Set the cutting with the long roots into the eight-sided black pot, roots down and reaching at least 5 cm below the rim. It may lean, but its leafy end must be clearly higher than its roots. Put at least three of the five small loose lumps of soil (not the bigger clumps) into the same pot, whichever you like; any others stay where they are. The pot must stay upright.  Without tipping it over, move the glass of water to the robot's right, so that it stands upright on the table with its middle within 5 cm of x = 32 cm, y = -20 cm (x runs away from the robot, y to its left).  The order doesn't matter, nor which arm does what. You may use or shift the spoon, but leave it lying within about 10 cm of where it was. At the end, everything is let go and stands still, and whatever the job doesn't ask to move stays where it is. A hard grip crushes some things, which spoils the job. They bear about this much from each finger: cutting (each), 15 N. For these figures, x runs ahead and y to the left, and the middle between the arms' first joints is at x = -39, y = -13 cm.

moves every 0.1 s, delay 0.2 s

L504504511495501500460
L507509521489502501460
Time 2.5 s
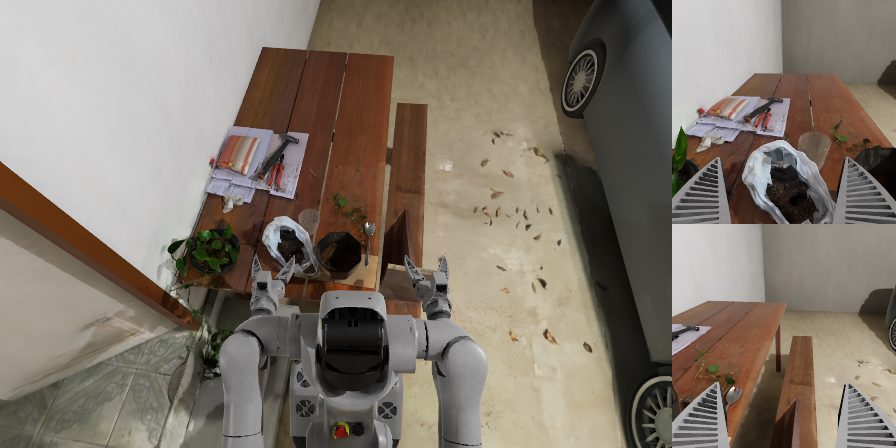C560 R574784379501534594600499500119e553736219 L446788383503536593600502496119e440735222

L510506531488502501460
L511504536487503501460
L509500530491503501460e486577584
L510501533493503501483e480559586
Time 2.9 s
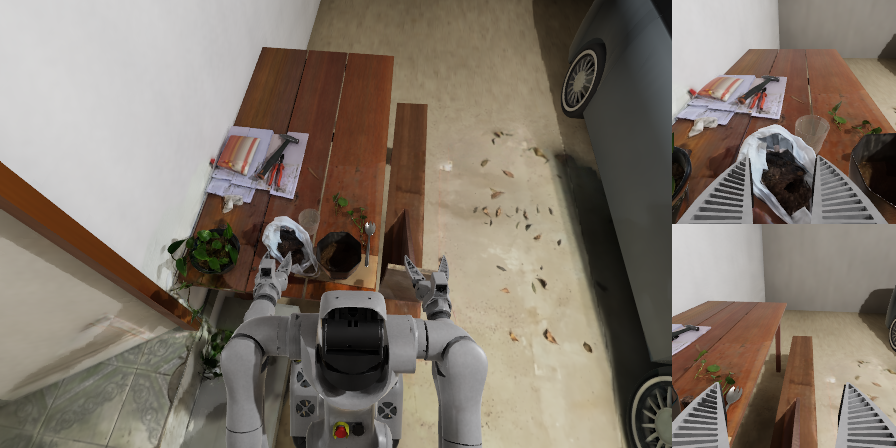C560 R574784379501534594600499500119e553736219 L449794390504551586600502494053e436752234

L507497524
L500495511
L500498502496500500500
L507505512489502500500e417488571
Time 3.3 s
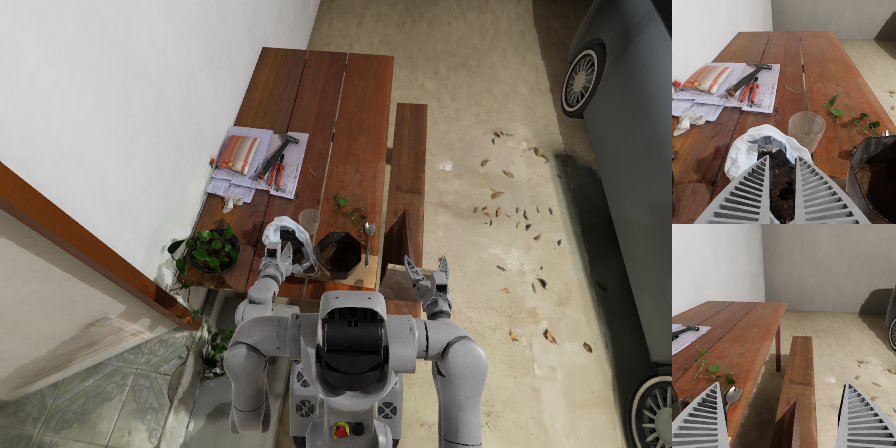C560 R574784379501534594600499500119e553736219 L452795399506557582600503491024e431772259

L505506513489501500500e411483571
L497505513488500502500e395465571
L495507522482501503500e323343619
L494510531477501504500e330274665
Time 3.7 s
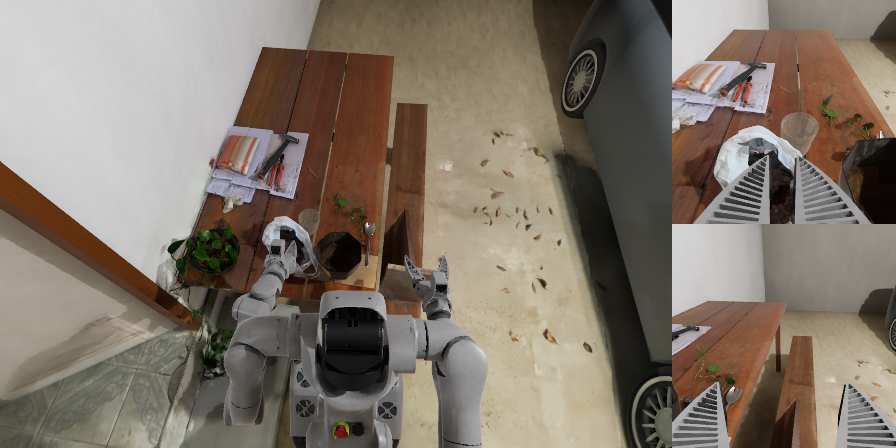C560 R574784379501534594600499500119e553736219 L456796401508558581599501490024e427772263

L482516525474497505500e359277661
L463535526464491508500e398285669
L432544521464483512500e433306643
L390540525469475518500e460331601
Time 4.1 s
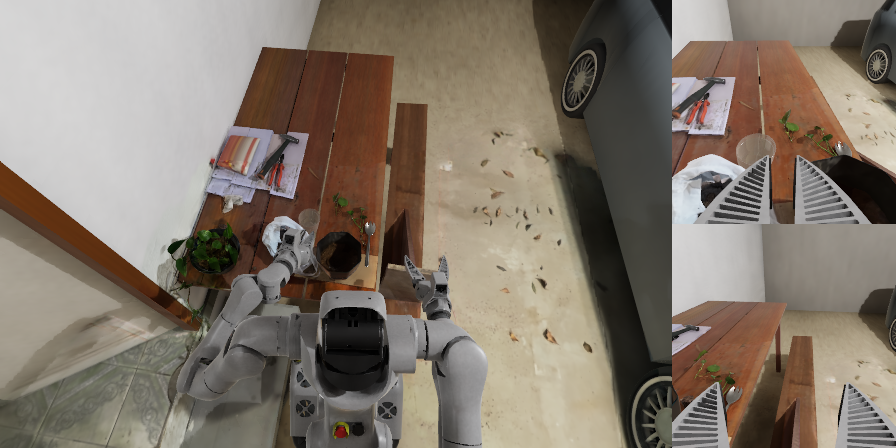C560 R574784379501534594600499500119e553736219 L480790407530556577595494468024e397754286

L369528530478470520500e479366557
L386505531490474516500e491411523
L442490540494488509500e501461525
L491501524493499503500
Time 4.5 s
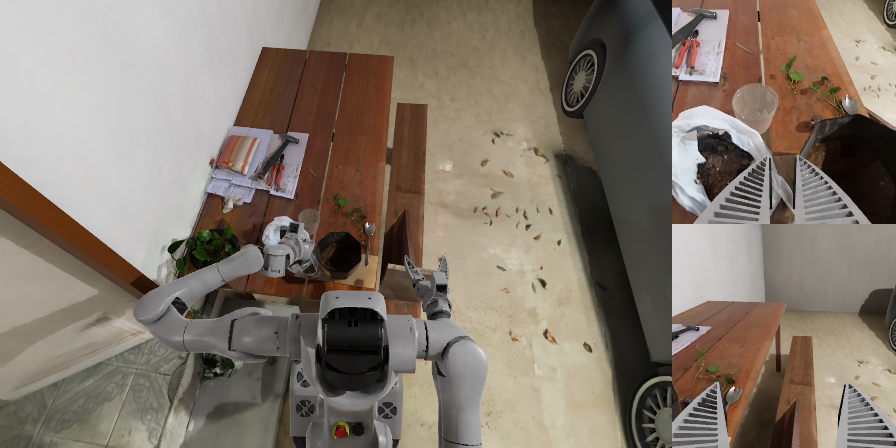C560 R574784379501534594600499500119e553736219 L467804409515579559598497479024e383719319

L504501534492501502500e511485551
L506505541490501502500e518482562
L506505540491501502500e521485557
L504510535492501502500e521492549
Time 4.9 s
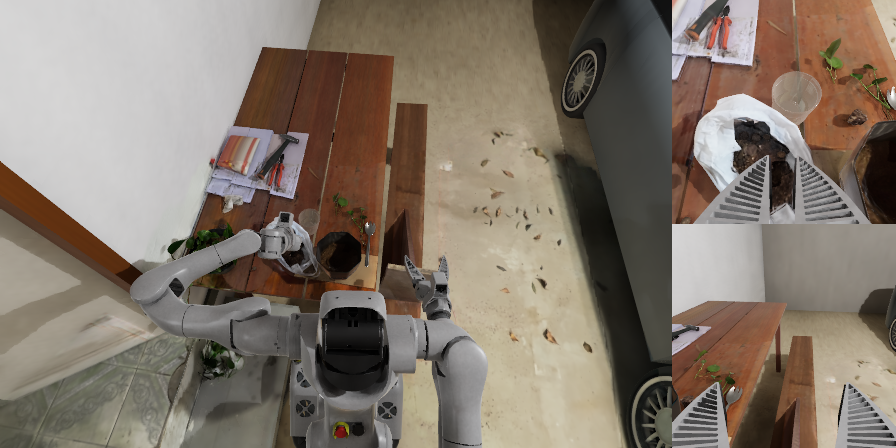C560 R574784379501534594600499500119e553736219 L459811413508587549599499485024e385710329

L503512529494500502500
L503526512492499501500
L502534502492499501500
L501533498494499501500
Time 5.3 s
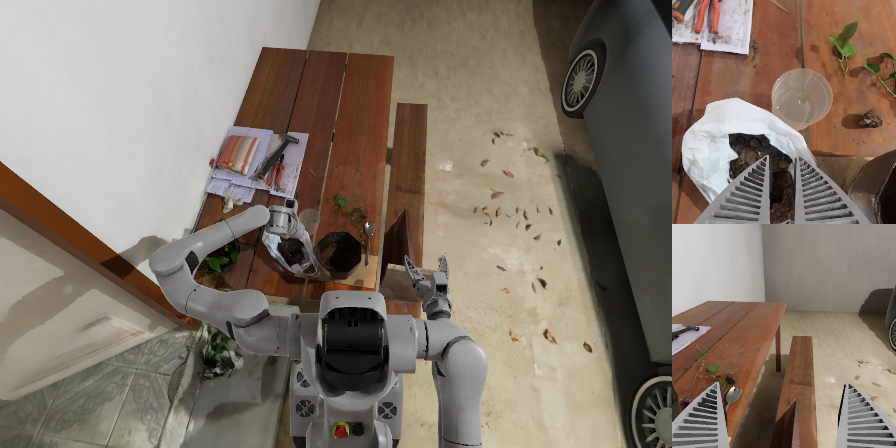C560 R574784379501534594600499500119e553736219 L460819423505593538599501486024e393709345

L500530495495500500500
L499524496496500500500e509499512
L498520497496499501500e510496512
L500507509
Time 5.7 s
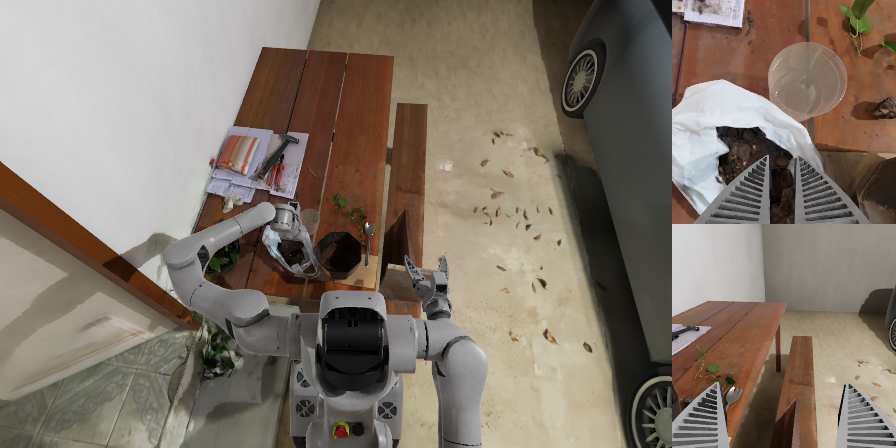C560 R574784379501534594600499500119e553736219 L460832421504596529599500487024e398713351

L501508504499499500500
L499510500
L500509499498500500500
L500508498e506494508
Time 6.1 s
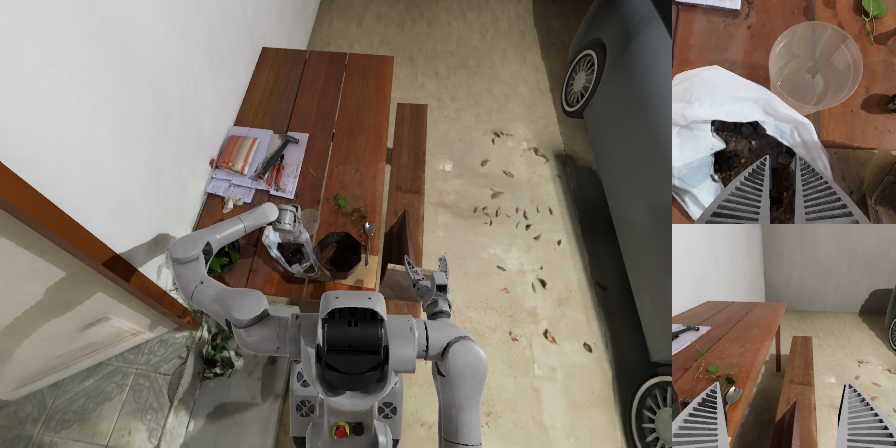C560 R574784379501534594600499500119e553736219 L459837422502596527599501488024e401713355

L500507498e506492508
L501500507500499500500
L501502505
L501504500
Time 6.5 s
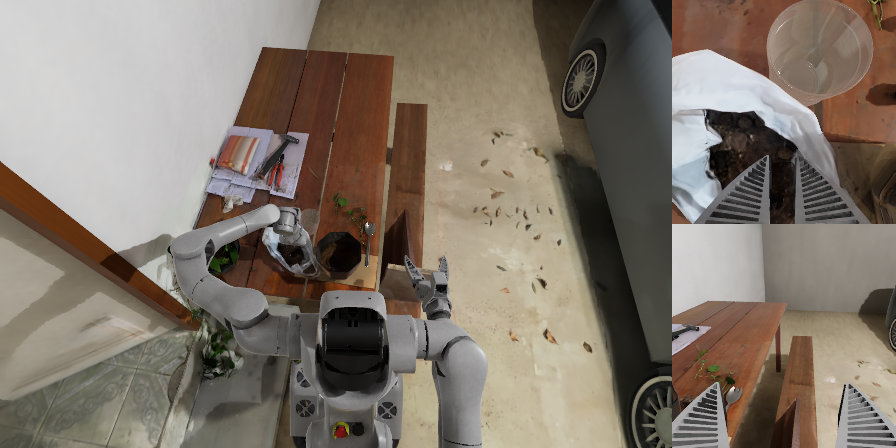C560 R574784379501534594600499500119e553736219 L459840421502597524599501488024e402712357

L500503498
L500502499e502496503
Le502496503
L501497504
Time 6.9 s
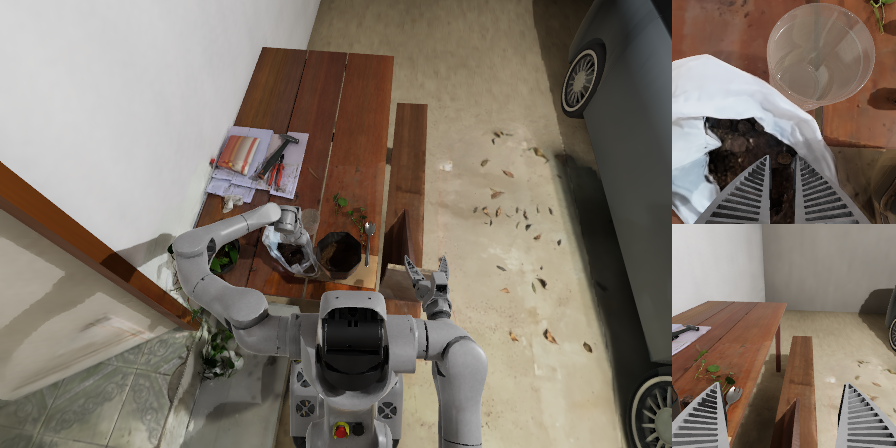C560 R574784379501534594600499500119e553736219 L459841422502597524599501488024e403712358

L501499502
L500502498
hold
hold
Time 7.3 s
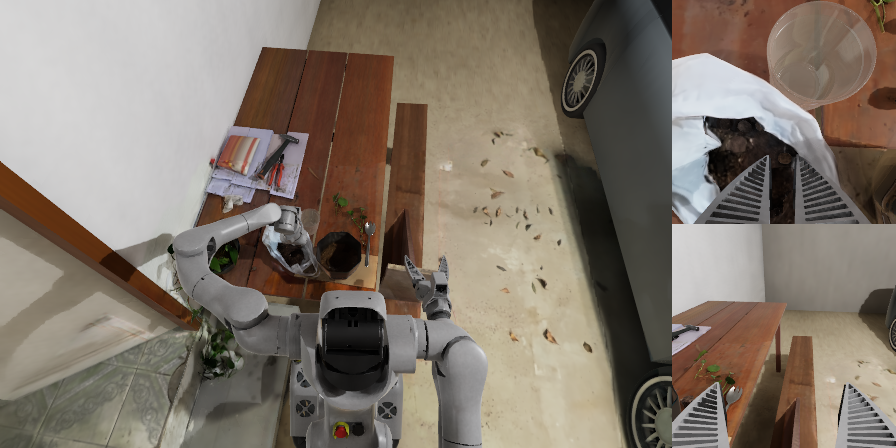C560 R574784379501534594600499500119e553736219 L459841422502597524599501488024e404711358

hold
hold
L502508502496503500500
L503516504492506501500
L501514503494505501500
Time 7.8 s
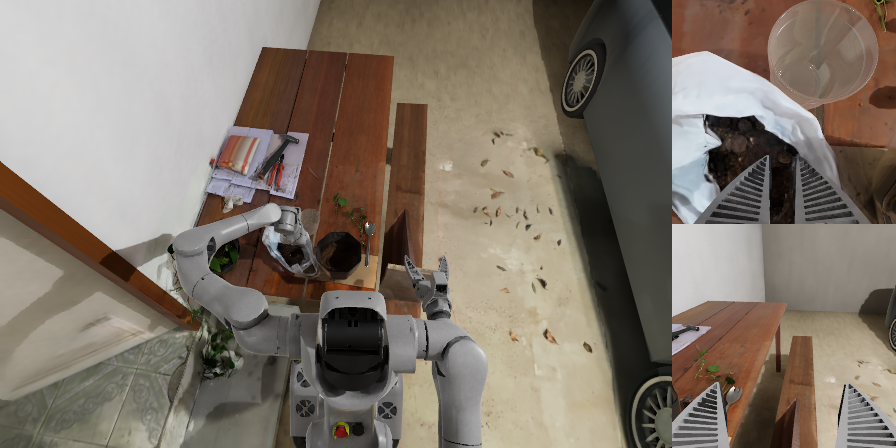C560 R574784379501534594600499500119e553736219 L459842422502597523599501488024e405711359

L502510502
L499508501
L498507499
L498505499e505496504
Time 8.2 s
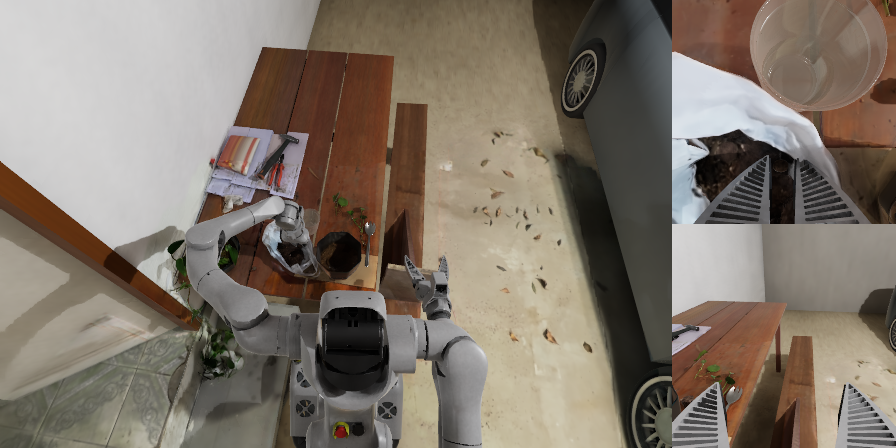C560 R574784379501534594600499500119e553736219 L460847423503599517599500483024e411712363

L498504500e505495504
L499499505501500501495
L499499504501499501495
L498500501500500501494
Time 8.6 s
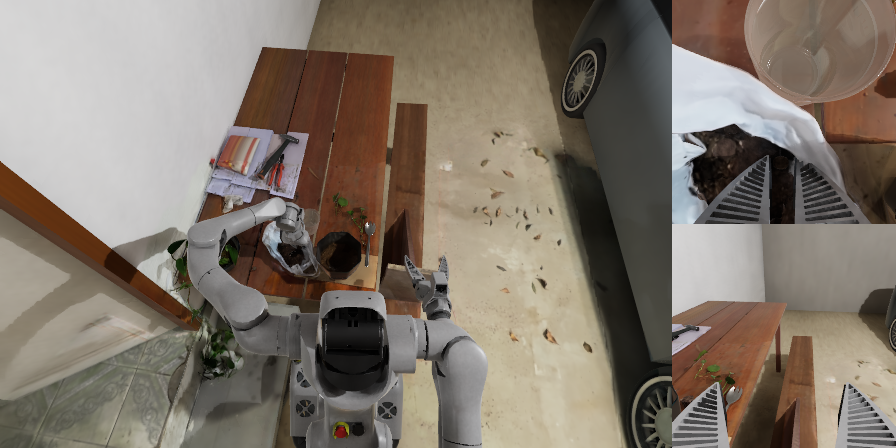C560 R574784379501534594600499500119e553736219 L460849422502599516598500483024e412711364

L499500500500500500494
L499500500500500500494
L499500499500500500495
L500500499500500500495
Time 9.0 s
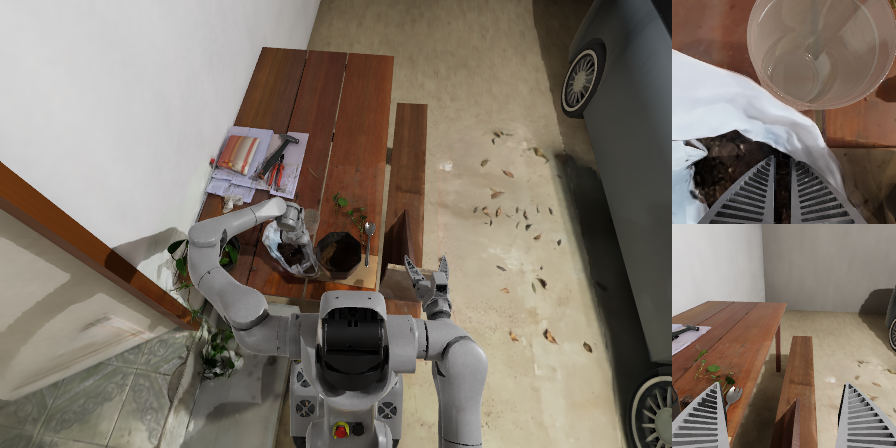C560 R574784379501534594600499500119e553736219 L460849423502599517599501483014e412711365

L500500500500500500495
L501489498500500500507
L503478496
L504472497
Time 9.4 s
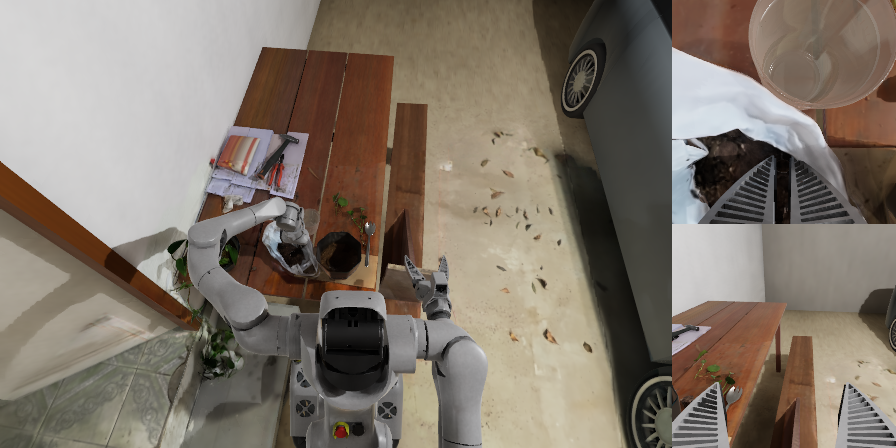C560 R574784379501534594600499500119e553736219 L460848423502599517599501483013e412711364

L504471497
L502482499
L501493501e500493501
hold
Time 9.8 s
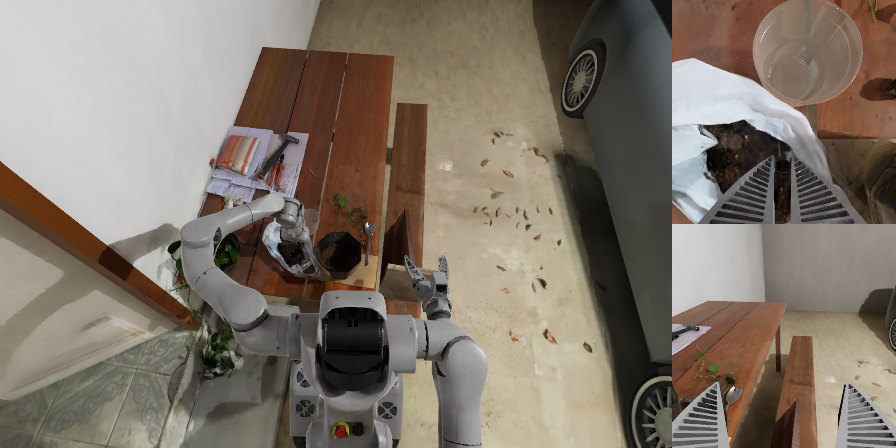C560 R574784379501534594600499500119e553736219 L461839421501599516599501484013e409707363

L503498502
L503499501
L503499500
L502499500
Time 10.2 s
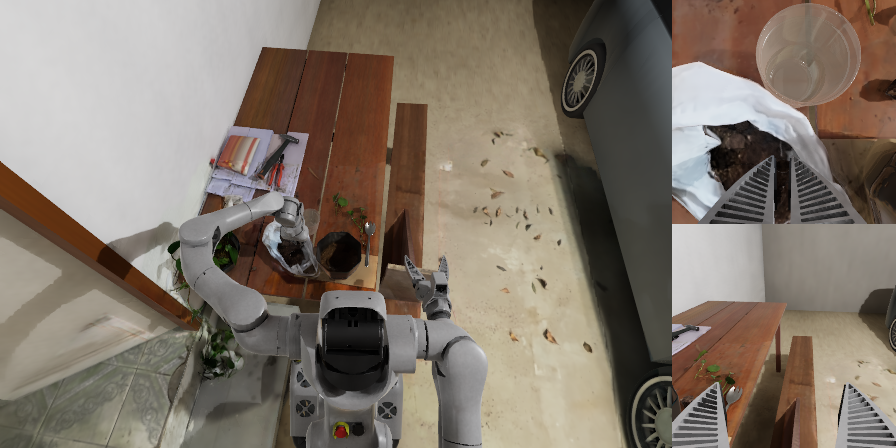C560 R574784379501534594600499500119e553736219 L460838421501599517599502483013e409705363

hold
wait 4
L504483497503499500500
L508466494506497499500
L512453493508496498500
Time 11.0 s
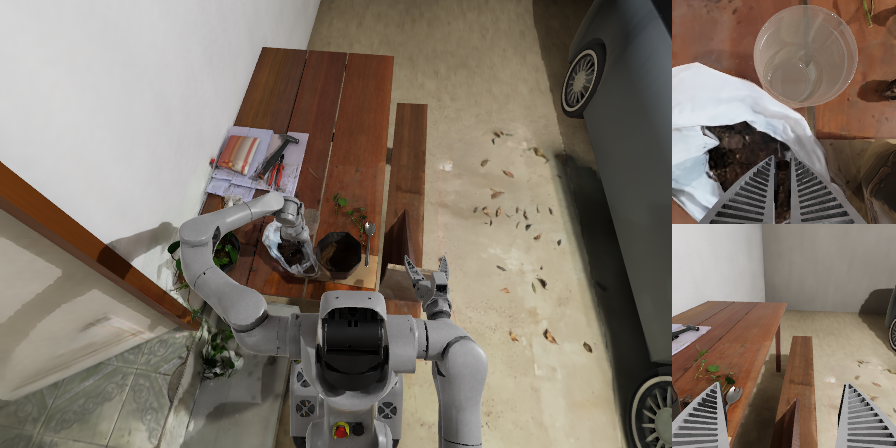C560 R574784379501534594600499500119e553736219 L461836421502598517599501484013e408704362

L514449491509495499500
L523452488508495499500e498458494
L531455487507495499500
L543457496507497499500
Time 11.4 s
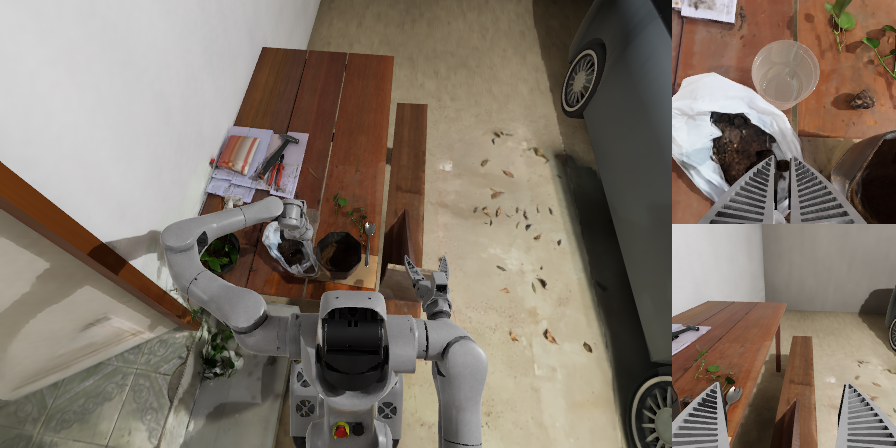C560 R574784379501534594600499500119e553736219 L467820415502597526599501490013e403696357

L549469492505498500500
L550491486501499500500e551471526
L551504485498500501500
L543524489497500501500
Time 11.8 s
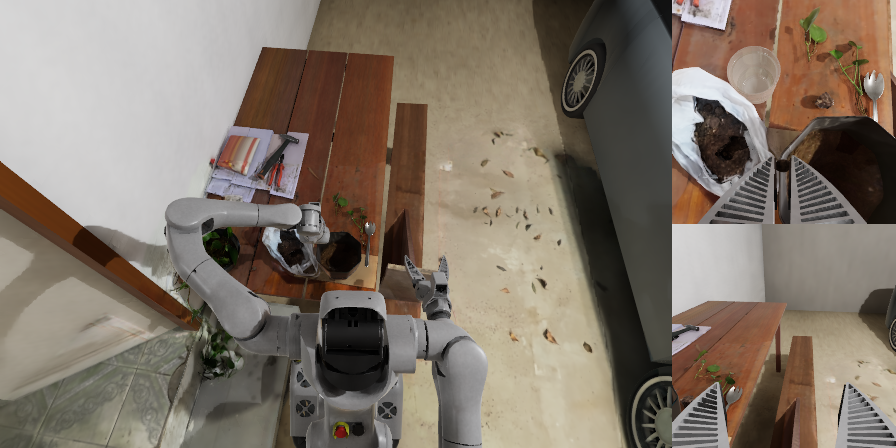C560 R574784379501534594600499500119e553736219 L484809408502595531600499496013e414681362

L533542493496499501500
L520554496495499500495e540525520
L511558501496500500495e534526515
L505551506497501501500
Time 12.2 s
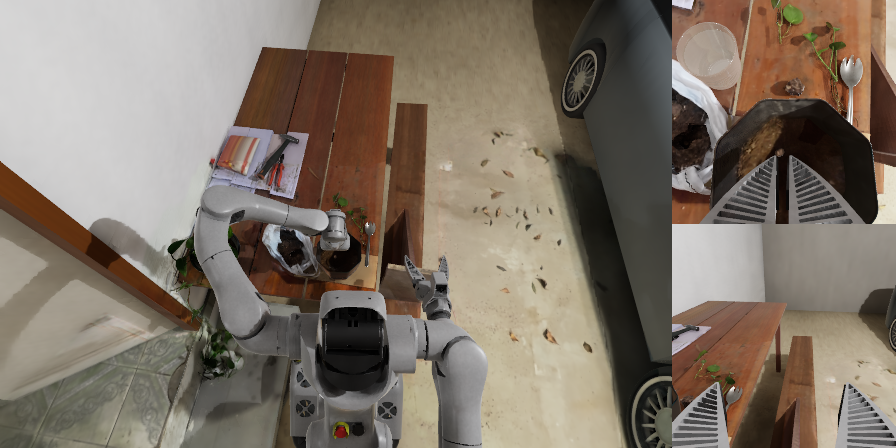C560 R574784379501534594600499500119e553736219 L500820404501596526600499497006e431683372

L500500500500500500500
L500500500500500500500
L502506505
L499509501
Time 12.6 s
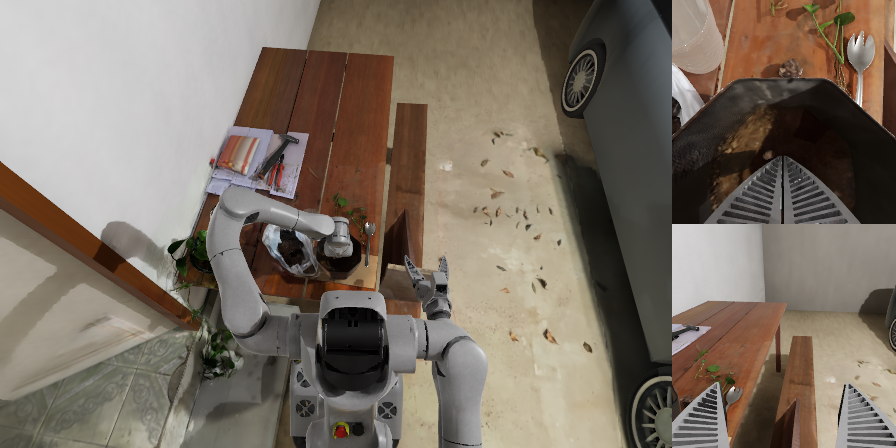C560 R574784379501534594600499500119e553736219 L502831404501597523600499497000e439689375

L499502501
L499501501
hold
hold
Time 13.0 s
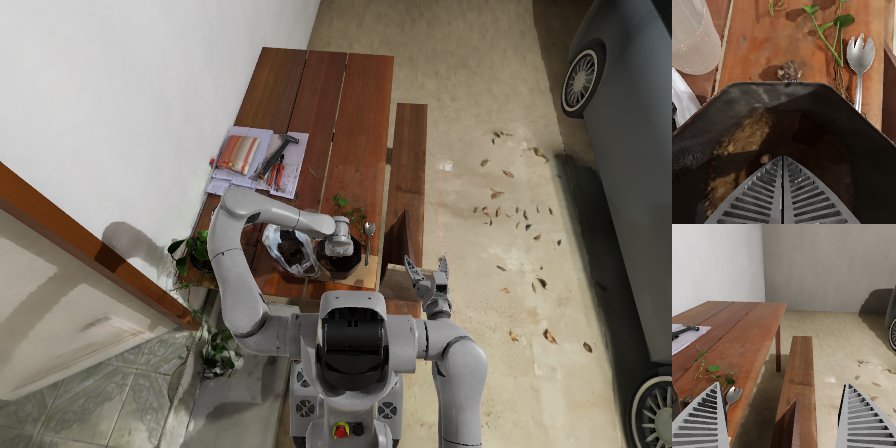C560 R574784379501534594600499500119e553736219 L502833405501597523600499498000e440690375

hold
hold
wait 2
L500500500500500500527
L500500500500500500527
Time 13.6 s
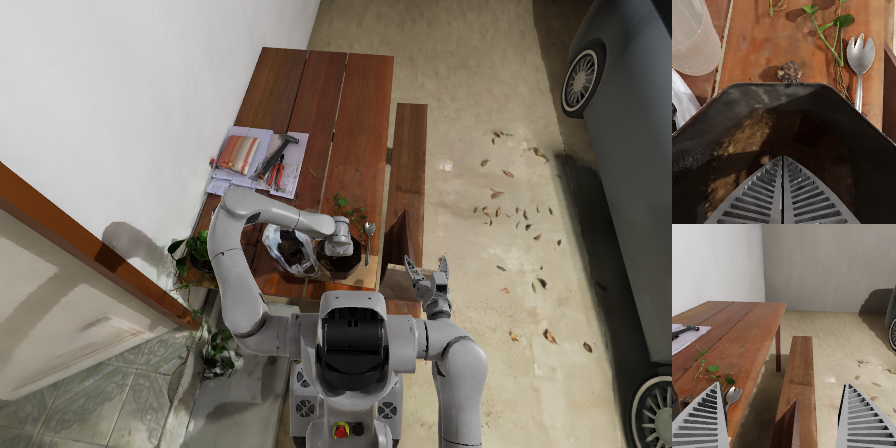C560 R574784379501534594600499500119e553736219 L502833405501597523600499498000e440690375

L500500501500500500515
hold
hold
hold
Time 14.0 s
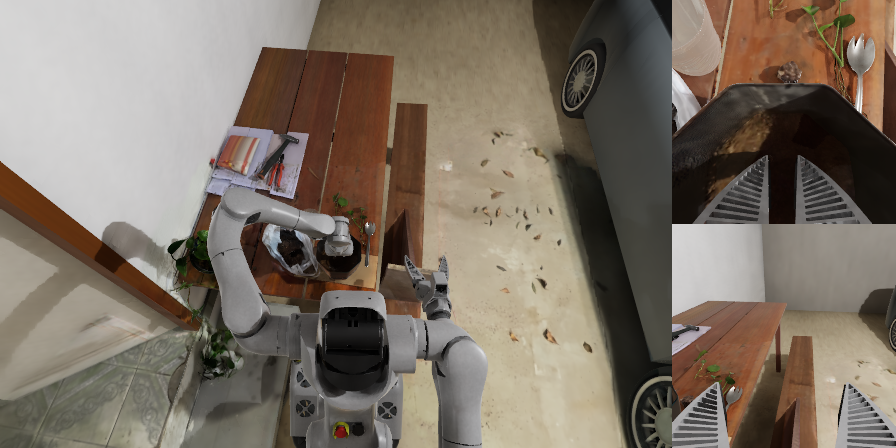C560 R574784379501534594600499500119e553736219 L502833405501597523600499498026e439689375

hold
L498482498501500500500
L495465495502500500500
L488452495503499500500
L480449495504497500500e478458482
L467458495504495500500e472461477
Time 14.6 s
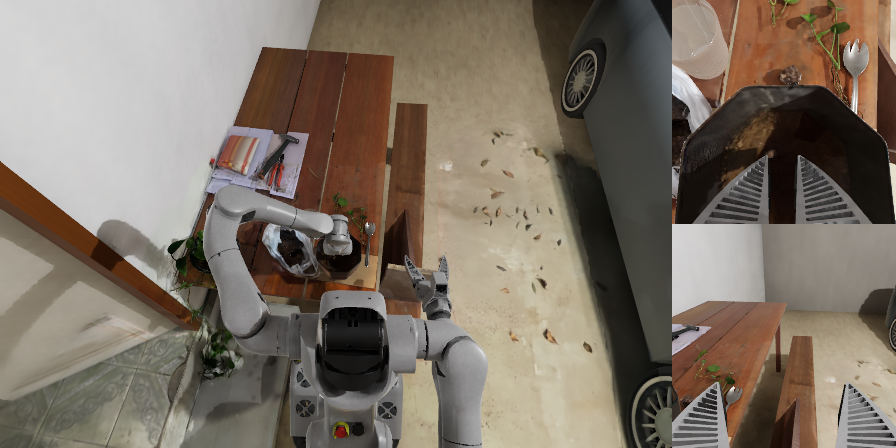C560 R574784379501534594600499500119e553736219 L500825403501597525600500497026e436684373

L456467496504493500500
L450480496503491499500
L448490497503490499500
L447495496502490499500e467489472
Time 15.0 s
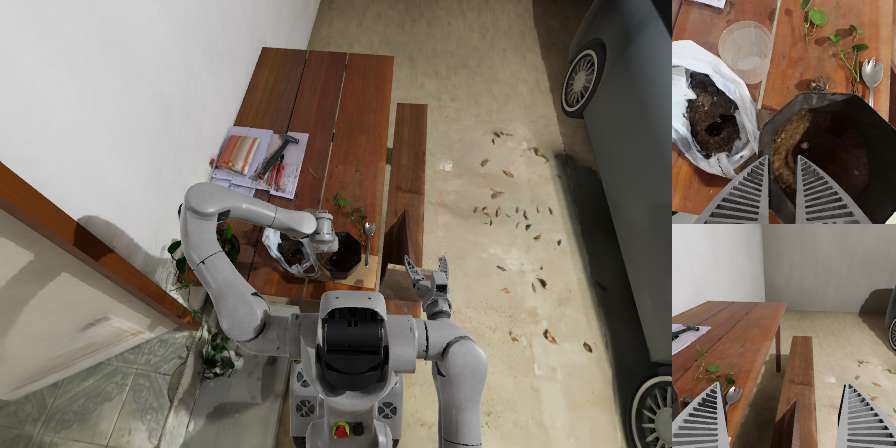C560 R574784379501534594600499500119e553736219 L485811400498596528600501504026e423672365

L447496496502490499500e470488470
L450495502503491499500
L451499500502491499500
L452506498501491499500
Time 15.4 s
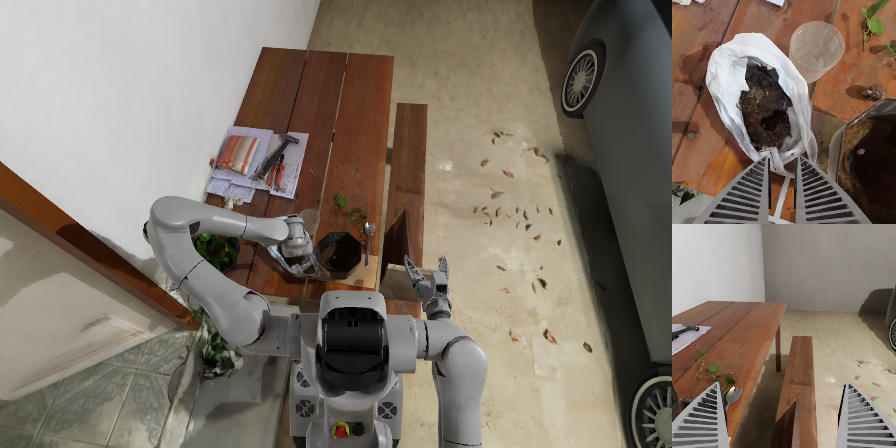C560 R574784379501534594600499500119e553736219 L461811397494595529598501517026e408670354

L453509499502490499500
L453515500502490499500
L455520501501490498500
L457525502500490498500
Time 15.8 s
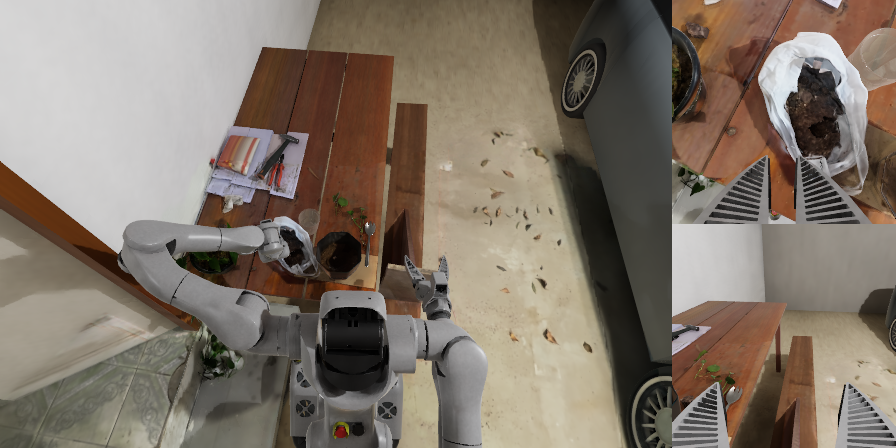C560 R574784379501534594600499500119e553736219 L439817395490595529595501530026e396673342

L458529502500491499500
L461538497499491499500
L463543496498491499500
L474543501499495500500
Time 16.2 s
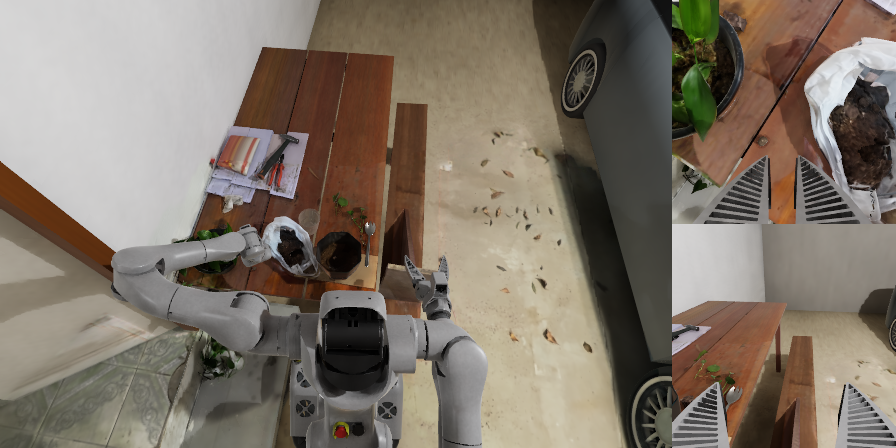C560 R574784379501534594600499500119e553736219 L421827396487595528591500542026e388683334

L485544502
L493530496
L496514491e500508503
L500502498e498504497
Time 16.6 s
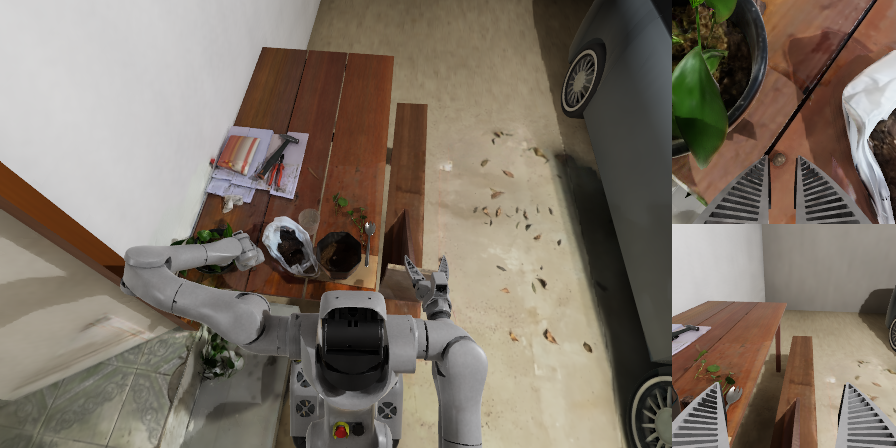C560 R574784379501534594600499500119e553736219 L413843399486595527589499546026e390690339

hold
hold
hold
hold
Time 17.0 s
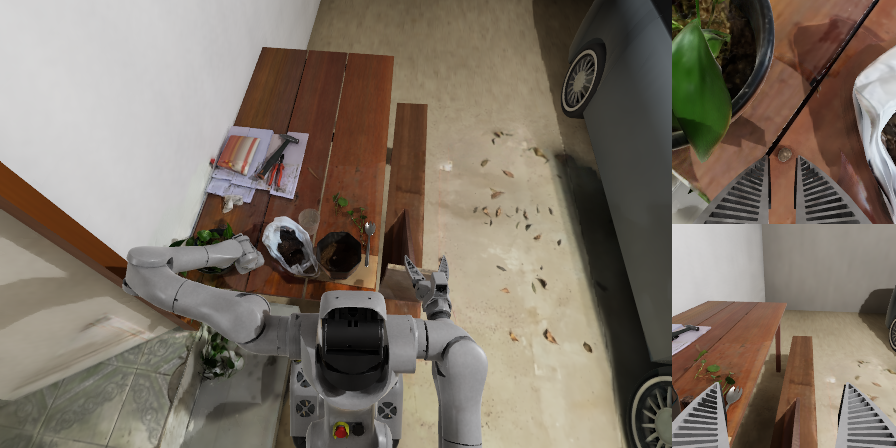C560 R574784379501534594600499500119e553736219 L412845397486596526588500547026e390692340

L499512504
L498526507
L497525500
L498517496e502513505
L500509500e499510499
L498510494
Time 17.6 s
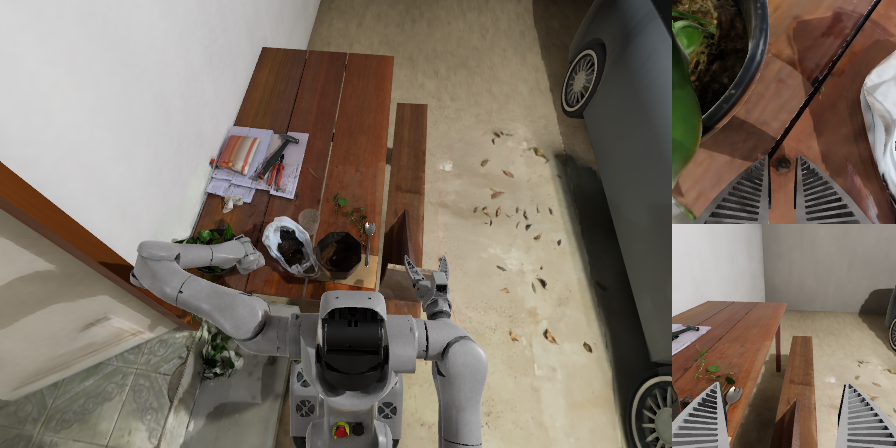C560 R574784379501534594600499500119e553736219 L412851400486595527588500547026e393696345

L498506496
L500503500
L501501501500500499495
L501501501500500499495
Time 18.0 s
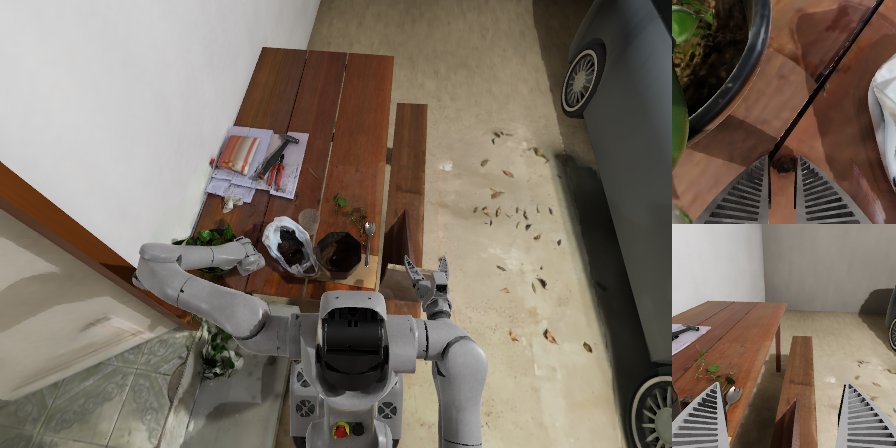C560 R574784379501534594600499500119e553736219 L411854399486596526588500547026e393698345

L500500501500499500494
L500500500500500500494
L500500500500500500494
L500500500500500500494
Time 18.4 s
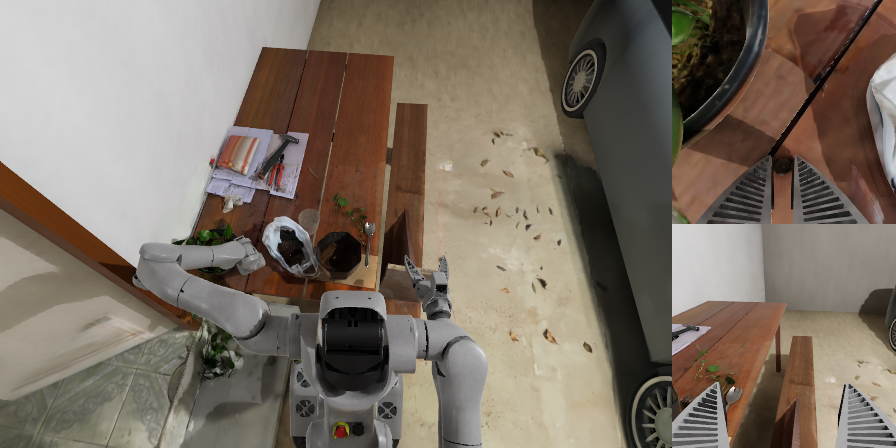C560 R574784379501534594600499500119e553736219 L412854400486596526588500547018e393698345

L500500500500500500495
L500500500500500500495
L500500500500500500495
L503489497500500500507
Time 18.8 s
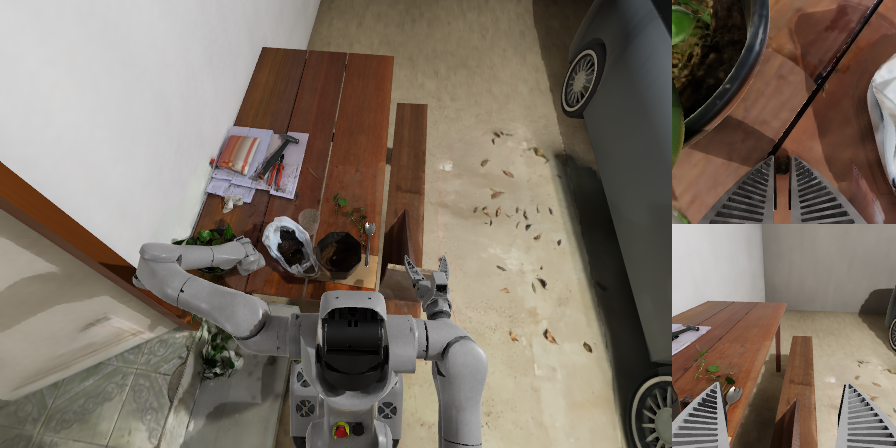C560 R574784379501534594600499500119e553736219 L411854400486596526588500547014e392698345

L506478495
L510472496
L511471497
L508482500
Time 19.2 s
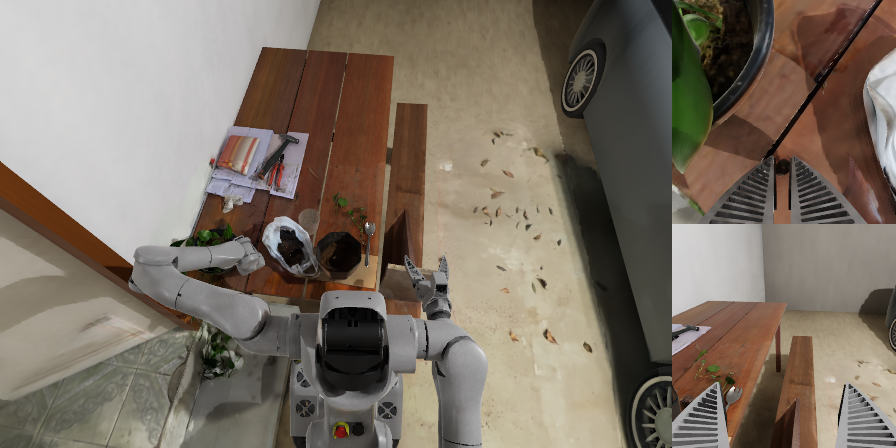C560 R574784379501534594600499500119e553736219 L412851398486596525588501547014e391696343

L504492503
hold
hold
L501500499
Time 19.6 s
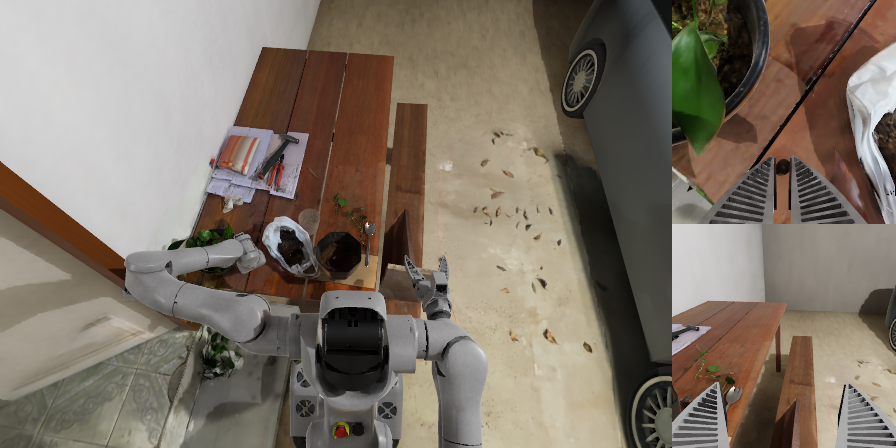C560 R574784379501534594600499500119e553736219 L414843397486596526588500548014e388694337

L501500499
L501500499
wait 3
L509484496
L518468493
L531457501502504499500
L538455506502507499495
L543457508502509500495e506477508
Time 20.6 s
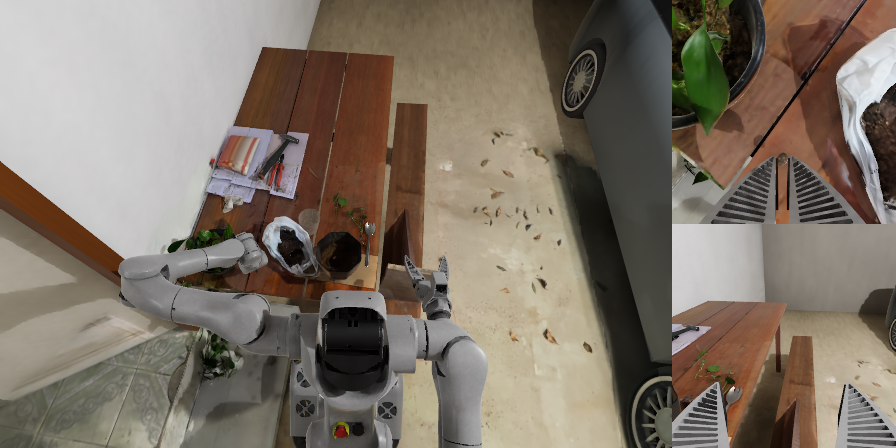C560 R574784379501534594600499500119e553736219 L419836394486596525589501546010e387692333

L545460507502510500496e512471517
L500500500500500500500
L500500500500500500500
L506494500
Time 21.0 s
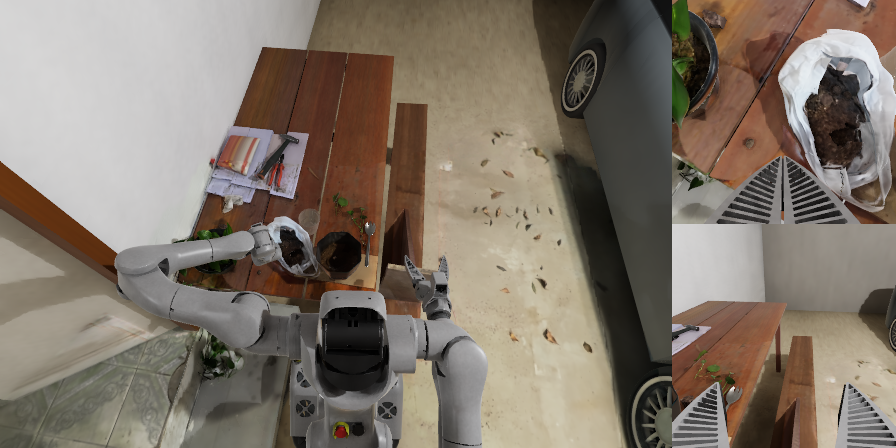C560 R574784379501534594600499500119e553736219 L433822395489595528593500536000e388685334

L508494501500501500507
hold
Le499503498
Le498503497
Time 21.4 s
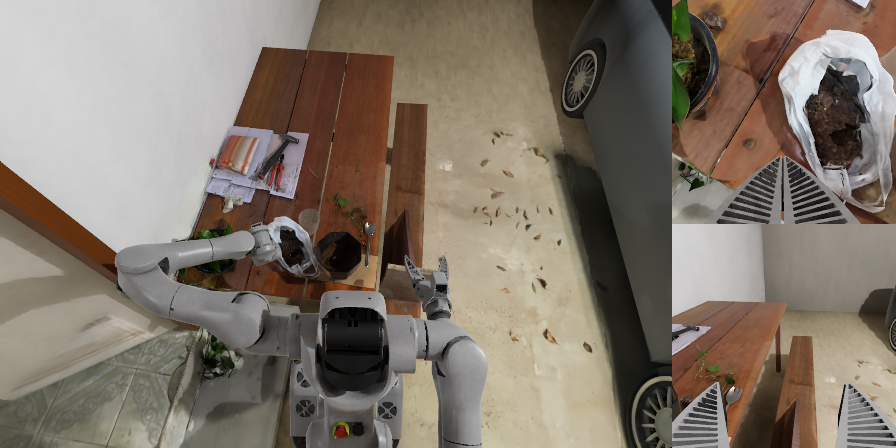C560 R574784379501534594600499500119e553736219 L434821395489595528593500536000e388684335

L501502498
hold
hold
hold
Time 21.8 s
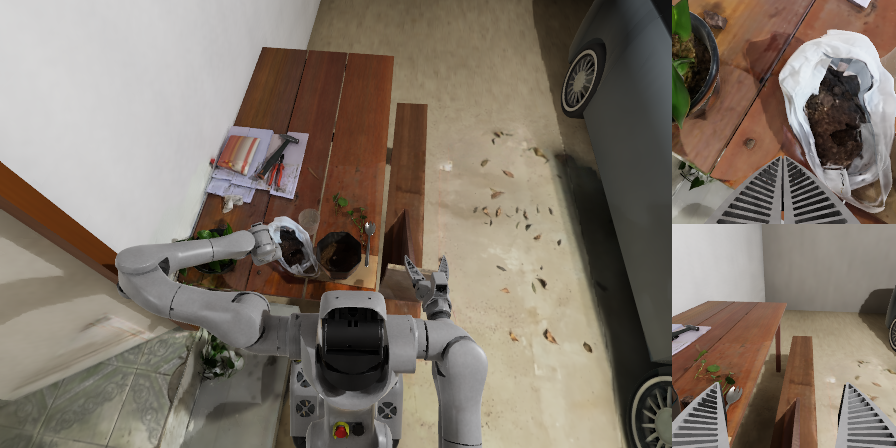C560 R574784379501534594600499500119e553736219 L434821395489595528593501536000e388685334

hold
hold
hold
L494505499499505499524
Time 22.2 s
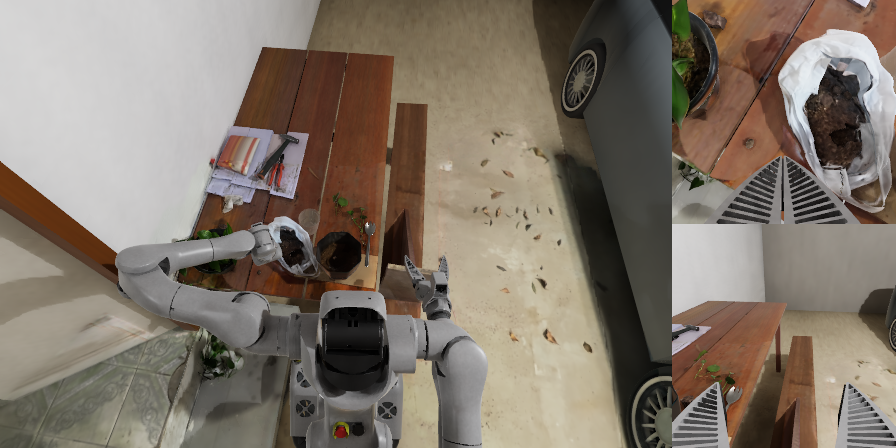C560 R574784379501534594600499500119e553736219 L434821395489595528593500536000e388685334

L488511498498510499524
L482513501497514500514e500493497
L480515501496516500500e503490503
L477514504497517501500
L477517499496517501500
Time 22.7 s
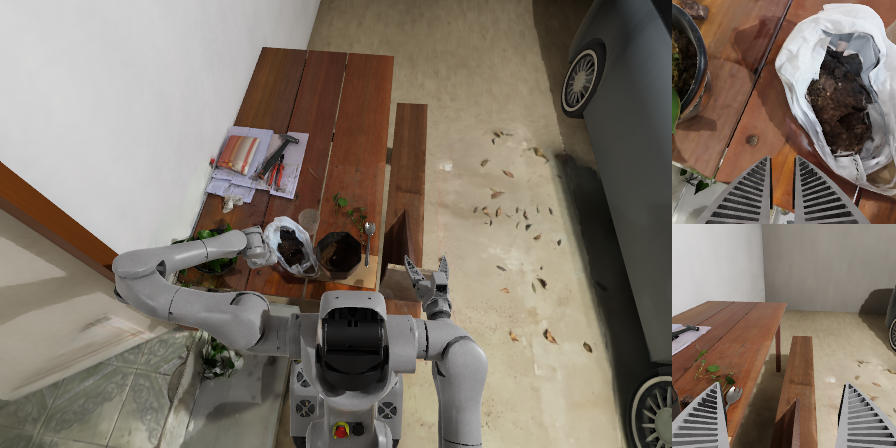C560 R574784379501534594600499500119e553736219 L430827393495597524598500521023e387685332

L477519497496516501500
L478519496496514501500e500507505
L483515496496510501500e498511501
L489516494497504500500
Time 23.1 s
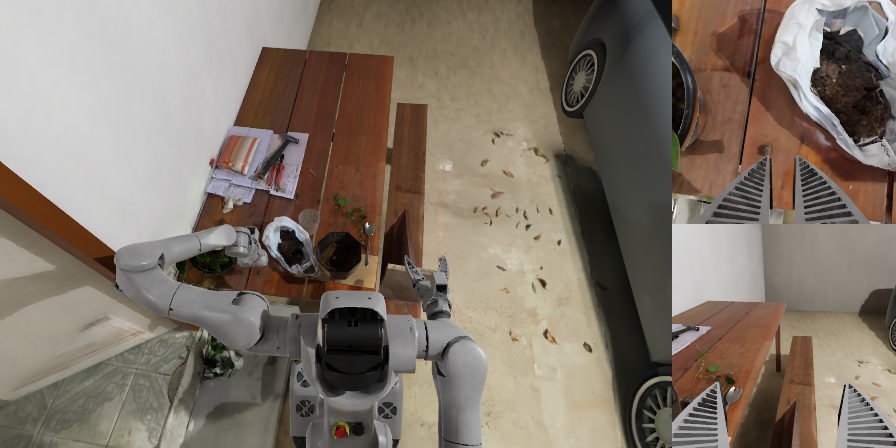C560 R574784379501534594600499500119e553736219 L423833394500598521600500497023e389683335

L492517495498502500500
L494513499
L494510502
L495508503500501501500e499508501
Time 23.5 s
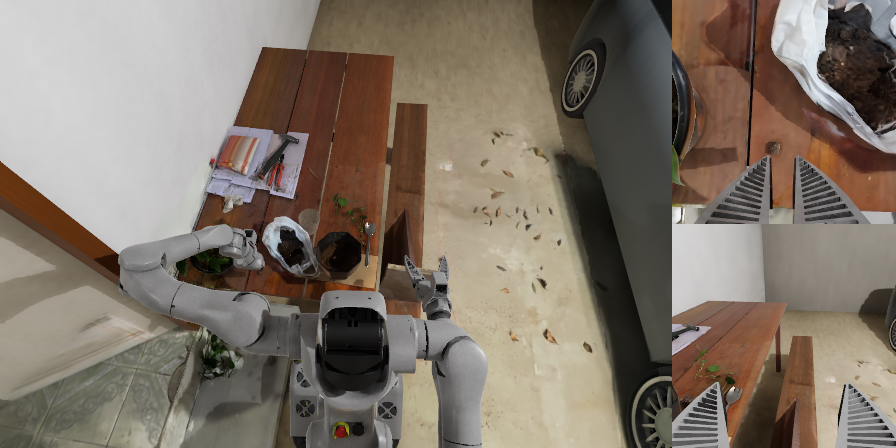C560 R574784379501534594600499500119e553736219 L420839392502599517600500490023e389687336

L495506503e498508500
L494510494
L495508498
L496506502500501501500
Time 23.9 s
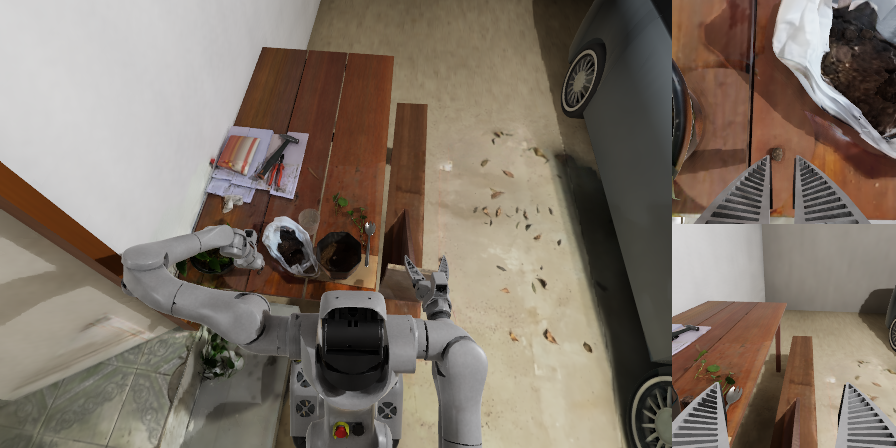C560 R574784379501534594600499500119e553736219 L419842394502599517599500490023e389689338

L496504503
L497502502
L497500503
L498500503
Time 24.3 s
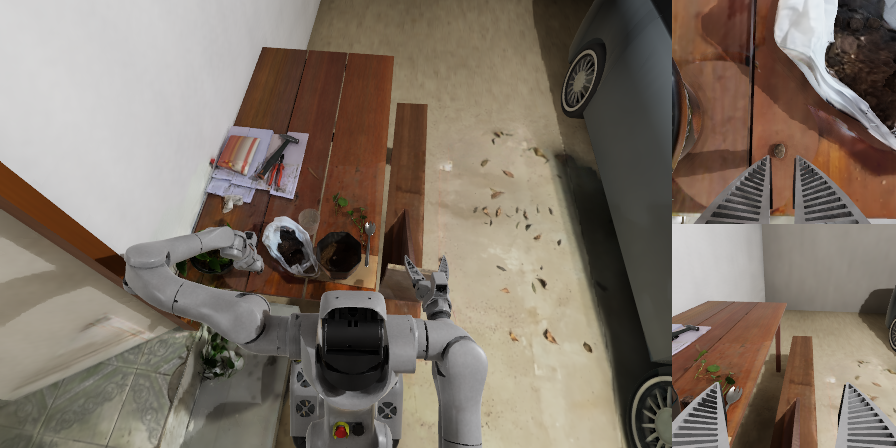C560 R574784379501534594600499500119e553736219 L418844393501599516599500489023e390690339

L498500503
L498500503
L498500502
hold
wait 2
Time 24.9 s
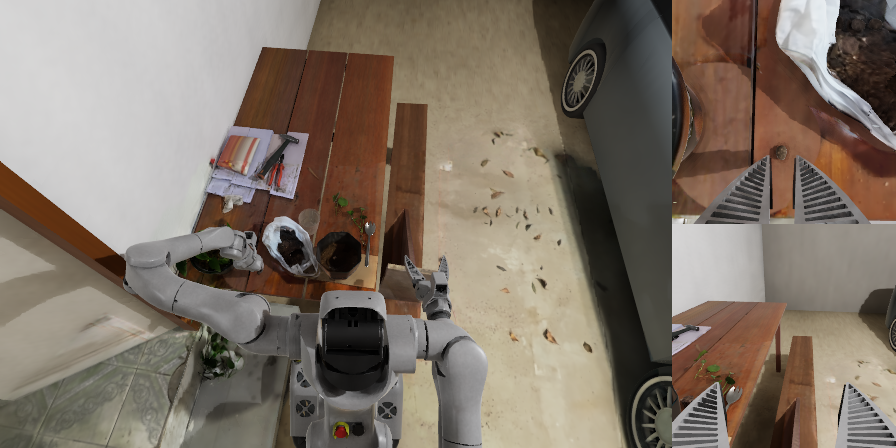C560 R574784379501534594600499500119e553736219 L417844393501599517599501489023e390690340

L499514502
L499529504
L498523499
L499514495
L500509499e500507502
L500508500e500507501
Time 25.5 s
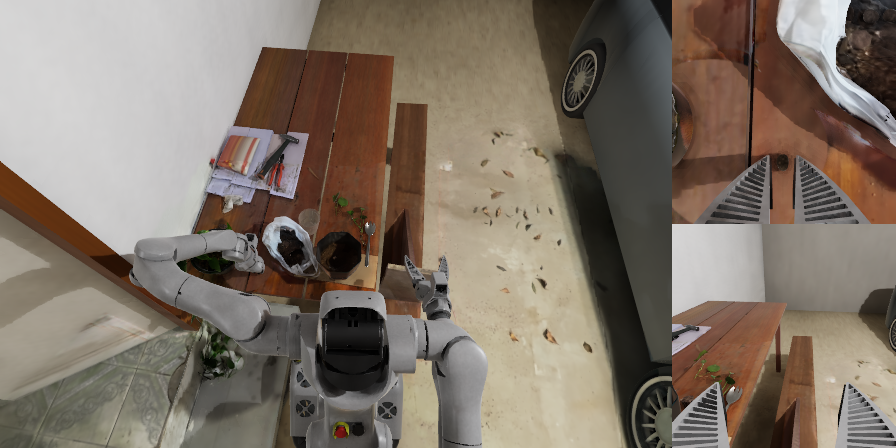C560 R574784379501534594600499500119e553736219 L417851395501599517599501489023e393693345

L499508495
L499506496
L500503499
L500502499500501500495
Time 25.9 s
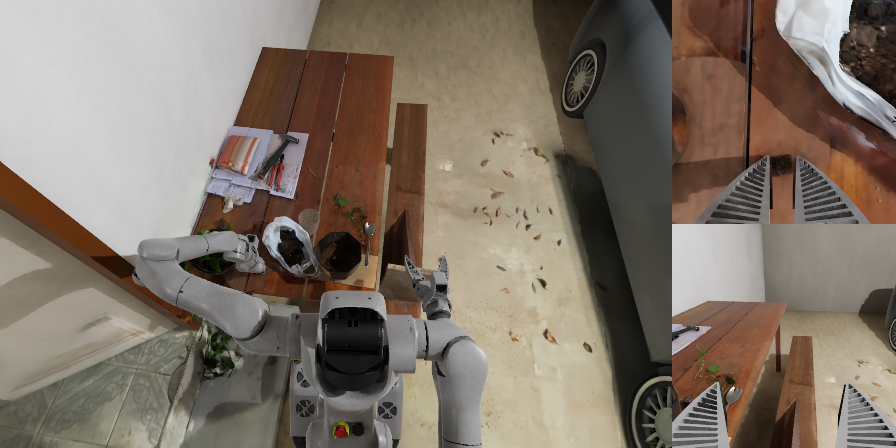C560 R574784379501534594600499500119e553736219 L417854395501599517599501489023e393695346

L500501500500501500495
L500500499500500500491
L500500499500500500492
L500500499500500500494
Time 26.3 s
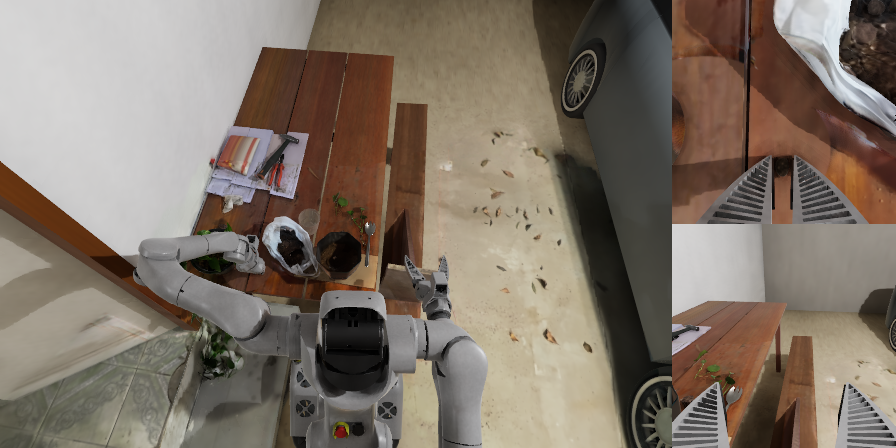C560 R574784379501534594600499500119e553736219 L417854395501599517599501488016e393695346

L500500499500500500495
L500500499500500500495
L501500499500500500495
L502489498500500500506
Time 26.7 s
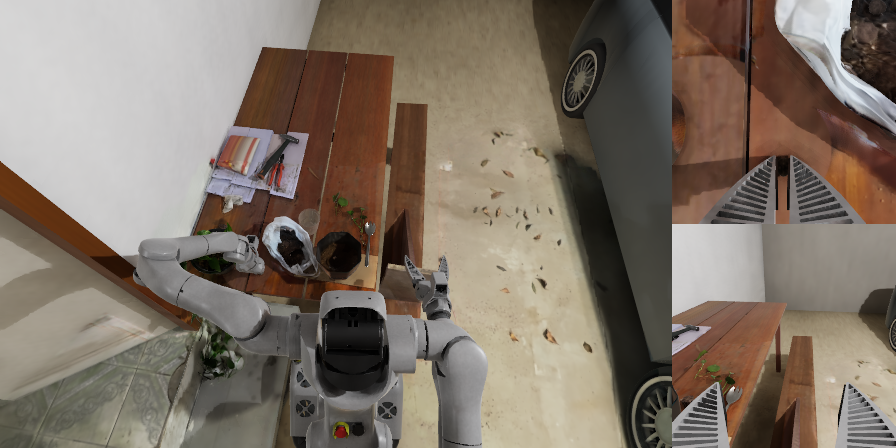C560 R574784379501534594600499500119e553736219 L417854395501599517599501488011e393695346

L503478496
L504472497
L505471498
L504482499
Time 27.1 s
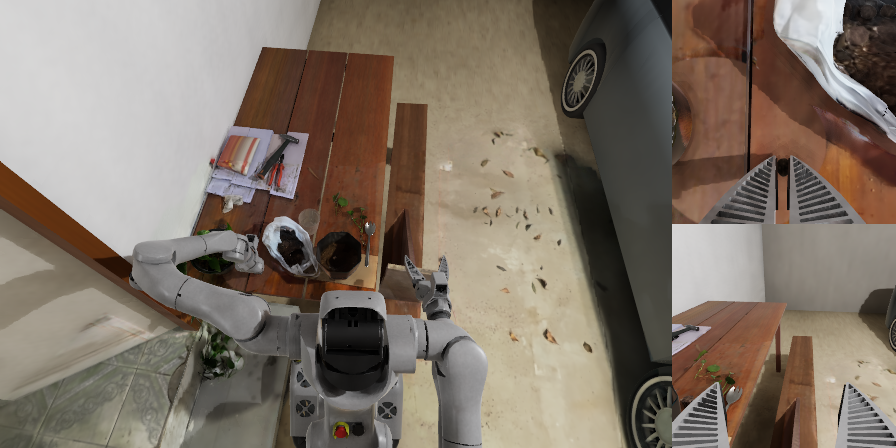C560 R574784379501534594600499500119e553736219 L417849394501599517599501488011e391693342

L503493500
L501499498
L501500497
L501500497
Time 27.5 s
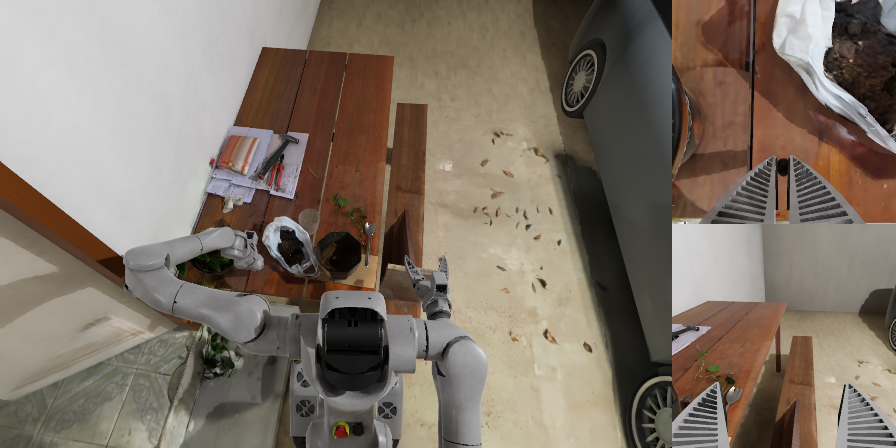C560 R574784379501534594600499500119e553736219 L418843394501598518599501488011e389691338

L501500498
hold
hold
hold
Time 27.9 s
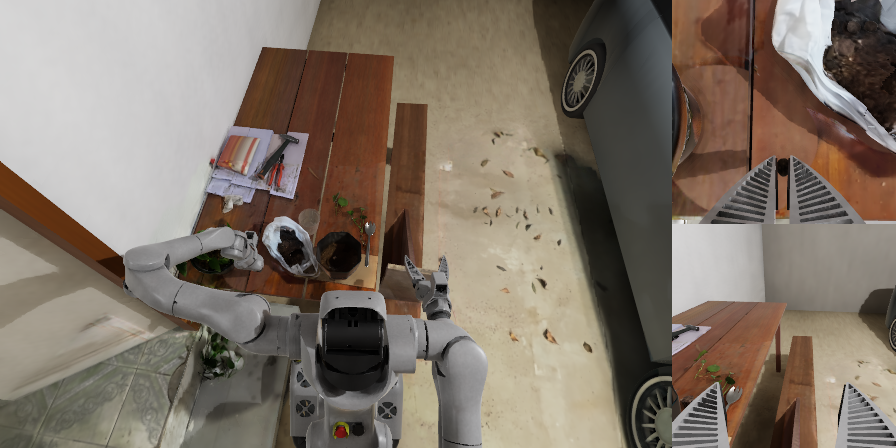C560 R574784379501534594600499500119e553736219 L418843393501599517599501488011e389690337

L511486501501499499500
L521472503
L529460507503499499500
L532454509505499499500
L537454510505499499500
L539456510504499499500
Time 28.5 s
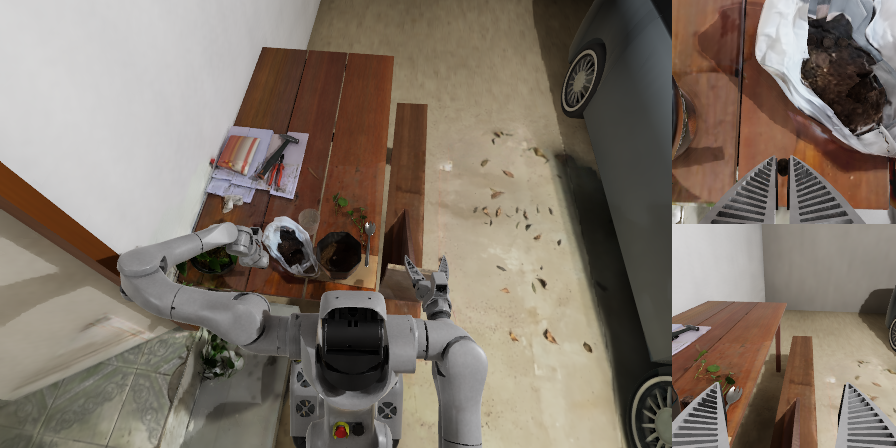C560 R574784379501534594600499500119e553736219 L427832393501598519599501490011e387688334

L543461511504499499500
L545466511504499500500
L548474509e527467534
L551482507501500500500e536467540
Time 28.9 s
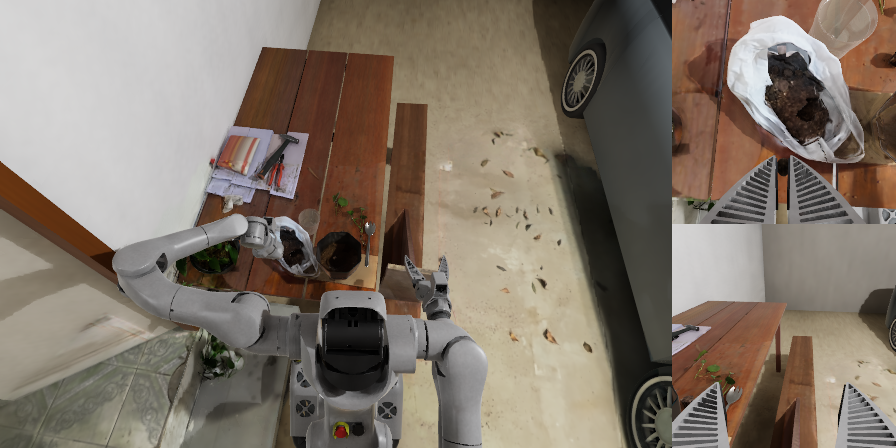C560 R574784379501534594600499500119e553736219 L444815396502597523600499492011e390681335

L553487510502500501500
L554494507
L554501503500499501500
L554503503e553490538
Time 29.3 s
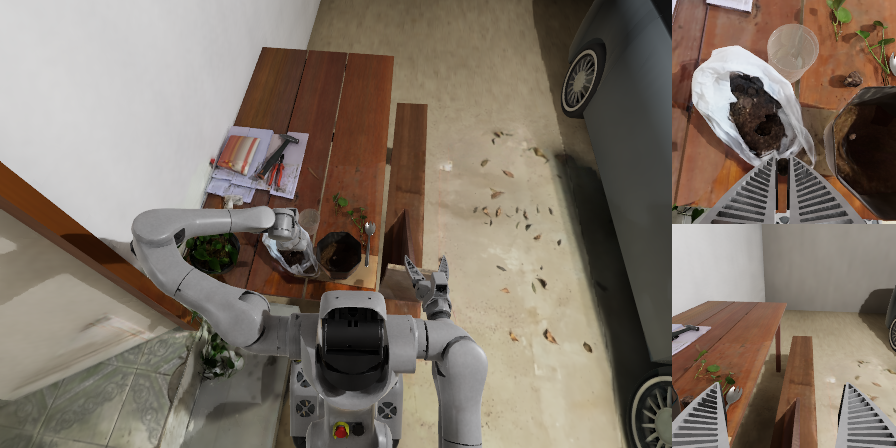C560 R574784379501534594600499500119e553736219 L466807399503597526600499494011e403671349

L553509505499499500500e556496535
L554512510
L545528508499499501500
L537542506
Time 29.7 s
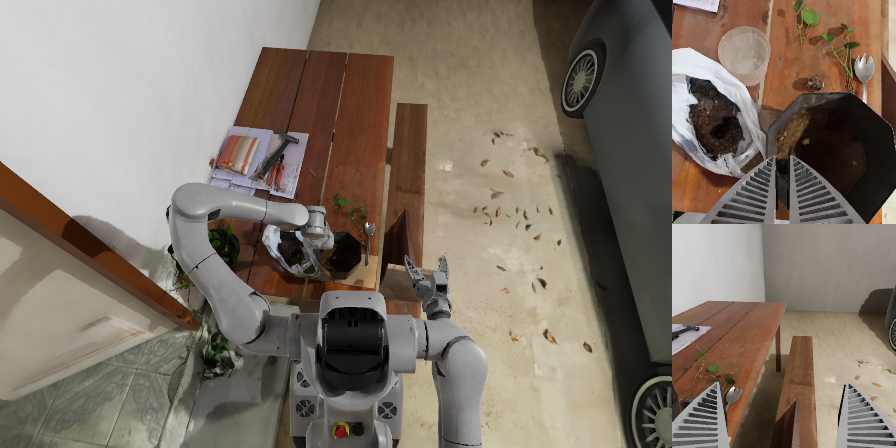C560 R574784379501534594600499500119e553736219 L488807401502597525600499496011e423669363

L524552504
L515557504498500500500
L509553504
L507547504498500500500
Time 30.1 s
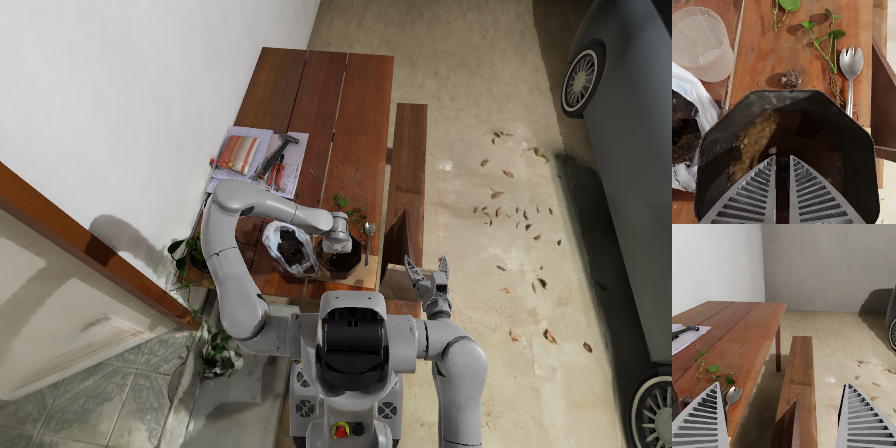C560 R574784379501534594600499500119e553736219 L501824403501597524600500497011e439679373

L505527502e505525505
L502509501e498512502
L501502501
L501501503
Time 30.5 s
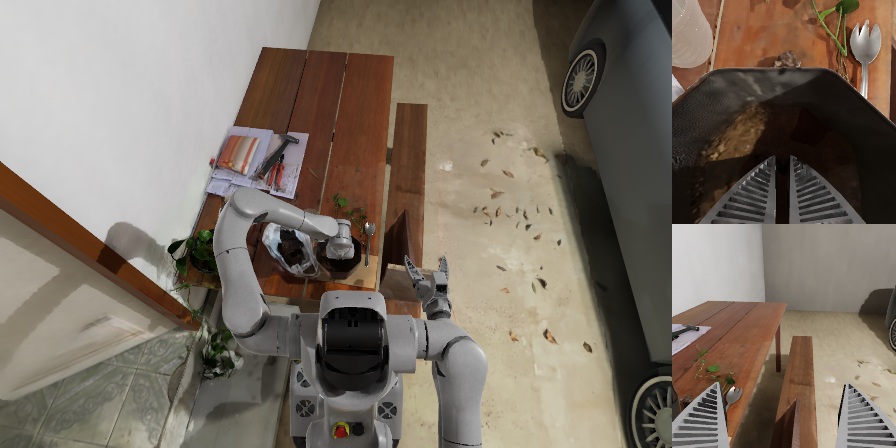C560 R574784379501534594600499500119e553736219 L503838404501598522600500497011e445691376

L501500503
L501499503
L501499502
hold
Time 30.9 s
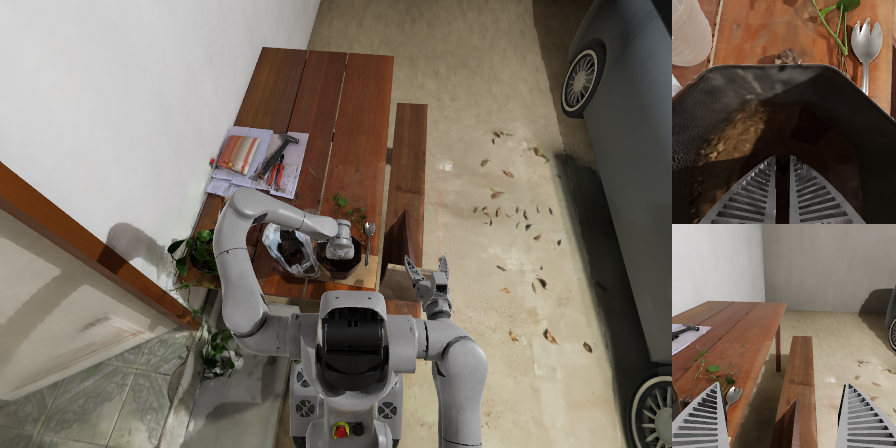C560 R574784379501534594600499500119e553736219 L503839404501598521600500497011e444692376

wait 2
L500500501501500500514
L500500501500500500511
L500501499500500500506
hold
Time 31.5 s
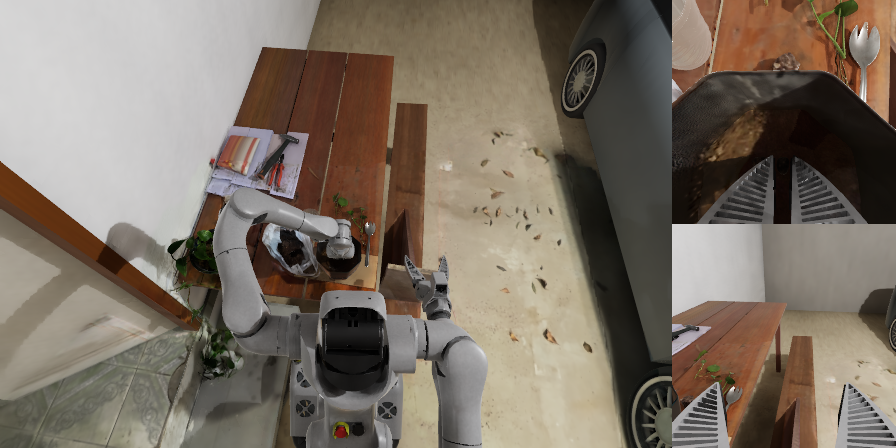C560 R574784379501534594600499500119e553736219 L503838405501597522600500497018e444692376

hold
hold
L497482498501500500500
L495464496502500500500
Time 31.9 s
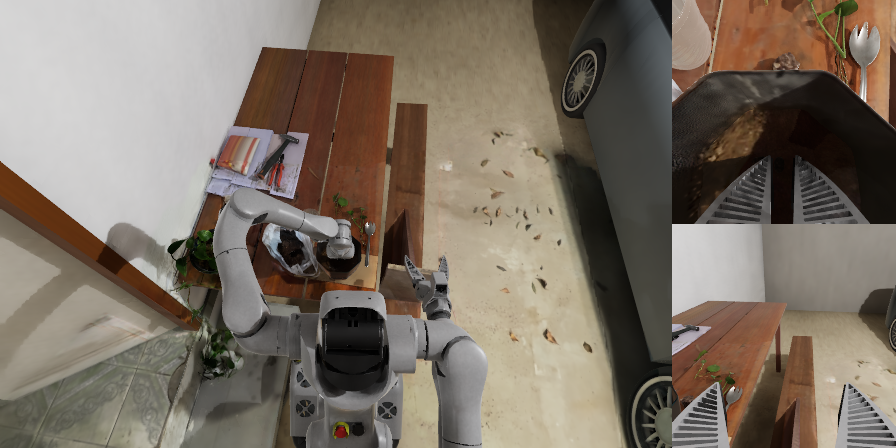C560 R574784379501534594600499500119e553736219 L503838405501597522600500497021e444691376

L492449499504500499500
L489443500505501499500
L479446504505506500500
L470451509506511501500
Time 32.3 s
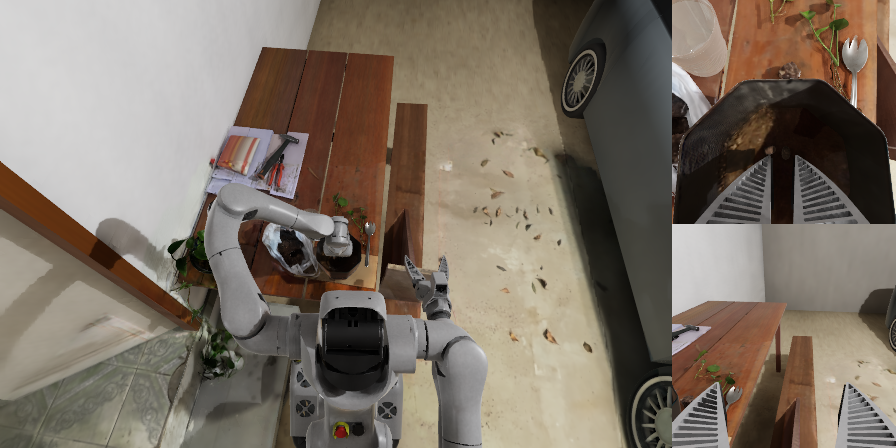C560 R574784379501534594600499500119e553736219 L500824402501597525600500496021e438682373

L464468512506516502500
L463483514505518502500e473473474
L461492514504518502500e476480476
L462492517505519502500
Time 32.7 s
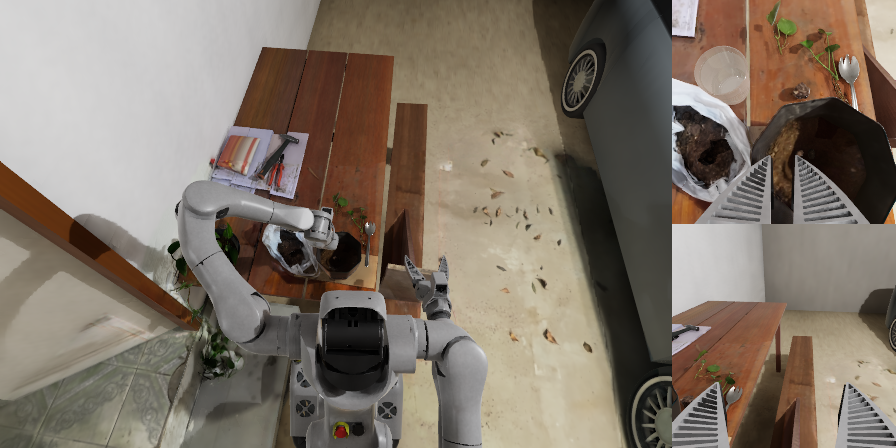C560 R574784379501534594600499500119e553736219 L488810405505595531597502478021e424669364

L461496516504518502500
L461498516504518502500
L462502516504518502500
L463506516504517501500e470513480
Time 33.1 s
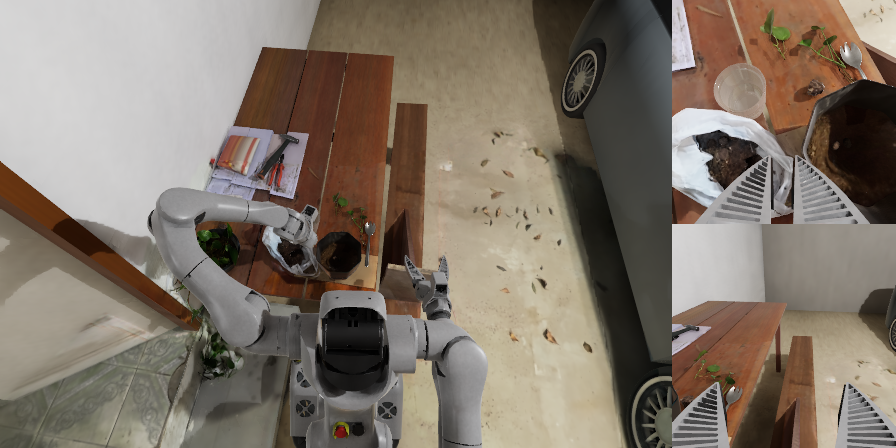C560 R574784379501534594600499500119e553736219 L472810410511593534587507451021e414665355

L465514516504517501500e471521483
L464523514503517501500
L467531513503517501500
L470535516504517501500
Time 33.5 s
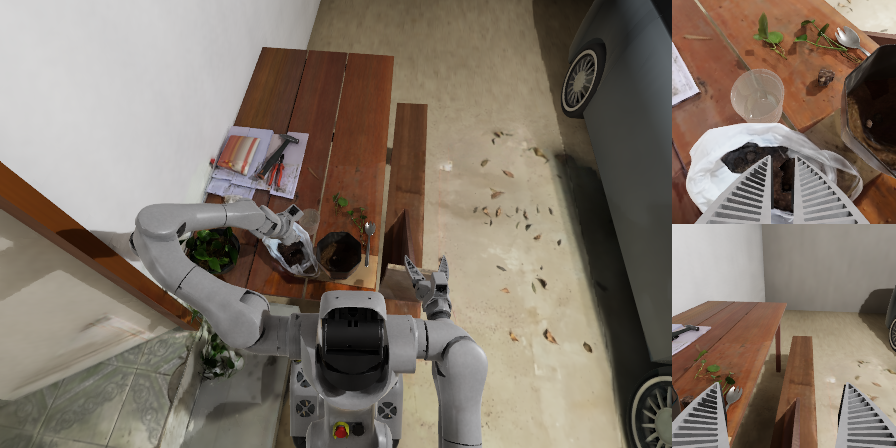C560 R574784379501534594600499500119e553736219 L458814417519591535570512429021e403670349

L474541517504516501500e488538503
L475545517504516500500e490544506
L482551510500508500500
L494547513499503500500
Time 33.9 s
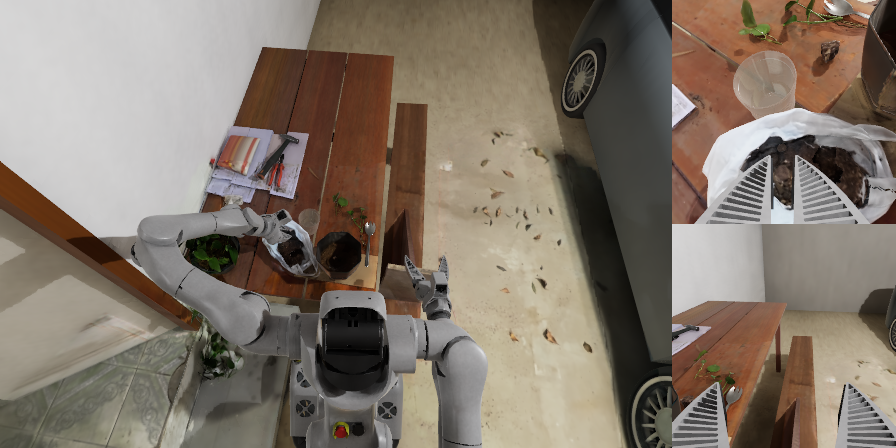C560 R574784379501534594600499500119e553736219 L448828426528589536548519415021e400681351

L501529507
L499514497
hold
L501499502
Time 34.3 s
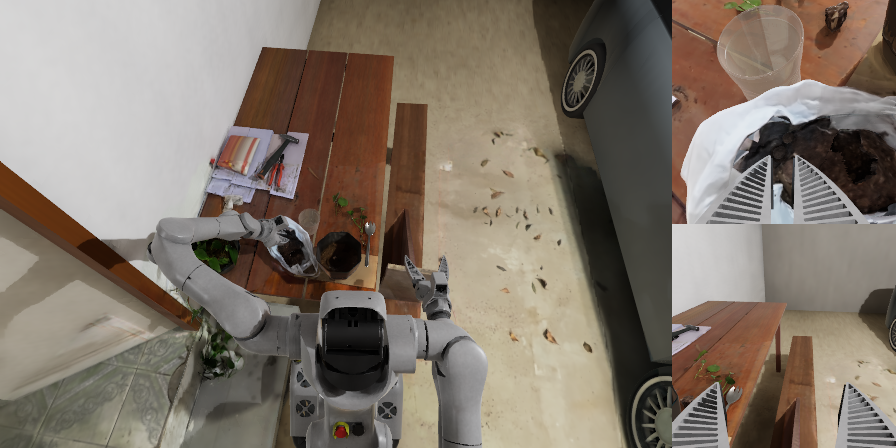C560 R574784379501534594600499500119e553736219 L445842429529589534543519412021e403692357

hold
hold
hold
hold
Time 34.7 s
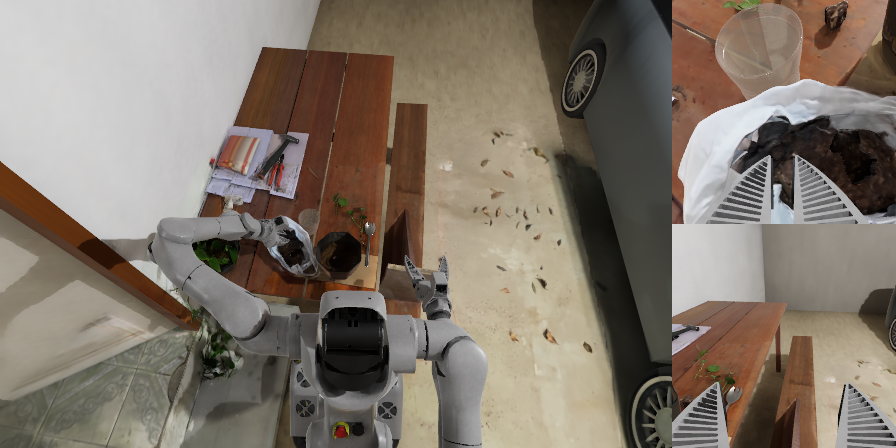C560 R574784379501534594600499500119e553736219 L445842430529589534543519412021e403692357

L502506503
L503512507
L503517507
L503518506
L503515504
L502512503
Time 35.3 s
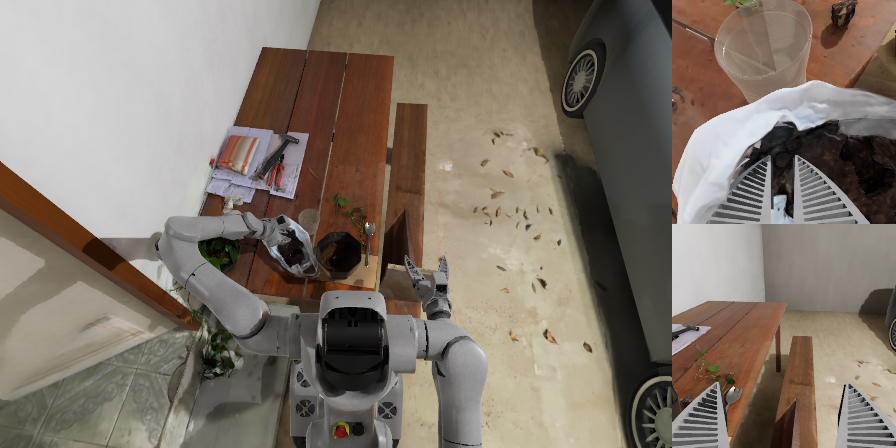C560 R574784379501534594600499500119e553736219 L447846433530589534544519412021e406695360

L502509502
L501506501
L501504501
L501503502
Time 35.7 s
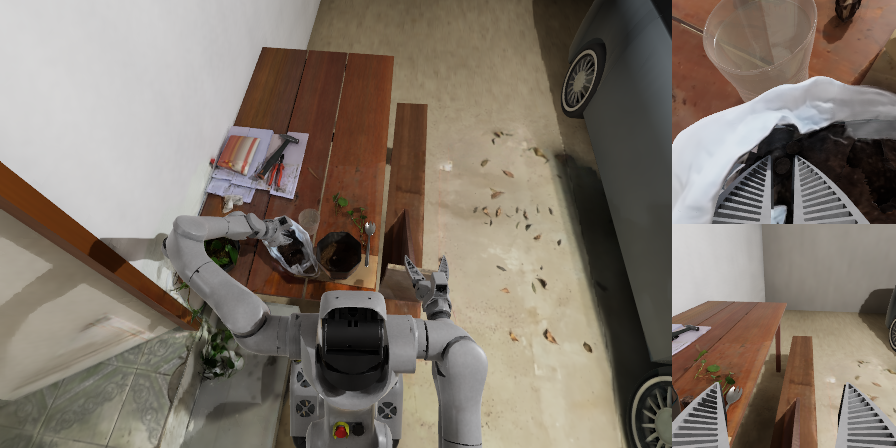C560 R574784379501534594600499500119e553736219 L448851434530589534544519412021e409699363

L500502501500500500495
L500500500500500500495
L500500500500500500490
L500500500500500500492
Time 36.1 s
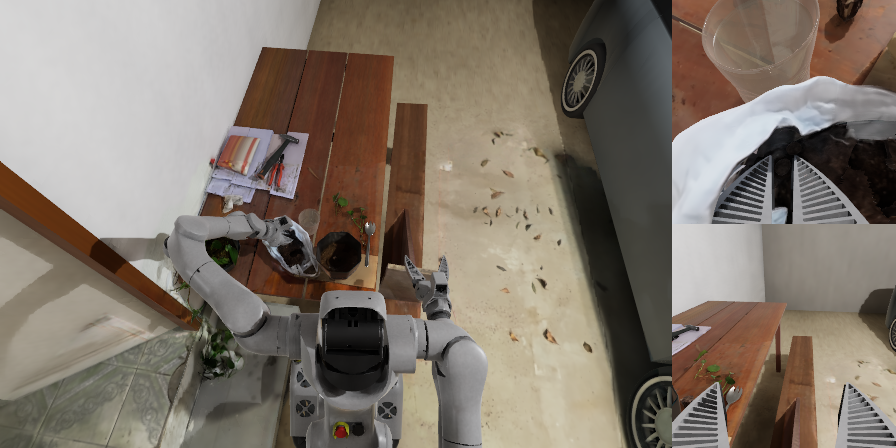C560 R574784379501534594600499500119e553736219 L448851435530589534544519412017e409699363

L500500500500500500493
L500500500500500500495
L500500500500500500495
L500500500500500500505
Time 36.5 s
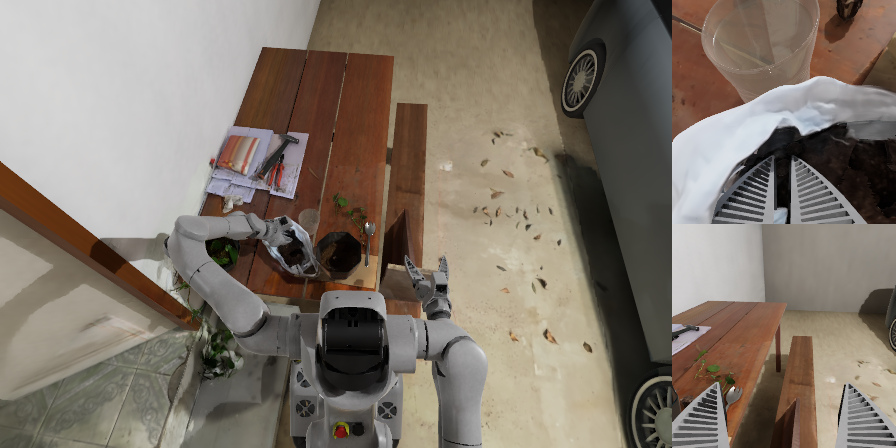C560 R574784379501534594600499500119e553736219 L448851435530589534544519412014e409700363

hold
hold
hold
L495486493
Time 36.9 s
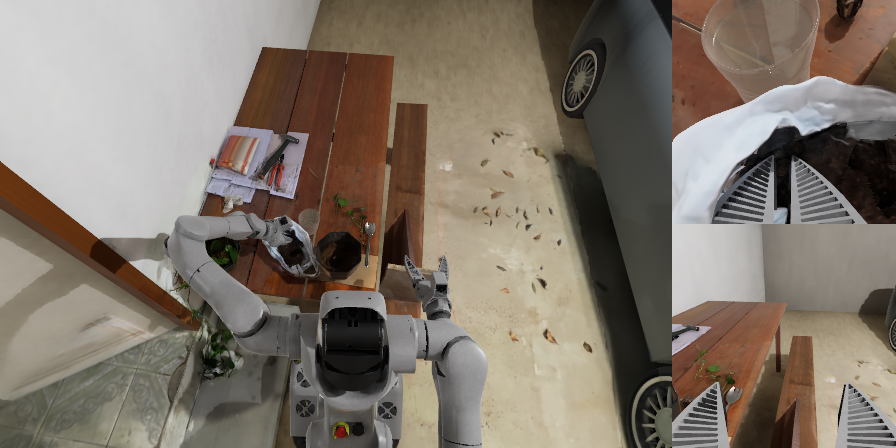C560 R574784379501534594600499500119e553736219 L448851435530589534544519412014e409699362

L491473487
L491459483
L493451481501499500500
L507447484500492500500
L519446488499485500500e481476468
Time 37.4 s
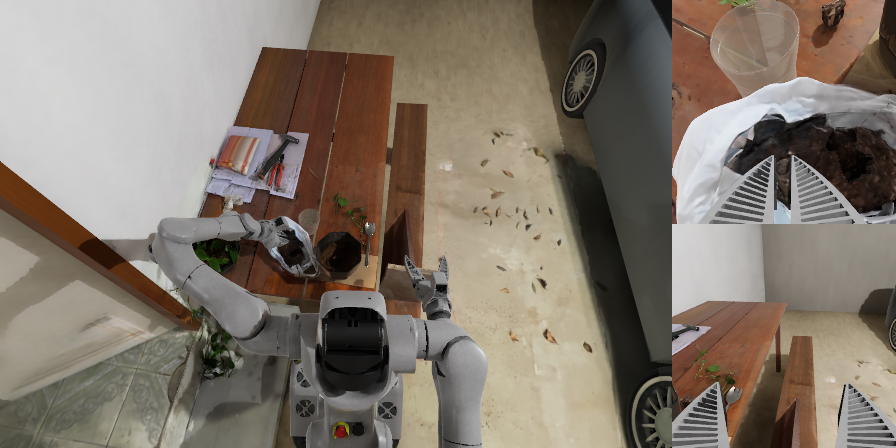C560 R574784379501534594600499500119e553736219 L445841427530590533544517412014e402691356

L527451486497483500500e488483477
L527460481495482500500
L528468480495483500500
L530473482496483500500
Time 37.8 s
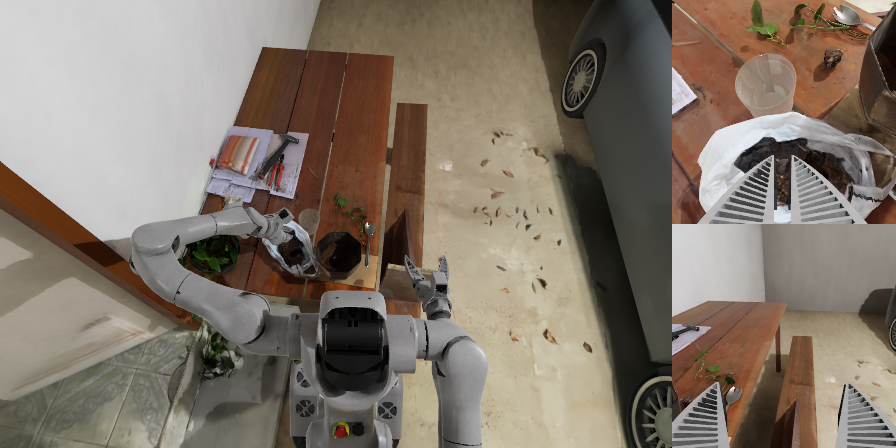C560 R574784379501534594600499500119e553736219 L453820421523591536563514423014e396681346

L532481484496483500500
L534486485497483500500
L537492485497483499500e520499522
L539496485496483499500e524501525
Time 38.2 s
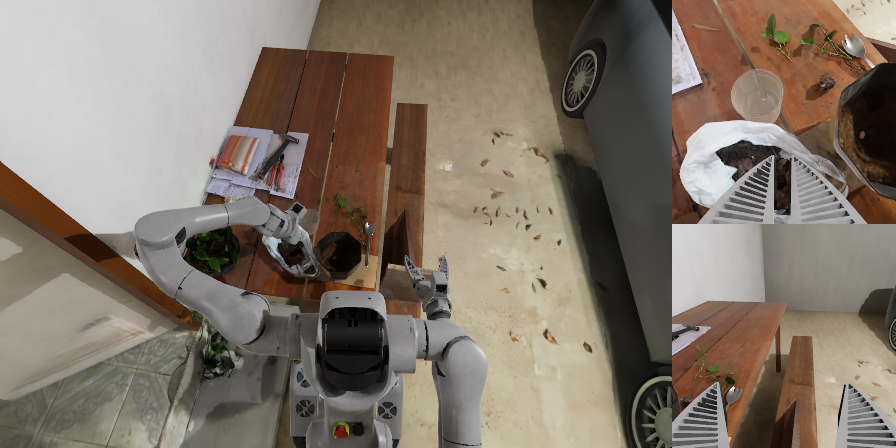C560 R574784379501534594600499500119e553736219 L465809414514593535582509443014e400676349

L538502483496483498500
L539503484496483498500
L539505484496482498500e540496527
L540506485496482499500e545496527
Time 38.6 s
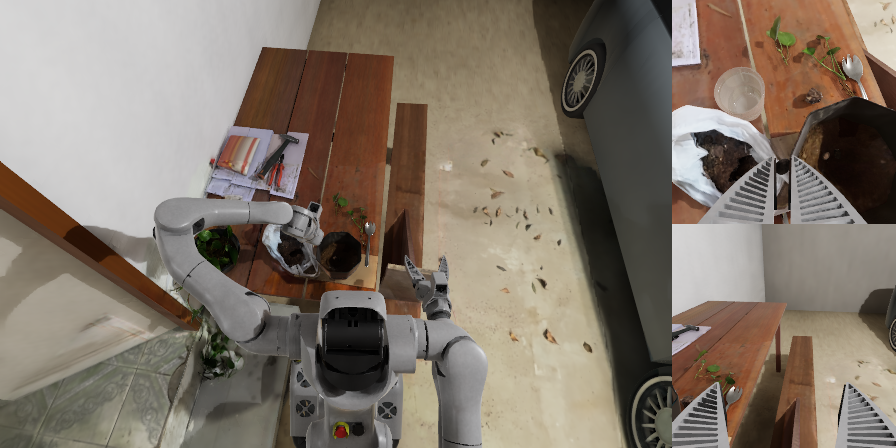C560 R574784379501534594600499500119e553736219 L481807409507594534594504467014e411675358

L536520487496485499500
L533536488495486499500
L519552488494491500500e538527522
L509559492495497500500e532529517
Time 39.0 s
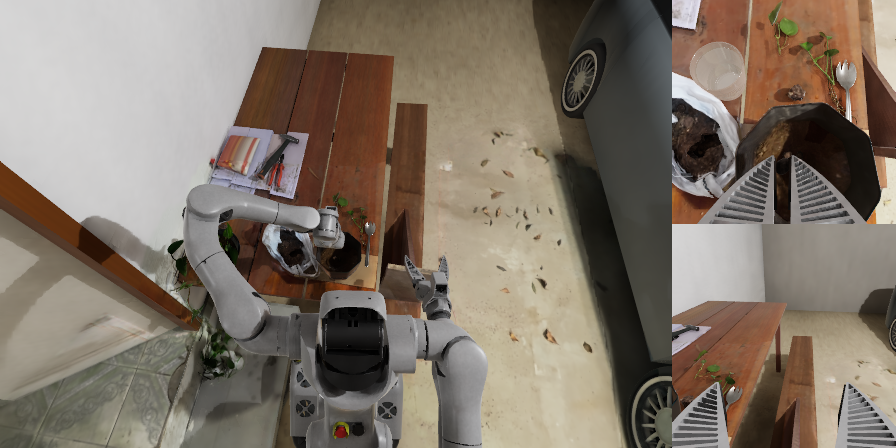C560 R574784379501534594600499500119e553736219 L496812404502596529600500492014e426677368

L503553496497500501495
L502548497497501501495
L501529498
L500500500500500500500
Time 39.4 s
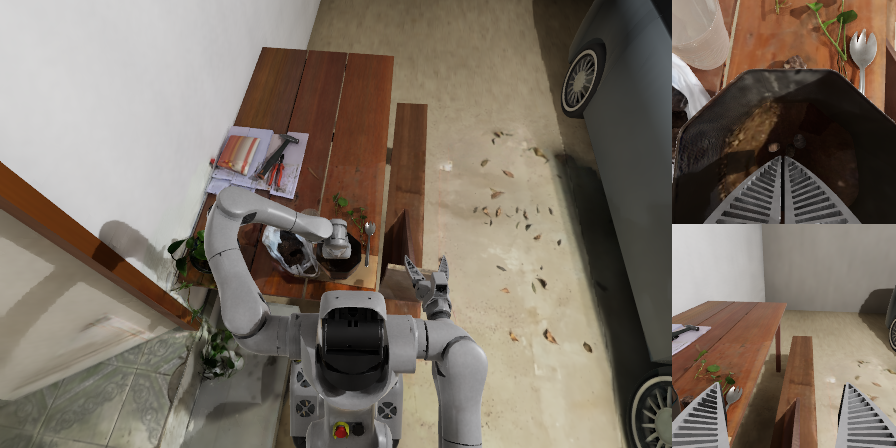C560 R574784379501534594600499500119e553736219 L500833401501597523600500498000e438688374

L500500500500500500500
L500503500
L499504499
L499502499
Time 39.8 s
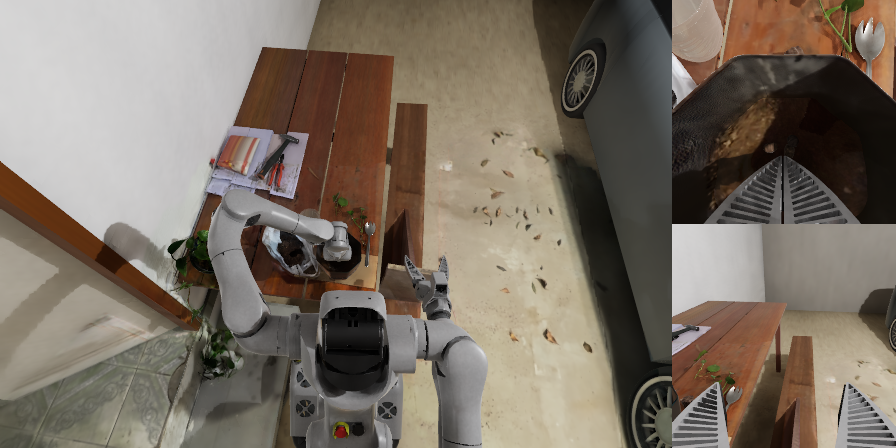C560 R574784379501534594600499500119e553736219 L500836401501598522600500498000e439692375

hold
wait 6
R493506512496498500460 L500500500500500500520
R486511524491496500460 L500500500500500500520
R489504523494496500460 L500500500500500500513
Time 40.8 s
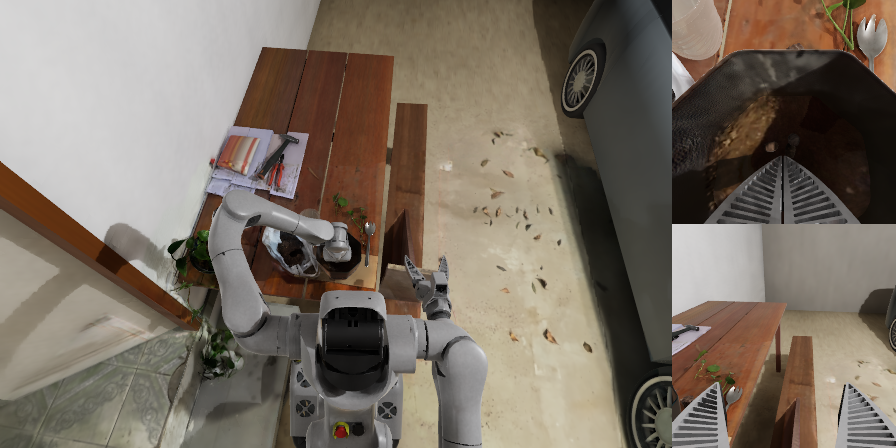C560 R573786380500535594600499500108e554739221 L500837401500598522600500498003e440692375

R489501525495496500460 L500488501e503485498
R484507529492495500460 L499477502502500500500e500477496
R482505534491495500480 L500470503503501500500
R490499525496497499495 L499481501
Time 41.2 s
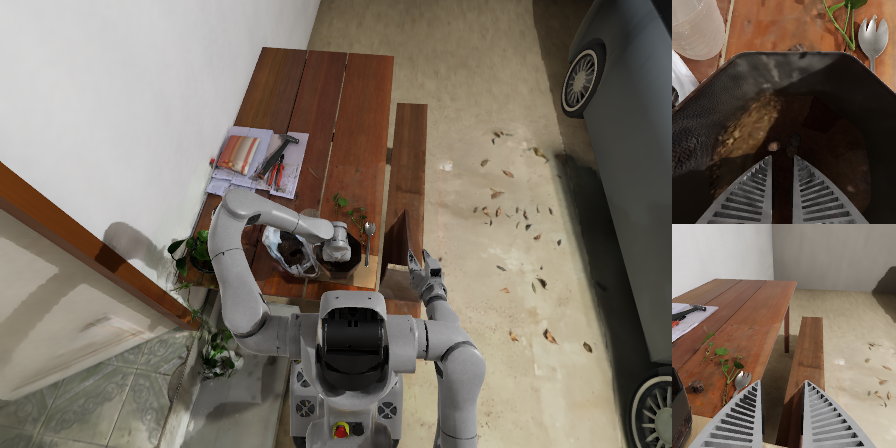C560 R568791388495547588600501506033e559758234 L500835401500598522600500498019e440690375

R489498526496496499500 L498477502502500500500
R485509527495495500500 L496468502
R491502522495497500500 L498476503
R491504521492497499500e582507572 L497476503502501499500e496477492
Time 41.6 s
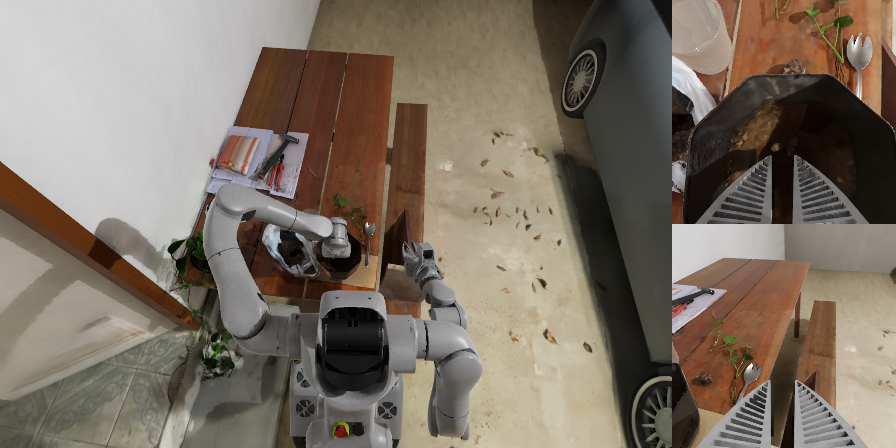C560 R563794398489555583599501512020e565776259 L499826401500597525600501496019e438683373

R498505516491499498500e579501564 L497482499e499479493
R496509524488497497500e576498585 L492478506503504500500
R495511533485496497500e574491600 L485475509503507500500
R495513540483495497500e604464605 L483471513504508499500
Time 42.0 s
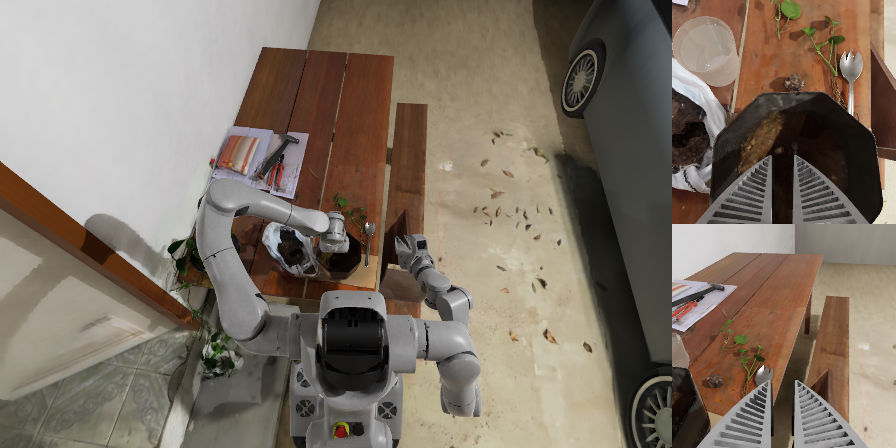C560 R557796404484558580599504516020e578780274 L498817403502596527600500494019e435674370

R502510535485496496500e594459588 L489479509503505499500
R513515538484499494500e589445586 L487488509502506499540
R514517541485501494500e565444582 L481493512503510499540e486486486
R516508548490502494500e531456571 L477492515503511499540e484485484
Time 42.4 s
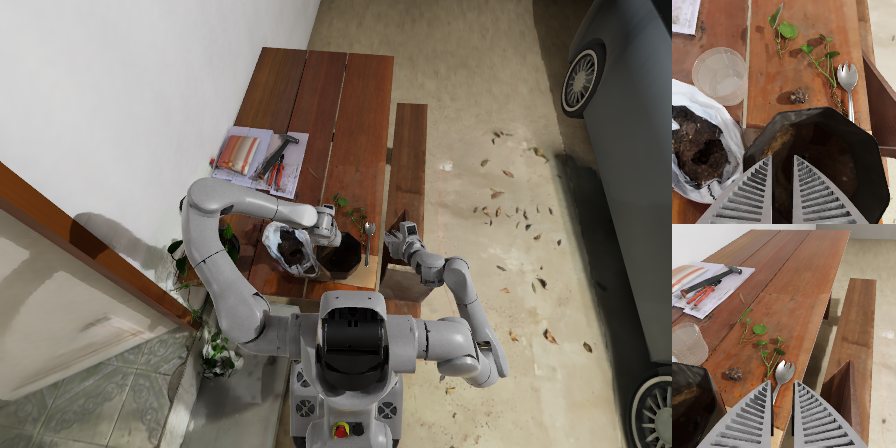C560 R547801411475568569596509525020e599775296 L492809407505595531599500484028e428667365

R509495536497501497500 L486490513503507499540
R498497530497501499500 L486493513503506499540
R486515522492501500500e495483540 L482497514503510499536
R486511531492502500500e490481545 L478497517503511499521
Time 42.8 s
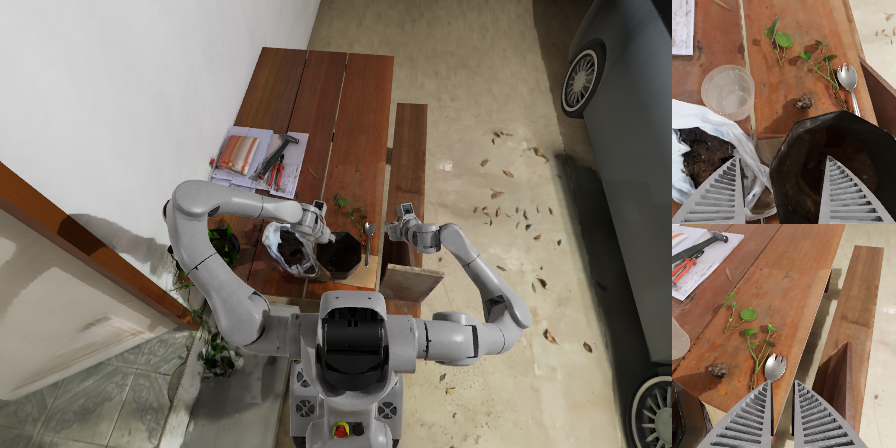C560 R548807423479580557597508524020e613760320 L485808411511594533596499471091e422664360

R493500526497502500500 L486497512502506499508
R490503522497504501500 L487498512502506499500
R483521514493505501500e489488527 L484500515503510499500
R483520519493506500500 L479500517503510499500
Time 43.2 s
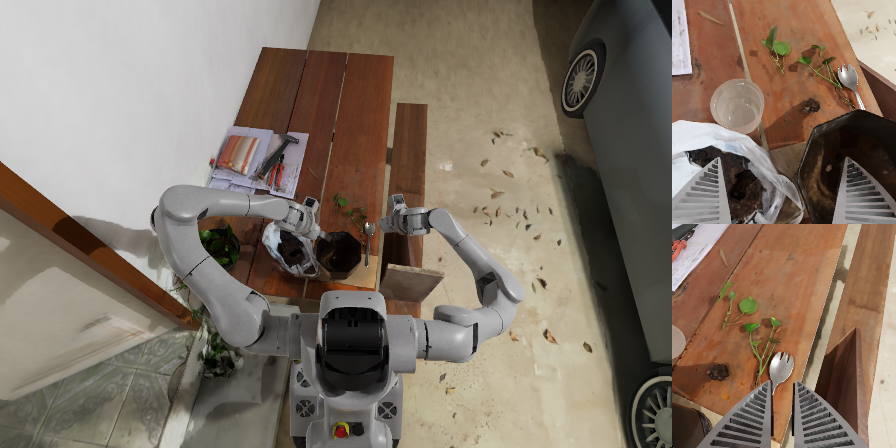C560 R543814430480585548597511521020e609756333 L478808416516593534591499458118e417664357

R490505519497504500500 L487499511502506499500
R487511512496505500500 L488500512502506498500e488507495
R484525506494508500500e488489520 L486502516502509498500
R483522512494510500500 L481506516502510498500
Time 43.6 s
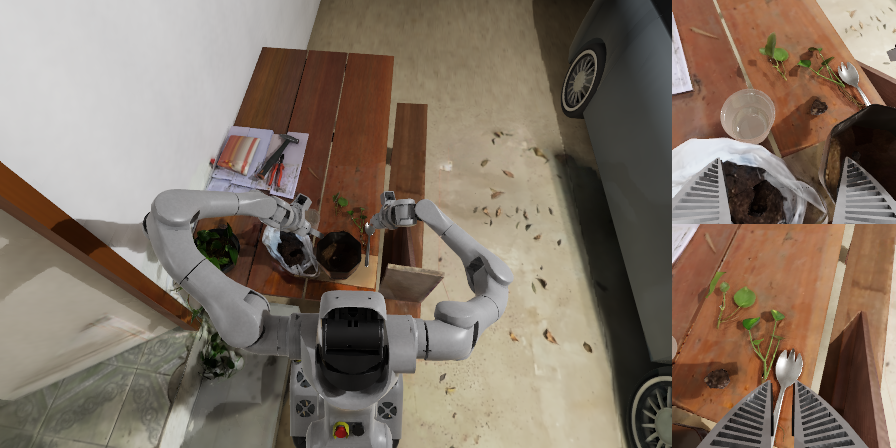C560 R537823434483590541598513514020e604753342 L472808422522591535584500446118e413665355

R489509513497507501500 L488504511501506499500
R489510509497505500500 L489504511501506499500
R488518504496505500500e485494513 L488504514502509498500e491512499
R487516505496505500500e485493514 L487505515503508498500e490514498
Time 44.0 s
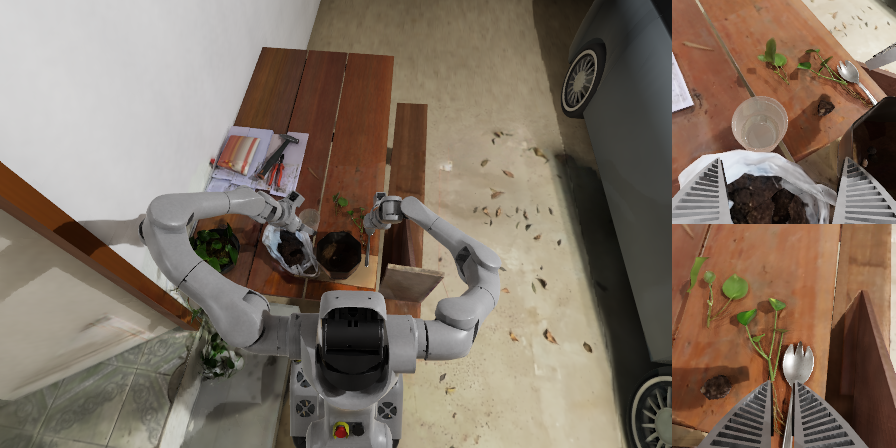C560 R533830437486592536599513503020e599751348 L467810427528590534578499438118e410667354

R491509509498505500500 L489506511502506498500
R493504506499503500500 L495502506501503498500
R496502501 L496501507501502499500
Re506487506 L496501508501504499500
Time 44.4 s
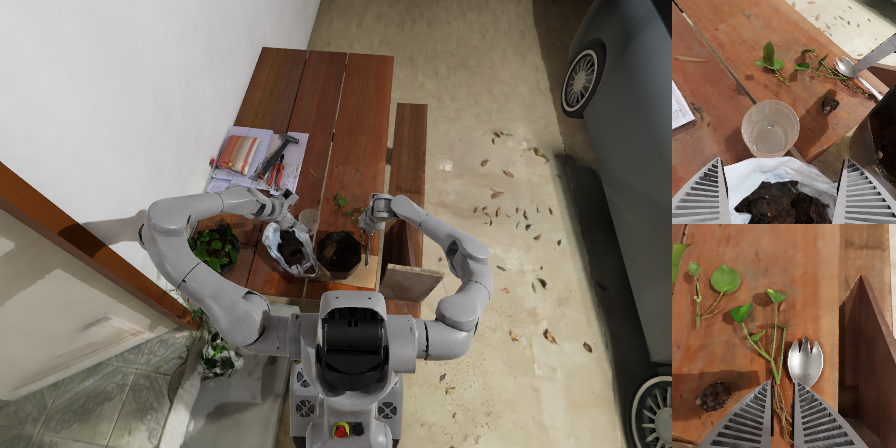C560 R529838438489594531599513496020e593749353 L462812432534588532569500428118e407671354

Re508484507 L496502508501504499500
R501491509 L497502507501503499500
R499494505 L497501505501503499500e495507499
R501500500 L497501505501503499500e495507499
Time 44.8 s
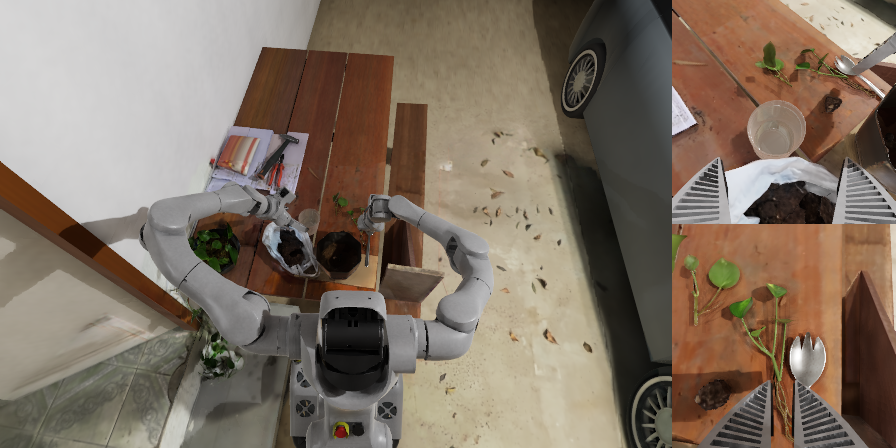C560 R528839438489595530599513495020e593746355 L460813434536588531566500425118e407673354

Re507485506 L496502504
Re507482508 L497501505501502499500
R500490509 L500499505
L501499503
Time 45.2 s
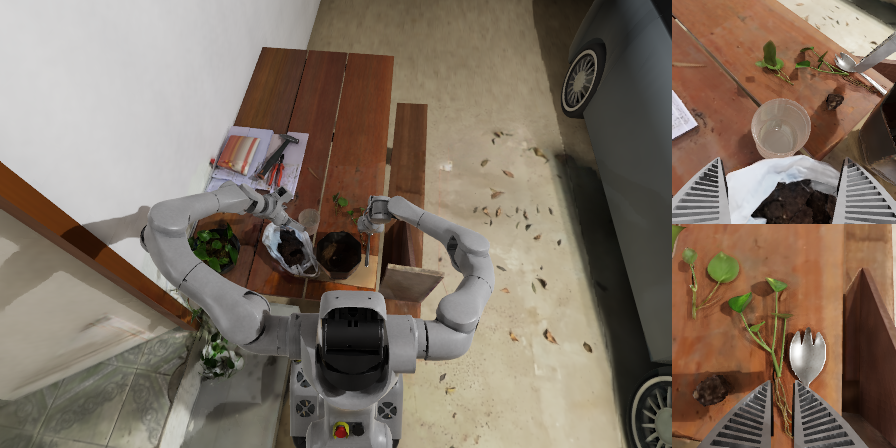C560 R528839437490595530599512495020e594744356 L458814436538588530563500422118e406675355

R501503497
R501503498 L502499501
L502499501
hold
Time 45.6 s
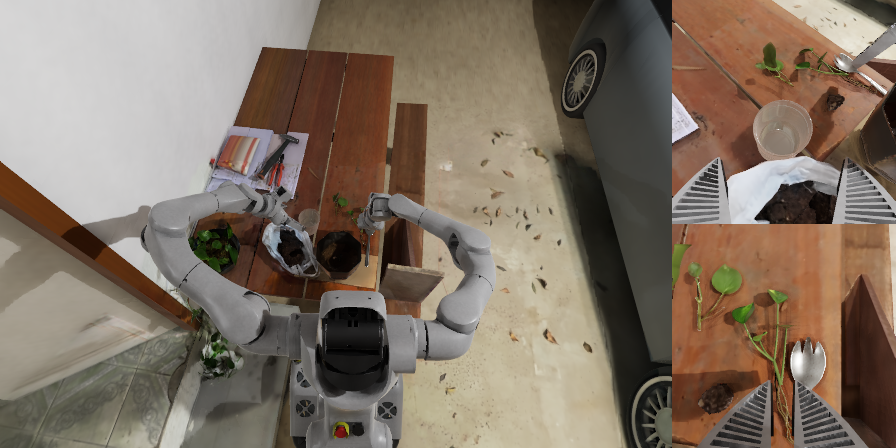C560 R528838439489595531599513495020e595742357 L458814437539587530562500421118e406675355

hold
hold
hold
R498510502
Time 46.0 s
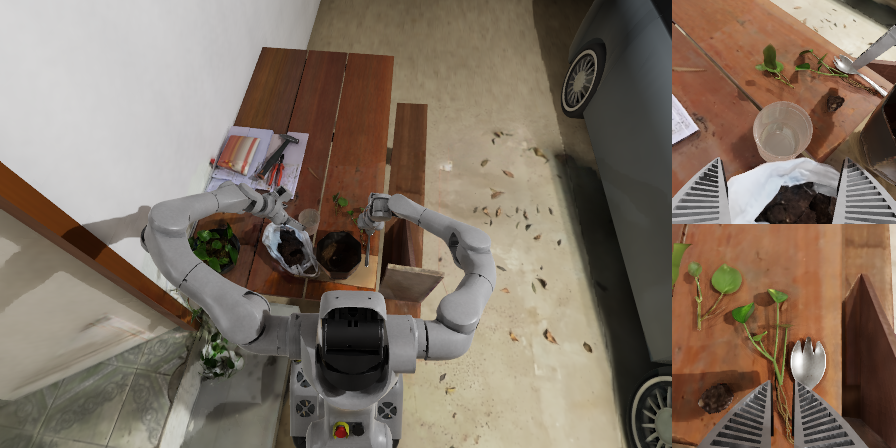C560 R528838439489595531599513495020e595742357 L458814437539587531562500421118e406675355

R495519504
R494524505
R494525504500499500500
R496520503e488501504
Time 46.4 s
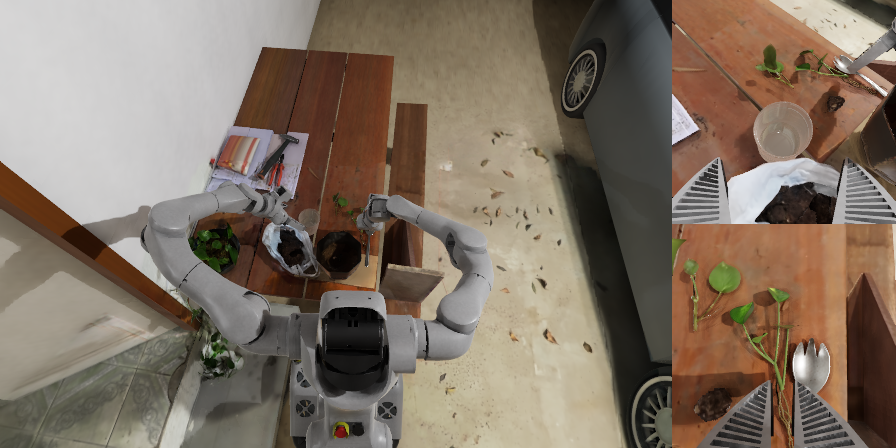C560 R527841440489594531599513495020e593743357 L458813437539587531562500421118e406675355

R498516501e491499504
R498506506
R499505504
R500503502500500499488
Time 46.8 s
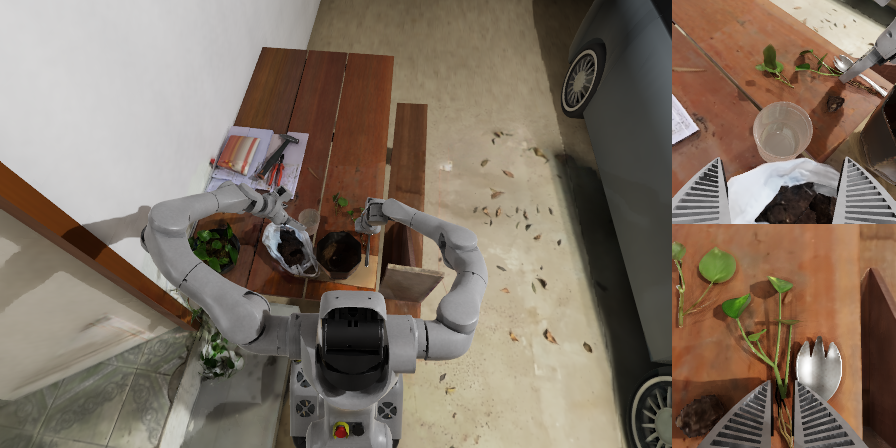C560 R526850441489595531599513495020e588744358 L459814437539587531562500421118e406675355

R500502500500499499488
R501502499
R501501499
hold
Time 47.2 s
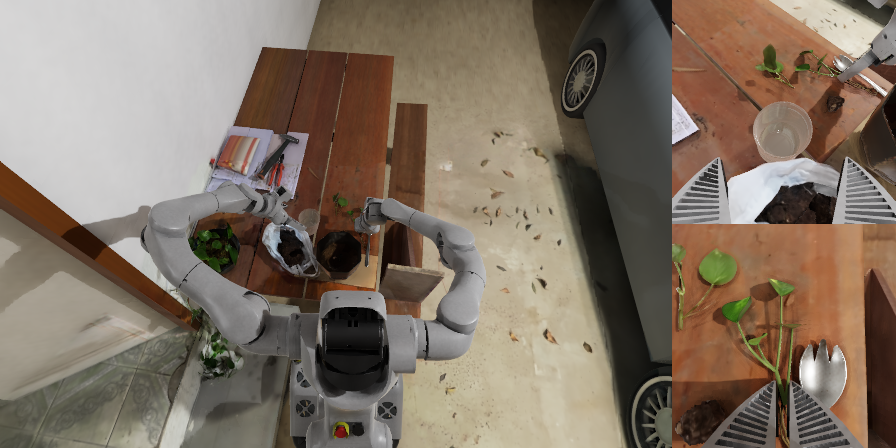C560 R525851442489594531599513495010e587744359 L459814437539587531562500421118e406675355

R501501499
R500500501
R498499503500501500500
R496499508500504500500
R494499512500506500500
R493498513500510500500
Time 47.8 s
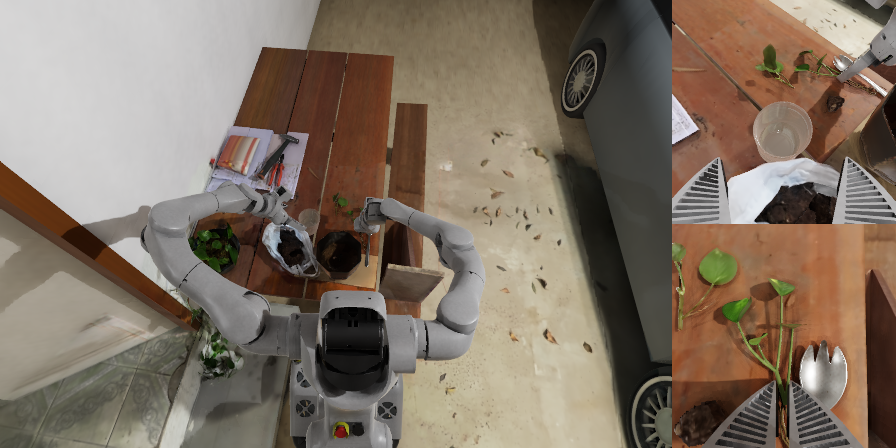C560 R525851443489595531599513495010e585744359 L459814437539587531562500421118e406675355

R493499510500512501500
R493500505500509501500
R495501503500511500500e491498502
R496500504500515500500e489499503
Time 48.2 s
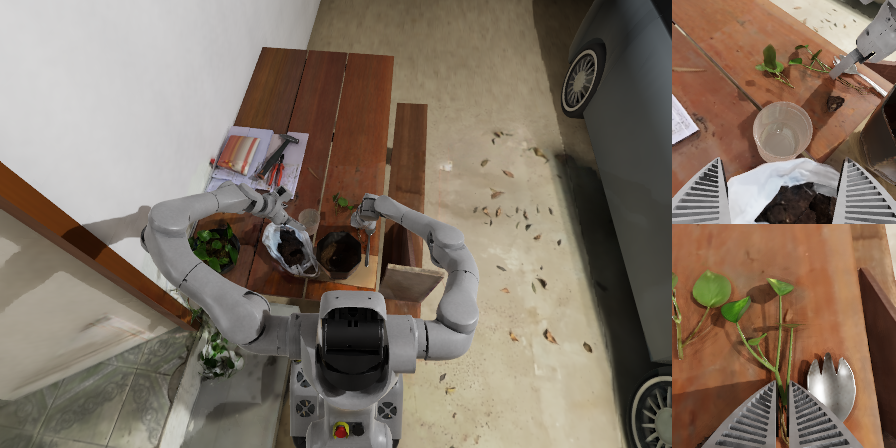C560 R523850448493594532598513483010e579745360 L459814437539587531562500421118e406675355

R497496506501510500500
R498498503500508501500
R498498500499511501500
R498496500500509500500
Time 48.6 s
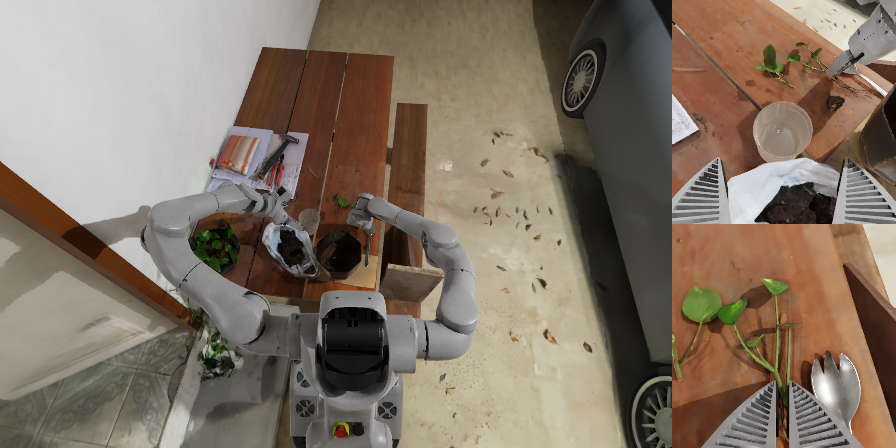C560 R522850449499594533594513468010e576745361 L459814437539587531562500421119e406675355

R498493500500506500500e500491505
R497495500500503501500e502491505
R497492507
R498497502
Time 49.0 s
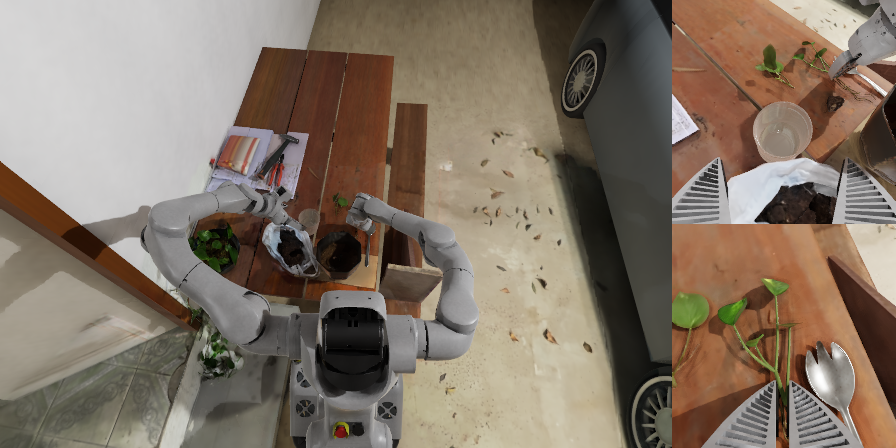C560 R522849448502595532590512458010e575745361 L459814437539587531562500421119e406675355

R499499501
R498499501
R498499501
hold
hold
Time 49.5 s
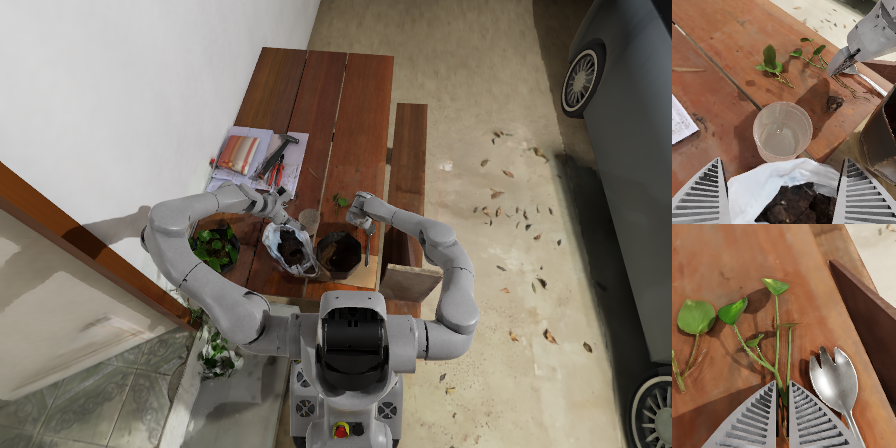C560 R522848449502595533590513458010e575744362 L459814437539587531562500421119e406675355

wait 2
R498483500502498500500
R497466499504496501500
R500452501506495501500
R502446502507495500500
R501443502507494500500e529466507
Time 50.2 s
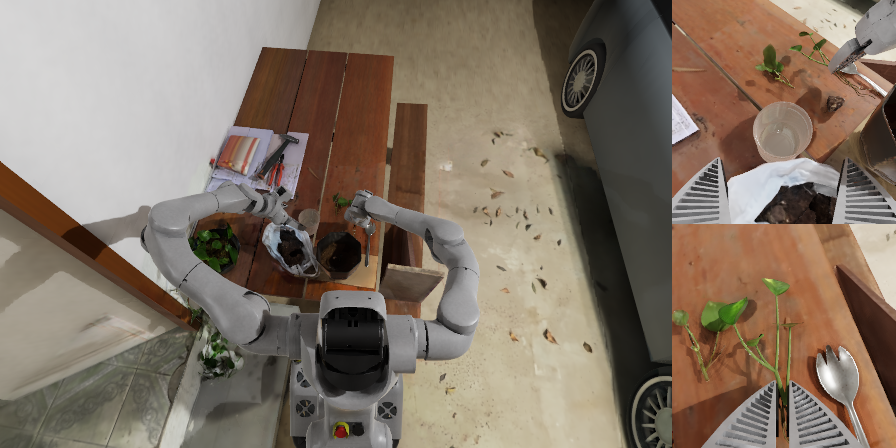C560 R519839448499593536591516462010e581740362 L459814437539587531562500421119e406675355

R500442502507494500500e527459507
R497438504508494501500
R494440501509494501500
R485451490509492501500e518468501
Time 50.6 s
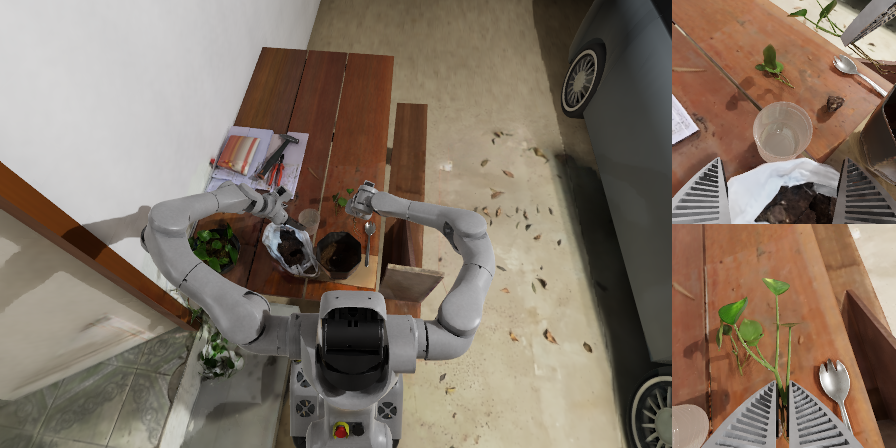C560 R518817448495590544594519472010e593728364 L459814437539587531562500421119e406675355

R476457482510491502500
R472469480509492502500
R475486478507493501500
R475492478506494501500e498489503
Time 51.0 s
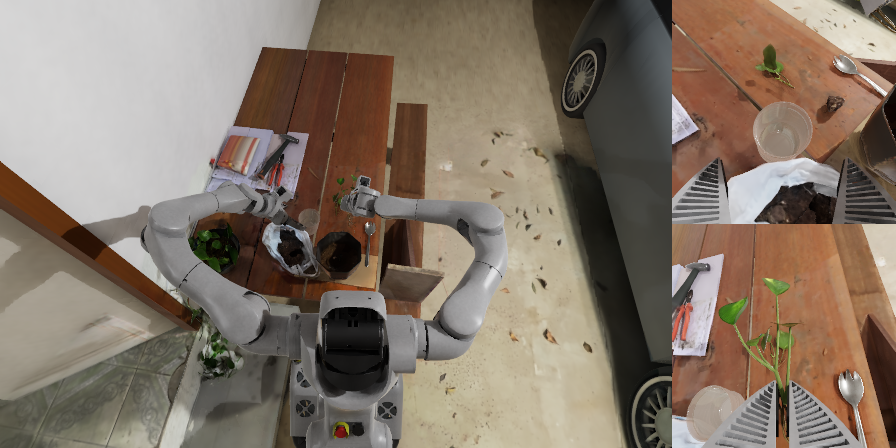C560 R509798442487583554596525486010e599718364 L459814437539587531562500421119e406675355

R484495486503496501500e496484505
R482492488505496502500
R479495481507495502500
R474499473507493503500
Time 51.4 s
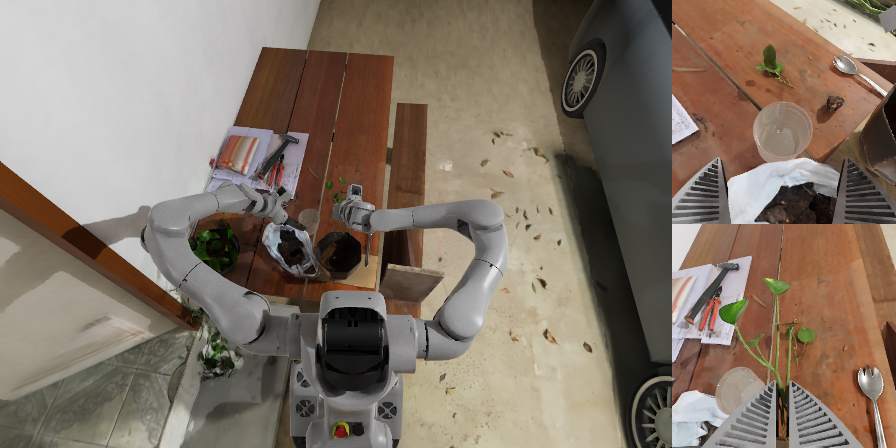C560 R501795435481578559596527495010e599714365 L459814437539587531562500421119e406675355

R485503482504496501500e494489504
R493511480506496502500e497492503
R489508479513494506500
R490512477509495505500
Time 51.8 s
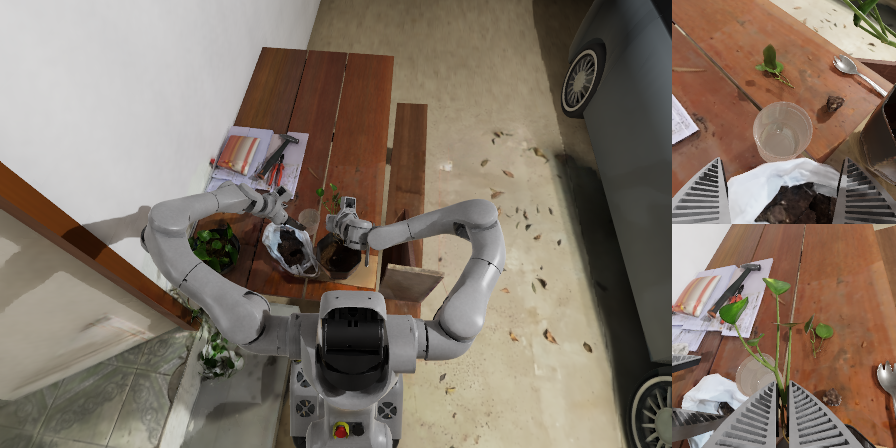C560 R493796427474572564595530504010e598714365 L459814437539587531562500421119e406675355

R497521476507497505500e495512500
R503526478509497505500e494517499
R500522479508497505500
R503523486504499503500
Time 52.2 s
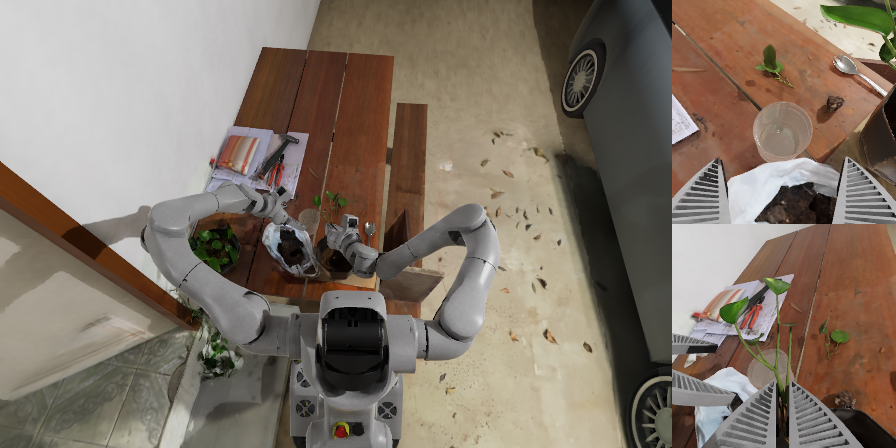C560 R491802419465559573592535516009e598718364 L459814437539587531562500421119e406675355

R504524490
R504520493501500500500e494510500
R503516494e494508500
R501511495
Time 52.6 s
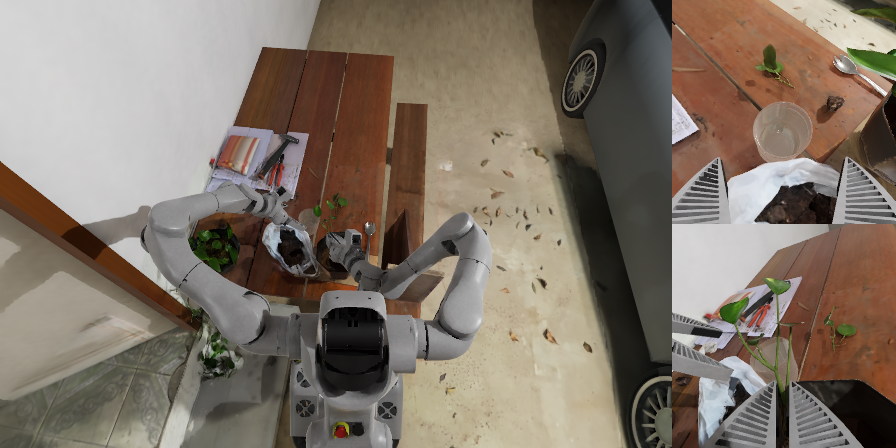C560 R492810414461553576590538520009e597726363 L459814437539587531562500421119e406675355

R503509497
R503508498
R503508498
R502509498
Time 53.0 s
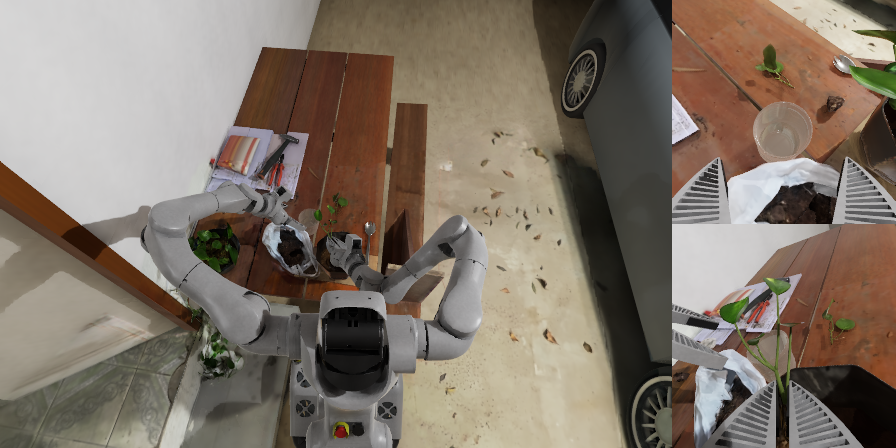C560 R492813412461552576590538521009e595728363 L459814437539587531562500421119e406675355

R502508498
R501507497
R501507498
R501505499
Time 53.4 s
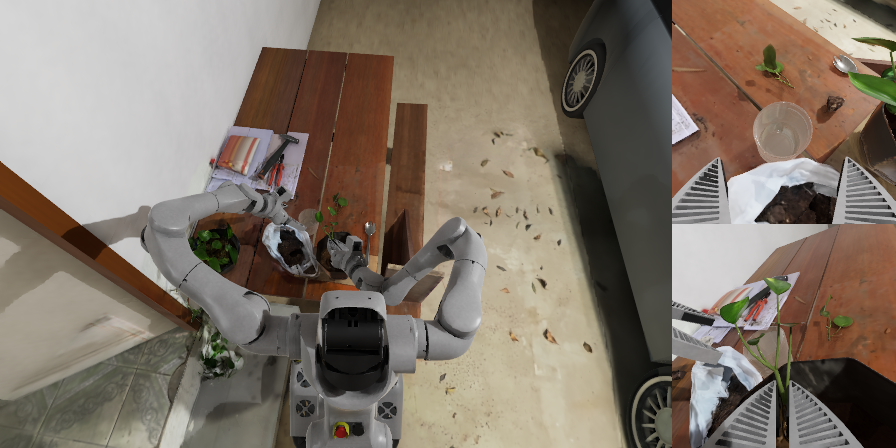C560 R493816411461552576590538520009e595730362 L459814437539587531562500421119e406675355

R501503499
R501502499
hold
hold
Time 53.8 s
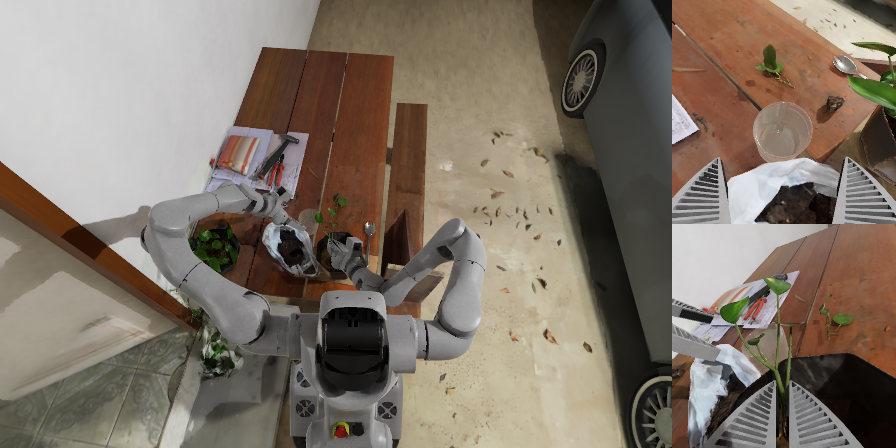C560 R493817411461552576590538520009e595731362 L459814437539587531562500421119e406676355

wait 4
R500500500501499500519 L509508508501503499500
R500500500501500500519 L519517516501506499500
R500500500500500500512 L512515511500504500500
L512518509500504500500
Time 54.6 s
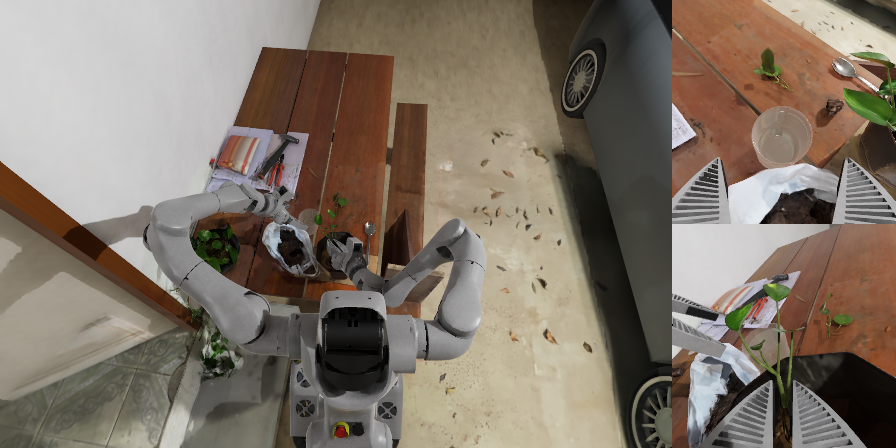C560 R493817411461552576590537521021e595731362 L462815439541586530560500420119e408677357

L517520515501505499500
L517521514501506499500
R505489491500499497500 L513527509500504500500
R510479481499499493500 L511533508
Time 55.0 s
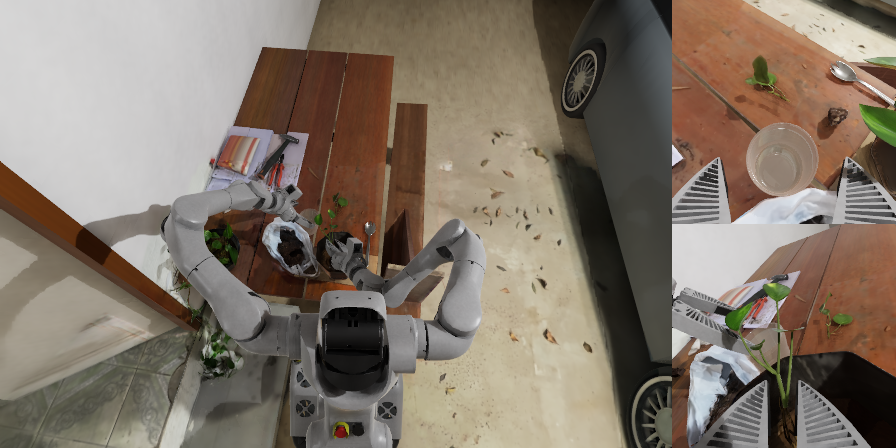C560 R493817411461552576590537521027e593730363 L468821445544585529554500416119e415684364

R504480489500499496500 L507523503
R506470495503497495500e449443521 L504517501e502516504
R517472490501497492500 L503515503e501516503
R514476491500498494500 L496519498
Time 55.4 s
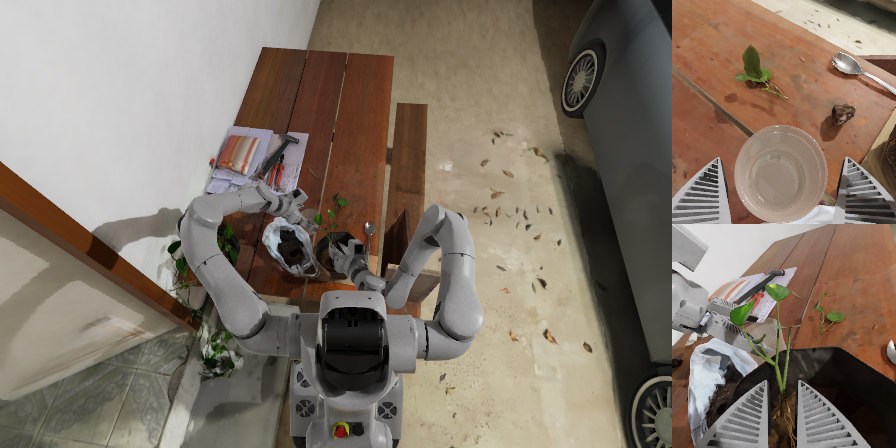C560 R497813405464556575592532521027e582715371 L473831447545585528552500414119e420692369

R521481497500499494500 L497510500500501501474
R531484500500499493500 L500501502500501500474
R533485501500499493500 L500500501500500500485
R532484502500499493500 L500500501500500500485
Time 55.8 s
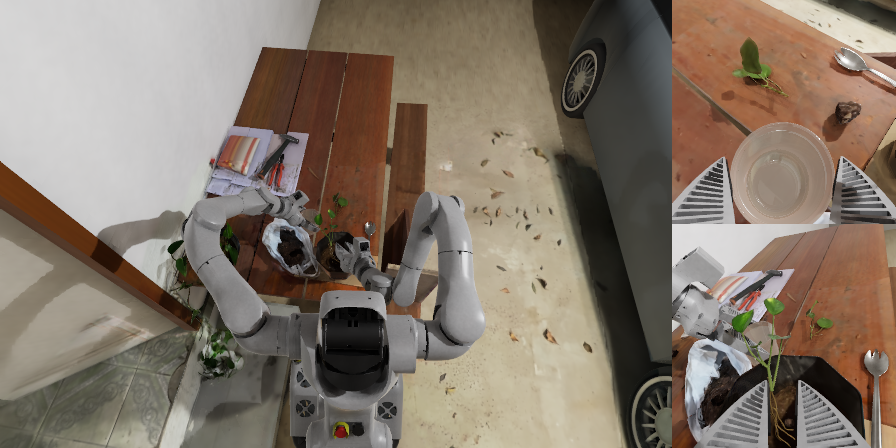C560 R505805402467560573594523523027e578699373 L473835448545585527552500415109e421696370

R533483502500499493500e537468486 L500500501500500500485
R532483502499499493500e539469483
R534484503499500493500 L500493502
R530484503500499494500 L500488504
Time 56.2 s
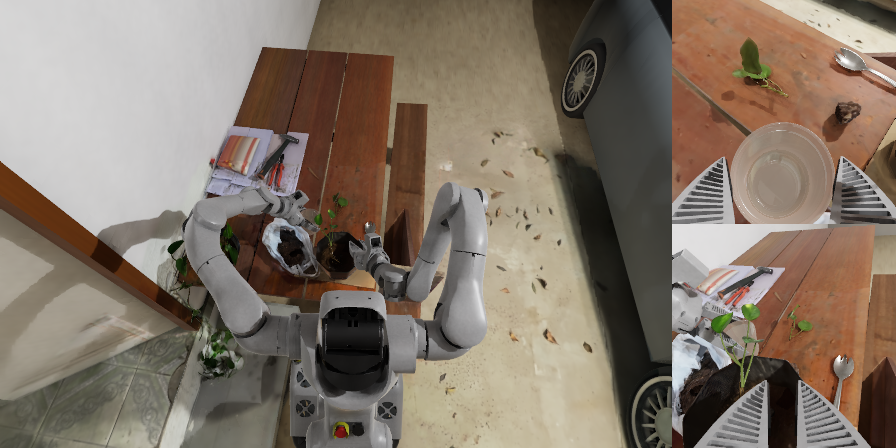C560 R518800401472564571596514526027e588686369 L473835448545585527552500414109e421696370

R525486502500499495500 L501486506
R520488502500499496500 L501487505
R516490502500499496500 L502487505
R513492501500500497500 L502487505
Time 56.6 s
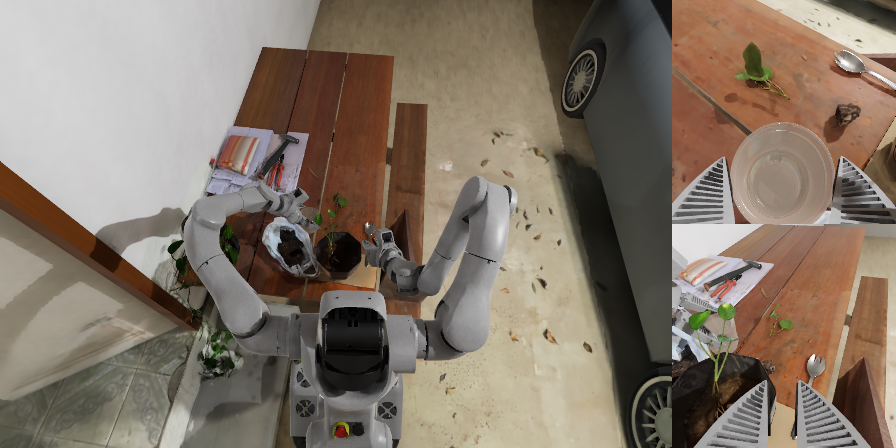C560 R529795401476567570596506527027e596674361 L472833448544586527552500414109e421694370

R511494501500500498500 L502489505
R510496501 L502490504
R508496501500500498500 L502491503
R509497502e516501490 L502492503
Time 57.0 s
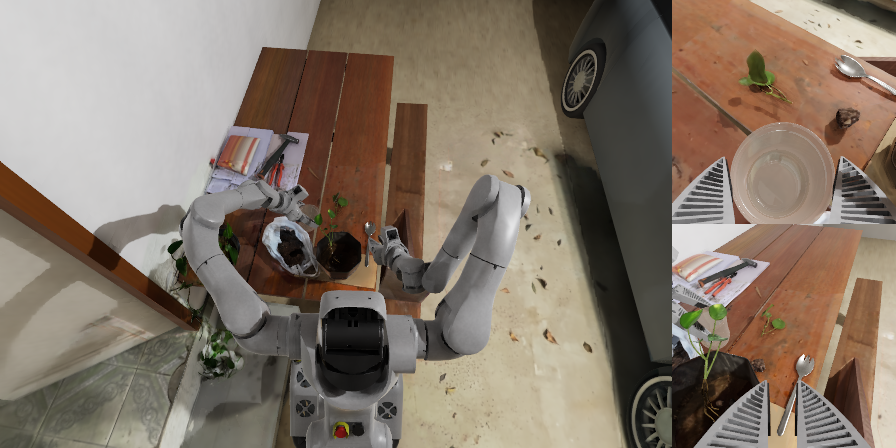C560 R534792401478569569596502528027e600668357 L472830449544586527552500414109e421692369

R507497501 L502492503
R506497500500500499500 L502492503
R508498501e515502488 L503492503
R506498501 L503494503
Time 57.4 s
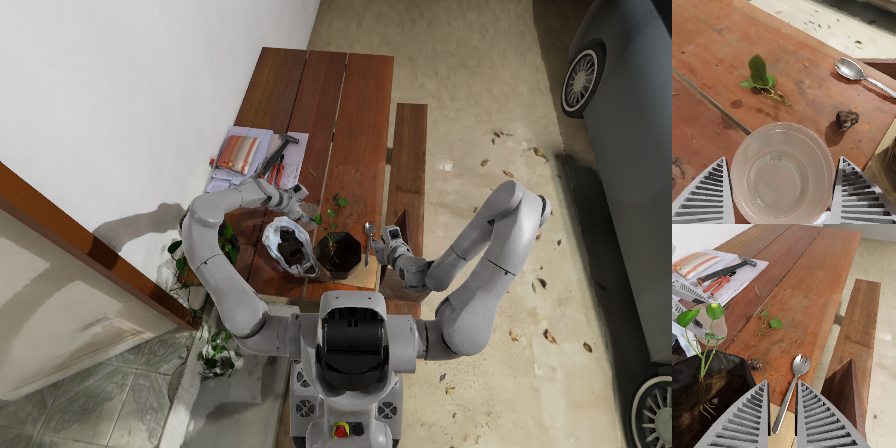C560 R536791401479569569596501528027e609669351 L472828450544586527551500414109e421691369

R504499501e502499498 L503495502
R502500501e494496503 L502496502
R502500501e492494505 L502496502
R502500501e493495504 L502496502
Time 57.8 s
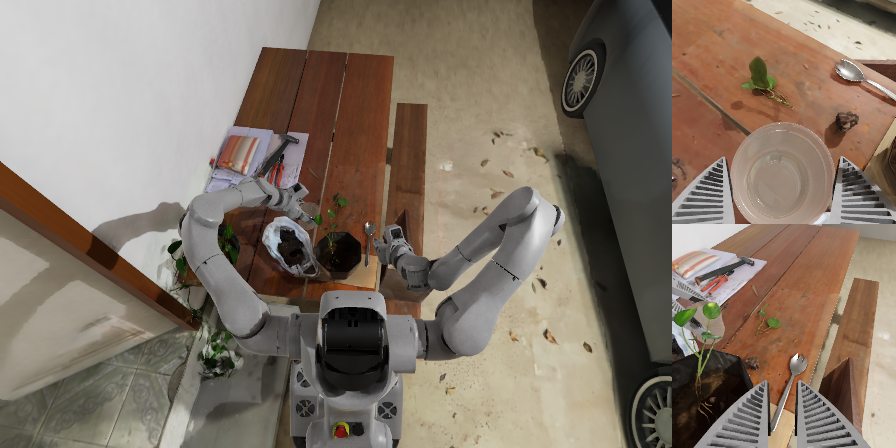C560 R537790400480569569596501528027e614671347 L472827450544586527552500414109e421690369

R502500501e492495504 L502496502
Re492495505 L501497501
Re493495504 L501498501
Re493495504
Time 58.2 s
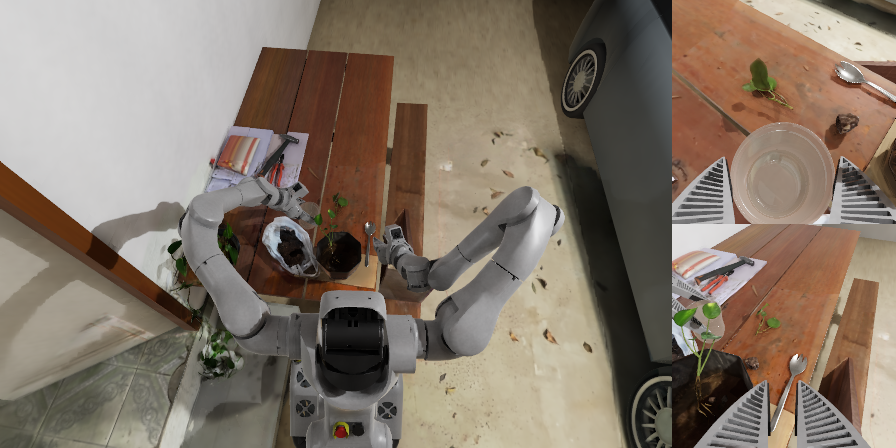C560 R537790400480569569596500528027e614671347 L473826451545585527552500414109e421690369

Re493495504
Re493495504
Re493495504
Re493495504
L501492516500496500490
L502484531500492500490
L505474536501487500490
L508470532500484501490
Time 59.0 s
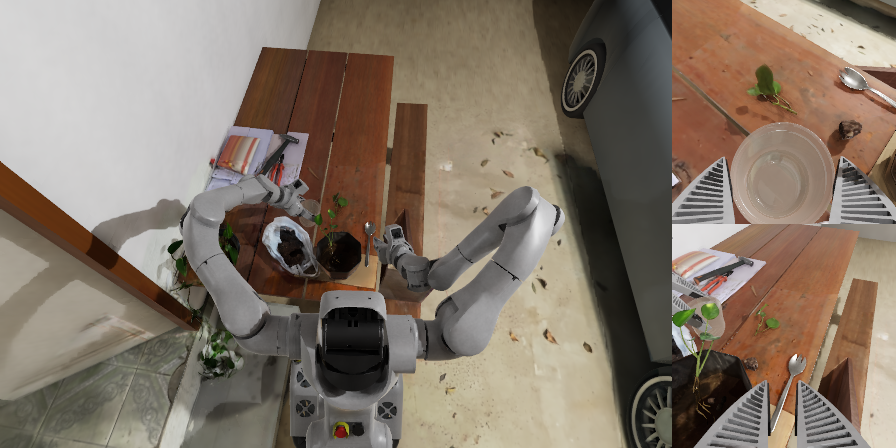C560 R538790401480569569596500528027e614671347 L474823455544585529555499417109e422689369

L516467524500483501490
L523467518500483501490e506487499
L536479510500484501490e511495503
L545492505499485501490
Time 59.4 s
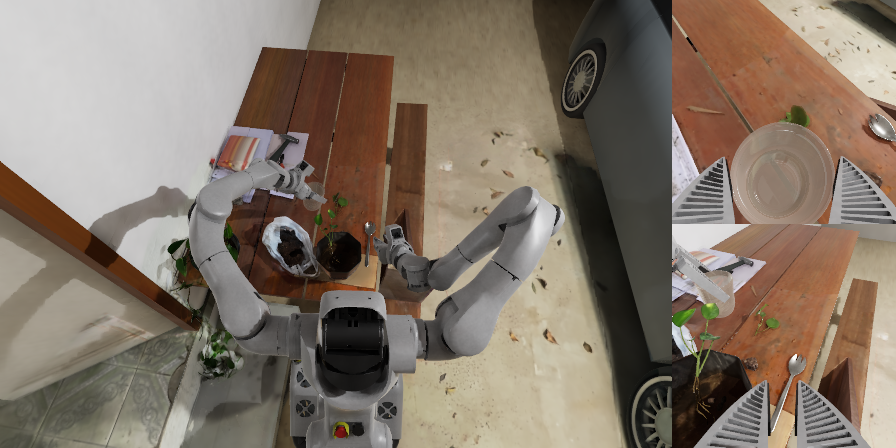C560 R538790401480569569596500528027e614671347 L478812466537585538572500430109e427685371

L551503499498489501490
L554504502500491501490
L553506503500491501490e533519511
L556505503500491500490e537522510
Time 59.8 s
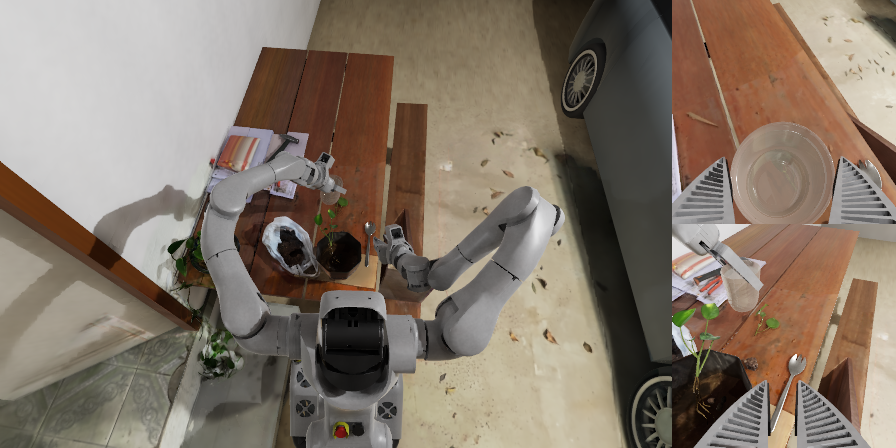C560 R538790401480569569596500528027e614671347 L498805470527585545586499449109e437684373

L550518500499491501490
L549524500499492501490
L540533503500494500490
L527545503501496500490
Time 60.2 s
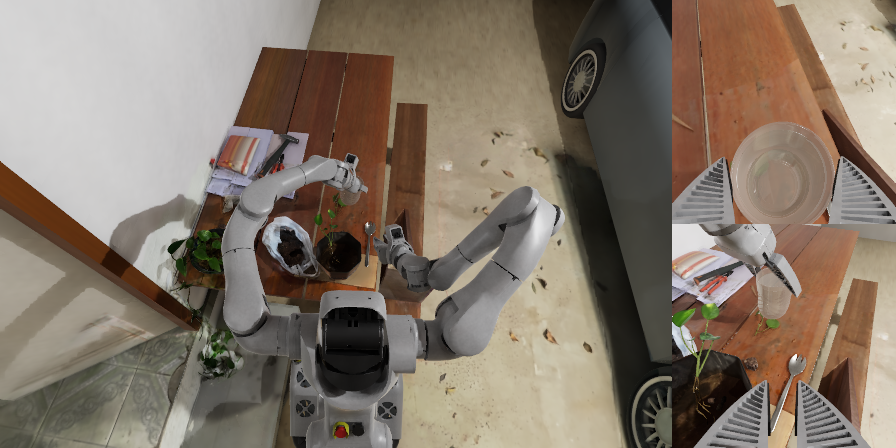C560 R538790401480569569596500528027e614671347 L520807471520585548592500461109e453692376

L513552501e531541496
L506552501
L501541500
L500528500
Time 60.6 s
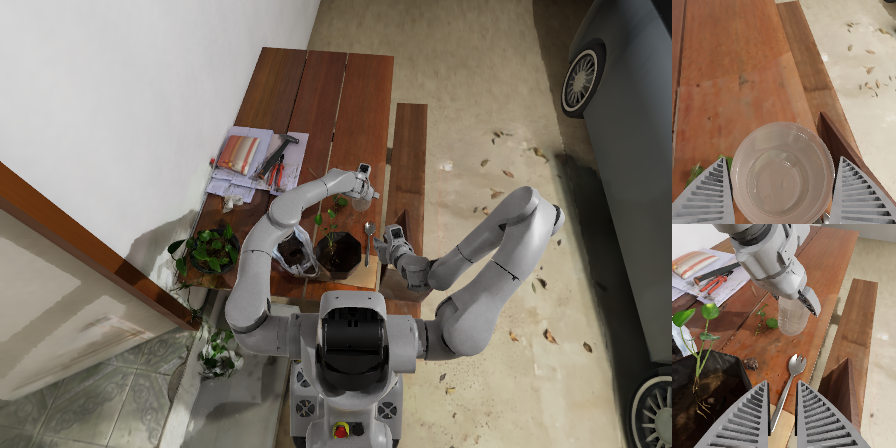C560 R538790401480569569596500528027e614671347 L530823472519585550594499466109e468704375

L499516501
L497512501
L497506501
L497503501
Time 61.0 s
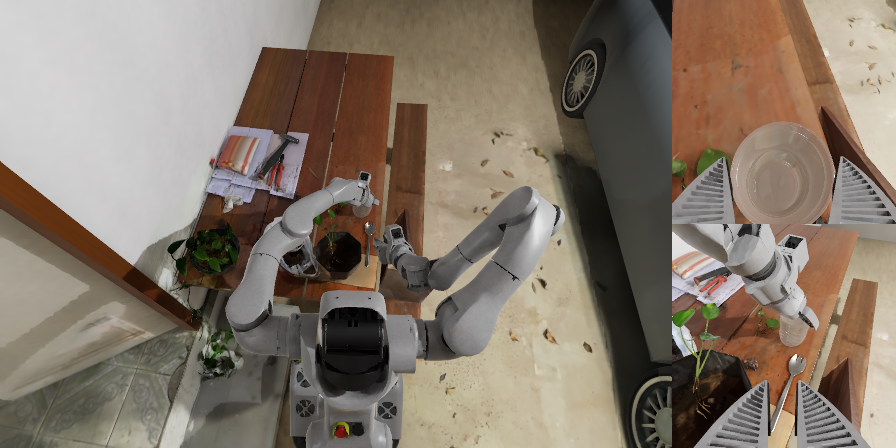C560 R538790401480569569596500528027e614671347 L531833472519585549594499466109e475712373

L497502502
L497501502
L496501501
L496502501
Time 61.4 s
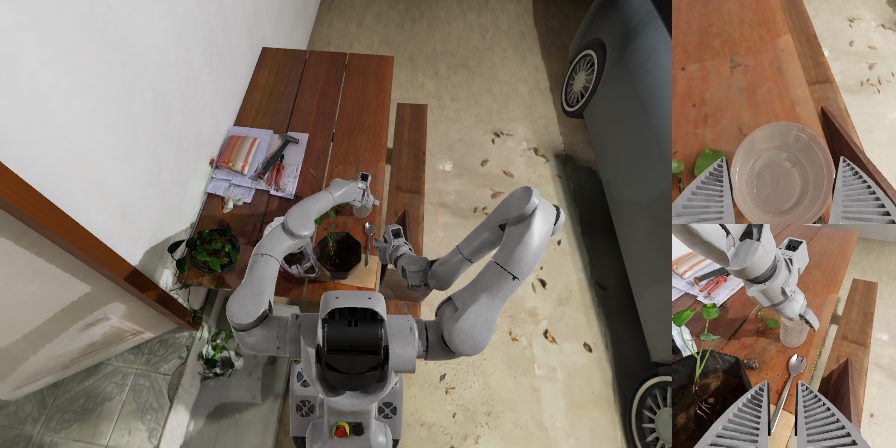C560 R538790401480569569596500528027e614671347 L531834472519585549594499466109e476713372

L497500503
L499500502
hold
hold
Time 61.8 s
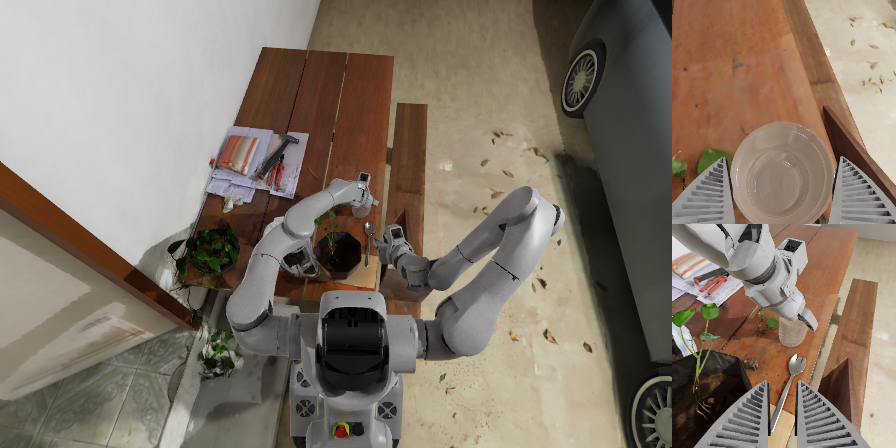C560 R538790401480569569596500528027e614671347 L530835472518585550594500466109e476713372

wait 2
L500500500500500500514
L500500500500500500512
L500500500500500500510
hold
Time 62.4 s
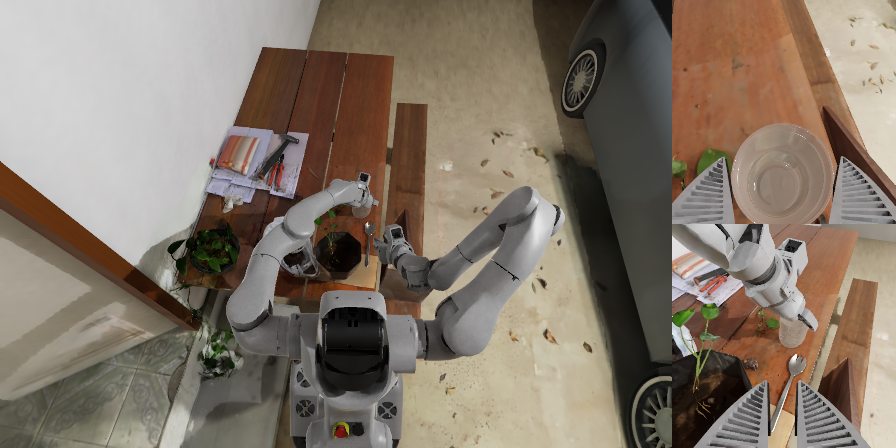C560 R538790401480569569596500528027e614671347 L530835472518585550594500466114e476713372

hold
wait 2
L499486497
L498471495
L497458494
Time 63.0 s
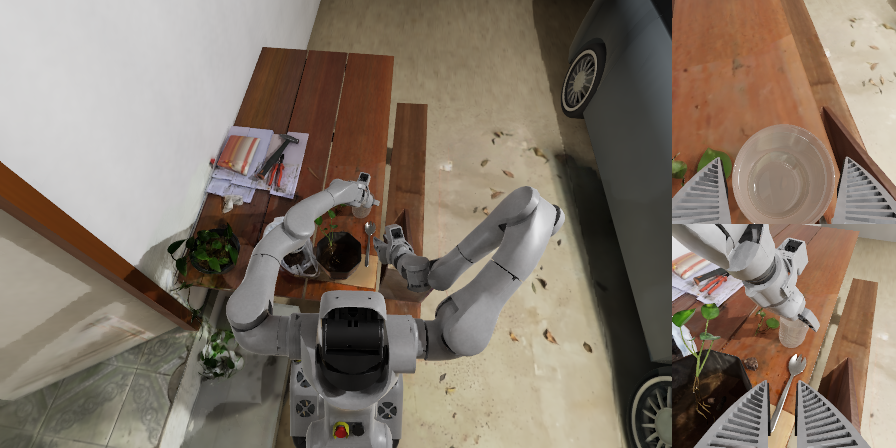C560 R538790401480569569596500528027e614671347 L530834472518585550594500466119e475712373

L496453492
L495456492
L495461492
L497477495e482493501
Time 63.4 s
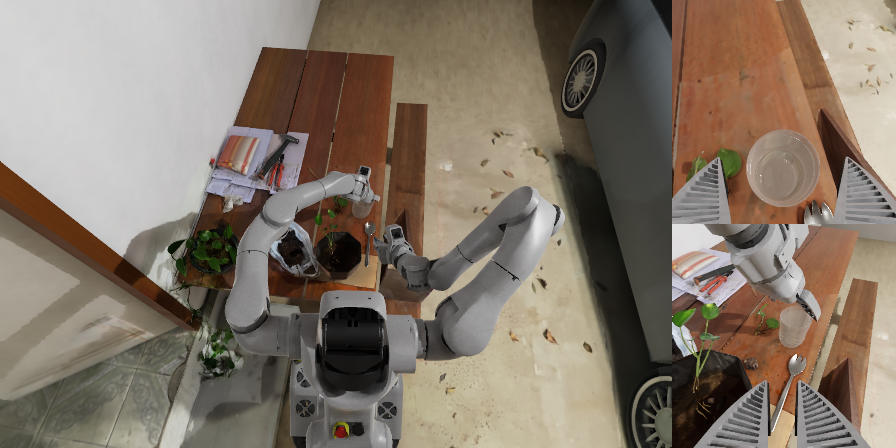C560 R538790401480569569596500528027e614671347 L529819469518585550594500466119e462702376

L499492499e492502500
L497505496
L499504496
L500502497
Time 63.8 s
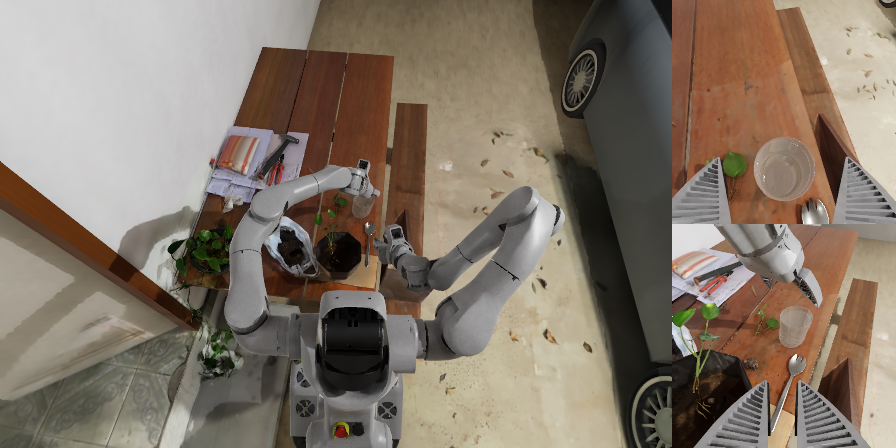C560 R538790401480569569596500528027e614671347 L528810468518584550594500467119e456697377

L500502497
L500502498
hold
hold
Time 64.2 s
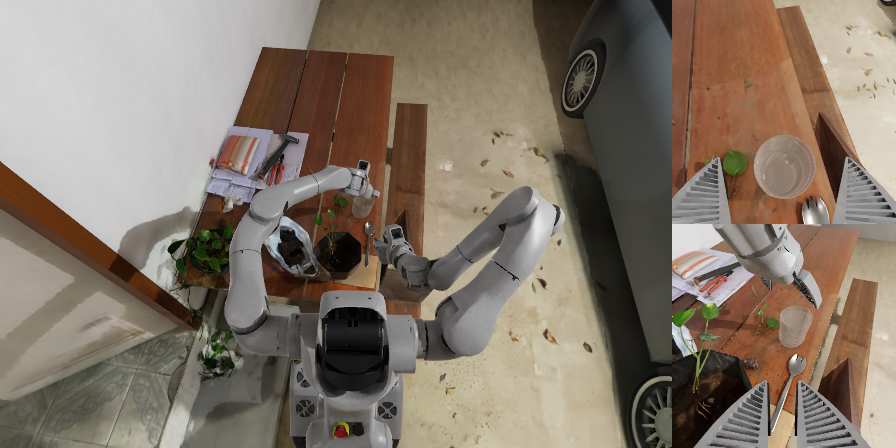C560 R538790401480569569596500528027e614671347 L528810467518585550594500466119e456698377

hold
hold
hold
hold
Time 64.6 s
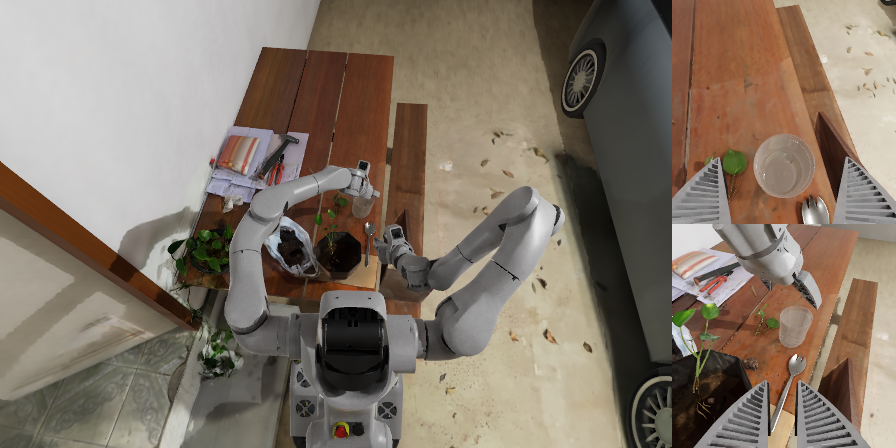C560 R538790401480569569596500528027e614671347 L528810467518585550594500466119e456698377

hold
hold
hold
hold
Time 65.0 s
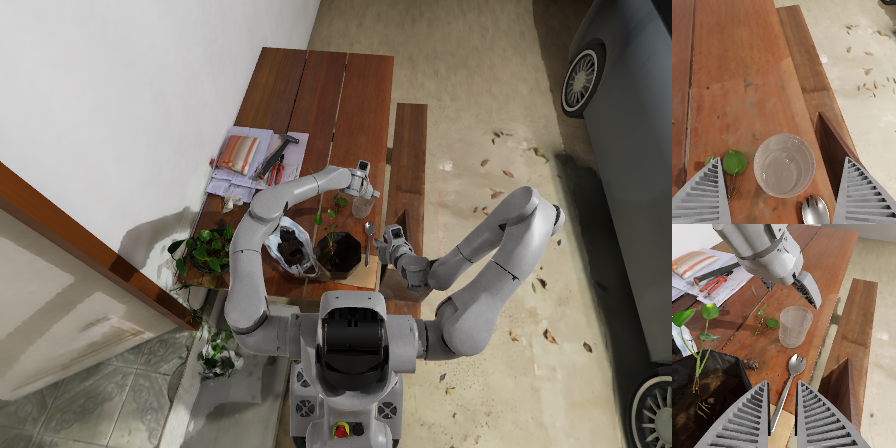C560 R538790401480569569596500528027e614671347 L528811467518585550594500466119e456698377

hold
hold
hold
hold
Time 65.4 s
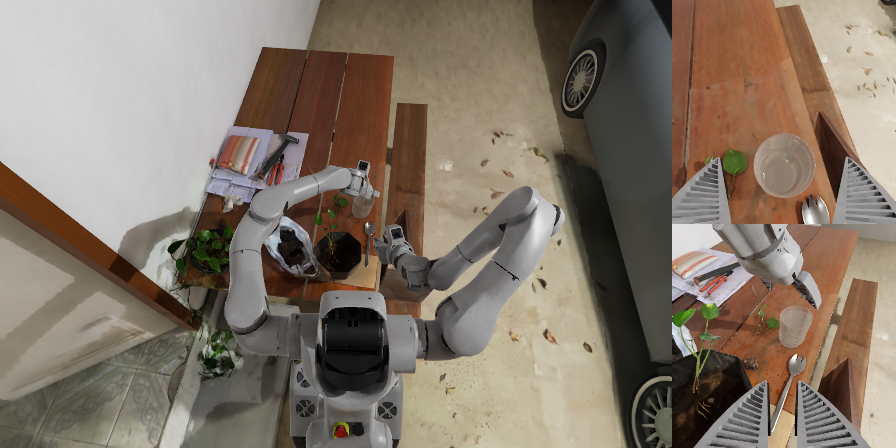C560 R538790401480569569596500528027e614671347 L528811467518585550594500466119e456698377

done
